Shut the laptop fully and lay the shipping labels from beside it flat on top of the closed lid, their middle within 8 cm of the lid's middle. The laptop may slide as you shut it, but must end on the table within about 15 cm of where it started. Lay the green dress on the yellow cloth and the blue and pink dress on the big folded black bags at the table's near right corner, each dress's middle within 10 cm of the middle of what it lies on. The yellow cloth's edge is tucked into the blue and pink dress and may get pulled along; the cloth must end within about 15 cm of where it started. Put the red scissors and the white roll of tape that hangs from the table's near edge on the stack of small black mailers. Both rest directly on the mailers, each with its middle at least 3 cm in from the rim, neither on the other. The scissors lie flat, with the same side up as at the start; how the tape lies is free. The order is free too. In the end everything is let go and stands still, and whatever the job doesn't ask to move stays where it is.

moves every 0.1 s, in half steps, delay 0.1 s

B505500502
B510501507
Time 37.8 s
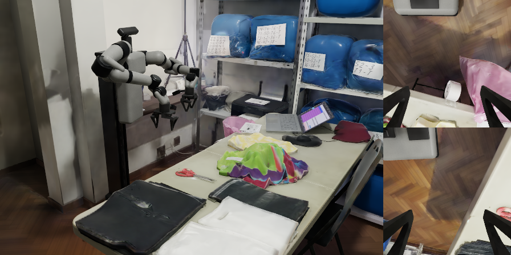C520 R464658671496600499592503462089e398569640 L496658758497600497534504594089e461600836

B515501510
B518502511
B519502512
B519502512
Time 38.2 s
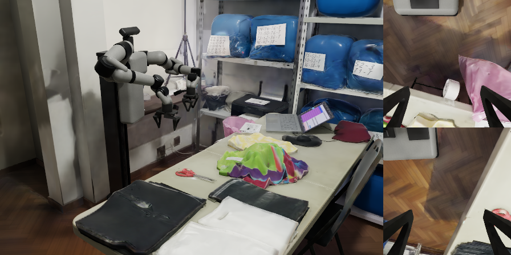C520 R468658671496600499593503463089e402569639 L499658759497600497532504595089e463600836

B519502512
B519503512
B520503512
B520503512
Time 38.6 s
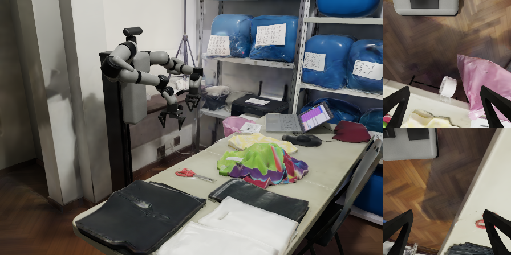C520 R475658671496600499594503466089e410569638 L503658760497600497530504595089e465600836

B520503512
B520502512
B519502512
B519502512
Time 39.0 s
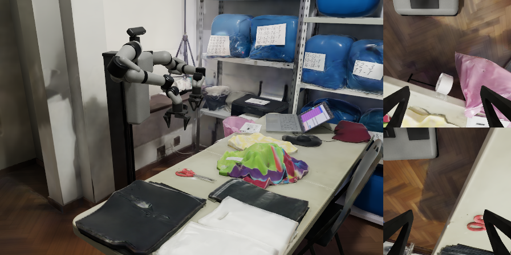C520 R481658672496600498595503468089e416569637 L507658761497600497528504596089e467600836

B519503512
B519503512
B520503512
B520503512
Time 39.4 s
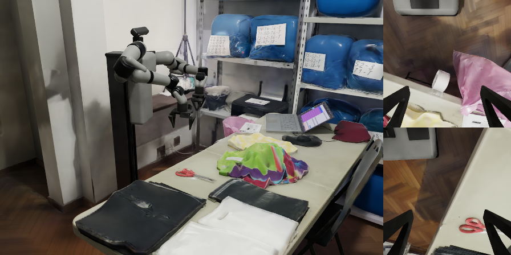C520 R488658673497600498596503471089e425569637 L512658763497600497525504597089e470600837

B520502512
B519502512
B519502512
B519503512
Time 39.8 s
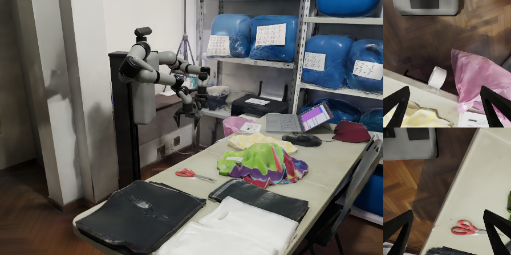C520 R495658674497600498596503473089e432569636 L517658765497600497522504597089e473600837

B519503511
B520503512
B520503512
B520502512
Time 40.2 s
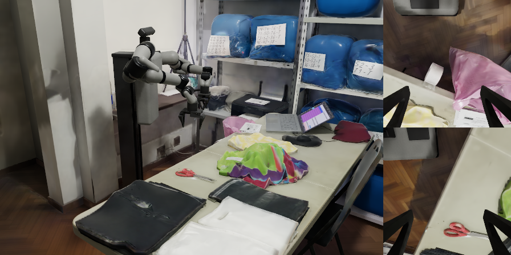C520 R501658675497600498597503475089e439569636 L520658766497600497520504598089e475600838

B520502512
B519502512
B519503512
B519503512
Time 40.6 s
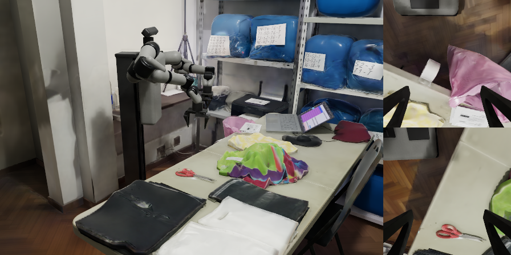C520 R508658676497600498597503478089e447569635 L525658768497600497517504598089e478600838

B519503512
B520502512
B520502512
B520502512
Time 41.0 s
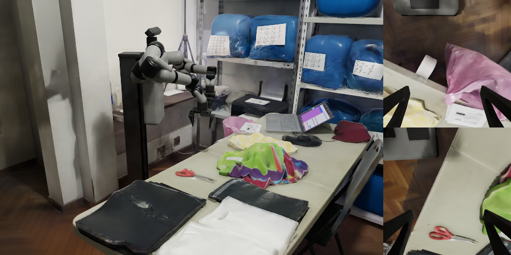C520 R514658678497600498598503480089e454569635 L529658770498600497515504599089e480600839

B519502512
B519503512
B519503512
B519503512
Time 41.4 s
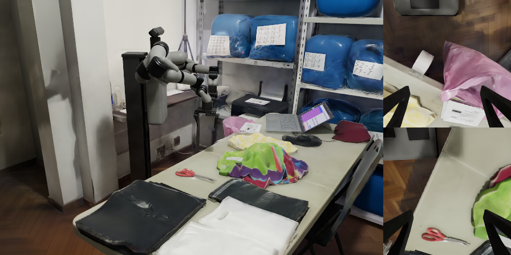C520 R521658680497600498598503483089e463569635 L533658772498600496512504599089e482600840

B520502511
B520502511
B520502512
B520502512
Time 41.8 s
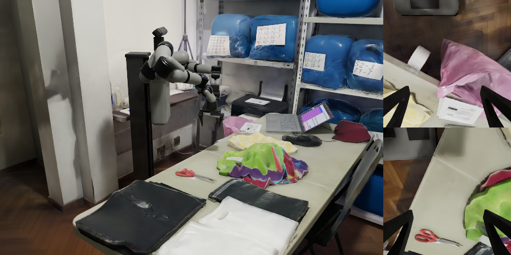C520 R527658681497600498599503485089e470569636 L537658774498600496510504599089e485600841

B520503512
B519503512
B519503512
B519502512
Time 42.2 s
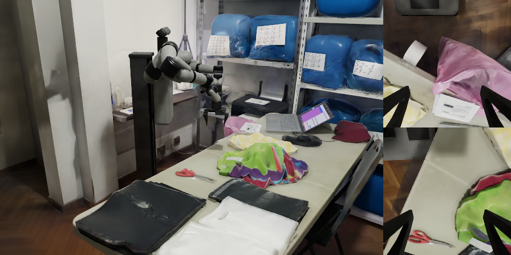C520 R534658684497600498599503488089e478569636 L542658776498600496507504600089e487600842

B519502512
B520502512
B520502511
B520502512
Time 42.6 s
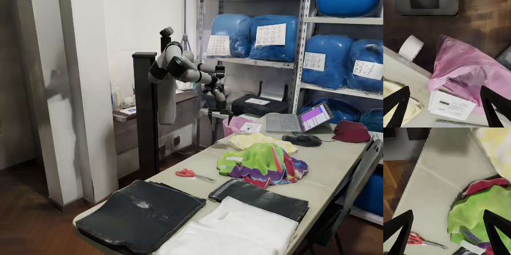C520 R540658686497600498599503490089e485569637 L545658779498600496505504600089e489600843

B520502512
B519503512
B519503512
B519503512
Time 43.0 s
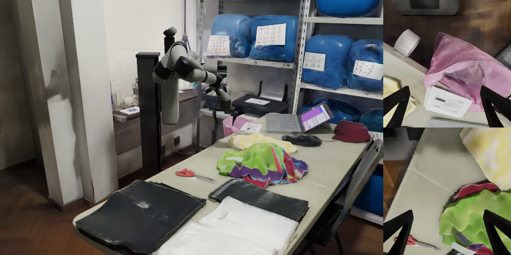C520 R546658688497600498600503493089e492569638 L549658781498600496503504600089e492600843

B520502512
B520502512
B520502512
B520502512
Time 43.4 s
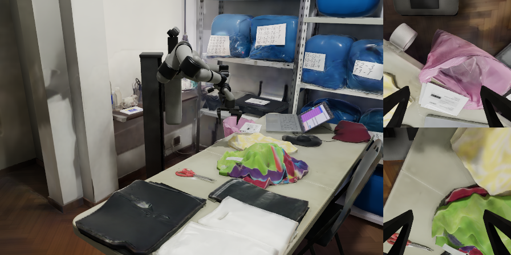C520 R553658691497600498600503495089e500569639 L553658784498600496500504600089e494600845

B520502512
B519502512
B519502512
B519502512
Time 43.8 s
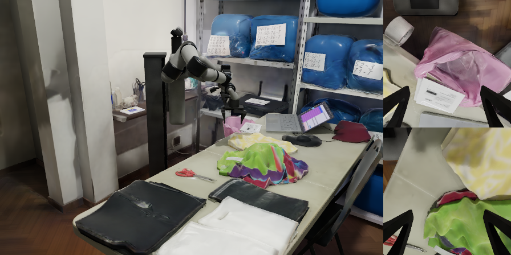C520 R559658693497600497600503498089e508569641 L557658786498600496497504600089e496600846

B520502512
B520503512
B520503512
B520503512
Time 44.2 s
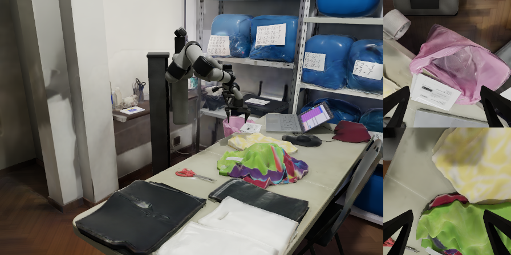C520 R565658696497600497600503500089e515569642 L561658789498600496495504600089e499600847

B520502512
B520502512
B520502511
B519502511
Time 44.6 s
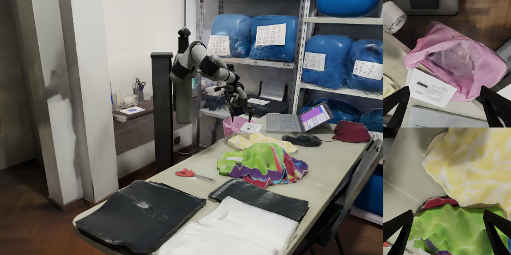C520 R571658699497600497600503503089e522569644 L564658792498600496492504600089e501600848

B519502512
B519502512
B519502512
B520502512
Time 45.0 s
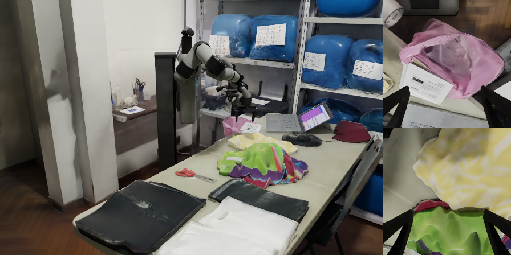C520 R577658702497600497600503505089e530569646 L568658795498600496490504599089e503600849

B520502512
B520502512
B520502512
B520502512
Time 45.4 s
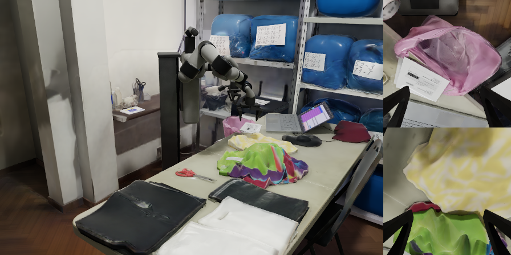C520 R583658705497600497600503508089e537569648 L571658798499600496487504599089e505600851

B520502512
B520502512
B519502512
B519502512
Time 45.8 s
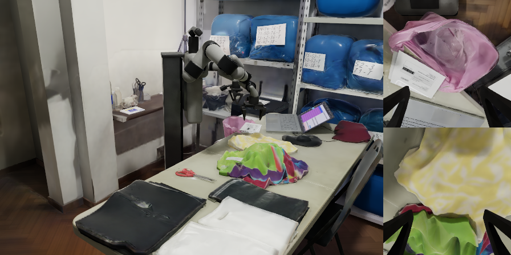C520 R588658709497600497599503511089e544569650 L575658801499600496485504599089e507600852

B519502512
B520502512
B520502512
B520502512
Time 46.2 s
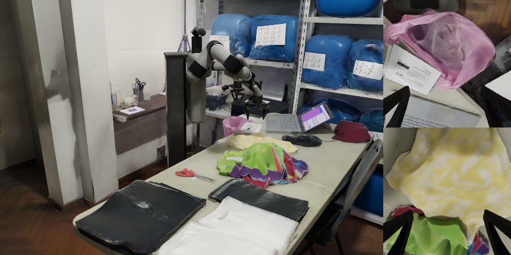C520 R594658712498600497599503513089e551569653 L578658804499600496482504598089e509600854

B520502512
B520502512
B520502511
B520502511
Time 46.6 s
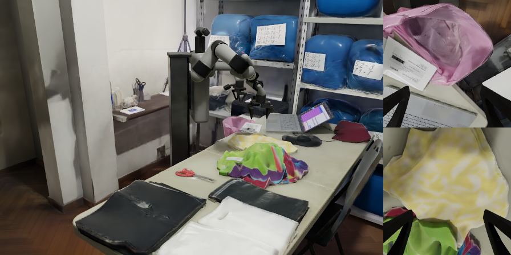C520 R600658716498600497599503516089e558569655 L581658807499600496480504598089e511600855

B519502512
B519502512
B519502512
B520502512
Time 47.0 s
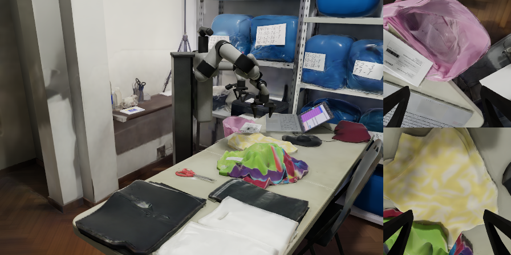C520 R605658720498600497598503518089e565569658 L585658811499600496477504597089e513600857

B520502512
B520502512
B520502512
B520502512
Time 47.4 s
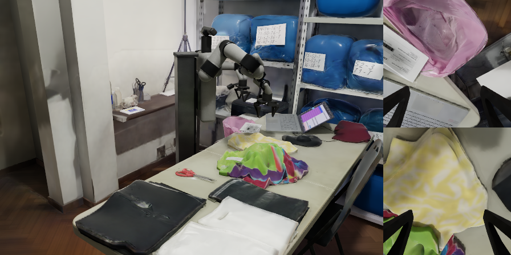C520 R610658723498600497598503520089e572569661 L587658814499600496475504597089e515600858

B520502512
B520502512
B515502508
B509501504
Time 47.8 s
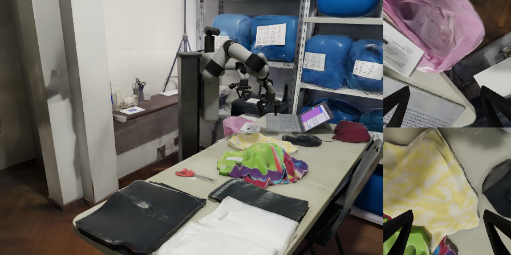C520 R615658727498600497597503523089e578569664 L590658817499600496473504596089e517600860

hold
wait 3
B505504500
B509507500
B512510500
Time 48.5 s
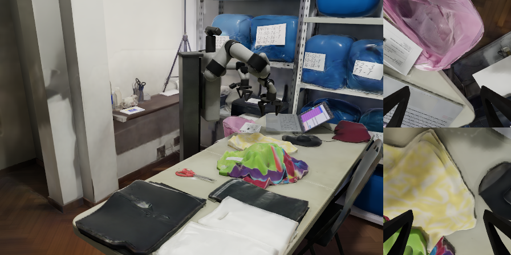C520 R617658729498600497597503523089e581569665 L592658819499600496472504596089e518600861

B514512499
B515512499
B515512499
B515512499
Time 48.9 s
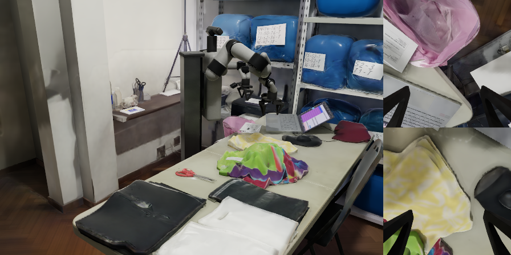C520 R619658732498600497597503523089e583569668 L594658822499600496472504596089e520600864

B515512499
B514513500
B514513499
B514513499
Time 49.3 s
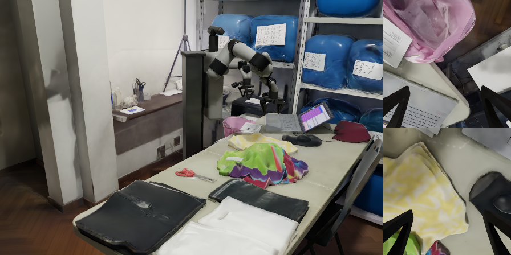C520 R622658737498600497597503523089e586569673 L596658827499600496472504596089e523600869

B515512499
B515512499
B511509499
B507506500
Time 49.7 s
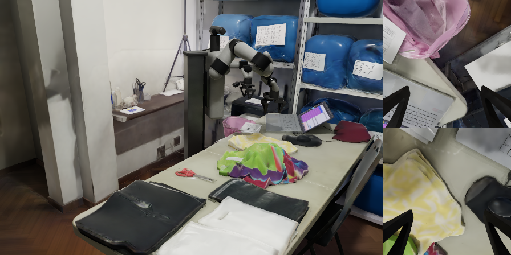C520 R624658741498600497597503523089e588569677 L599658831499600496472504596089e525600872

hold
hold
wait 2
L504504495498496499500e501506498
L517520478490488497500e504522493
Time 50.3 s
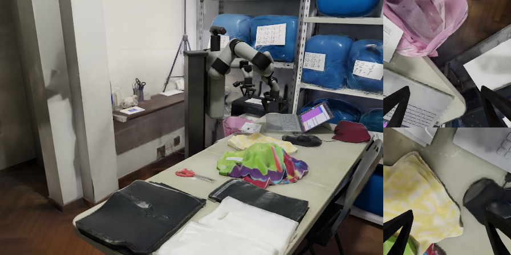C520 R625658742498600497597503523089e589569678 L600658832499600496472504596089e526601874

L535544456483478495500e507548483
L550562427473468492500e513570470
L566568407468462489500e515584461
L578568389465460484500e519590449
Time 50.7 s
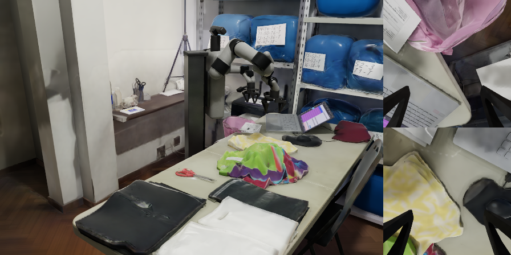C520 R625658742498600497597503523089e589569678 L607667823505599485456516588089e528610870

L587562377464460479500e522592438
L590546368465464476500e526586431
L589526370468468472500e527578427
L583506376473472469500e525566428
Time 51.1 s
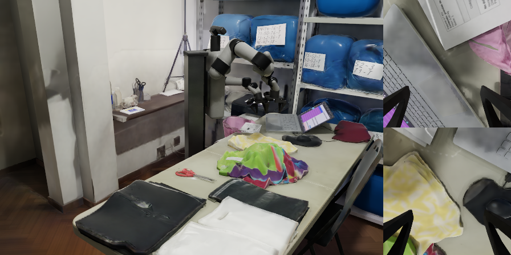C520 R625658742498600497597503523089e589569678 L624679799526591467439542568089e532627859

L570492393479476473500e523550436
L551484415483482479500e519536449
L533484449490490485500e511520468
L514492479496496493500e504508487
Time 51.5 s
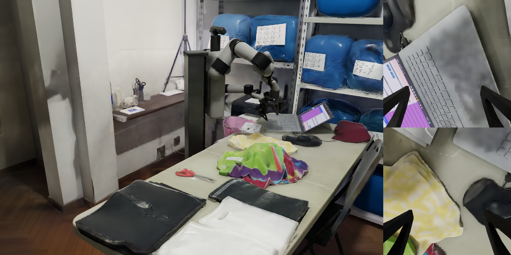C520 R625658742498600497597503523089e589569678 L635679782544581462438558553089e536636848

L505500495
hold
hold
hold
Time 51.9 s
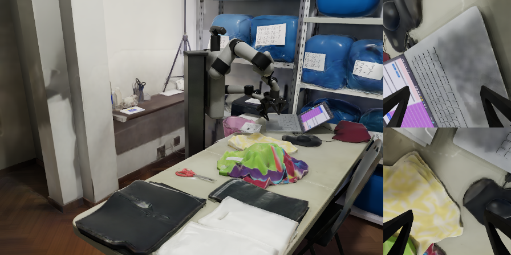C520 R625658742498600497597503523089e589569678 L637678779547579461439561551089e536637846

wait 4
L497510497500500500460
L494520492500502500460
L491528489499502502460
L493524490498502499460
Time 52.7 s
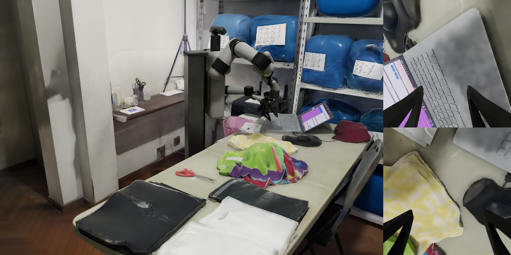C520 R625658742498600497597503523089e589569678 L637681778547579461439561551047e536637846

L496512493498502499461
L495514495500502500476
L497516495
L497518497
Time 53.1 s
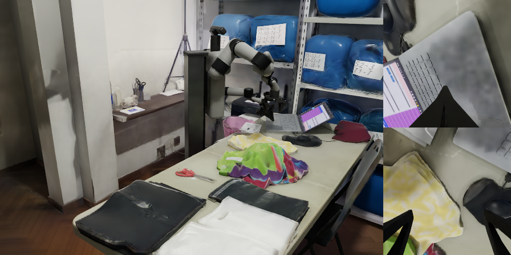C520 R625658742498600497597503523089e589569678 L637684778548579461440562550000e536638845

L497516497
L497514497
L497514497
L497514497
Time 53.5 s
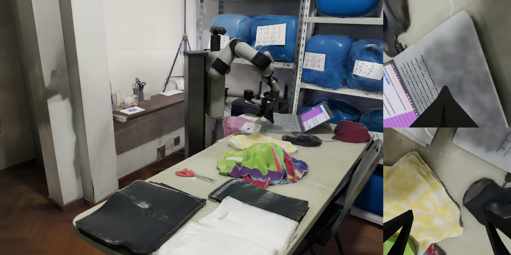C520 R625658742498600497597503523089e589569678 L637687778548579461440562551000e536639844

L497512495
L497508495
L497508495
L497510497
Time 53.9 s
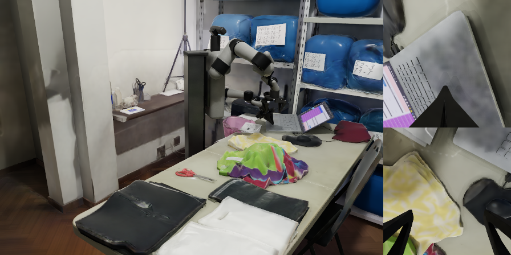C520 R625658742498600497597503523089e589569678 L637689778548579461440562551000e536639843

L497510497
L497510497
L497508497
L497510497
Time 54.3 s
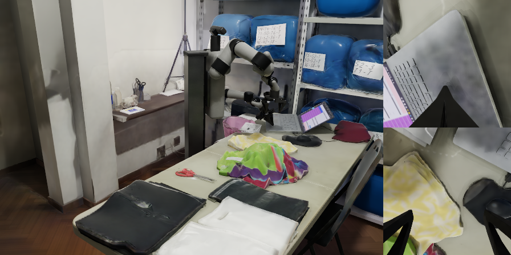C520 R625658742498600497597503523089e589569678 L637691778548579461440562551000e536639843

L497510497
L497510497
L497508497
L497504497
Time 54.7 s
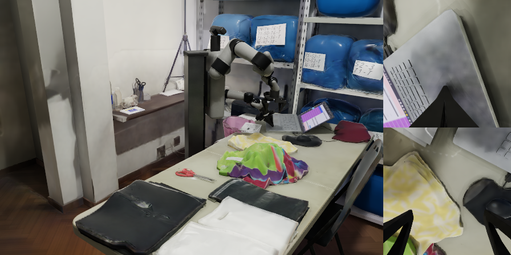C520 R625658742498600497597503523089e589569678 L637693778548579461440562551000e536640842

L496504499
L494504498
L494504498
L494504498
L494504498
L496504499
L496504499
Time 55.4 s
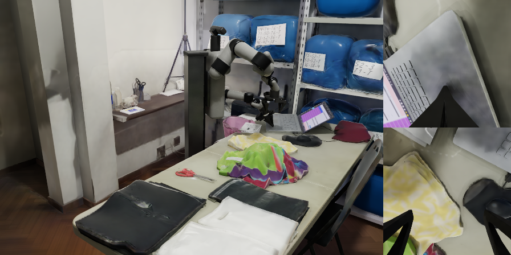C520 R625658742498600497597503523089e589569678 L637693777548578460440562551000e536640842

L496504499
L498504499
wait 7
L498506501
L498508501
L498508501
L498508501
L498508501
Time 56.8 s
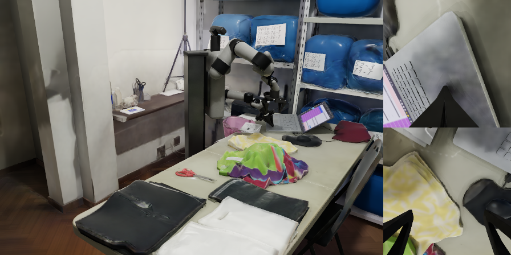C520 R625658742498600497597503523089e589569678 L637693777548578460441563551000e536640842

L498508501
L497508503
L497508503
L497508503
L497508503
L497508503
L497508503
L497508503
L497508503
L497508503
R525504499513510499500 L497508503
R552508500523522498500 L497508503
R567514492528528498500 L497508503
R557520489527528501500 L497508503
R558518494527526501500 L497508503
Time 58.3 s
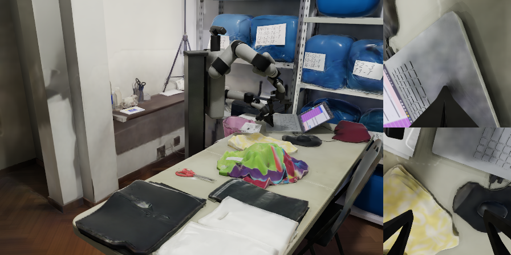C520 R635659744500599514599499511089e588571677 L637693777548578460441563551000e536640842

R562516495527526500500e502506499 L497508503
R564516495529526500500e504508501 L497508503
R564514495527526500500 L497508503
R568508503528526498500 L497508503
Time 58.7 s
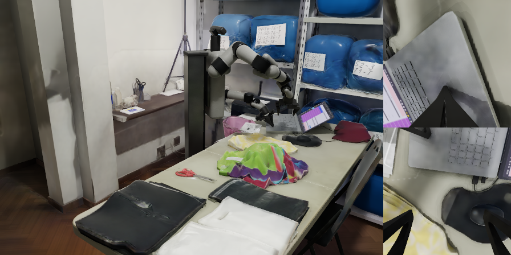C520 R645662742502595530600499494089e588572676 L637693777548578460441563551000e536640842

R562514501530526498500 L497508503
R561516499530526498500 L497508503
R561516497529528500500 L497508503
R563514499529526500500 L497508503
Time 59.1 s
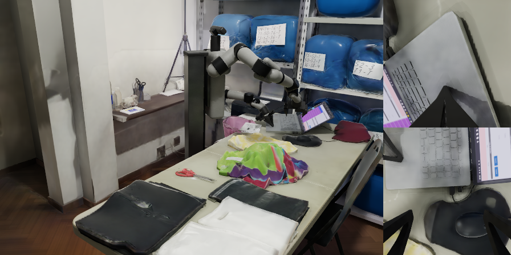C520 R660663742513586550597501474089e590578676 L637693777548578460441563551000e536640842

R564514502529526500500 L497508503
R564516502529526500500 L497508503
R563516504530526498500 L497508503
R562514503530526498500 L497508503
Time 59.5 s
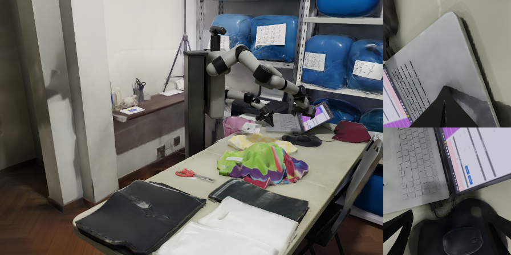C520 R674665742523574563590507458089e592586678 L637693777548578460441563551000e536640842

R562514503529526500500 L497508503
R564514502529526500500 L497508503
R564514502532526499500 L497508503
R562514503532526499500 L497508503
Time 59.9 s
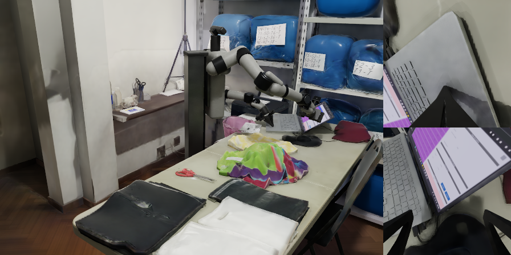C520 R686667742535563570582515445089e594595681 L637693777548578460441563551000e536640842

R559518505531526501500 L497508503
R560514509531526501500 L497508503
R561512513532524499500 L497508503
R555510533530524498500 L497508503
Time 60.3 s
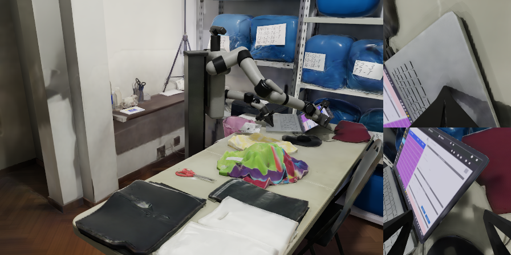C520 R701670741551545573570528434089e597607689 L637693777548578460441563551000e536640842

R549512554529522500500 L497508503
R542510570525520499500 L497508503
R540508572523518498500 L497508503
R531500557517512499500 L497508503
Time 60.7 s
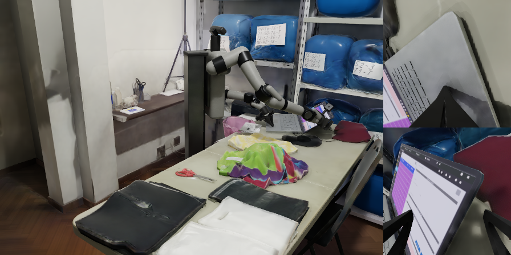C520 R710673750562532572559540430089e601616701 L637693777548578460441563551000e536640842

R521488542511508499500 L497508503
R516478532507508498500 L497508503
R506470514505506497500 L497508503
R495464509 L497508503
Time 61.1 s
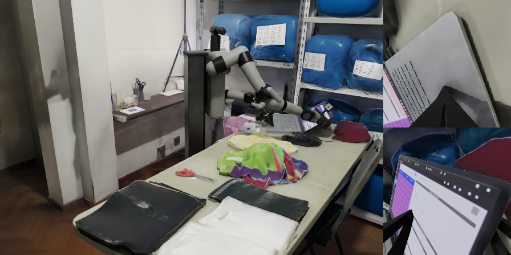C520 R713672758566528569555545430089e603618707 L637693777548578460441563551000e536640842

R481460501499494498500 L497508503
R472454502497488495500 L497508503
R455436510495476490500 L497508503
R442426514492468485500 L497508503
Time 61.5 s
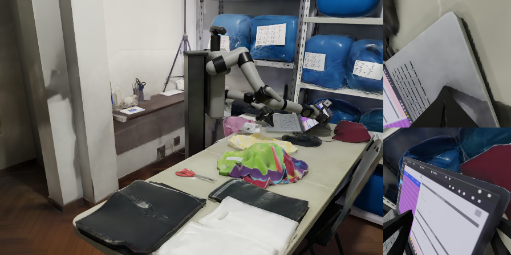C520 R710667757565528570556544430090e600617701 L637693777548578460441563551000e536640842

R431424515492462483500 L497508503
R426426518495462482500 L497508503
R425434520497464482500 L497508503
R427440521496468484500 L497508503
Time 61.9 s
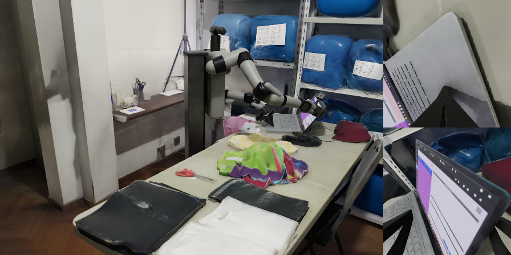C520 R695656757550530582575533443090e595609687 L637693777548578460441563551000e536640842

R444452519498474487500 L497508503
R442458521498474487500 L497508503
R429462523496472484500 L497508503
R435468523498474487500 L497508503
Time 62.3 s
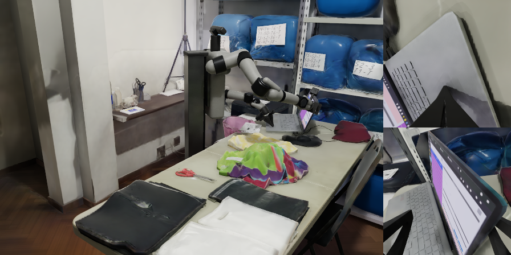C520 R686651757540530586584526452090e591602680 L637693777548578460441563551000e536640842

R433474522497474489500 L497508503
R422480523497472489500 L497508503
R429486521496476491500 L497508503
R429494521497482497500 L497508503
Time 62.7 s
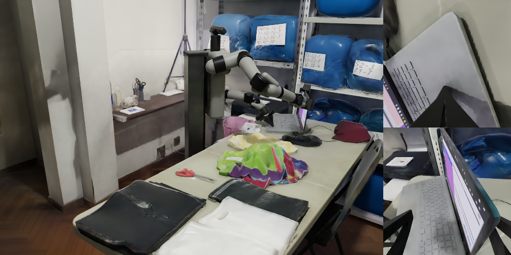C520 R673647759528533590593515466090e588594675 L637693777548578460441563551000e536640842

R429498523494486498500 L497508503
R431502522494488500500 L497508503
R453502518498492501500 L497508503
R460504516 L497508503
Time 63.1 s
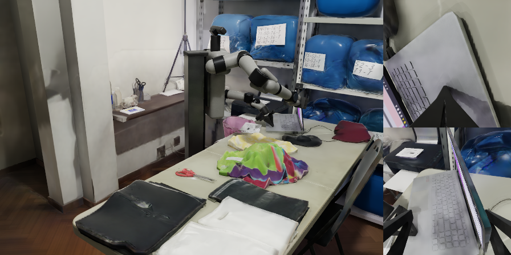C520 R663647761523537590595512471090e586589672 L637693777548578460441563551000e536640842

R460506516499496502500 L497508503
R458508517497494503500 L497508503
R463508514497494503500 L497508503
R467508513499494504500 L497508503
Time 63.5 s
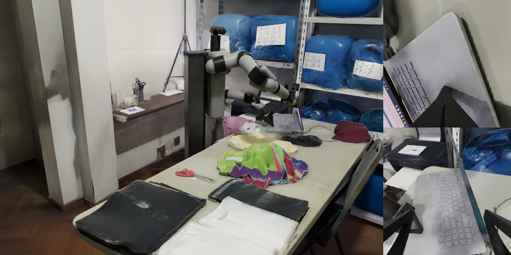C520 R658648762522538590595511472090e585586671 L637693777548578460441563551000e536640842

R469506512 L497508503
R472506511 L497508503
R474508511499496502500 L497508503
R474508511 L497508503
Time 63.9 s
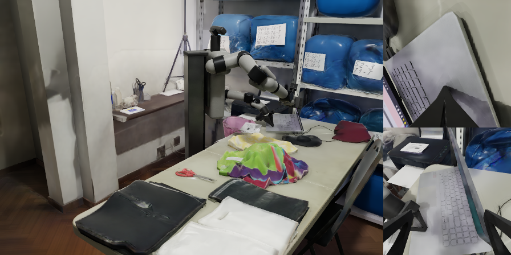C520 R655648763521539589595511472090e584585671 L637693777548578460441563551000e536640842

R474508511499496504500 L497508503
R474508509 L497508503
R481504509 L497508503
R483504510 L497508503
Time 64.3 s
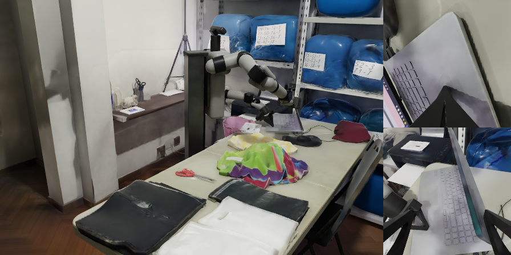C520 R653649763521541589596511473090e584584671 L637693777548578460441563551000e536640842

R485504510 L497508503
R485504508 L497508503
R485504510 L497508503
R488504507 L497508503
R490502505 L497508503
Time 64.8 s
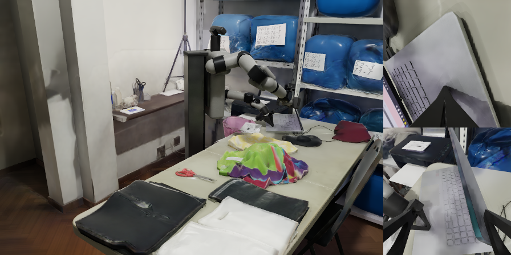C520 R652649764520540589596511473090e584584671 L637693777548578460441563551000e536640842

R493502502 L497508503
R496502501 L497508503
L497508503
L497508503
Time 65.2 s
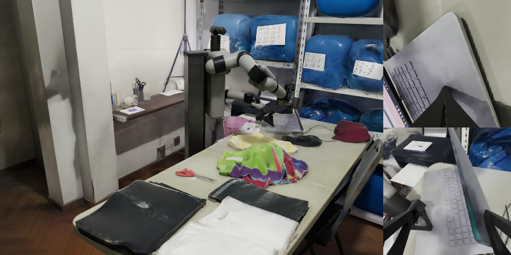C520 R652649764519540589596512474090e584584671 L637693777548578460441563551000e536640842

L497508503
L497508503
R489506501498500501500 L490502505
R480512505495500503500 L482494505
R474516505493502502500 L479486507
R477516502493502502500 L481484509
R477516502493502502500 L487476509
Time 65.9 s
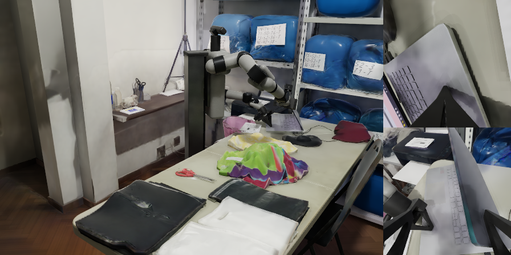C520 R648651765519542589596512474090e583584670 L634693777547579459441562552000e534640843

R481514501493502502500 L490476507
R481516501493504502500 L486478506
R481518501493504504500 L485480508
R481522501493504504500 L484478506
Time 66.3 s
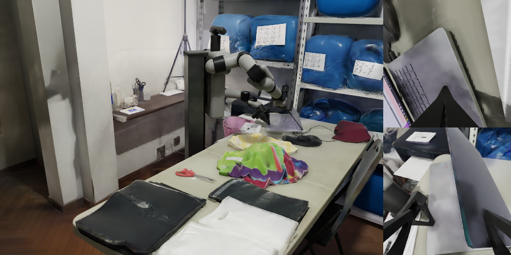C520 R642654767518546587595514473090e582584670 L630690778547579460441562552000e531638845

R482522499493506504500 L486480506
R482522499492506506500 L484480506
R484522499492506506500 L486480506
R488522499491506504500 L484484506498498499500
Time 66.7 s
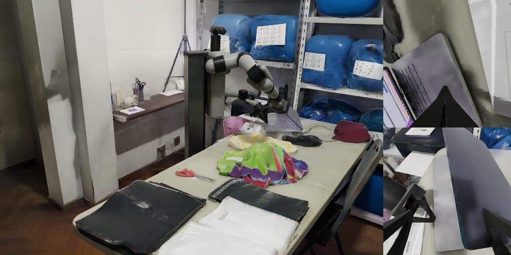C520 R637658768518550585594517471090e582584670 L626687778547579460441562552000e528637847

R488526499491506504500 L484486506
R488528499490506506500 L482488505499498498500
R488528499492508506500e504502507 L484484504
R488526497493508504500e506500508 L484484504497498495500
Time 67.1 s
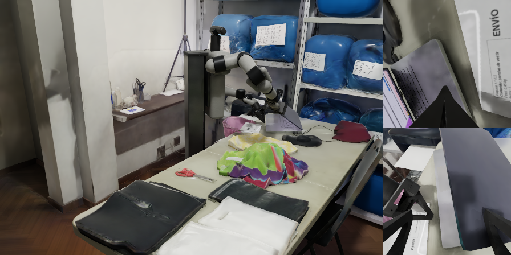C520 R633662769517555582593519468090e582586670 L622686778546579459440562551000e525636850

R496518499494504500500 L486484504497498495500e493478523
R512518495490506497500 L486488504e495476524
R505526495489508501500 L486488506500498494500
R504530495491508504500 L488486507498498493500
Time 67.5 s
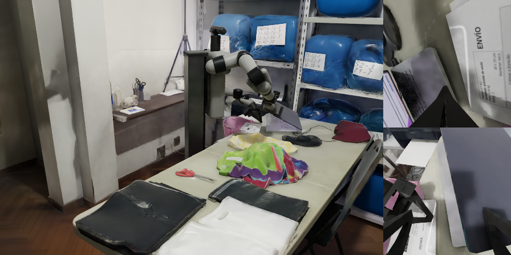C520 R629666771516558580592521466090e583588672 L617686778547578458441563550000e522633852

R502530494491508504500 L482490503497498495500
R500534492491508504500 L480492503
R500532492491508502500 L485488502498498493500e498474522
R503534490489508503500 L485488502498500493500e503470526
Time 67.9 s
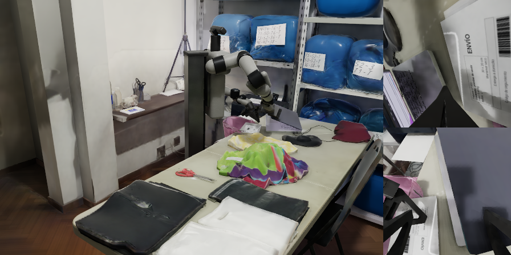C520 R627670772517561578590523463090e583591672 L613686778548577457441564549000e519631854

R503536490489508503500e509510511 L488490511500500494500
R503536490491508504500e509510511 L492490512500498494500
R509530490491508502500 L490486506500498494500
R517524492492508500500 L487490502500498494500
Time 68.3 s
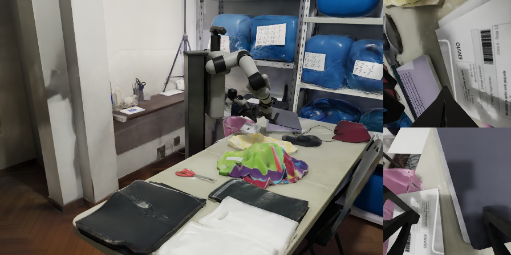C520 R624677773516565574588525460090e584595674 L608686778550575456443566549000e518627858

R515526490491508502500 L489490503497498495500e505474518
R513524489491508502500 L493490504e513472520
R512524489492508500500 L499488510
R514524487492508500500 L502490513502496494500
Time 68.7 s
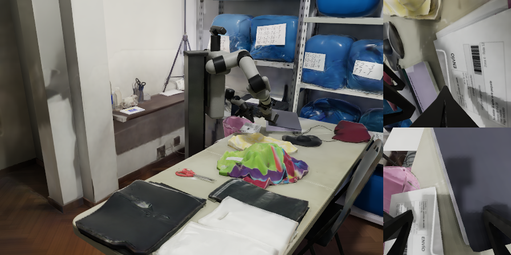C520 R624680774516568572587525457090e585598675 L604686777550574454444568548000e518624860

R514524487492508500500 L496490505499498496500
R514520487494506500500 L495490503e511480513
R515520485494506500500 L499488502497498495500e517476515
R515518485494506500500 L506488508500498494500
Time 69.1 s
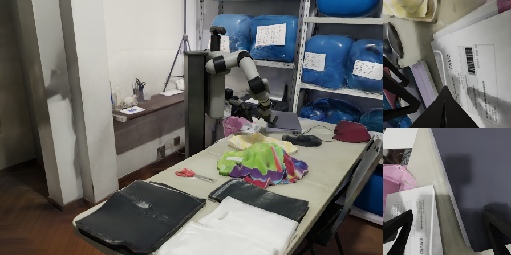C520 R623683774517569570586525455090e585600676 L601686777551573454444568547000e518622861

R515518485494506500500 L507492512502496494500
R515518485494508500500 L500490506
R515518485492508500500 L501490504e512482510
R515518485492506500500 L503490505e516480511
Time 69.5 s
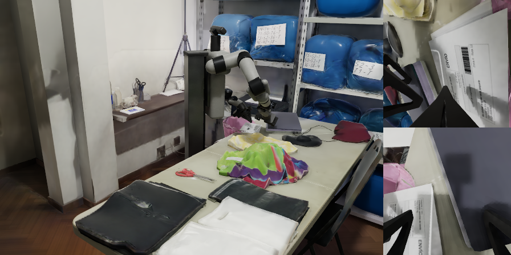C520 R623685774517570569585526454090e585602677 L600686777552572454444569547000e519619862

R515518485494506500500 L510488509
R515518485494506500500 L509490511499498496500
R515516485494506500500 L502490507
R515516485494506500500 L500492506
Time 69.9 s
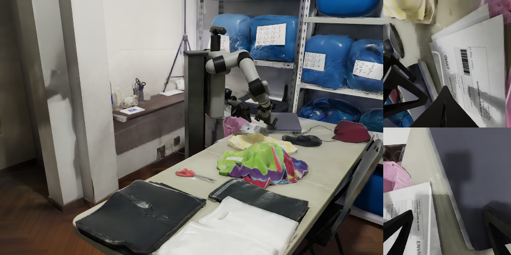C520 R623687774516571568584526453090e586603678 L599686778552572454445570547000e520617863

R515518485494506500500 L499492504e514482508
R515516483494506500500 L501490502499498496500e518480509
R515512483494506498500 L510490509500498494500
R517508484494506498500 L520486510500496494500
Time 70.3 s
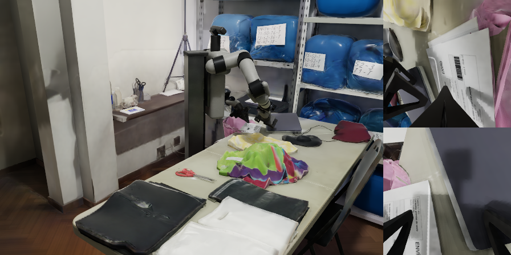C520 R623689774516572567584527452090e586604679 L596686777551572453445569546000e522615864

R517508484494506498500 L515490506
R517506484494506498500 L513492506
R517506484495504496500 L511492505
R515506485495504496500 L507492504
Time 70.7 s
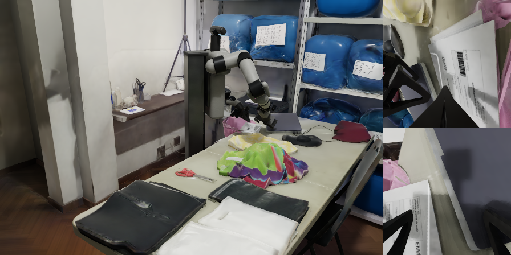C520 R623689774516573567583527451090e586605679 L597686778553571454446570546000e522615864

R513504489 L506494502
R511502491 L504496501
R509502490 L502496501
R509502492
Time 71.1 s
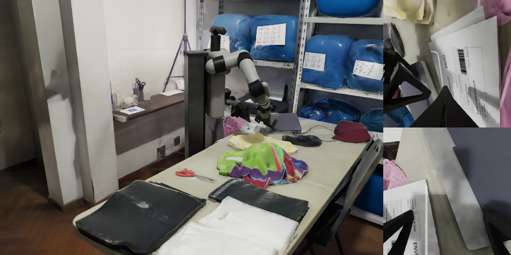C520 R623690774517573566583526450089e586605679 L598686778554571454446571546000e522615864

R509502492
R509502492
R509502492
R509502492
R509502492
R509502492
R509502492
R509502492
R506502493
R506502493
R506502493
R506502493
R506502493
R506502493
R506502493
R506492487499494498492 L503512497
R503482482499488498492 L508522494
R497474480499484498500 L510530493
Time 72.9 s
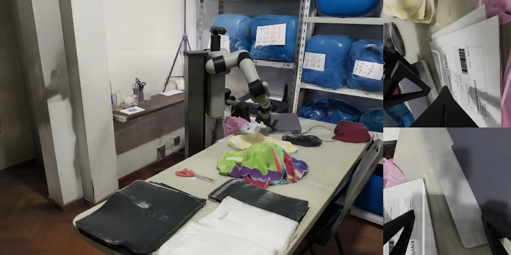C520 R624690772517574565583525450083e586603678 L598686778554571454446571546000e522615864

R493464496503482497500 L512528489
R489460503503482497500 L508528486
R487468511505486497500 L505520489e515510492
R485470508504484499491 L502512492e514504496
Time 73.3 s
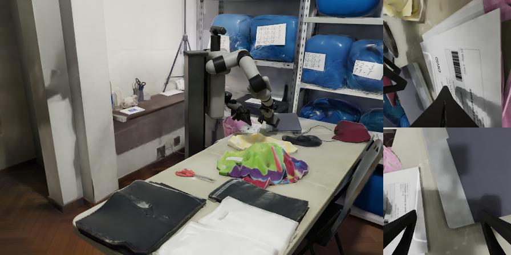C520 R626687766514576563588520456080e586597676 L600692778554571455446571546000e523619862

R482466505504482499491 L502506494
R484458504505480497495 L501508496
R486458504505480497500 L501512496
R484462504505480497500 L501512498
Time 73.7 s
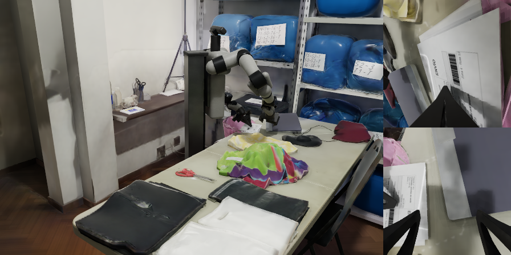C520 R624683763509577563592519465071e585591674 L601693777554571454446571546000e525620861

R484460506505480497492 L499512496
R482460505505480497492 L499512496
R482460503505480497495 L501512496
R482460503506480500500 L502512494
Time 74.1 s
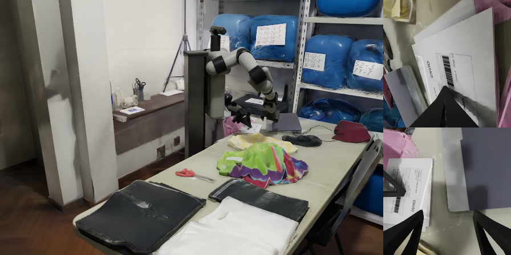C520 R624678760504577563595516474063e584585673 L600695778554571455446571546000e525621861

R482462503504480499500 L500512494
R485472510504486499500 L494508507
R487480517506492500500 L486508519
R486486521508494502500 L484506529
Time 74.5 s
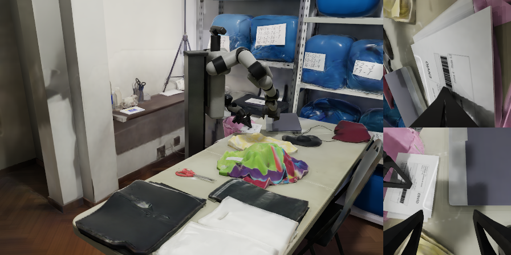C520 R623674758500578563597515482063e583580672 L601696777555570454447572545000e525621861

R484488520506494502500 L482506532
R484488520506494502500 L487508523
R486488519506494502500 L489508524
R489490516506496502500e505490505 L486508527
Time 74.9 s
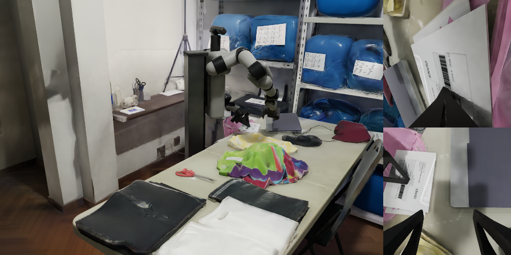C520 R622673759499577564597515483063e583580672 L598696781555569453447572544000e523618863

R495494509e504490507 L484508535
R505494505 L481508536
R509498498 L486510527
R496502499 L491498516
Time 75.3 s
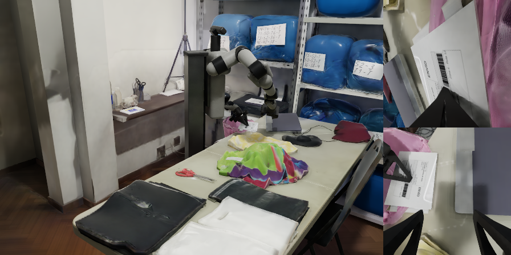C520 R621671761498575566598515486063e584579673 L596696786555569453447572544000e523614865

R496502499 L494484507
L495482505
L488486507500502500528
L477494516500502500528
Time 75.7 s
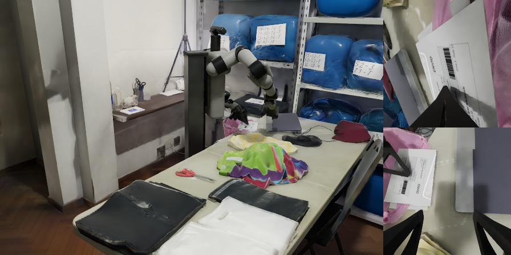C520 R621672761498575566598516485063e584579673 L596693788555569454447572545003e522611867

L471496521498500499522
L475494516
L478494512496500499500
L478494512
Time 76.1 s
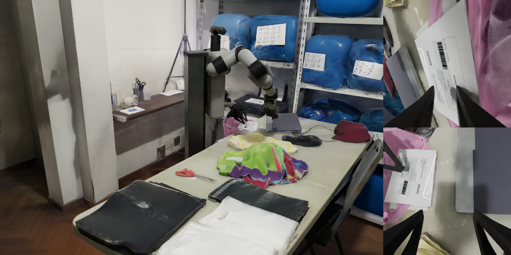C520 R621672761497575566598516486063e584579673 L593691792556568453448573544027e521606868

L478498510498502499500
L479496507498502499529
L481498507498500499529e505482504
L482498505498500499517e507482504
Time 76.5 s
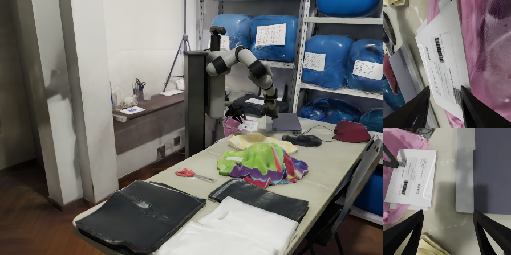C520 R621672761497575566598516486063e584579673 L590690795557566452450575543038e520603870

L491498510
L497496512501500496500
L489500509
L488500507
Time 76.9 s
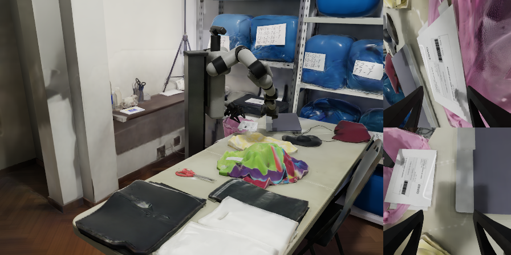C520 R621672761497575566598516486063e584579673 L588689795558565451450576542054e520600870

L488500507498502499500
Re505492505 L488500505
Re505492505 L486500504
R506496502 L486500504
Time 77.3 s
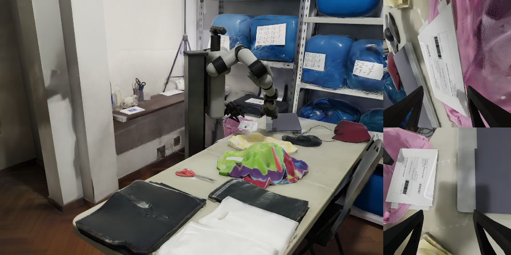C520 R620672761496575566597517486063e584578673 L587688797559564451452577541054e520598871

R508494502 L487500502498502499500
R496502499 L485498500
R496502499 L485500502
L483502501
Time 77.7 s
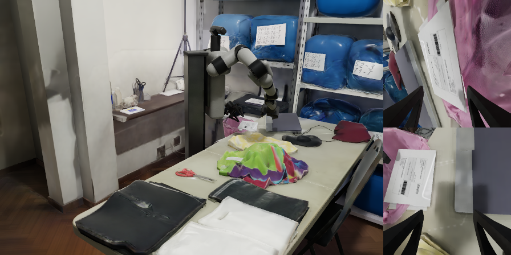C520 R621672761497575566598516486063e584578673 L586687799560563451452578541054e519597871

L485500500
L488500497
L491500495
L493500494
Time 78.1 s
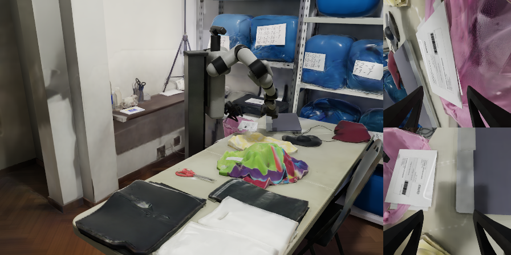C520 R621672761497575566598516486063e584578673 L584687800560563451452577541054e519596871

L493500494
L493502494
L493502494
L495502496
L497500497
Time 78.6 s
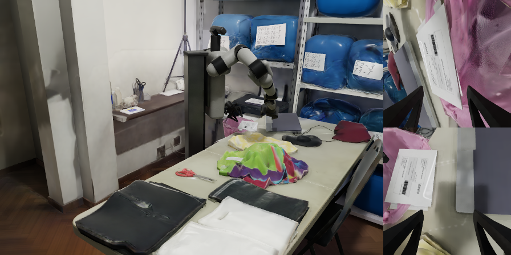C520 R621672761497575566598516486063e584578673 L584687799559563450452577541054e519596871

hold
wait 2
R497496497499490498500 L504512499497500497500
R493492496497482495500 L508522500495500495500
R490488493497476495500 L512530501495498495500
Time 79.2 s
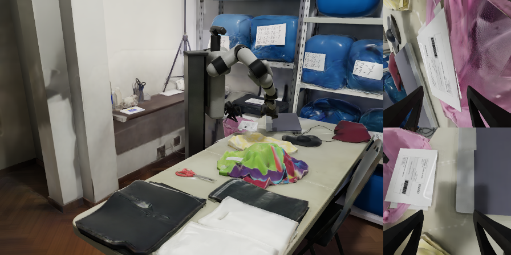C520 R621671761496576565598515489063e584578673 L583689799559562449452578540054e519597871

R491490493499482498500 L515516500
R490490491499478496500 L518514495495500495500
R486488492497472495500 L523518492495500495500
R488488490497478495500 L522516496497498495500
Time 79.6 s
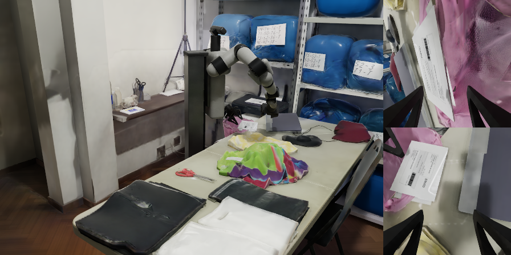C520 R619670760488576564599512504063e584576673 L585693799561559447455581539054e519602870

R490486491497474495500 L520508487493498494492
R485486487498466493500 L525508486494498492491
R491488493497476495500 L522506490495498495494
R492488491497478495500 L522502488495500495494e491528489
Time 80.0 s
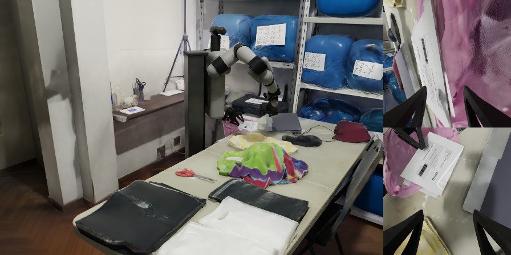C520 R616668758480577560597509521063e583574673 L588695797563556446457583536046e520607868

R489486488496470493500 L527506487496500493495e489534487
R494488492498478493500 L516506488497498495500
R502492494499492496500 L504502487496500499460
R501496498 L502502501500500500460
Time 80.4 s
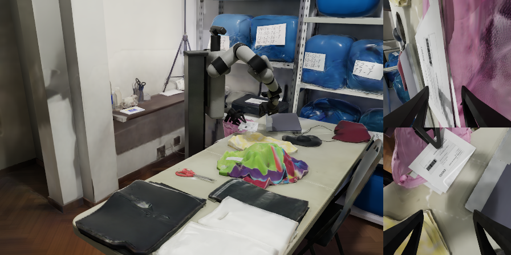C520 R615666756474579555594506535063e583572673 L591696794565552444460586533033e519612866

L503500505500500500474
L502508507504500501487
L497514510505498504489
L497514510505498504489
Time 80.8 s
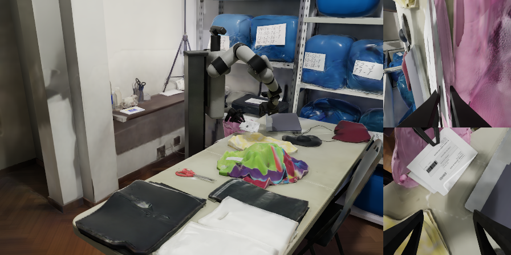C520 R615666756475579555593506535063e583572673 L592694793566548443463587531011e519612866

L497516510505498504489
R498498499500494500500 L499504510504498501490
R496496499498490499500 L500492508501498498490
R496496499499490498500 L502484509499500498490
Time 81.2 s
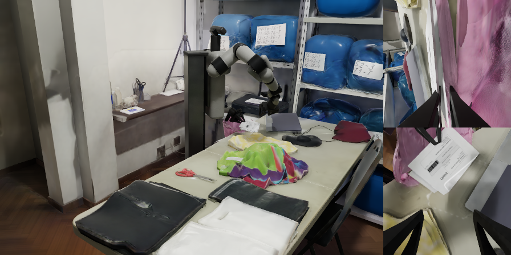C520 R614666756473580554593506538063e583572673 L593692792567547442464588530009e519612866

R497496497499490498500 L499484510501500498493
R494494498501488498500 L501482511501498498494e486490504
R496494499501488498500 L499482510499498496500e482494503
R499494498501490498500 L498486506497500495500
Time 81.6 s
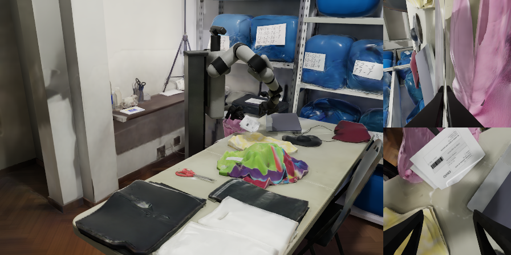C520 R613665755471580552590505543063e583572673 L593688792568543441467590527003e518610867

R501496498501492498500 L499488502
R500496500501494498500 L507480504497500495500
R501496498499494498500 L510476503497498495497
R501496498499492498500 L508478502497498495497
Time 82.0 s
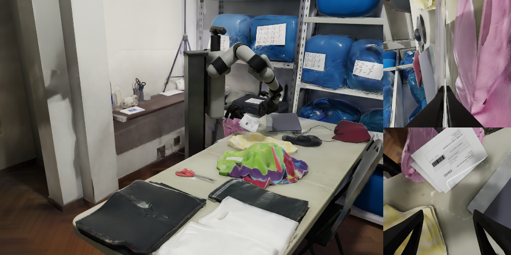C520 R613665755469581550587504548063e583571673 L592685792569541440469591526003e516610867

R501496498501492498500 L507480504497498495497
R501496498501494498500 L509482507
R501498498499494498500 L509484507499498496497e489500501
L511484505e489502501
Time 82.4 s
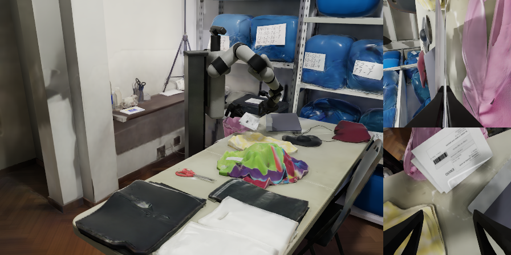C520 R612664755467581549585503552063e583571673 L593682792570538439471593524003e516608868

R501498498500496500500 L503490503499498498497
R500498500500496500500 L500492500499500498497
R500498500501494498500 L503490503
L504486501499500496497
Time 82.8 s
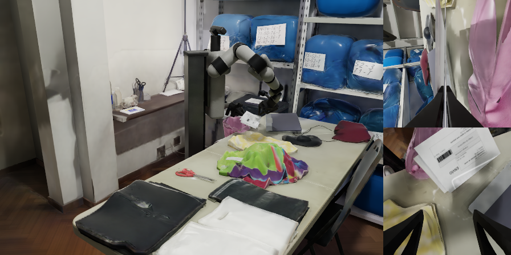C520 R612664755467581547584503554063e583571673 L594680792571536439472593522003e515609868

R498498499500496500500 L506486502
R498496499500496500500 L506488502499500496497
R500496500501494498500 L505486504
L505486504497500495497
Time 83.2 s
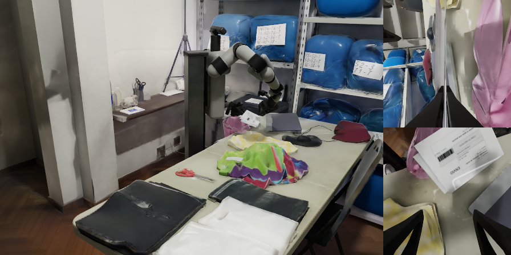C520 R612664755466581547583502556063e583571673 L594678791571534439474594522003e515608868

R499498498498496499500 L507486504
L506488502
R501500498500496500500 L506490502
L505492504
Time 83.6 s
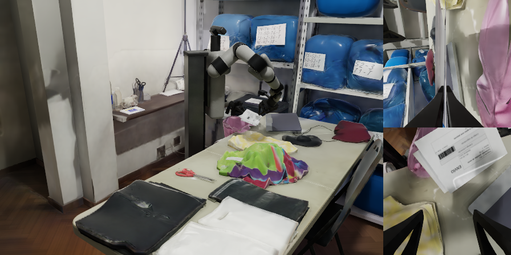C520 R612663755465582546581502558063e583571673 L594676791572532438476595520003e515607868

L505496505
L505498505
L505498504
L505498504
L503498503
hold
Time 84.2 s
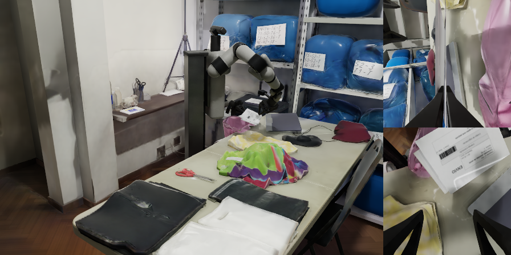C520 R612663755465582546581502559063e583571673 L595675791572531438476595520003e515607868

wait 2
R498498499499496498500 L513502504498496499497
R496498499499492498500 L525502507
R496496501501490498500 L533500507499496498497
R496496501501490498500 L533500507501496496497
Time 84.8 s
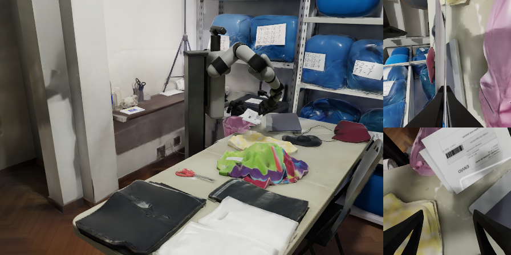C520 R611663754464582544579502562063e583571673 L597675792573531439476595519003e515608868

R499496498499490498500 L530502504501496498497
R499498498499490498500 L532504505500494500497
R501496498499490496500 L533504507
R501496498499490496500 L529502506499496498497
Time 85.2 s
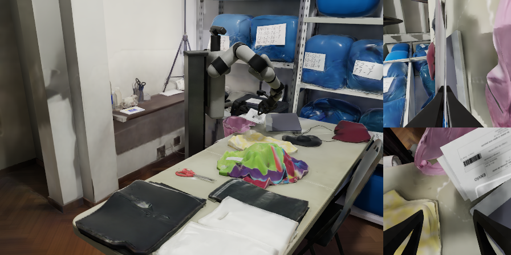C520 R610663754462583541574501567063e584571673 L603675794575530442476595518003e516610867

R501496498499490498500 L529502506e495524490
R500496500501490498500 L530502504498496499497e493526488
R501496498501490496500 L527504501498494501497
R501496498499490496500 L524502496
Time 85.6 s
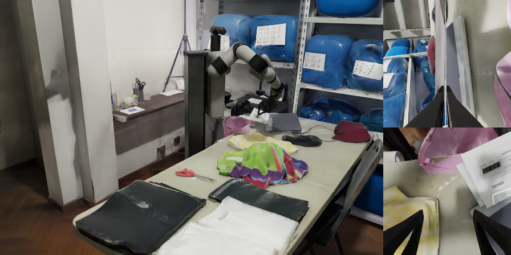C520 R610662753460583538569500572063e584572674 L609676796578530444477596518003e517614866

R501498498499490498500 L529502502498496499497
R500496500499490498500 L533504507501494498497
R501496498499490498500 L534502505
R501496498499492498500 L531500507499496498497e496526484
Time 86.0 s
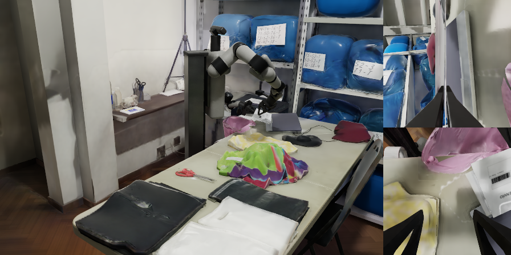C520 R609662753459584535564500577063e585572674 L614676796579529446476596516003e517617864

R501496498499492496500 L531500507499496498497e492528483
R501496498499490496500 L525504501498496501497
R498496499501490498500 L522506496498496501497
R500496500501490498500 L529506506
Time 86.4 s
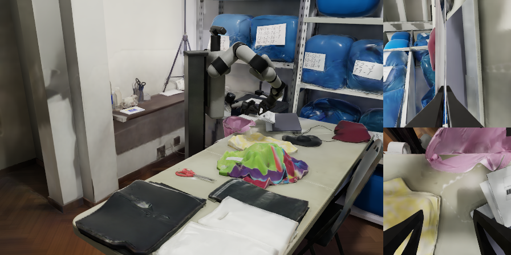C520 R609662752458585532560499580063e585572674 L620676798581528448477596515003e517621862

R501498496499490496500 L533502509499494498497
R501498498499490496500 L535498508e500530479
R500496500499490498500 L534500505498496499497e496532476
R500494500499490498500 L527504501500496500497
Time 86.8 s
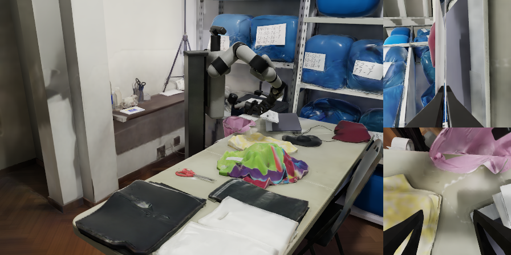C520 R608662752457586529554498584063e585572674 L626676800583527451478596514003e519625860

R501496498499490498500 L521508500498496499497
R501496498499490496500 L526506503500496500497
R501496498501490496500 L531502507500496500497
R501496498501490498500 L536498506501496498497
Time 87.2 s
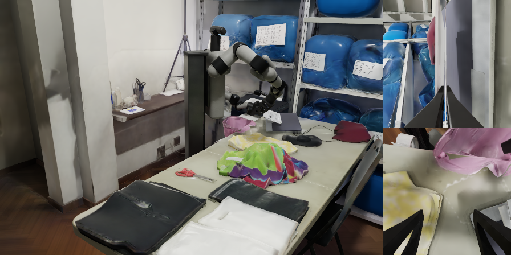C520 R608661752457586526548498588063e586573675 L631677800584527453476596513003e520629857

R501496498499490498500 L533500507499494498497e507526477
R501498498499490496500 L531502507e505528474
R500496500499490496500 L530502504499496498497
R500496500499492498500 L525506501
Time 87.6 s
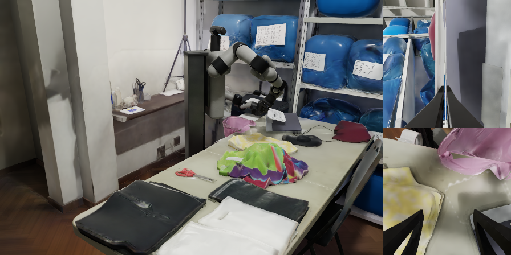C520 R608661751457587522542498591063e586573675 L637677802586525456477597511003e522633853

R499494502501490498500 L526504503500496500509
R498494501501488496500 L531502507502496501500
R501496498499488496500 L535502508502494499500
R501496498499490498500 L535504510
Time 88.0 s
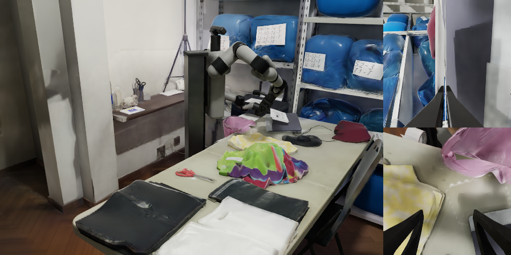C520 R607661751456588519536497593063e587573675 L642678803587526458477597511003e524635851

R500496500499490498500 L533504507500496500500
R501498498499490496500 L533504509500496500500e515518477
R501496498499488496500 L534502505501496498500e515520475
R500496500501492498500 L523502500
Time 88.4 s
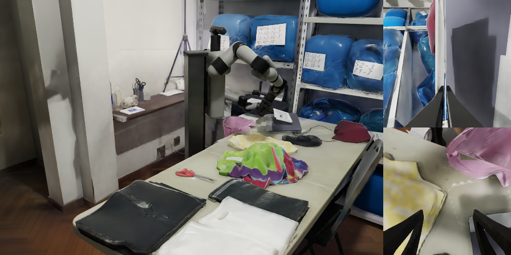C520 R607661750456589515529498596063e587574675 L649678805588525461477597510003e528637848

R500494500501490498500 L507518496502498507514
R499496498499486496500 L501526496505500512510
R499496496498482493500 L502532499506500514505
R499494498499482496500 L503534497506500514500
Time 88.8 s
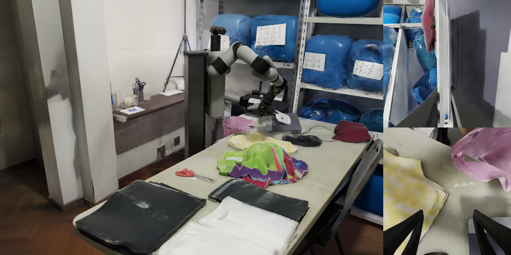C520 R606660749457589511521498598063e588574676 L650682806588530463472595512013e529639846

R498494499499486498500 L502524494504500509500
R498494501499484496500 L492520498504500509507
R497494497500476494500 L484522504505500512507
R495494496500474494500 L480524505505500512505
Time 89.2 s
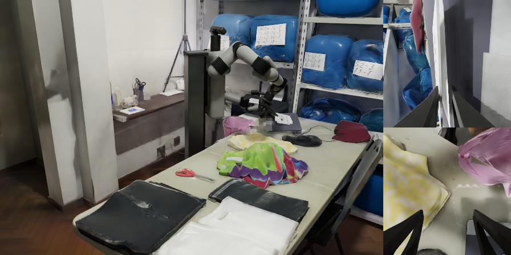C520 R605660748458591505509498600063e589575676 L650686806585538464465593515017e530639846

R499494498500480494500 L476514510504500507500
R499494498499484496500 L471506508
R498494499499484496500 L468502510
R498494499499484496500 L468502512
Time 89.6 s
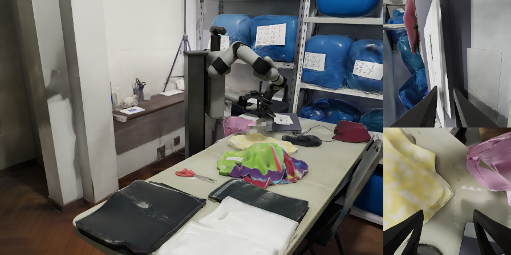C520 R605659747460592499496499600063e590575677 L646687807583542464462591517019e527637849

R498494499499484496500 L470502510
R499494502501490496500 L482492512500498500534
R499496504 L491484510501498498534
R499496504 L494480507501500498522
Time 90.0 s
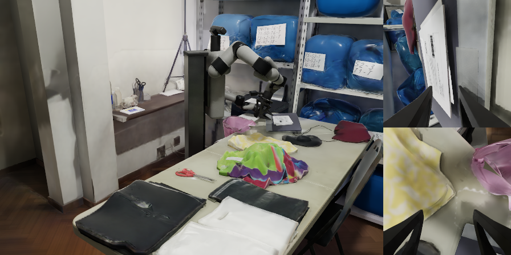C520 R604659746462592495488500599063e590576678 L641687808583543464461590517040e524635851

R499496504 L494484507500500500505
R499496504e504488507 L493490509
R499496504e504486507 L496492507
R501496504 L495492505
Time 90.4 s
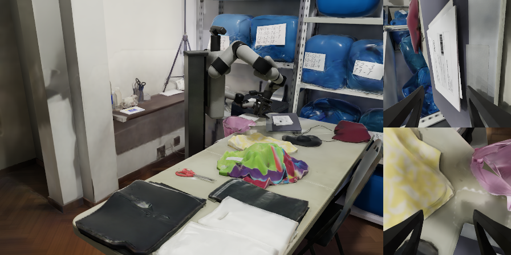C520 R604659747463593496487500599063e590575678 L640683809583542463462591517053e522633853

R504502499 L496492505
L496494507
L496494507
L496494507
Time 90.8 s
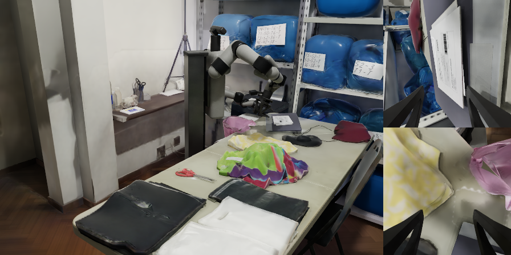C520 R604658747463593496487499599063e590574678 L640681809583542463462591517053e522632854

L496494505
L496496507
L496494505
L496494505
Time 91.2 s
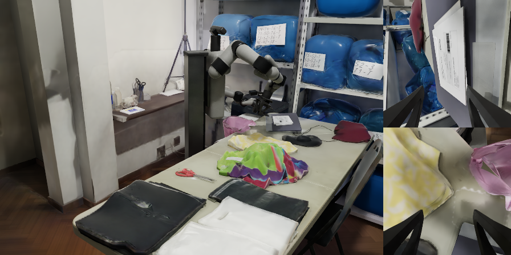C520 R604658747463593496487499599063e591574678 L639679809583542463462591517053e521631855

L496494505
L496496505
L496496507
L498498506
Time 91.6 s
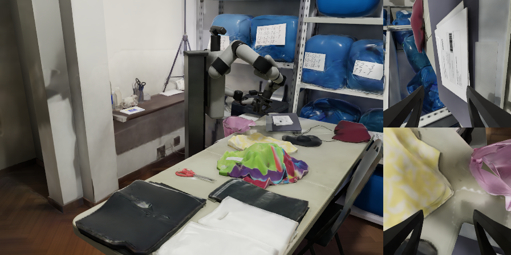C520 R604658747463593496487499599063e591574678 L638677809583542463462591517053e520630856

L498500506
L499502504
L499502504
L499504504
L499504504
hold
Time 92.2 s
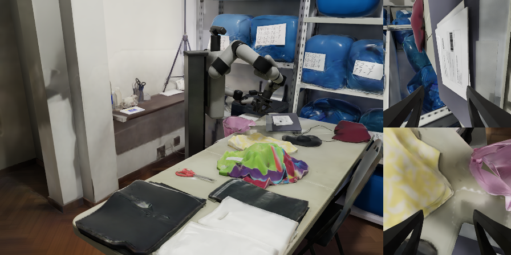C520 R604658747463593496487499599063e591574678 L638677810583542463462591517053e520630857

L502500501e502500501
L505496495501502504500e509494505
L510490488503506511500e518488511
L512480480506512514500e528478518
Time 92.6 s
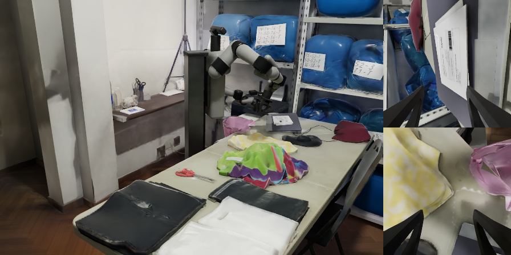C520 R604658747463593496487499599063e591574678 L639677810582545464459589518053e521629857

L510472472507516519500e535470523
L507468467510520522500e540464526
L503464468514522525500e546456528
L495460467517526528500e548448528
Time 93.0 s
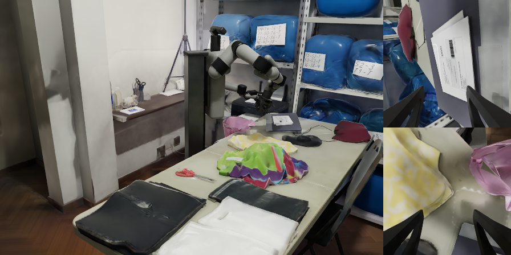C520 R604658747463593496487499599063e591574678 L640673806570559460448581527053e527623861

L483460472520528531500e548440528
L473456478525528530500e546436528
L463456483529528531500e541430524
L455456491530528532500e538428521
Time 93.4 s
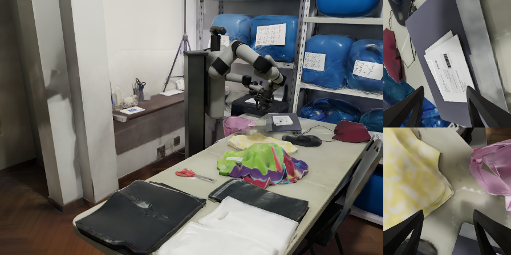C520 R604658747463593496487499599063e591574678 L636666801547579460438562548053e536612867

L448456502533526530500e532426518
L443456511535524529500e527424516
L439458516536524527500e522426510
L443456523535522524500e516432509
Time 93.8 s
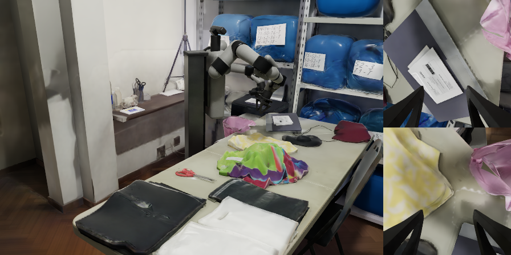C520 R604658747463593496487499599063e591574678 L626660801524593472436537567053e542600870

L447460526531520521500e513438506
L453464526528516518500e510446503
L460470522523514515500e506456502
L468476516518510511500e504468501
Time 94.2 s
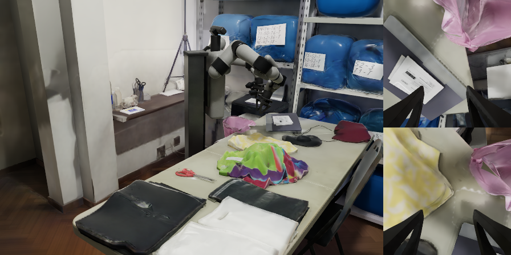C520 R604658747463593496487499599063e591574678 L615651807505600493442508581053e545587871

L479486509510506507500e502480501
L489494503503504503500e500490500
L496500501
L496502499
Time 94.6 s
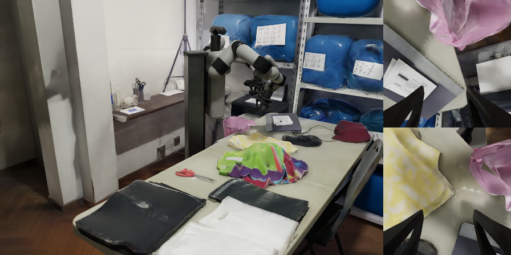C520 R604658747463593496487499599063e591574678 L612649809501600500444501583053e545584871

L497502497
L497500497
L497500497
L497502497
hold
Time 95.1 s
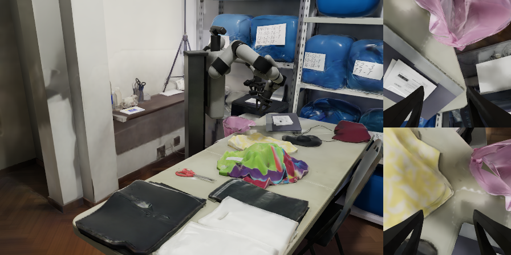C520 R604658747463593496487499599063e590574678 L612649809500600500445501583053e545584871

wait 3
B499495495
B497491490
B495487486
B493483485
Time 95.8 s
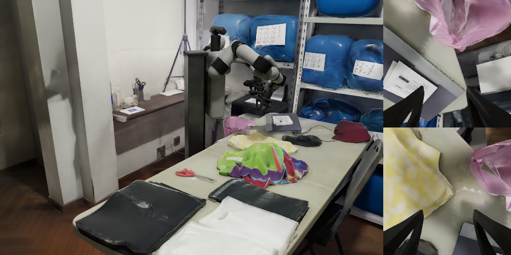C520 R604658747463593496487499599063e590574678 L611649808500600500445500584053e546584871

B492482485
B492482485
B492482485
B492482485
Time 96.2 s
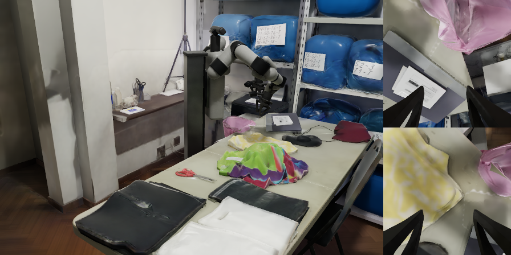C520 R602658739463593497491499600063e586574671 L612649800500600500448500586053e549584865

B492482485
B492482485
B492482485
B492482486
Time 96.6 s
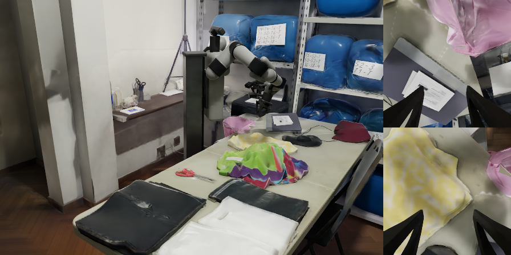C520 R601658733463593498493499600063e583574665 L612649794500600500451500587053e551584860

B492482486
B492482486
B492482485
B492482485
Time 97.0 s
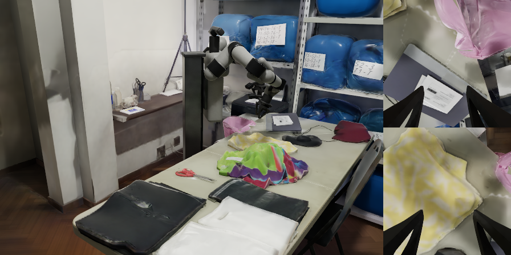C520 R599658726463593500496499600063e579574658 L612649786500600500454500589053e552584855

B492482485
B493483485
B493483485
B493483485
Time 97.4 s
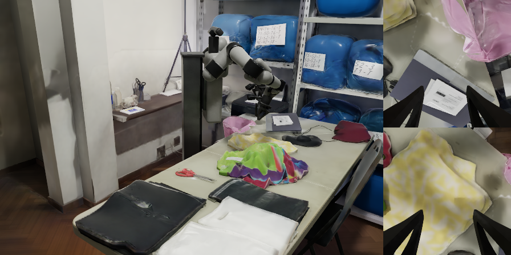C520 R597658718463593501500499600063e574574651 L612649778500600500457500590053e555584848

B492482485
B492482485
B492482485
B492482485
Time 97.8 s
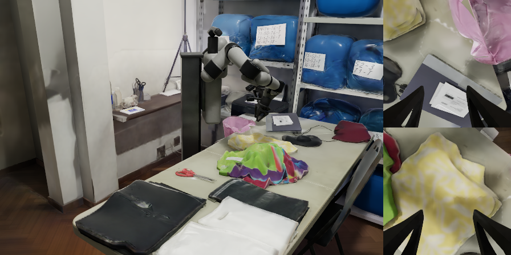C520 R594658711463593502503499600063e569574645 L611649771500600500460500591053e556584843

B492482485
B492482485
B492482485
B492482485
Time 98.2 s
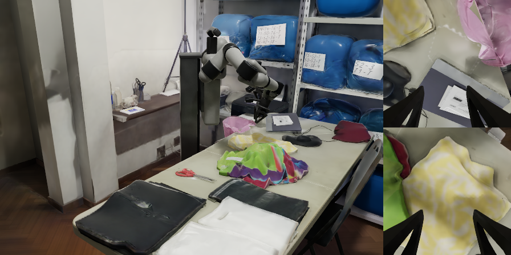C520 R591658704463593503506499600063e565574639 L610649763500600500463500593053e558584837

B492482485
B492482486
B492483485
B492483485
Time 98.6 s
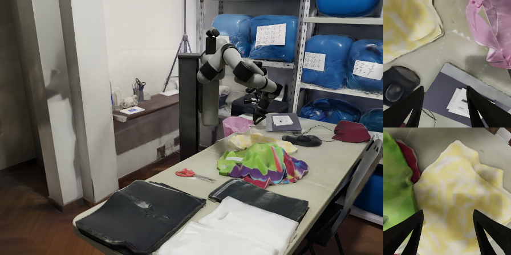C520 R589658697463593504509499600063e560574633 L609649756500600500465500594053e559584831

B492483485
B492483485
B491482485
B491482485
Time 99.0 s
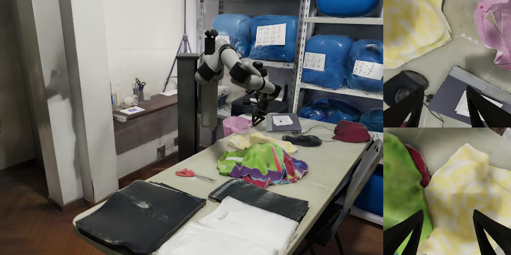C520 R586658691463593506512499599063e555574627 L609649748500600500468500595053e561584825

B491483485
B491483485
B491483485
B491483485
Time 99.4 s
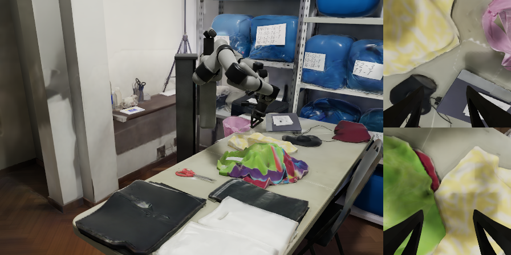C520 R583658684463593507516499599063e550574622 L607649741500600500471500596053e562584820

B490483486
B490483486
B490483485
B491483485
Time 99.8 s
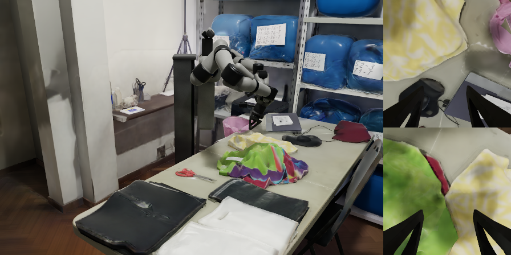C520 R579658678464593508519499598063e545574616 L605649734500600500474500597053e563584814

B491482485
B491483485
B491483485
B491483485
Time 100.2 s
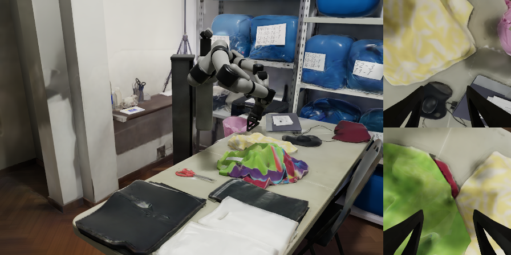C520 R576658671464593509522499598063e539574611 L604649727500600500477500597053e563584808

B491483485
B491482485
B490482485
B490482485
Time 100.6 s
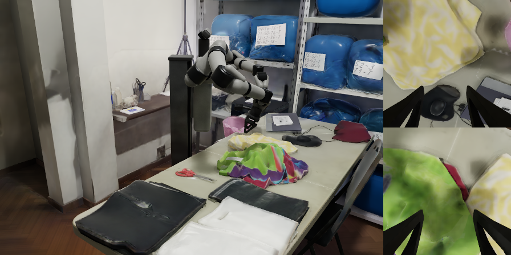C520 R572658665464593510525499597063e533574606 L602649720500600500481500598053e564584802

B490483486
B491483486
B491483485
B491483485
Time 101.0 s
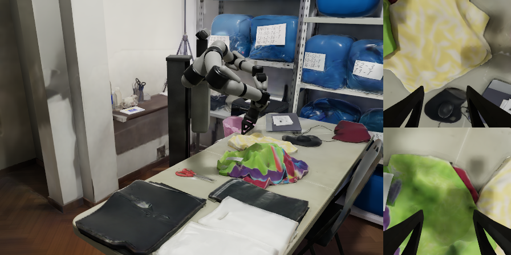C520 R568658660464593511527499596063e528574602 L599649713500600500483500599053e564584797

B491483485
B491483485
B491483485
B491482485
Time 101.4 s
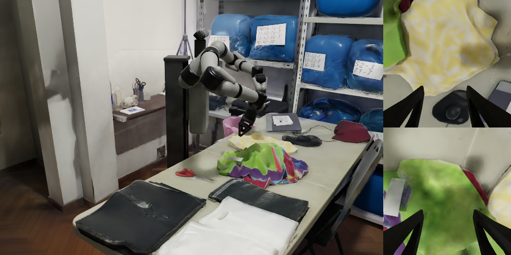C520 R563658653465593512531499595063e521574597 L596649706500600500487500599053e564584790

B491482485
B490482485
B490483485
B490483485
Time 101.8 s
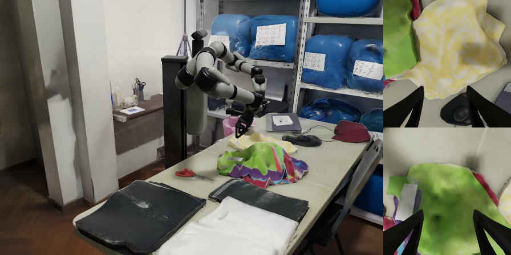C520 R559658647465593513534499594063e515574592 L594649699500600500490500599053e564584784

B491483486
B491483486
B491482485
B491482485
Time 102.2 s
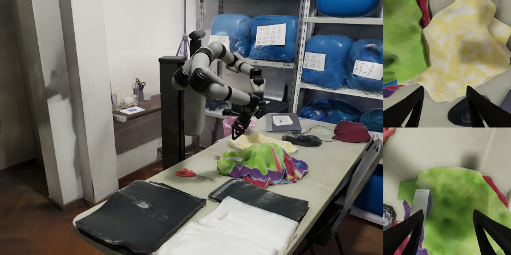C520 R555658642466593514536499593063e510574588 L591649693500600500493500600053e564584779

B491482485
B491483485
B491483485
B491483485
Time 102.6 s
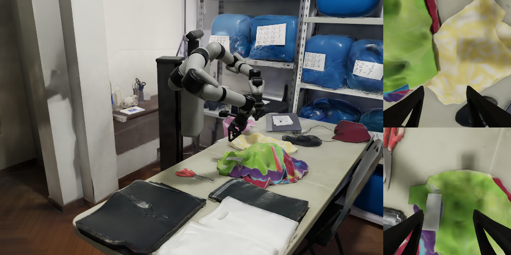C520 R550658636466593516540499592063e502574584 L587649685500600500496500600053e563584772

B491483485
B491482485
B491482485
B491482485
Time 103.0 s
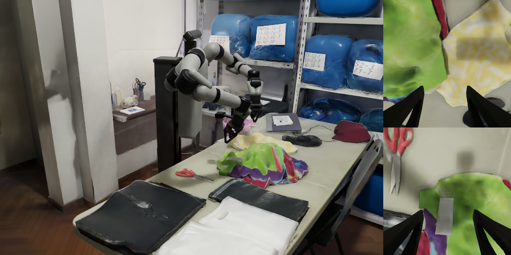C520 R545658631467593517543499591063e496574580 L584649679500600500499500600053e562584767

B491483485
B491483485
B491483485
B491483486
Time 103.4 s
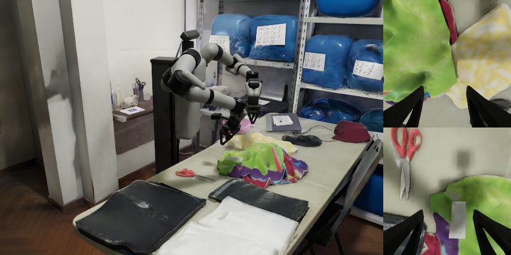C520 R539658625467593518545499589063e489574576 L580649672500600500502500600053e561584761

B491482486
B491482485
B490482485
B490482485
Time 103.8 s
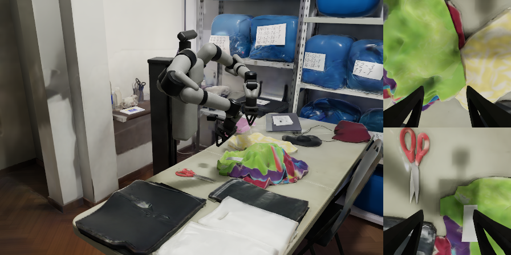C520 R534658620468593519548499588063e482574573 L576649666500600500505500600053e560584755

B491483485
B491483485
B491483485
B491482485
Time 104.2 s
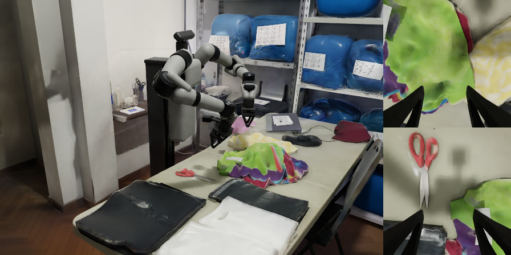C520 R529658615468593520551499586063e475574570 L572649660500600500509500600053e559584749

B491482485
B491482485
B493487490
B495491495
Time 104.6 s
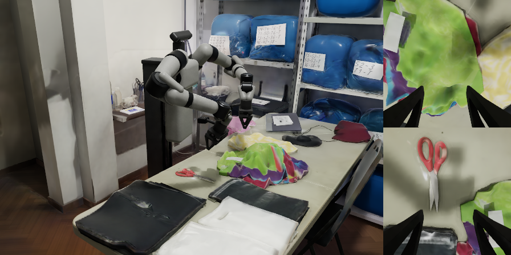C520 R524658611469593521553499585063e469574567 L568649654500600500511500599053e558584744

B498496498
hold
hold
hold
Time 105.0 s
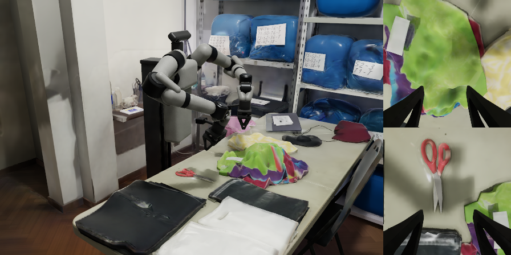C520 R521658610469593521554499584063e466574566 L567649652500600500513500599053e557584742

L504508494497488499500
L510518489495476498500
L509522487495476498500
L504524485494476501500e504486489
L504522480493474499500e505482487
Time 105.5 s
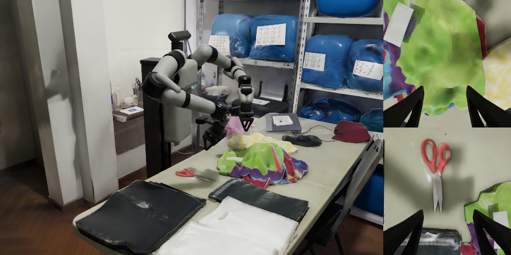C520 R521658610469593521554499584063e466574566 L568652650501600497499503600053e557585742

L517516484494474496500
L518514481491474495500
L510524484492474497500
L505524487495476498500e505508487
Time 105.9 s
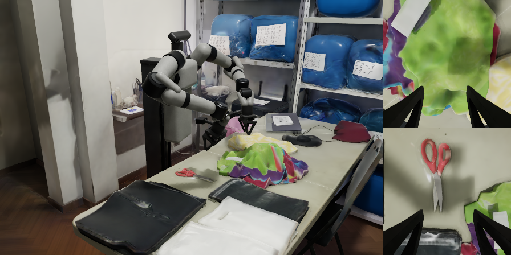C520 R521658610469593521554499584063e466574566 L571656647504600493480508598053e558585740

L503522483493476499496e506506484
L511520482492472497500
L512518483492474497500
L506524484493476499500
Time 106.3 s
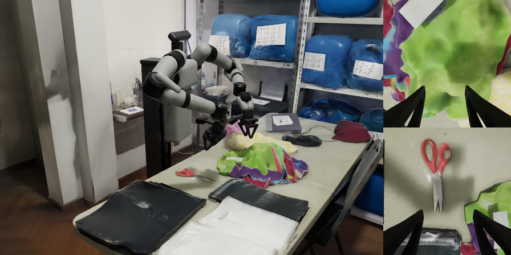C520 R521658610469593521554499584063e466574566 L572659645507599489465512593050e558587738

L508526483493472499500
L509526485495474498500
L504526485496476500500e505520478
L506526484493476499500e505522478
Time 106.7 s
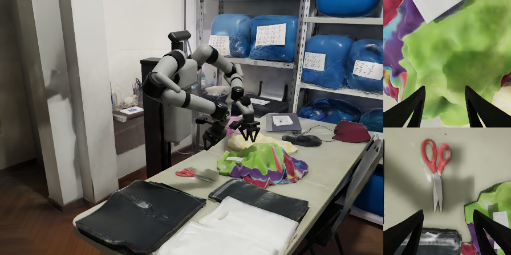C520 R521658610469593521554499584063e466574566 L575665642511599487447517583049e559593735

L507520486493480499500
L504520489496486500500
L502524495498492501500
L502522495
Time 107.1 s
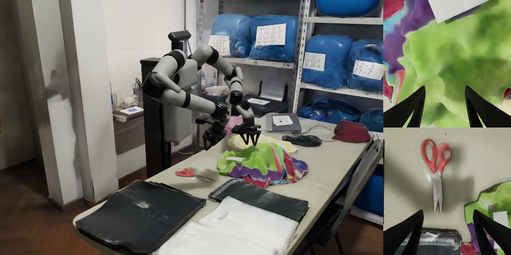C520 R521658610469593521554499584063e466574566 L576669640513598485438520576049e559596732

L501520497
L501518497
L499518498
L497518499
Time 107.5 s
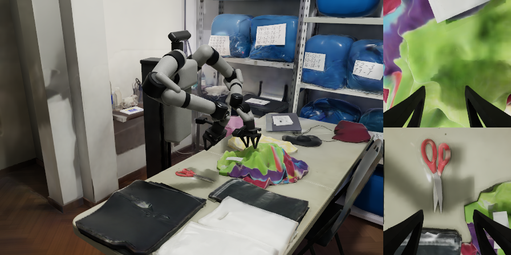C520 R521658610469593521554499584063e466574566 L576673640513598485437520575049e559599731

L497512497500500500460
L495506498500500500460
L496506502500498500464
L498508505500498500484
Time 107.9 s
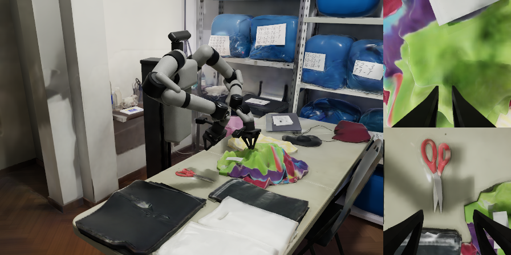C520 R521658610469593521554499584063e466574566 L576673639514598484437521575012e559600731

L498508505503498501492
L497506503503500501492
L500506504503498501492
L500492504
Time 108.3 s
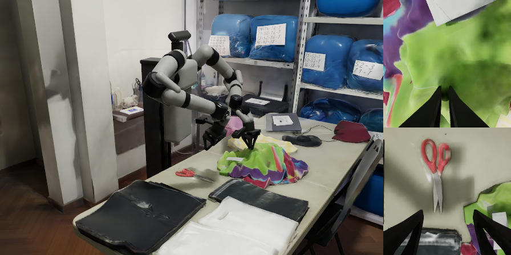C520 R521658610469593521554499584063e466574566 L576674639514598484437521575009e559600730

L500480504
L498468501
L497462499
L499472498
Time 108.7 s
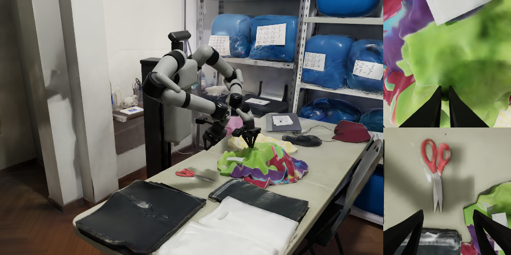C520 R521658610469593521554499584063e466574566 L576671639514598485436521574009e559599731

L500486500
L500492500
L499492498
L501492497
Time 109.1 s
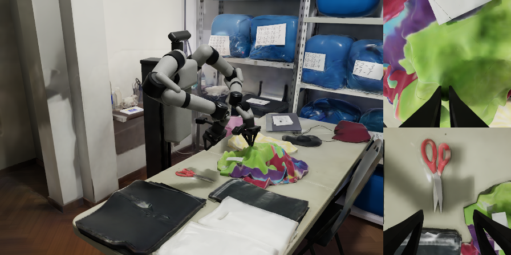C520 R521658610469593521554499584063e466574566 L576669640514598485436520574009e559597731

L501492497
L499494498
L501494497
L501496497
L502496499
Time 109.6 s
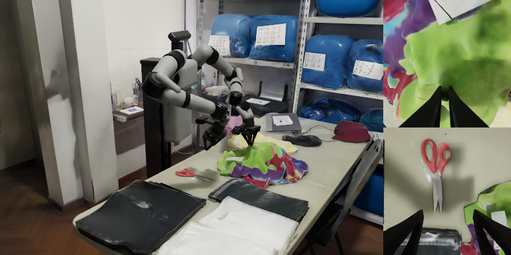C520 R521658610469593521554499584063e466574566 L575669640513598485436520575009e559597731

hold
hold
L508484503e503484505
L520440515e505444515
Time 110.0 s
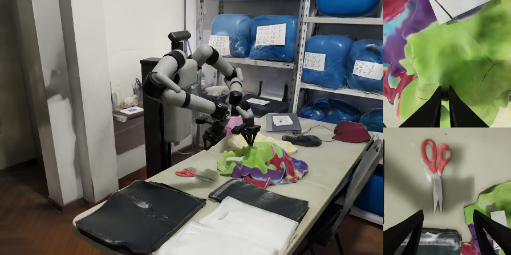C520 R521658610469593521554499584063e466574566 L575668640513598485436519575009e559595732

L534384526e503396530
L536342534e490362540
L520334535e474358540
L501356530e464378536
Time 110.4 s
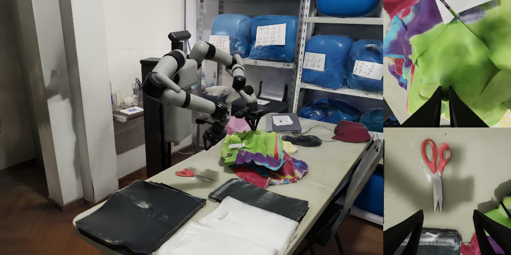C520 R521658610469593521554499584063e466574566 L579650644511598485436519574009e559580736

L496406520498502496492e470422525
L499460512e483466515
L503494505
hold
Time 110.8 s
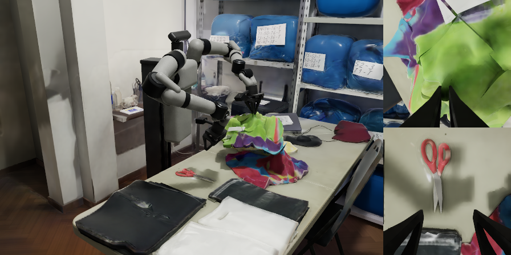C520 R521658610469593521554499584063e466574566 L578630648513598484437520575009e554563741

hold
hold
hold
L503502501e500500500
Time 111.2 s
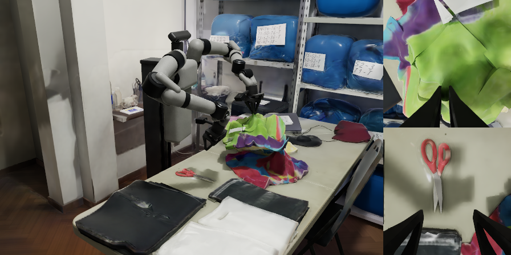C520 R521658610469593521554499584063e466574566 L578630648513598484437520575009e554563741

L510502502499502498492e499500503
L522504505498504496492e496498506
L539508513497506495492e492496510
L551508521499508494492e490496516
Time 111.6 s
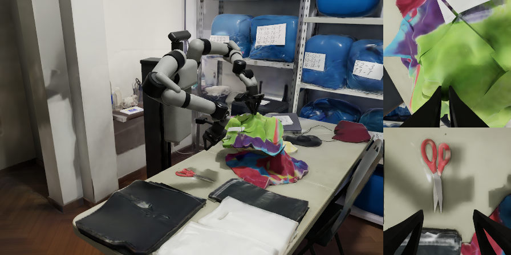C520 R521658610469593521554499584063e466574566 L579631648512598484439521576009e554563742

L557510529499510494492e486496517
L562510533498512492492e485494520
L561512542498512492492e483494521
L561514551501514493492e481492522
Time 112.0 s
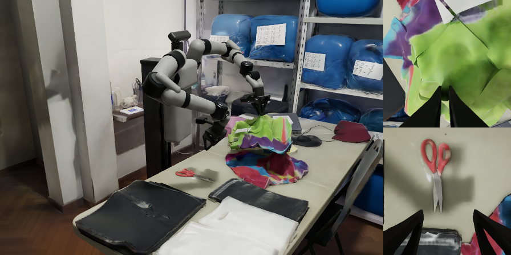C520 R521658610469593521554499584063e466574566 L589634654514597481447523582009e551562745

L559514561502516495492e481492522
L556514569500514496492e480490523
L548514575501514497492e477490522
L539512579504514498492e478490519
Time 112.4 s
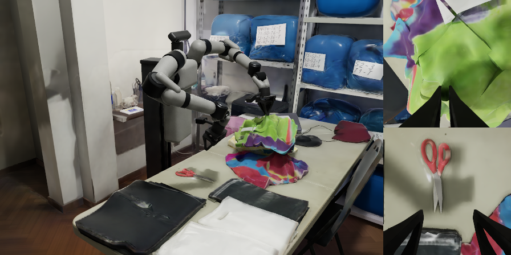C520 R521658610469593521554499584063e466574566 L599637665513597479458524587009e547561749

L532510580502514499492e480488518
L526508581503514501492e479488516
L520506581503512501492e481490515
L512502574503512501492e482490513
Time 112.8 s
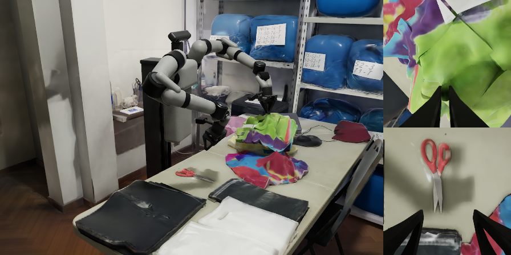C520 R521658610469593521554499584063e466574566 L603639678509597479466523591009e544559752

L506502566502510504492e485490511
L505502555502506504492e488492508
L505498540500504500492e492494506
L503498525e494496505
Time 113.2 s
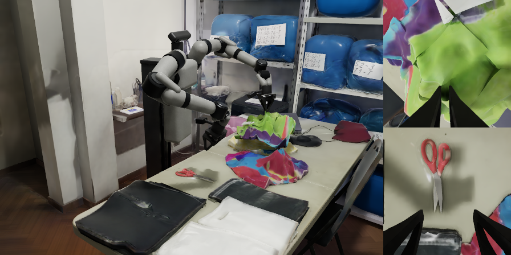C520 R521658610469593521554499584063e466574566 L604640692505598480473521594009e541558755

L504498514e496498502
L505498506
L504498500
L504498500
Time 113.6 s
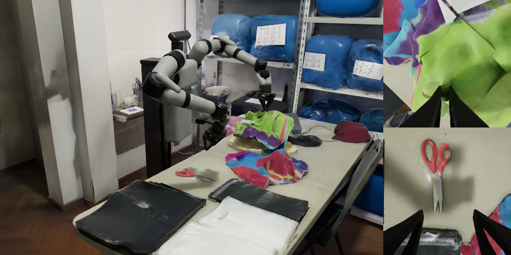C520 R521658610469593521554499584063e466574566 L604640694505598480473521594009e540557755

L504498500
L505498502
L503498501
hold
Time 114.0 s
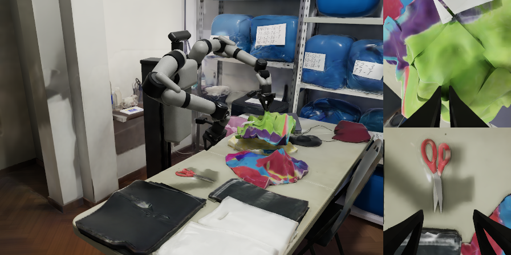C520 R521658610469593521554499584063e466574566 L604640694505598480473521594009e540557755

hold
hold
L500510500
L501522502
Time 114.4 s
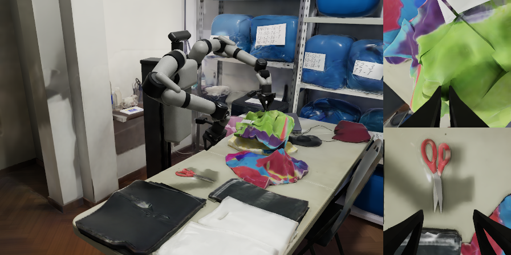C520 R521658610469593521554499584063e466574566 L605640694506598480474521594009e540557755

L500532504
L500538504
L501536502
L499530503
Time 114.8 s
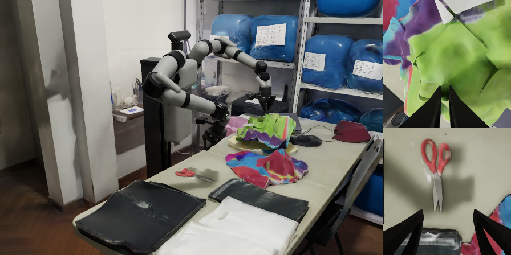C520 R521658610469593521554499584063e466574566 L605645695506598479475522594009e541559755

L499530503
L500532504
L500536504
L499538503
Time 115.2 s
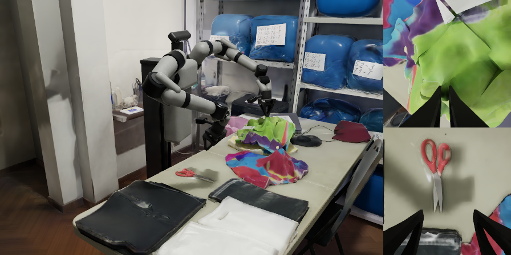C520 R521658610469593521554499584063e466574566 L606650696507598479474522594009e543561755

L498538501
L497530497
L495518494499500503537
L494510492499500503537
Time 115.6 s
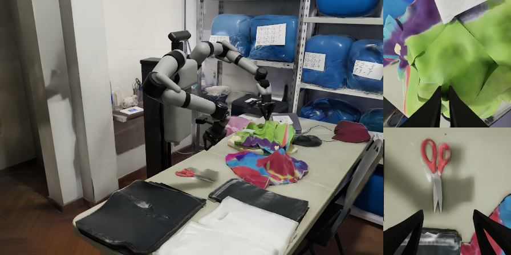C520 R521658610469593521554499584063e466574566 L607655697507598480474521594012e544563754

L495508494499500503529
L496506500501500502509
L495506498
L495506498
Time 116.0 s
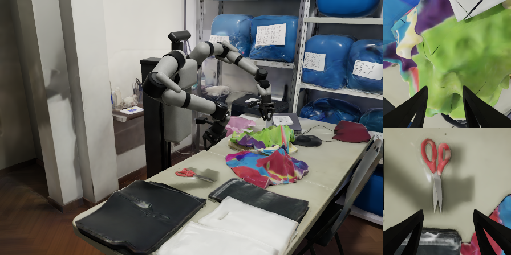C520 R521658610469593521554499584063e466574566 L606655696506598480474521594043e544564754

L496504500
L499492503501500502522
L499480503501500502522
L498470501501500502513
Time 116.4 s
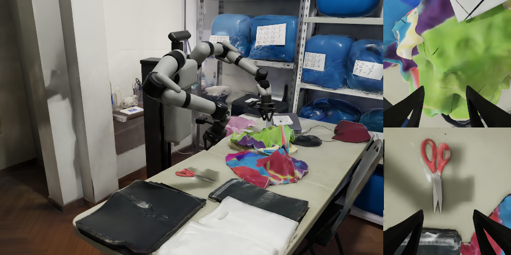C520 R521658610469593521554499584063e466574566 L606655696506598480474521594057e544564754

L499464503
L498474505
L498474505502500499521
L499470503500500500521
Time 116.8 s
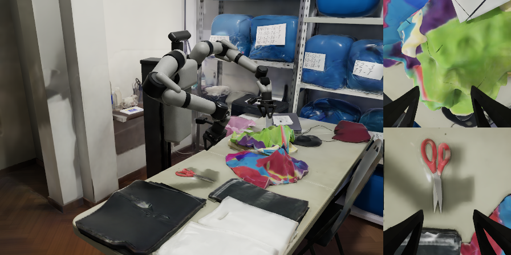C520 R521658610469593521554499584063e466574566 L606650696505598480474521594068e543562754

L499464503500500500512
L500464504
L501472502
L501484502
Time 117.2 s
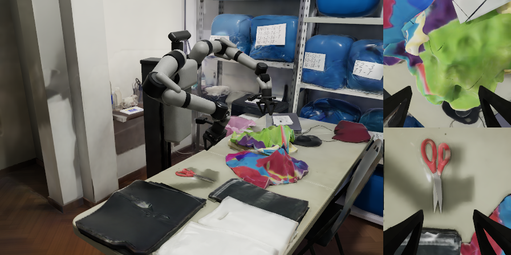C520 R521658610469593521554499584063e466574566 L606645696505598480473521594084e542560755

L500492504
L500494504
L499494503
L500494504
L501494502
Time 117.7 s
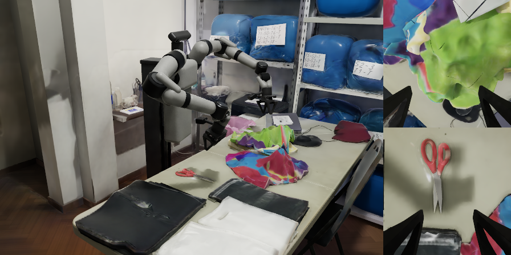C520 R521658610469593521554499584063e466574566 L606644696505598480473521594084e541559755

L500496500
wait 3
L500502504e500500500
L500510513504500498500e498498501
L499522527508500494500e495498502
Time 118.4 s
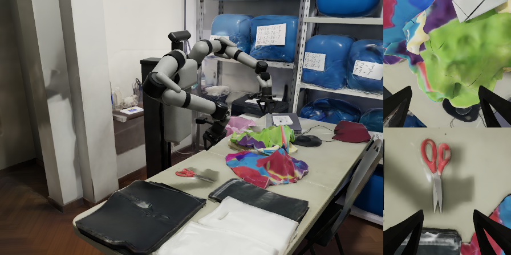C520 R521658610469593521554499584063e466574566 L606644696505598480474521594084e541559755

L499534542512502492500e491496504
L495546557514502492500e489496505
L493552567515502489500e485496507
L494550578518504485500e482492508
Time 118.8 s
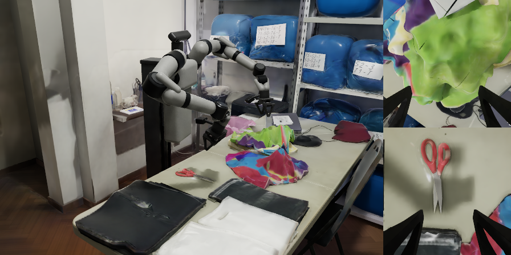C520 R521658610469593521554499584063e466574566 L605650705510599488477514596084e539558756

L487552583518508485500e479492507
L476554583518512487500e479492507
L475548586518514485500e476492509
L470544584518518485500e474490510
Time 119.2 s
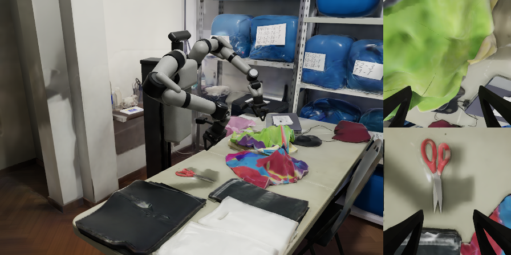C520 R521658610469593521554499584063e466574566 L601661722519598501484502599084e535557757

L458544581517524488500e473490508
L444544576514528492500e471490509
L442536566510530493500e470490507
L434532559508532494500e470488507
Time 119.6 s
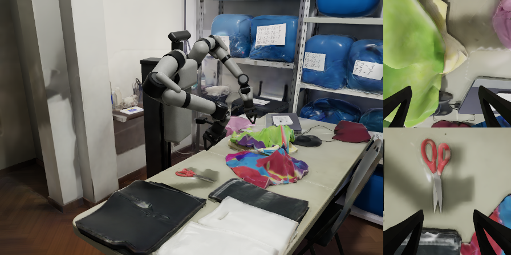C520 R521658610469593521554499584063e466574566 L592670737527596508502492600084e530555759

L419534550506534499500e469490505
L416528538503536503500e469490505
L412526529501538506500e471490504
L412520518498538505500e471490504
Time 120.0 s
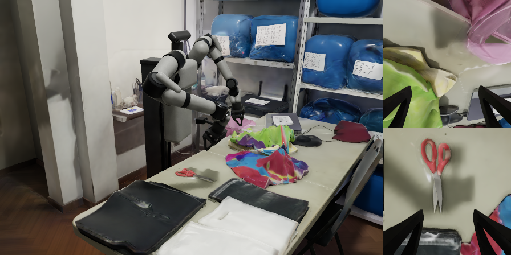C520 R521658610469593521554499584063e466574566 L576676747528596505526487596084e524553760

L406518512495534509500e470490503
L406514506494532511500e473492504
L415510501493532510500e475492503
L421506501493528510500e478492501
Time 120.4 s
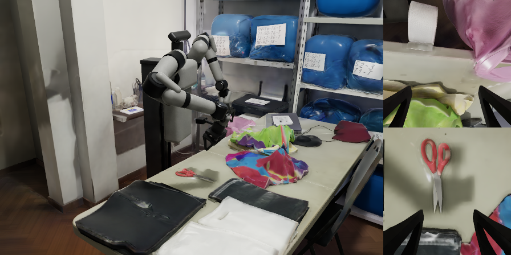C520 R521658610469593521554499584063e466574566 L558680749522597497549492587084e519552761

L424506497492522510500e481494502
L435504497493518510500e485496500
L447504495495514509500e489496501
L472500495495510504500e494498501
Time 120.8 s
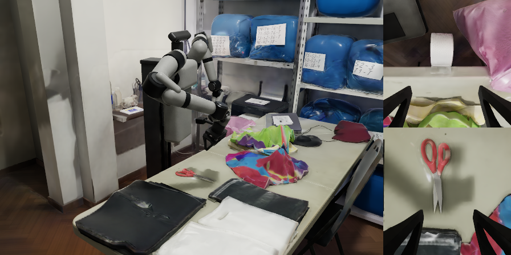C520 R521658610469593521554499584063e466574566 L545681750515598491560498580084e515551761

L483500492495506502500e498500501
L491500495
L494500496
L494500496
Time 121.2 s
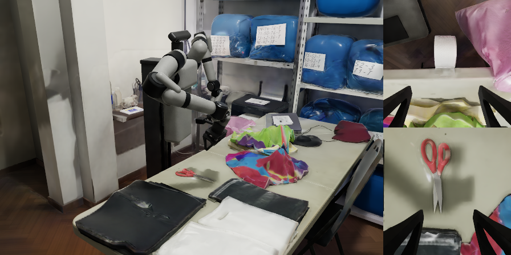C520 R521658610469593521554499584063e466574566 L543681750514598490563499578084e514550761

L494500496
L494500496
L495500498
L495500498
L496500500
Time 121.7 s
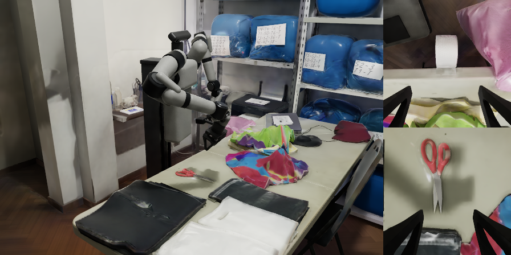C520 R521658610469593521554499584063e466574566 L543681749514598489564500577084e514550761

L496500500
hold
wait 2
R482524504495500494500
R466548507489500485500
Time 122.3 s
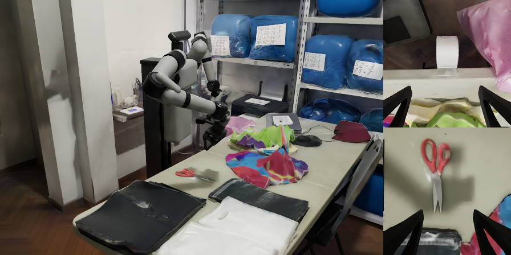C520 R521658610469593521554499584063e466574566 L542681749514598489564500577084e514550761

R449560514489500485500
R462540513496502491500
R467540509493502490495
R463550510491500484495
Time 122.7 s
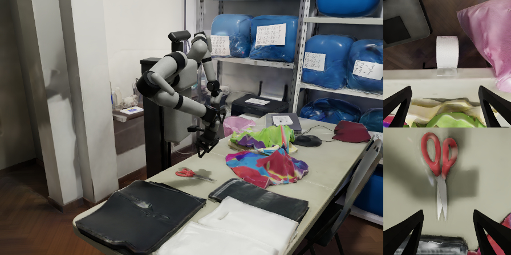C520 R515668610478597514554500584063e461573567 L542681749514598489564500577084e514550761

R451558518491500484500
R462542513495502489500
R474532510496502491500e494492507
R477530508494500492500e501492506
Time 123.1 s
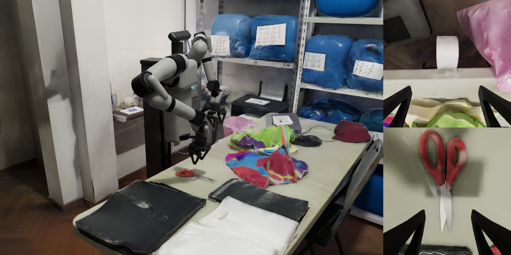C520 R507678612489599507554500584058e456574568 L542681749514598489564500577084e514550761

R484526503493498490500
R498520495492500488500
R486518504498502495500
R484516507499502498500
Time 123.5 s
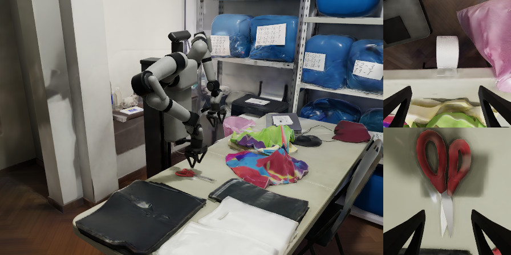C520 R505683612496600502554500584058e455573568 L542681749514598489564500577084e514550761

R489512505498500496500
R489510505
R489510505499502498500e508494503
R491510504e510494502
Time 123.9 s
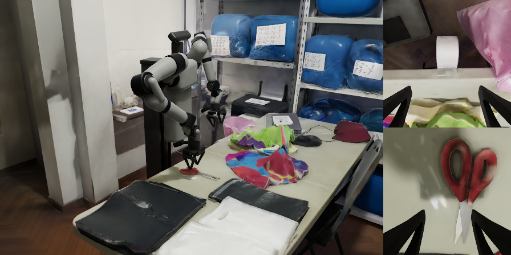C520 R502685614498600501554500584058e455574569 L542681749514598489564500577084e514550761

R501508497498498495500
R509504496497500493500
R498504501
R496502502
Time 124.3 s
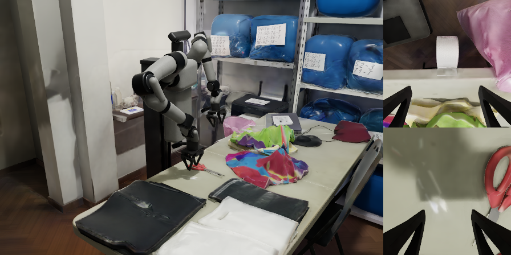C520 R502687614500600500554500584058e456573569 L542681749514598489564500577084e514550761

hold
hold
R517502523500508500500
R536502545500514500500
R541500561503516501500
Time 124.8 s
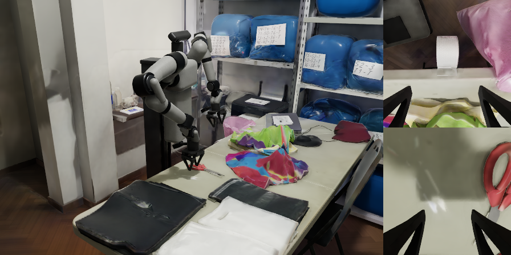C520 R503688615500600499558501582058e457575569 L542681749514598489564500577084e514550761

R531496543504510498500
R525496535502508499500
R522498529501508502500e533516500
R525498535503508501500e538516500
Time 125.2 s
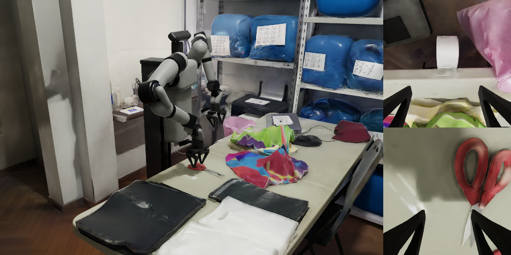C520 R508688621500600499563501577058e461581568 L542681749514598489564500577084e514550761

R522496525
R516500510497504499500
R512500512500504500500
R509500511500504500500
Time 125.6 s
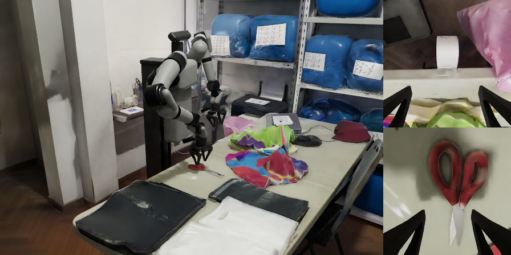C520 R513687628500600500567499575058e467585568 L542681749514598489564500577084e514550761

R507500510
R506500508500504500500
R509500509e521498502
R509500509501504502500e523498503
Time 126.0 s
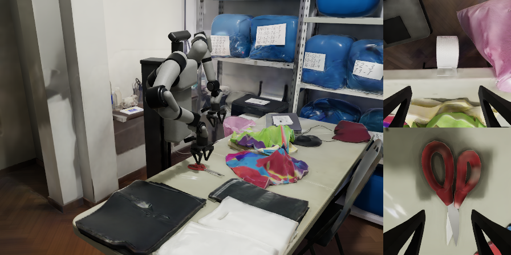C520 R514687630500600500568499573058e468587568 L542681749514598489564500577084e514550761

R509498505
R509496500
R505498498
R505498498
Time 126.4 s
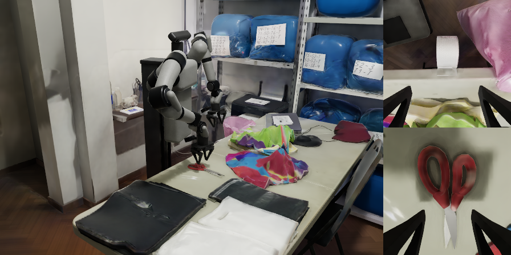C520 R514687631499600501569500572058e471587568 L542681749514598489564500577084e514550761

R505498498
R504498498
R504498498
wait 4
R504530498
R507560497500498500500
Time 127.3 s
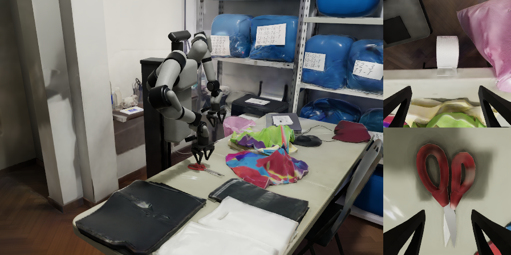C520 R515688630500600501569500572058e471587569 L542681749514598489564500577084e514550761

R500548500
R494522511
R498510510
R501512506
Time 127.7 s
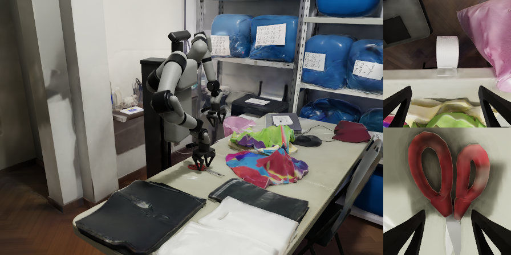C520 R516695629499600500569501572058e474592569 L542681749514598489564500577084e514550761

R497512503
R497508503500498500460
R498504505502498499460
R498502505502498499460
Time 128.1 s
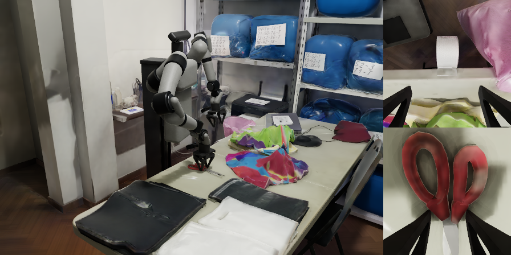C520 R516697630500600500569500572039e474593570 L542681749514598489564500577084e514550761

R495502504500498500467
R495502502500498500467
R495502502500498500467
R496454502
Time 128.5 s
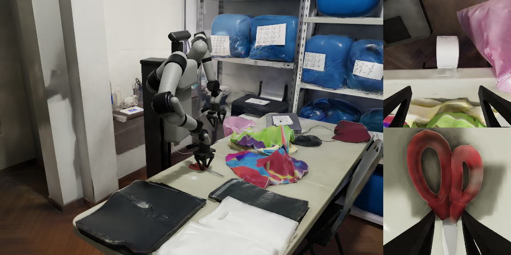C520 R517697630500600500569500573033e474593570 L542681749514598489564500577084e514550761

R496406502
R498422501
R503470497
R492502497
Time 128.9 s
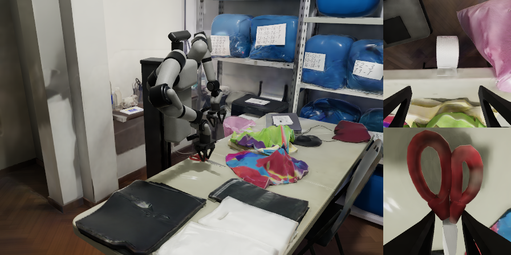C520 R518685630502600501568498573033e471585568 L542681749514598489564500577084e514550761

R491502500
R491500500
R492500502
R494500501
hold
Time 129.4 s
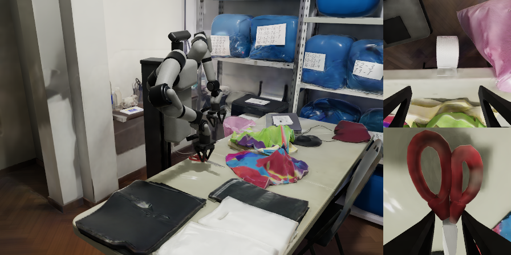C520 R517685630501600500568499573033e471585568 L542681749514598489564500577084e514550761

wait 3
R513498474
R527498448500498500490
R547496426498498496490
R551494424498496496490
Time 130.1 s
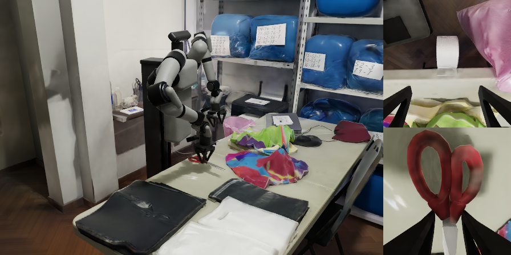C520 R518685625498600501567500574033e470583568 L542681749514598489564500577084e514550761

R544494432
R543496430498498496490
R545494429498496496490
R544494432
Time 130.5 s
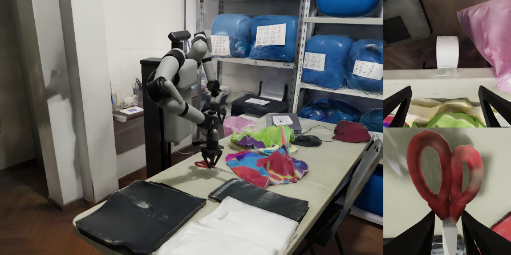C520 R525685611499600501565500576033e470579567 L542681749514598489564500577084e514550761

R545492431498498496490
R544494434500496496490
R545494435
R547494435501496497490
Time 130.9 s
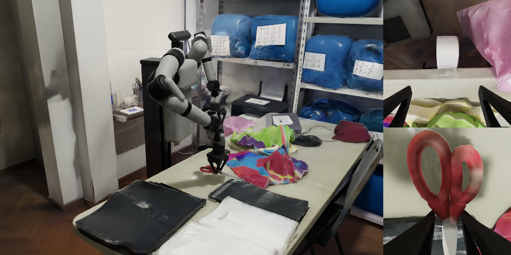C520 R532685597499600500563501578033e472577567 L542681749514598489564500577084e514550761

R548492436
R547492439501496497490
R547492439501494497490
R548492436498494496490
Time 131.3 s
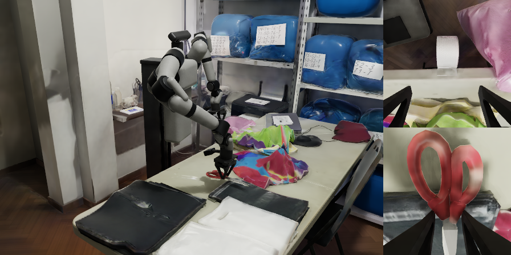C520 R539685584498600501561501580033e476578567 L542681749514598489564500577084e514550761

R548492436498496496490
R547494439501496497490
R546494437501496497490
R545496440501494497490
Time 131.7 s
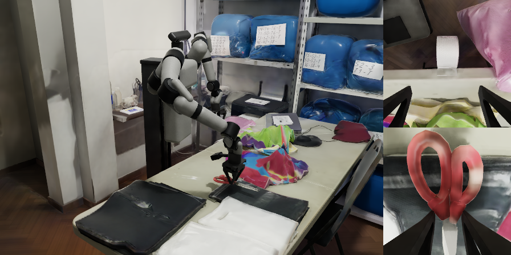C520 R547683571499600500558501581033e481581568 L542681749514598489564500577084e514550761

R542500443
R542500443501496497490
R542500443
R541500446501496497490
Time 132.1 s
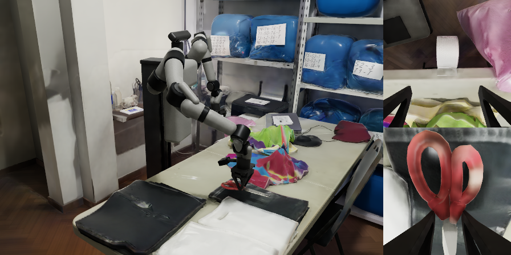C520 R554683557499600499556501583033e490585570 L542681749514598489564500577084e514550761

R535520460
R529538476502496499490
R515554500
R508556514
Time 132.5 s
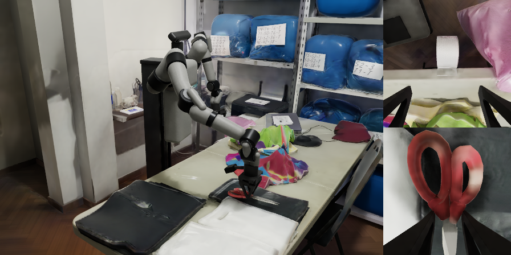C520 R560686547500600498554502584034e499591574 L542681749514598489564500577084e514550761

R507540515
R502534514
R496524511504500500514
R496516506503500501514
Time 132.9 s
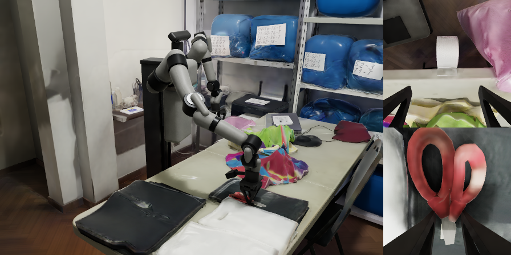C520 R561692548500600499553501585032e503596576 L542681749514598489564500577084e514550761

R501506502502500499513
R502502505
R503500503
hold
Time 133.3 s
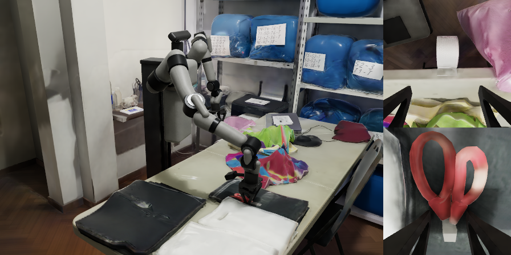C520 R560694548500600500553500585044e503597577 L542681749514598489564500577084e514550761

hold
R501452502500500500506
R501404502500502500506
R503416488
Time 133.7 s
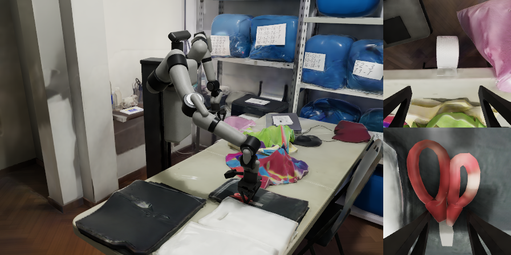C520 R559691551498600503554499584047e502595576 L542681749514598489564500577084e514550761

R511452475494500496500
R501494493
R495508504
R502502504
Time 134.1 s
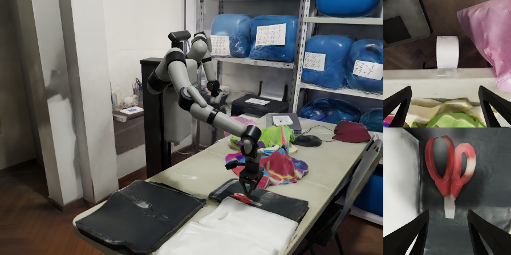C520 R560682548500600500554500584049e499589573 L542681749514598489564500577084e514550761

hold
hold
hold
hold
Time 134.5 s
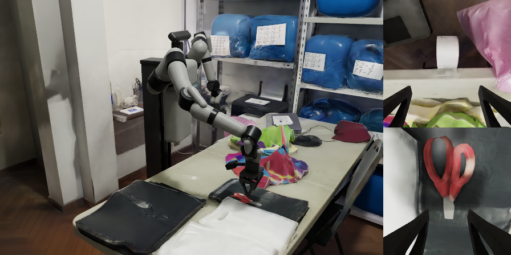C520 R561682548500600500554500584049e499589573 L542681749514598489564500577084e514550761

R513496509499498498500e500498500
R549486539496492491500e506494504
R590470582493484484500e512488508
R625448634493478479500e521482512
R633428670494476477500e527476516
R610424705497474479500e528474518
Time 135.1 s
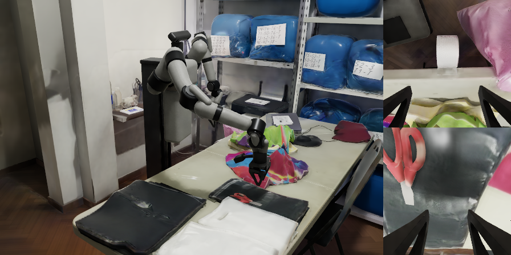C520 R573678562507600497547499588049e500588574 L542681749514598488564500577084e515550761

R565428723499476487500e526474519
R519432718498480496500e524472520
R481440698500482504500e522472519
R456452663498486510500e518476516
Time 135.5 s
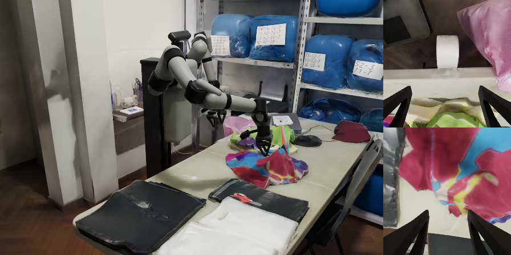C520 R587664611516599499530496595049e506583578 L542681749514598488564500577084e514550761

R449464618496490511500e512480512
R461478569496494506500e508486507
R486488522e501490502
R497496499
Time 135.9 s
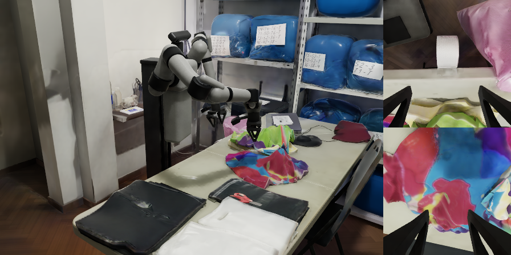C520 R578658633511599499522498597049e509580581 L542681749514598489564500577084e514550761

R499498494
R499500494
R499500494
R499500494
R500498496
hold
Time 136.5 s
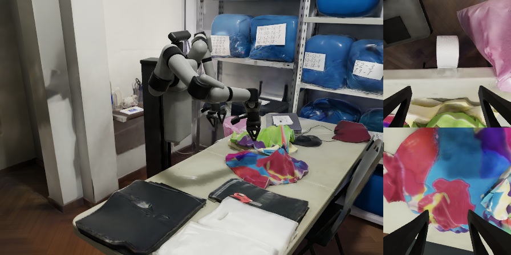C520 R578657633511599499523499597049e509580581 L542681749514598489564500577084e514550761

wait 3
R503512501 L500510500
R505524502501498497500 L502520499
R506530504500498496500 L502526499
R502536510500498496500 L502528499
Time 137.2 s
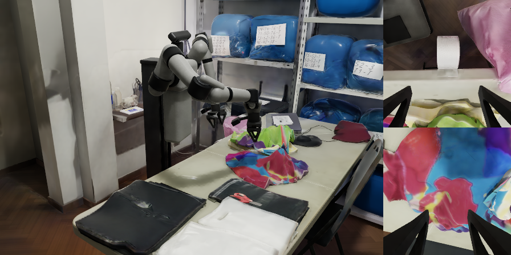C520 R579659632512599497523500597049e509581581 L542683749514598488564500577084e517551761

R505534511 L500528500
R507532510500498496500 L501528502
R508532507502500495500 L500526500
R504524509 L500518500
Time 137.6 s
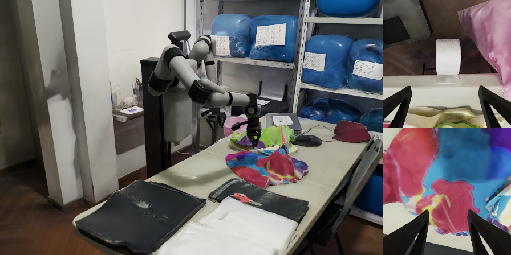C520 R580664633515599496522500598049e510584582 L542687749514598488564501577084e521555761

R503524507501498497500 L502518499
R506528508500498496500 L505522502
R506534508500498496500 L504524500
R504534509 L504524498
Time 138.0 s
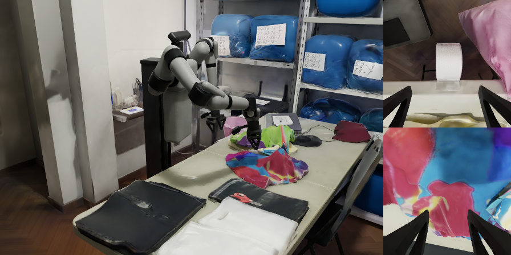C520 R581670634518598496521500598049e510587582 L542691749513598488564501577084e526558760

R505532511500498496500 L508524498
R507532510501498493500 L511524499
R505534511 L510524498
R503524507 L507518497
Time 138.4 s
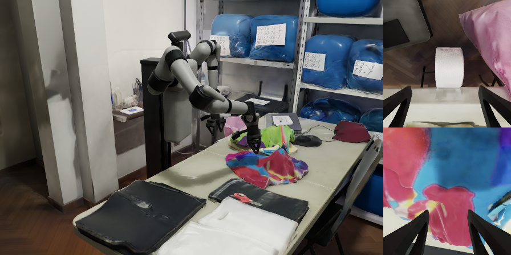C520 R582676635521598496521500598049e511591584 L541695749512599488564501577084e529562760

R504522509501498497500 L508518498
R505526511500498496500 L513520499
R502534508500498496500 L513522499
R502536510 L509522496
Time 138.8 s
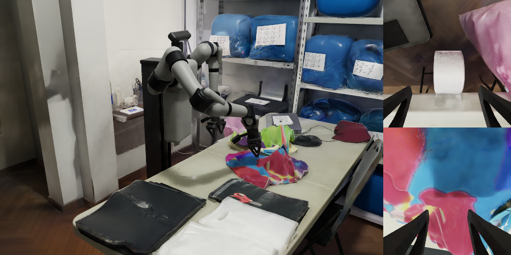C520 R583680635524597495520500598049e511594585 L542699749512599488564501577084e532565759

R506534508501500497500 L509524496
R504524509 L510518498
R500522509 L511522495502498499495
R501522506 L512528497502498499495
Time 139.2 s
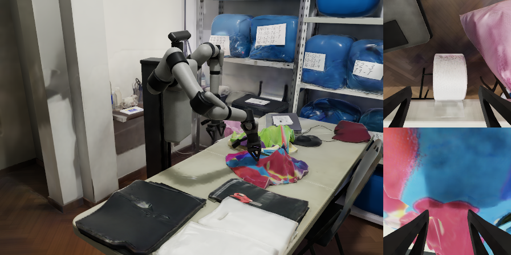C520 R584686636525597495520500598049e512597586 L542703749512599488564501577083e535569758

R500524504 L511528495
R499524507 L510528493
R499526507 L511530495
R499524507 L513530494
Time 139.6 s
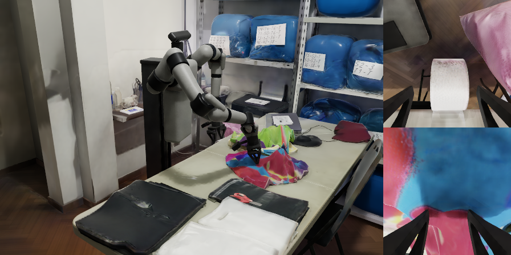C520 R584690635525597495520500598049e512599587 L543708748512599489564501577079e537573757

R499516507502498499460 L508518494499498498460
R499506507502498499460 L505508497499498498460
R500504504502498499465 L508502498501498497460
R499504503500500500485 L502502495499500498460
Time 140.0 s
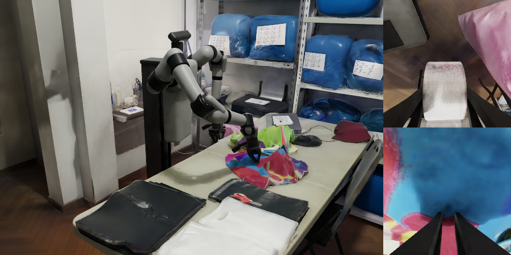C520 R584691637526597496519499598012e512601588 L544710749513599490564500577049e539576757

R497504499500500500492 L502502495500500500460
R498504501500500500492 L502502495500500500460
R498502501500500500492 L502502495
R498490501 L497498497
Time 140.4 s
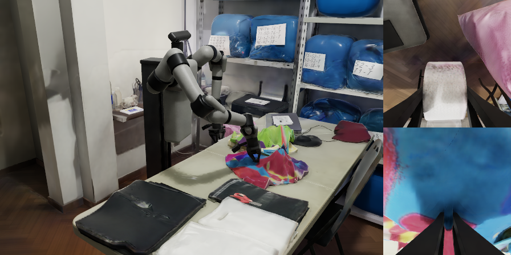C520 R584692637526597496519499598009e512601588 L544710749513599490563500577049e539576757

R498478501 L492496502
R500470496 L488494508
R501464497 L484492509
R501464497 L481490511
R501464497 L476488515
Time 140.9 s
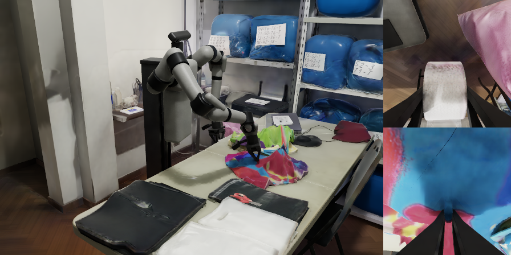C520 R584688637526597496519499598009e512598587 L544710749514598489563499578049e539576757

R504464498 L471486518
R505462498 L466486522
R507460497 L465478520496500502490
R506458495 L466472518
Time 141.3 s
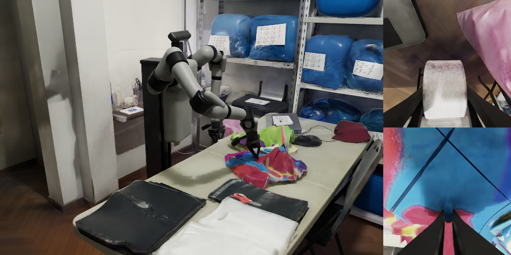C520 R583683637525597496520499598009e511595585 L543710749516598489564499577049e538575757

R506456495 L474472516497500499490
R509456496 L494476507495502494490
R510454498 L496476506495502494490
R510454498 L490476511498502496490
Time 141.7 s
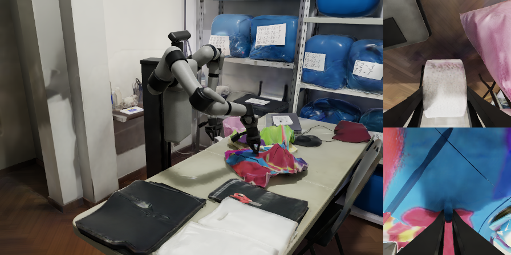C520 R583678636524597496520499598009e511593584 L539706750517598486563500577049e535572759

R510454498 L490476507496502495490
R508456499 L492476506496502495490
R507454497 L492474506496502495490
R506454499 L493472503495502494490
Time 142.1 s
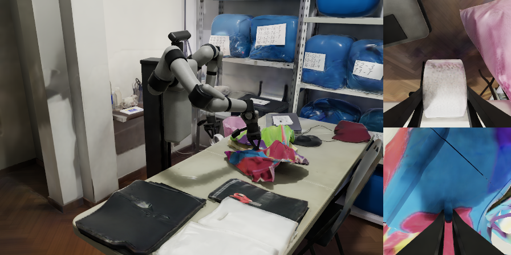C520 R583671636524597495520500598009e510589583 L538701751520596483564500577049e533569759

R506454499 L495470502495502494490
R506456499 L493470503495502494490
R506454499 L495470502495502494490
R506454499 L493470503493502494490
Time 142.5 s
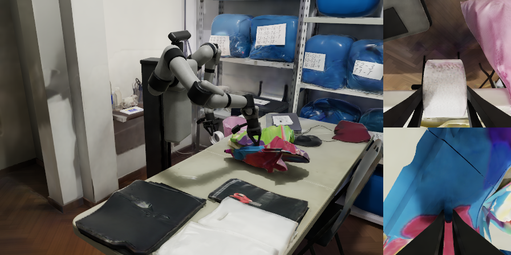C520 R582665635524597495521500598009e509585581 L537697750525594479565500576049e530565760

R504454500 L492470501493502494490
R504456500 L493472503495502494490
R503456501 L492472501495502494490
R504454500 L494470501495502494490
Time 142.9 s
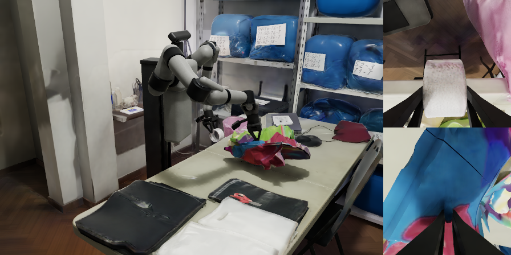C520 R582659634524597495521500598009e508581580 L536692750529592474565500576049e527562761

R504454500 L492470501493502494490
R504454500 L492470501493502494490
R503456501 L490472502495502494490
R503454501 L490470502495502494490
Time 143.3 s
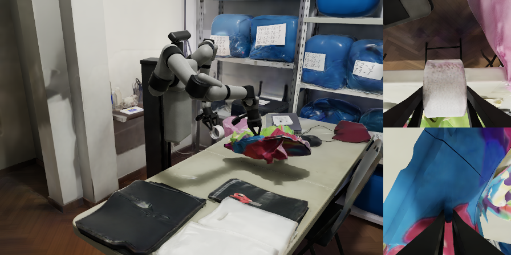C520 R582654633524597495521500598009e507578579 L536687749533589470566500575049e525559761

R503454501 L491470500495502494490
R503456501 L494472501495502494490
R503456501 L491472500493502494490
R502454499 L491472500493502494490
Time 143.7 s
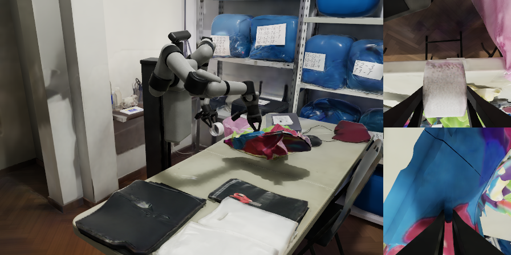C520 R581648632524597495521500598009e505575579 L536682748537587467567500575049e522557761

R504454498 L490470502495502494490
R504454498 L490470502495502494490
R503456501 L491470500493502494490
R501454502 L493472499493504494490
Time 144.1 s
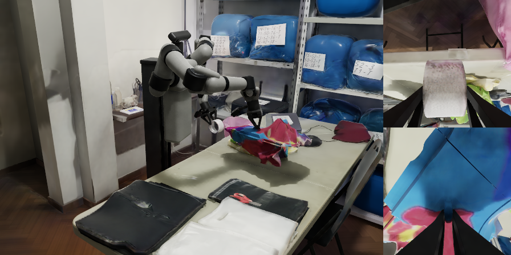C520 R581642631524597495521499598009e504571578 L535677747542583462567500574049e519554761

R501456502 L496472500494504492490
R502456499 L495472502496504491490
R503468501 L498482501498504495490
R502476505 L494492501
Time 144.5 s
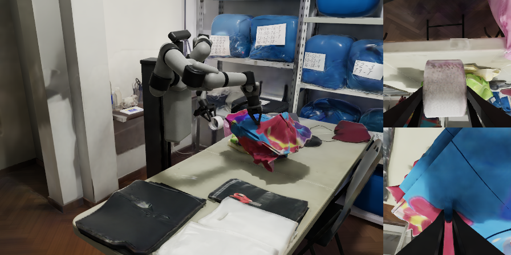C520 R581636630524597495521499598009e503567578 L534672747545579458567500574049e517553761

R502486505 L496494502
R502488505 L496496502
R502490505 L496498502
R502490505 L495498502
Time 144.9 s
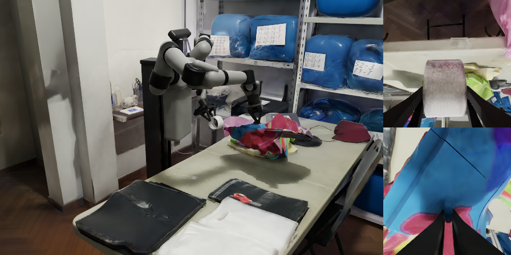C520 R581635630524597495521500598009e503566578 L534671747545579458568500574049e519552761

R502490505 L497498503
R502490504
R503492501
R503494501
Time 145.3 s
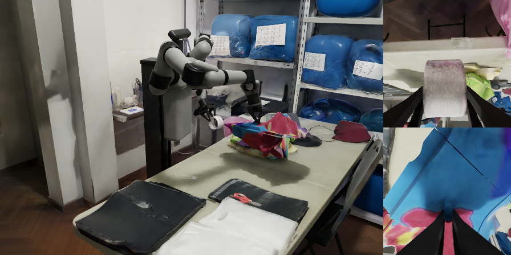C520 R581635631525597495520499598009e503566578 L534671746545579458568501573049e519552761

R502496499
hold
hold
R499498492498502501492e497496499
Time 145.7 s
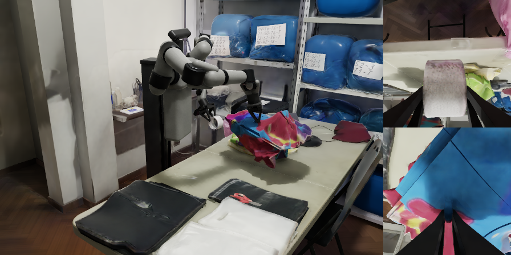C520 R581634631525597495520499598009e503566578 L534671747545579458568500573049e519552761

R493502470496506502492e487490495
R484508437493512503492e473480488
R471512399489520505492e455472483
R457514372487528506492e438466480
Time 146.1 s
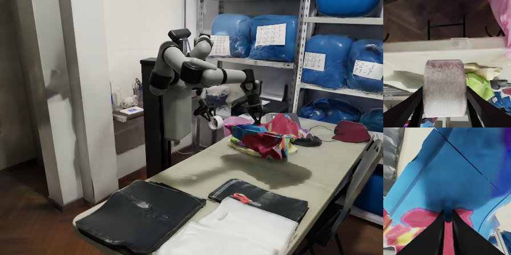C520 R579635623524597491525503597009e499563576 L534671747545579458568500573049e519552761

R444508348485534507492e425458479
R427502331484538507492e412452485
R409494320485544507492e399450491
R390486313485550505492e387448499
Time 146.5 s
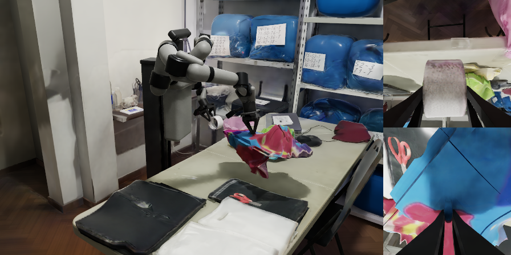C520 R567636593515596476544515588009e484555573 L534671747545579458568500573049e519552761

R368478312486556502492e376450508
R348472321489558501492e369454520
R330468334490560498492e364460534
R316468357491562495492e363468547
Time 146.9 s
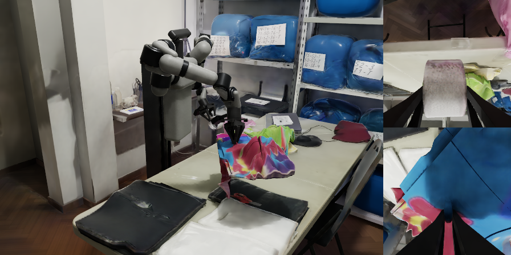C520 R540633558502593464572523565009e461547575 L534671747545579458568500573049e519552761

R307472381495562494492e365478557
R305478411498560490492e370488568
R308488440500560487492e379498577
R312500465502558486492e389506584
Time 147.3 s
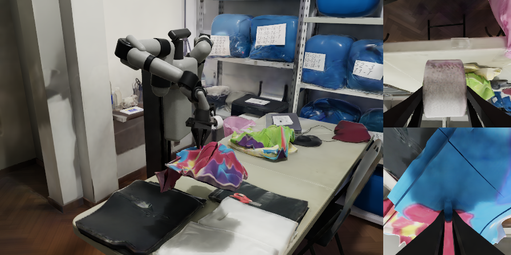C520 R508628537492592462591522535009e438543584 L534671747545579458568500573049e519552761

R327508482506554484492e402516584
R351510496504550480492e415522583
R367516508504548480492e427526582
R386526521505542482492e440528576
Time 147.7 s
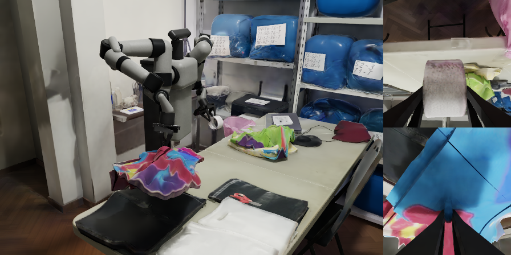C520 R471630534489594469599511497009e417546602 L534671747545579458568500573049e519552761

R410526525506534484492e455526565
R432522524505528487492e465524553
R452518520504522489492e476518539
R473512512501514493492e487510524
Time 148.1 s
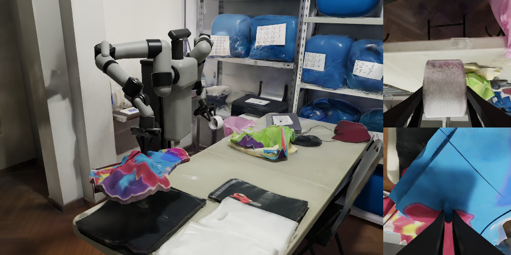C520 R455635539492596474597502477009e408551614 L534671747545579458568500573049e519552761

R490506507501506497492e494502511
R496502502
R496502502
R496502502
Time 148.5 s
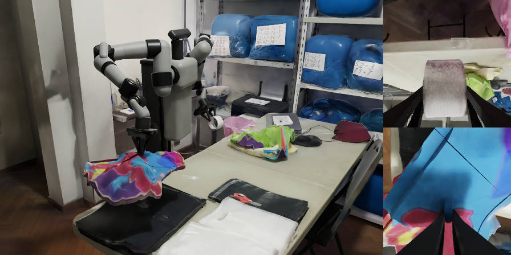C520 R452636539492596475596500473009e407552617 L534671747545579458568500573049e519552761

R497502503
R497502503
R498502501
hold
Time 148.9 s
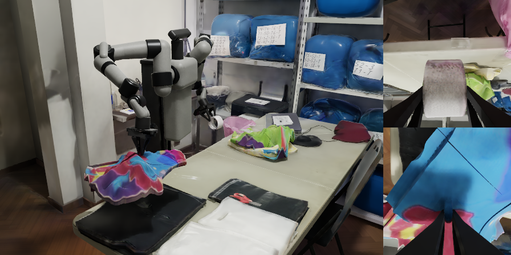C520 R452636539492596475596500473009e407552617 L534671747545579458568500573049e519552761

hold
hold
hold
R500530500
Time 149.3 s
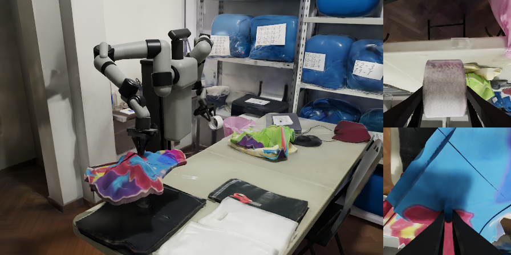C520 R452636540492597475596500472009e407552616 L534671747545579458568500573049e519552761

R501560502
R496562502
R498554495
R499558489
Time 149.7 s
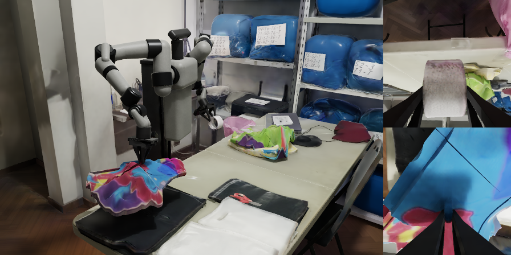C520 R453647541493597476596500472009e409552612 L534671747545579458568500573049e519552761

R498560496
R494550496e549468444
R498526496500500500537e536472464
R498510501501498502537
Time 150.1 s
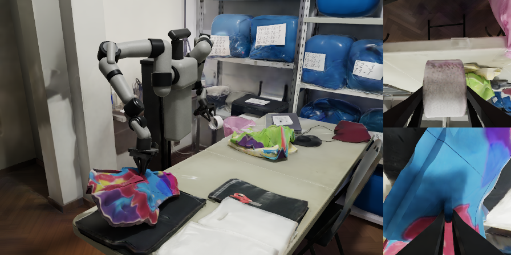C520 R453657540493597475596499472009e415549604 L534671747545579458568500573049e519552761

R497502503500500500529
R495502504501500502509
R495502504
R495500502
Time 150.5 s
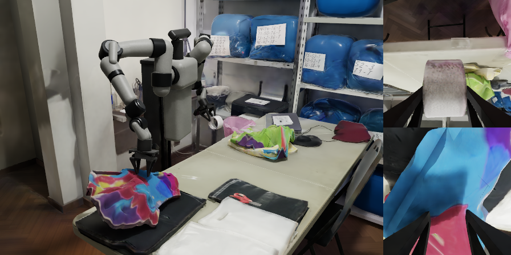C520 R453658539493597475596499472044e417548602 L534671747545579458568500573049e519552761

hold
R499454503
R498408501
R504380494
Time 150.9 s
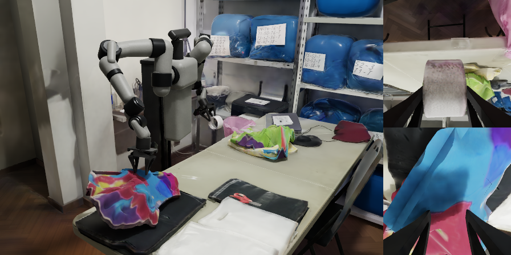C520 R452653540491597476596501472044e415548606 L534671747545579458568500573049e519552761

R497386499
R495436504
R499478503
R501502506
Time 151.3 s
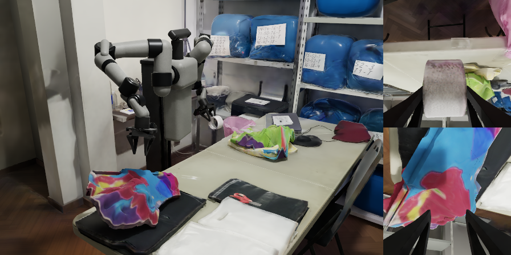C520 R452635538492596474596500472044e408550616 L534671747545579458568500573049e519552761

R502500504
R502500504
R502500504
R502498504
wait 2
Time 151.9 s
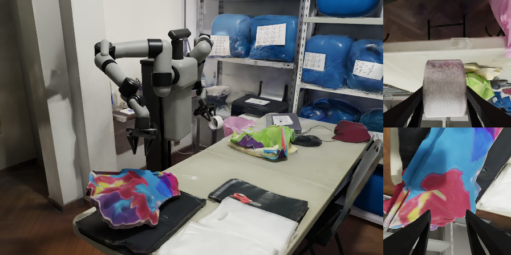C520 R452635539493596474596500472044e408550616 L534671747545579458568500573049e519552761

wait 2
L503498483496498500490e504502500
L513498437482494499490e520514500
L525492372463486497490e537532499
L529482322447478500490e549550497
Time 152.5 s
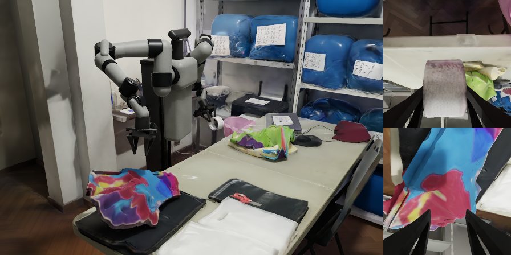C520 R452635539493596474596500472044e408550616 L535671739546575453566506575049e521555761

L520472298435468508490e553568496
L517458297431458514490e554584493
L517446310430450521490e548594489
L530434326431448523490e540596486
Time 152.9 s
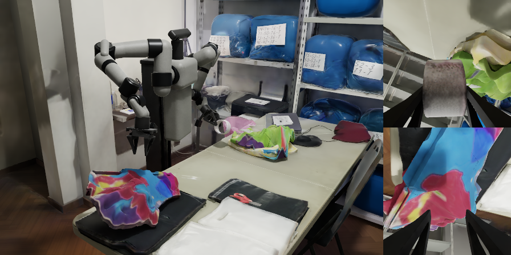C520 R452635539493596474596500472044e408550616 L540664701558554438545542579049e530568761

L535434361439446526490e525594488
L517452407451452531490e511582491
L516464440464460527490e503564492
L510480465478474519490e500542496
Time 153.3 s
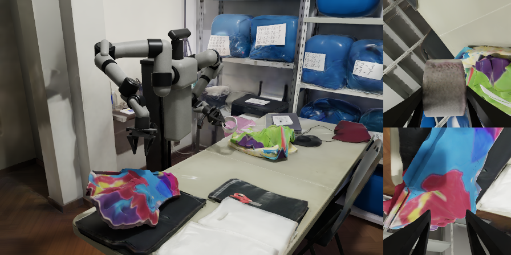C520 R452635539492596474596500472044e408550616 L546652677571540443510575565049e535584759

L505492487491490509490e499518498
L504500498
hold
L503496497
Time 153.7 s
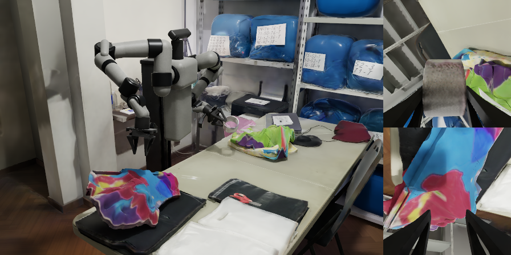C520 R452635539492596474596500472044e408550616 L547651674573541446500580560049e535588758

L503496497
L503496497
L504496498
L502496499
hold
L498504492501502502490e503506497
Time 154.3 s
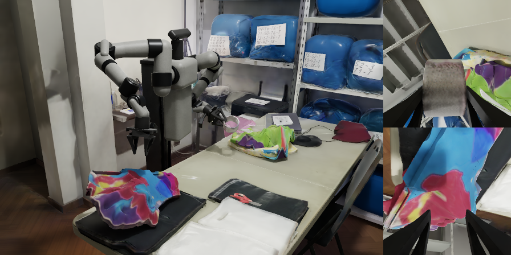C520 R452635539492596475596500472044e408550616 L547651674573541445500580560049e535589758

L496524471502508504490e507524490
L490550439502516508490e513548481
L485572410501524511490e516570468
L480582384499528516490e518586457
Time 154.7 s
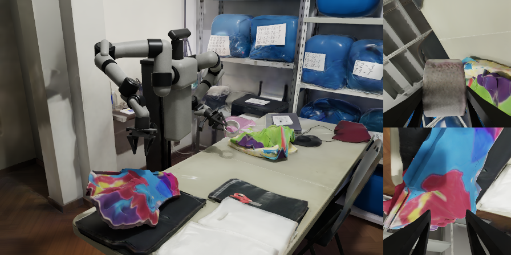C520 R452635539492596475596500472044e408550616 L547657666568543440503580560049e537595755

L484584360499528516490e515596442
L486576339498528519490e511602429
L491564326497526521490e507600415
L497544319495522522490e502594407
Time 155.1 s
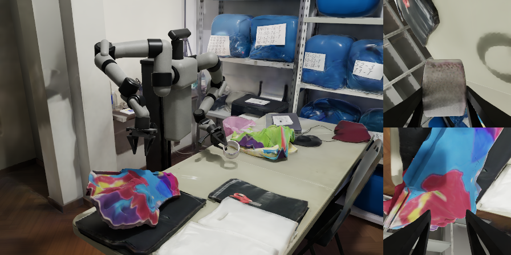C520 R452635539492596475596500472044e408550616 L545674638550549428506580559049e540613744

L500526317494518525490e496586399
L501502324491516528490e493572398
L503482338489514529490e490556401
L505470361488512527490e488544411
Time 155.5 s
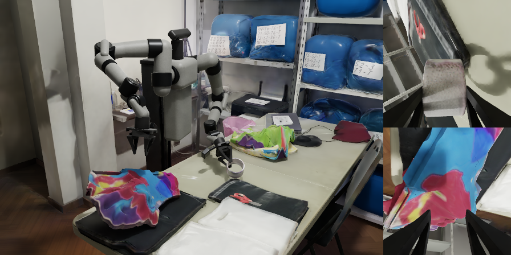C520 R452635539492596475596500472044e408550616 L547679603532552421500584555049e540628725

L501466387488510523490e487532424
L498470418491506519490e489520441
L495482452495504513490e492510464
L495494480499502507490e497504484
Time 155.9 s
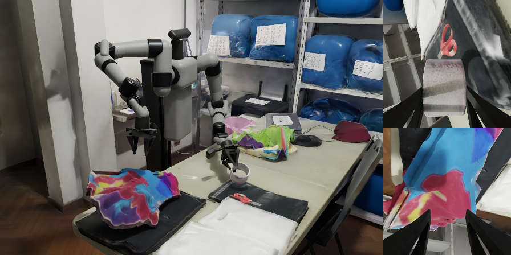C520 R452635539492596475596500472044e408550616 L549673583520549415491587548049e538635712

L496502495
L496504500
hold
L496500500
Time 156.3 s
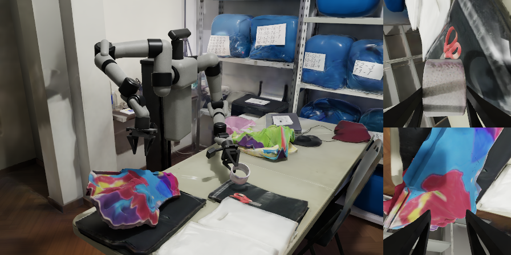C520 R452635539492596475596500472044e408550616 L549673582519549415489587548049e538635711

L496502500
hold
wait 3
L500510500
L500524500
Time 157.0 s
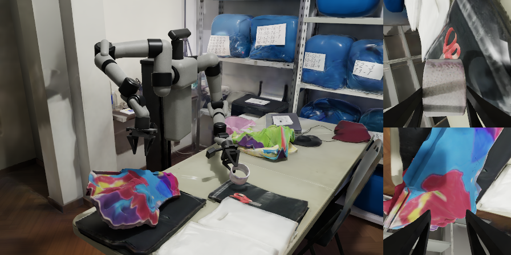C520 R452635539492596475596500472044e408550616 L548673582518550415489587549049e537635710

L500530500
L502524499
L503520497
L505512498
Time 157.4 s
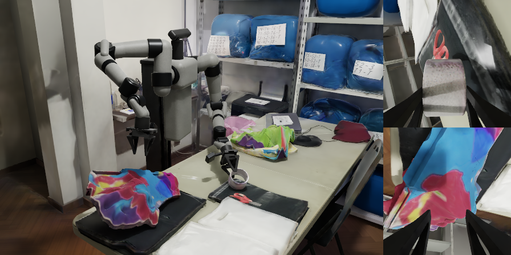C520 R452635539492596475596500472044e408550616 L548680582518551416488586550049e536636709

L505502498498500496540
L504498500498500496540
L503496501498500496537
L504494498498500496517
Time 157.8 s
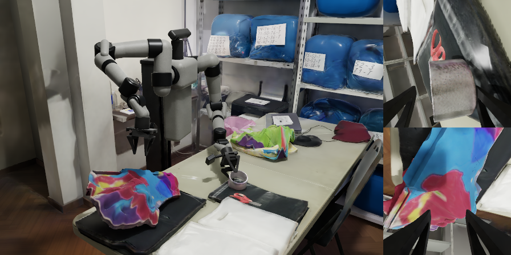C520 R452635539492596475596500472044e408550616 L548682582518551416488586550073e536637709

L502494499
L502494499
L502494499
L502496499
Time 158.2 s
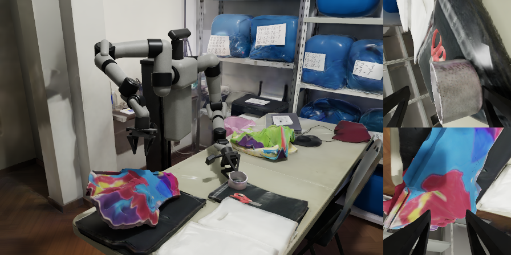C520 R452635539492596475596500472044e408550616 L548681582518551416489586549089e536637709

L499496512
L496496524
L495498533
L492504536
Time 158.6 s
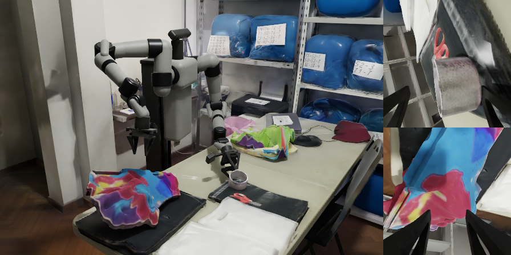C520 R452635539492596475596500472044e408550616 L548680584519549415490587548089e536636711

L493504532
L493494527
L493488527
L493484527
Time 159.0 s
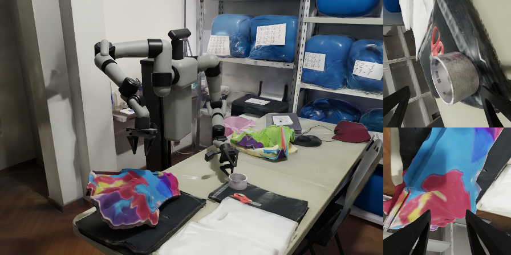C520 R452635539492596475596500472044e408550616 L548679588519549415490587548089e536635715

L494488529
L496494524
L498488519
L499482516
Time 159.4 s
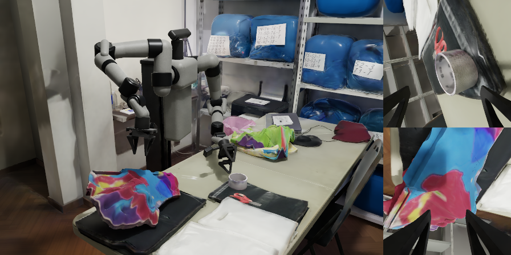C520 R452635539492596475596500472044e408550616 L546675593519549415490587548089e537633720

L499476516
L497478517
L497480517
L498482514
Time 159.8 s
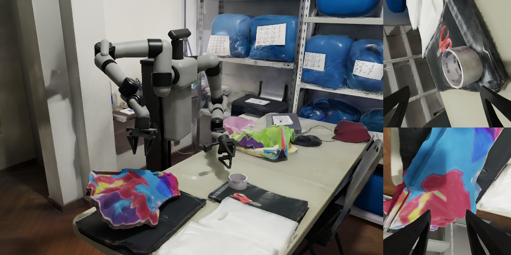C520 R452635539492596475596500472044e408550616 L546670595519548415490587547089e538632723

L501494511
L500502509
L499508507
L498506505
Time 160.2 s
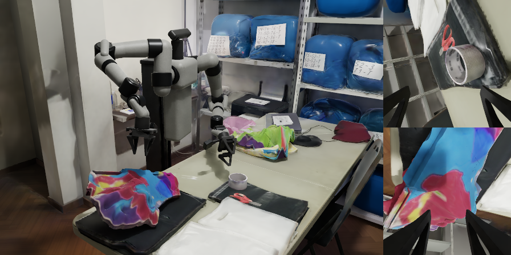C520 R452635539492596475596500472044e408550616 L546668596519548415490587548089e539631724

L498506505
L498506505
L497504503
hold
hold
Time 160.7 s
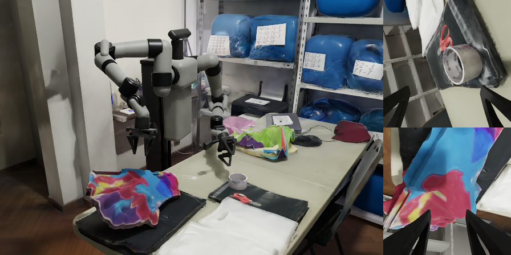C520 R452635539492596475596500472044e408550616 L545669596519550415490587549089e539630725

hold
hold
hold
hold
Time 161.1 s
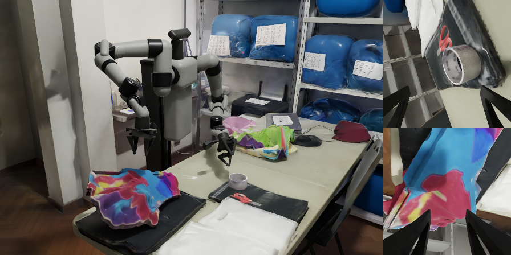C520 R452635539492596475596500472044e408550616 L545669596519550415490587549089e539630725

hold
hold
hold
hold
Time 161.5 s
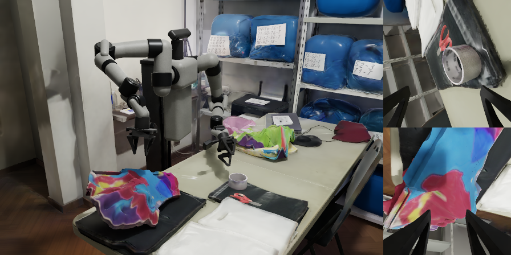C520 R452635539492596475596500472044e408550616 L545669596519550415490587549089e539630725

hold
hold
hold
hold
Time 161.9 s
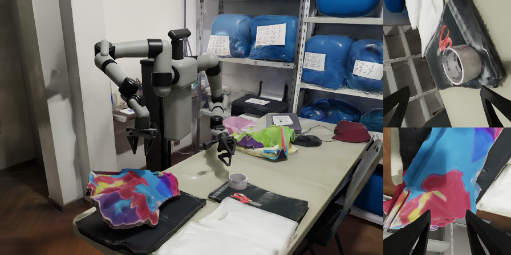C520 R452635539492596475596500472044e408550616 L545669596519550415490587549089e539630725

done
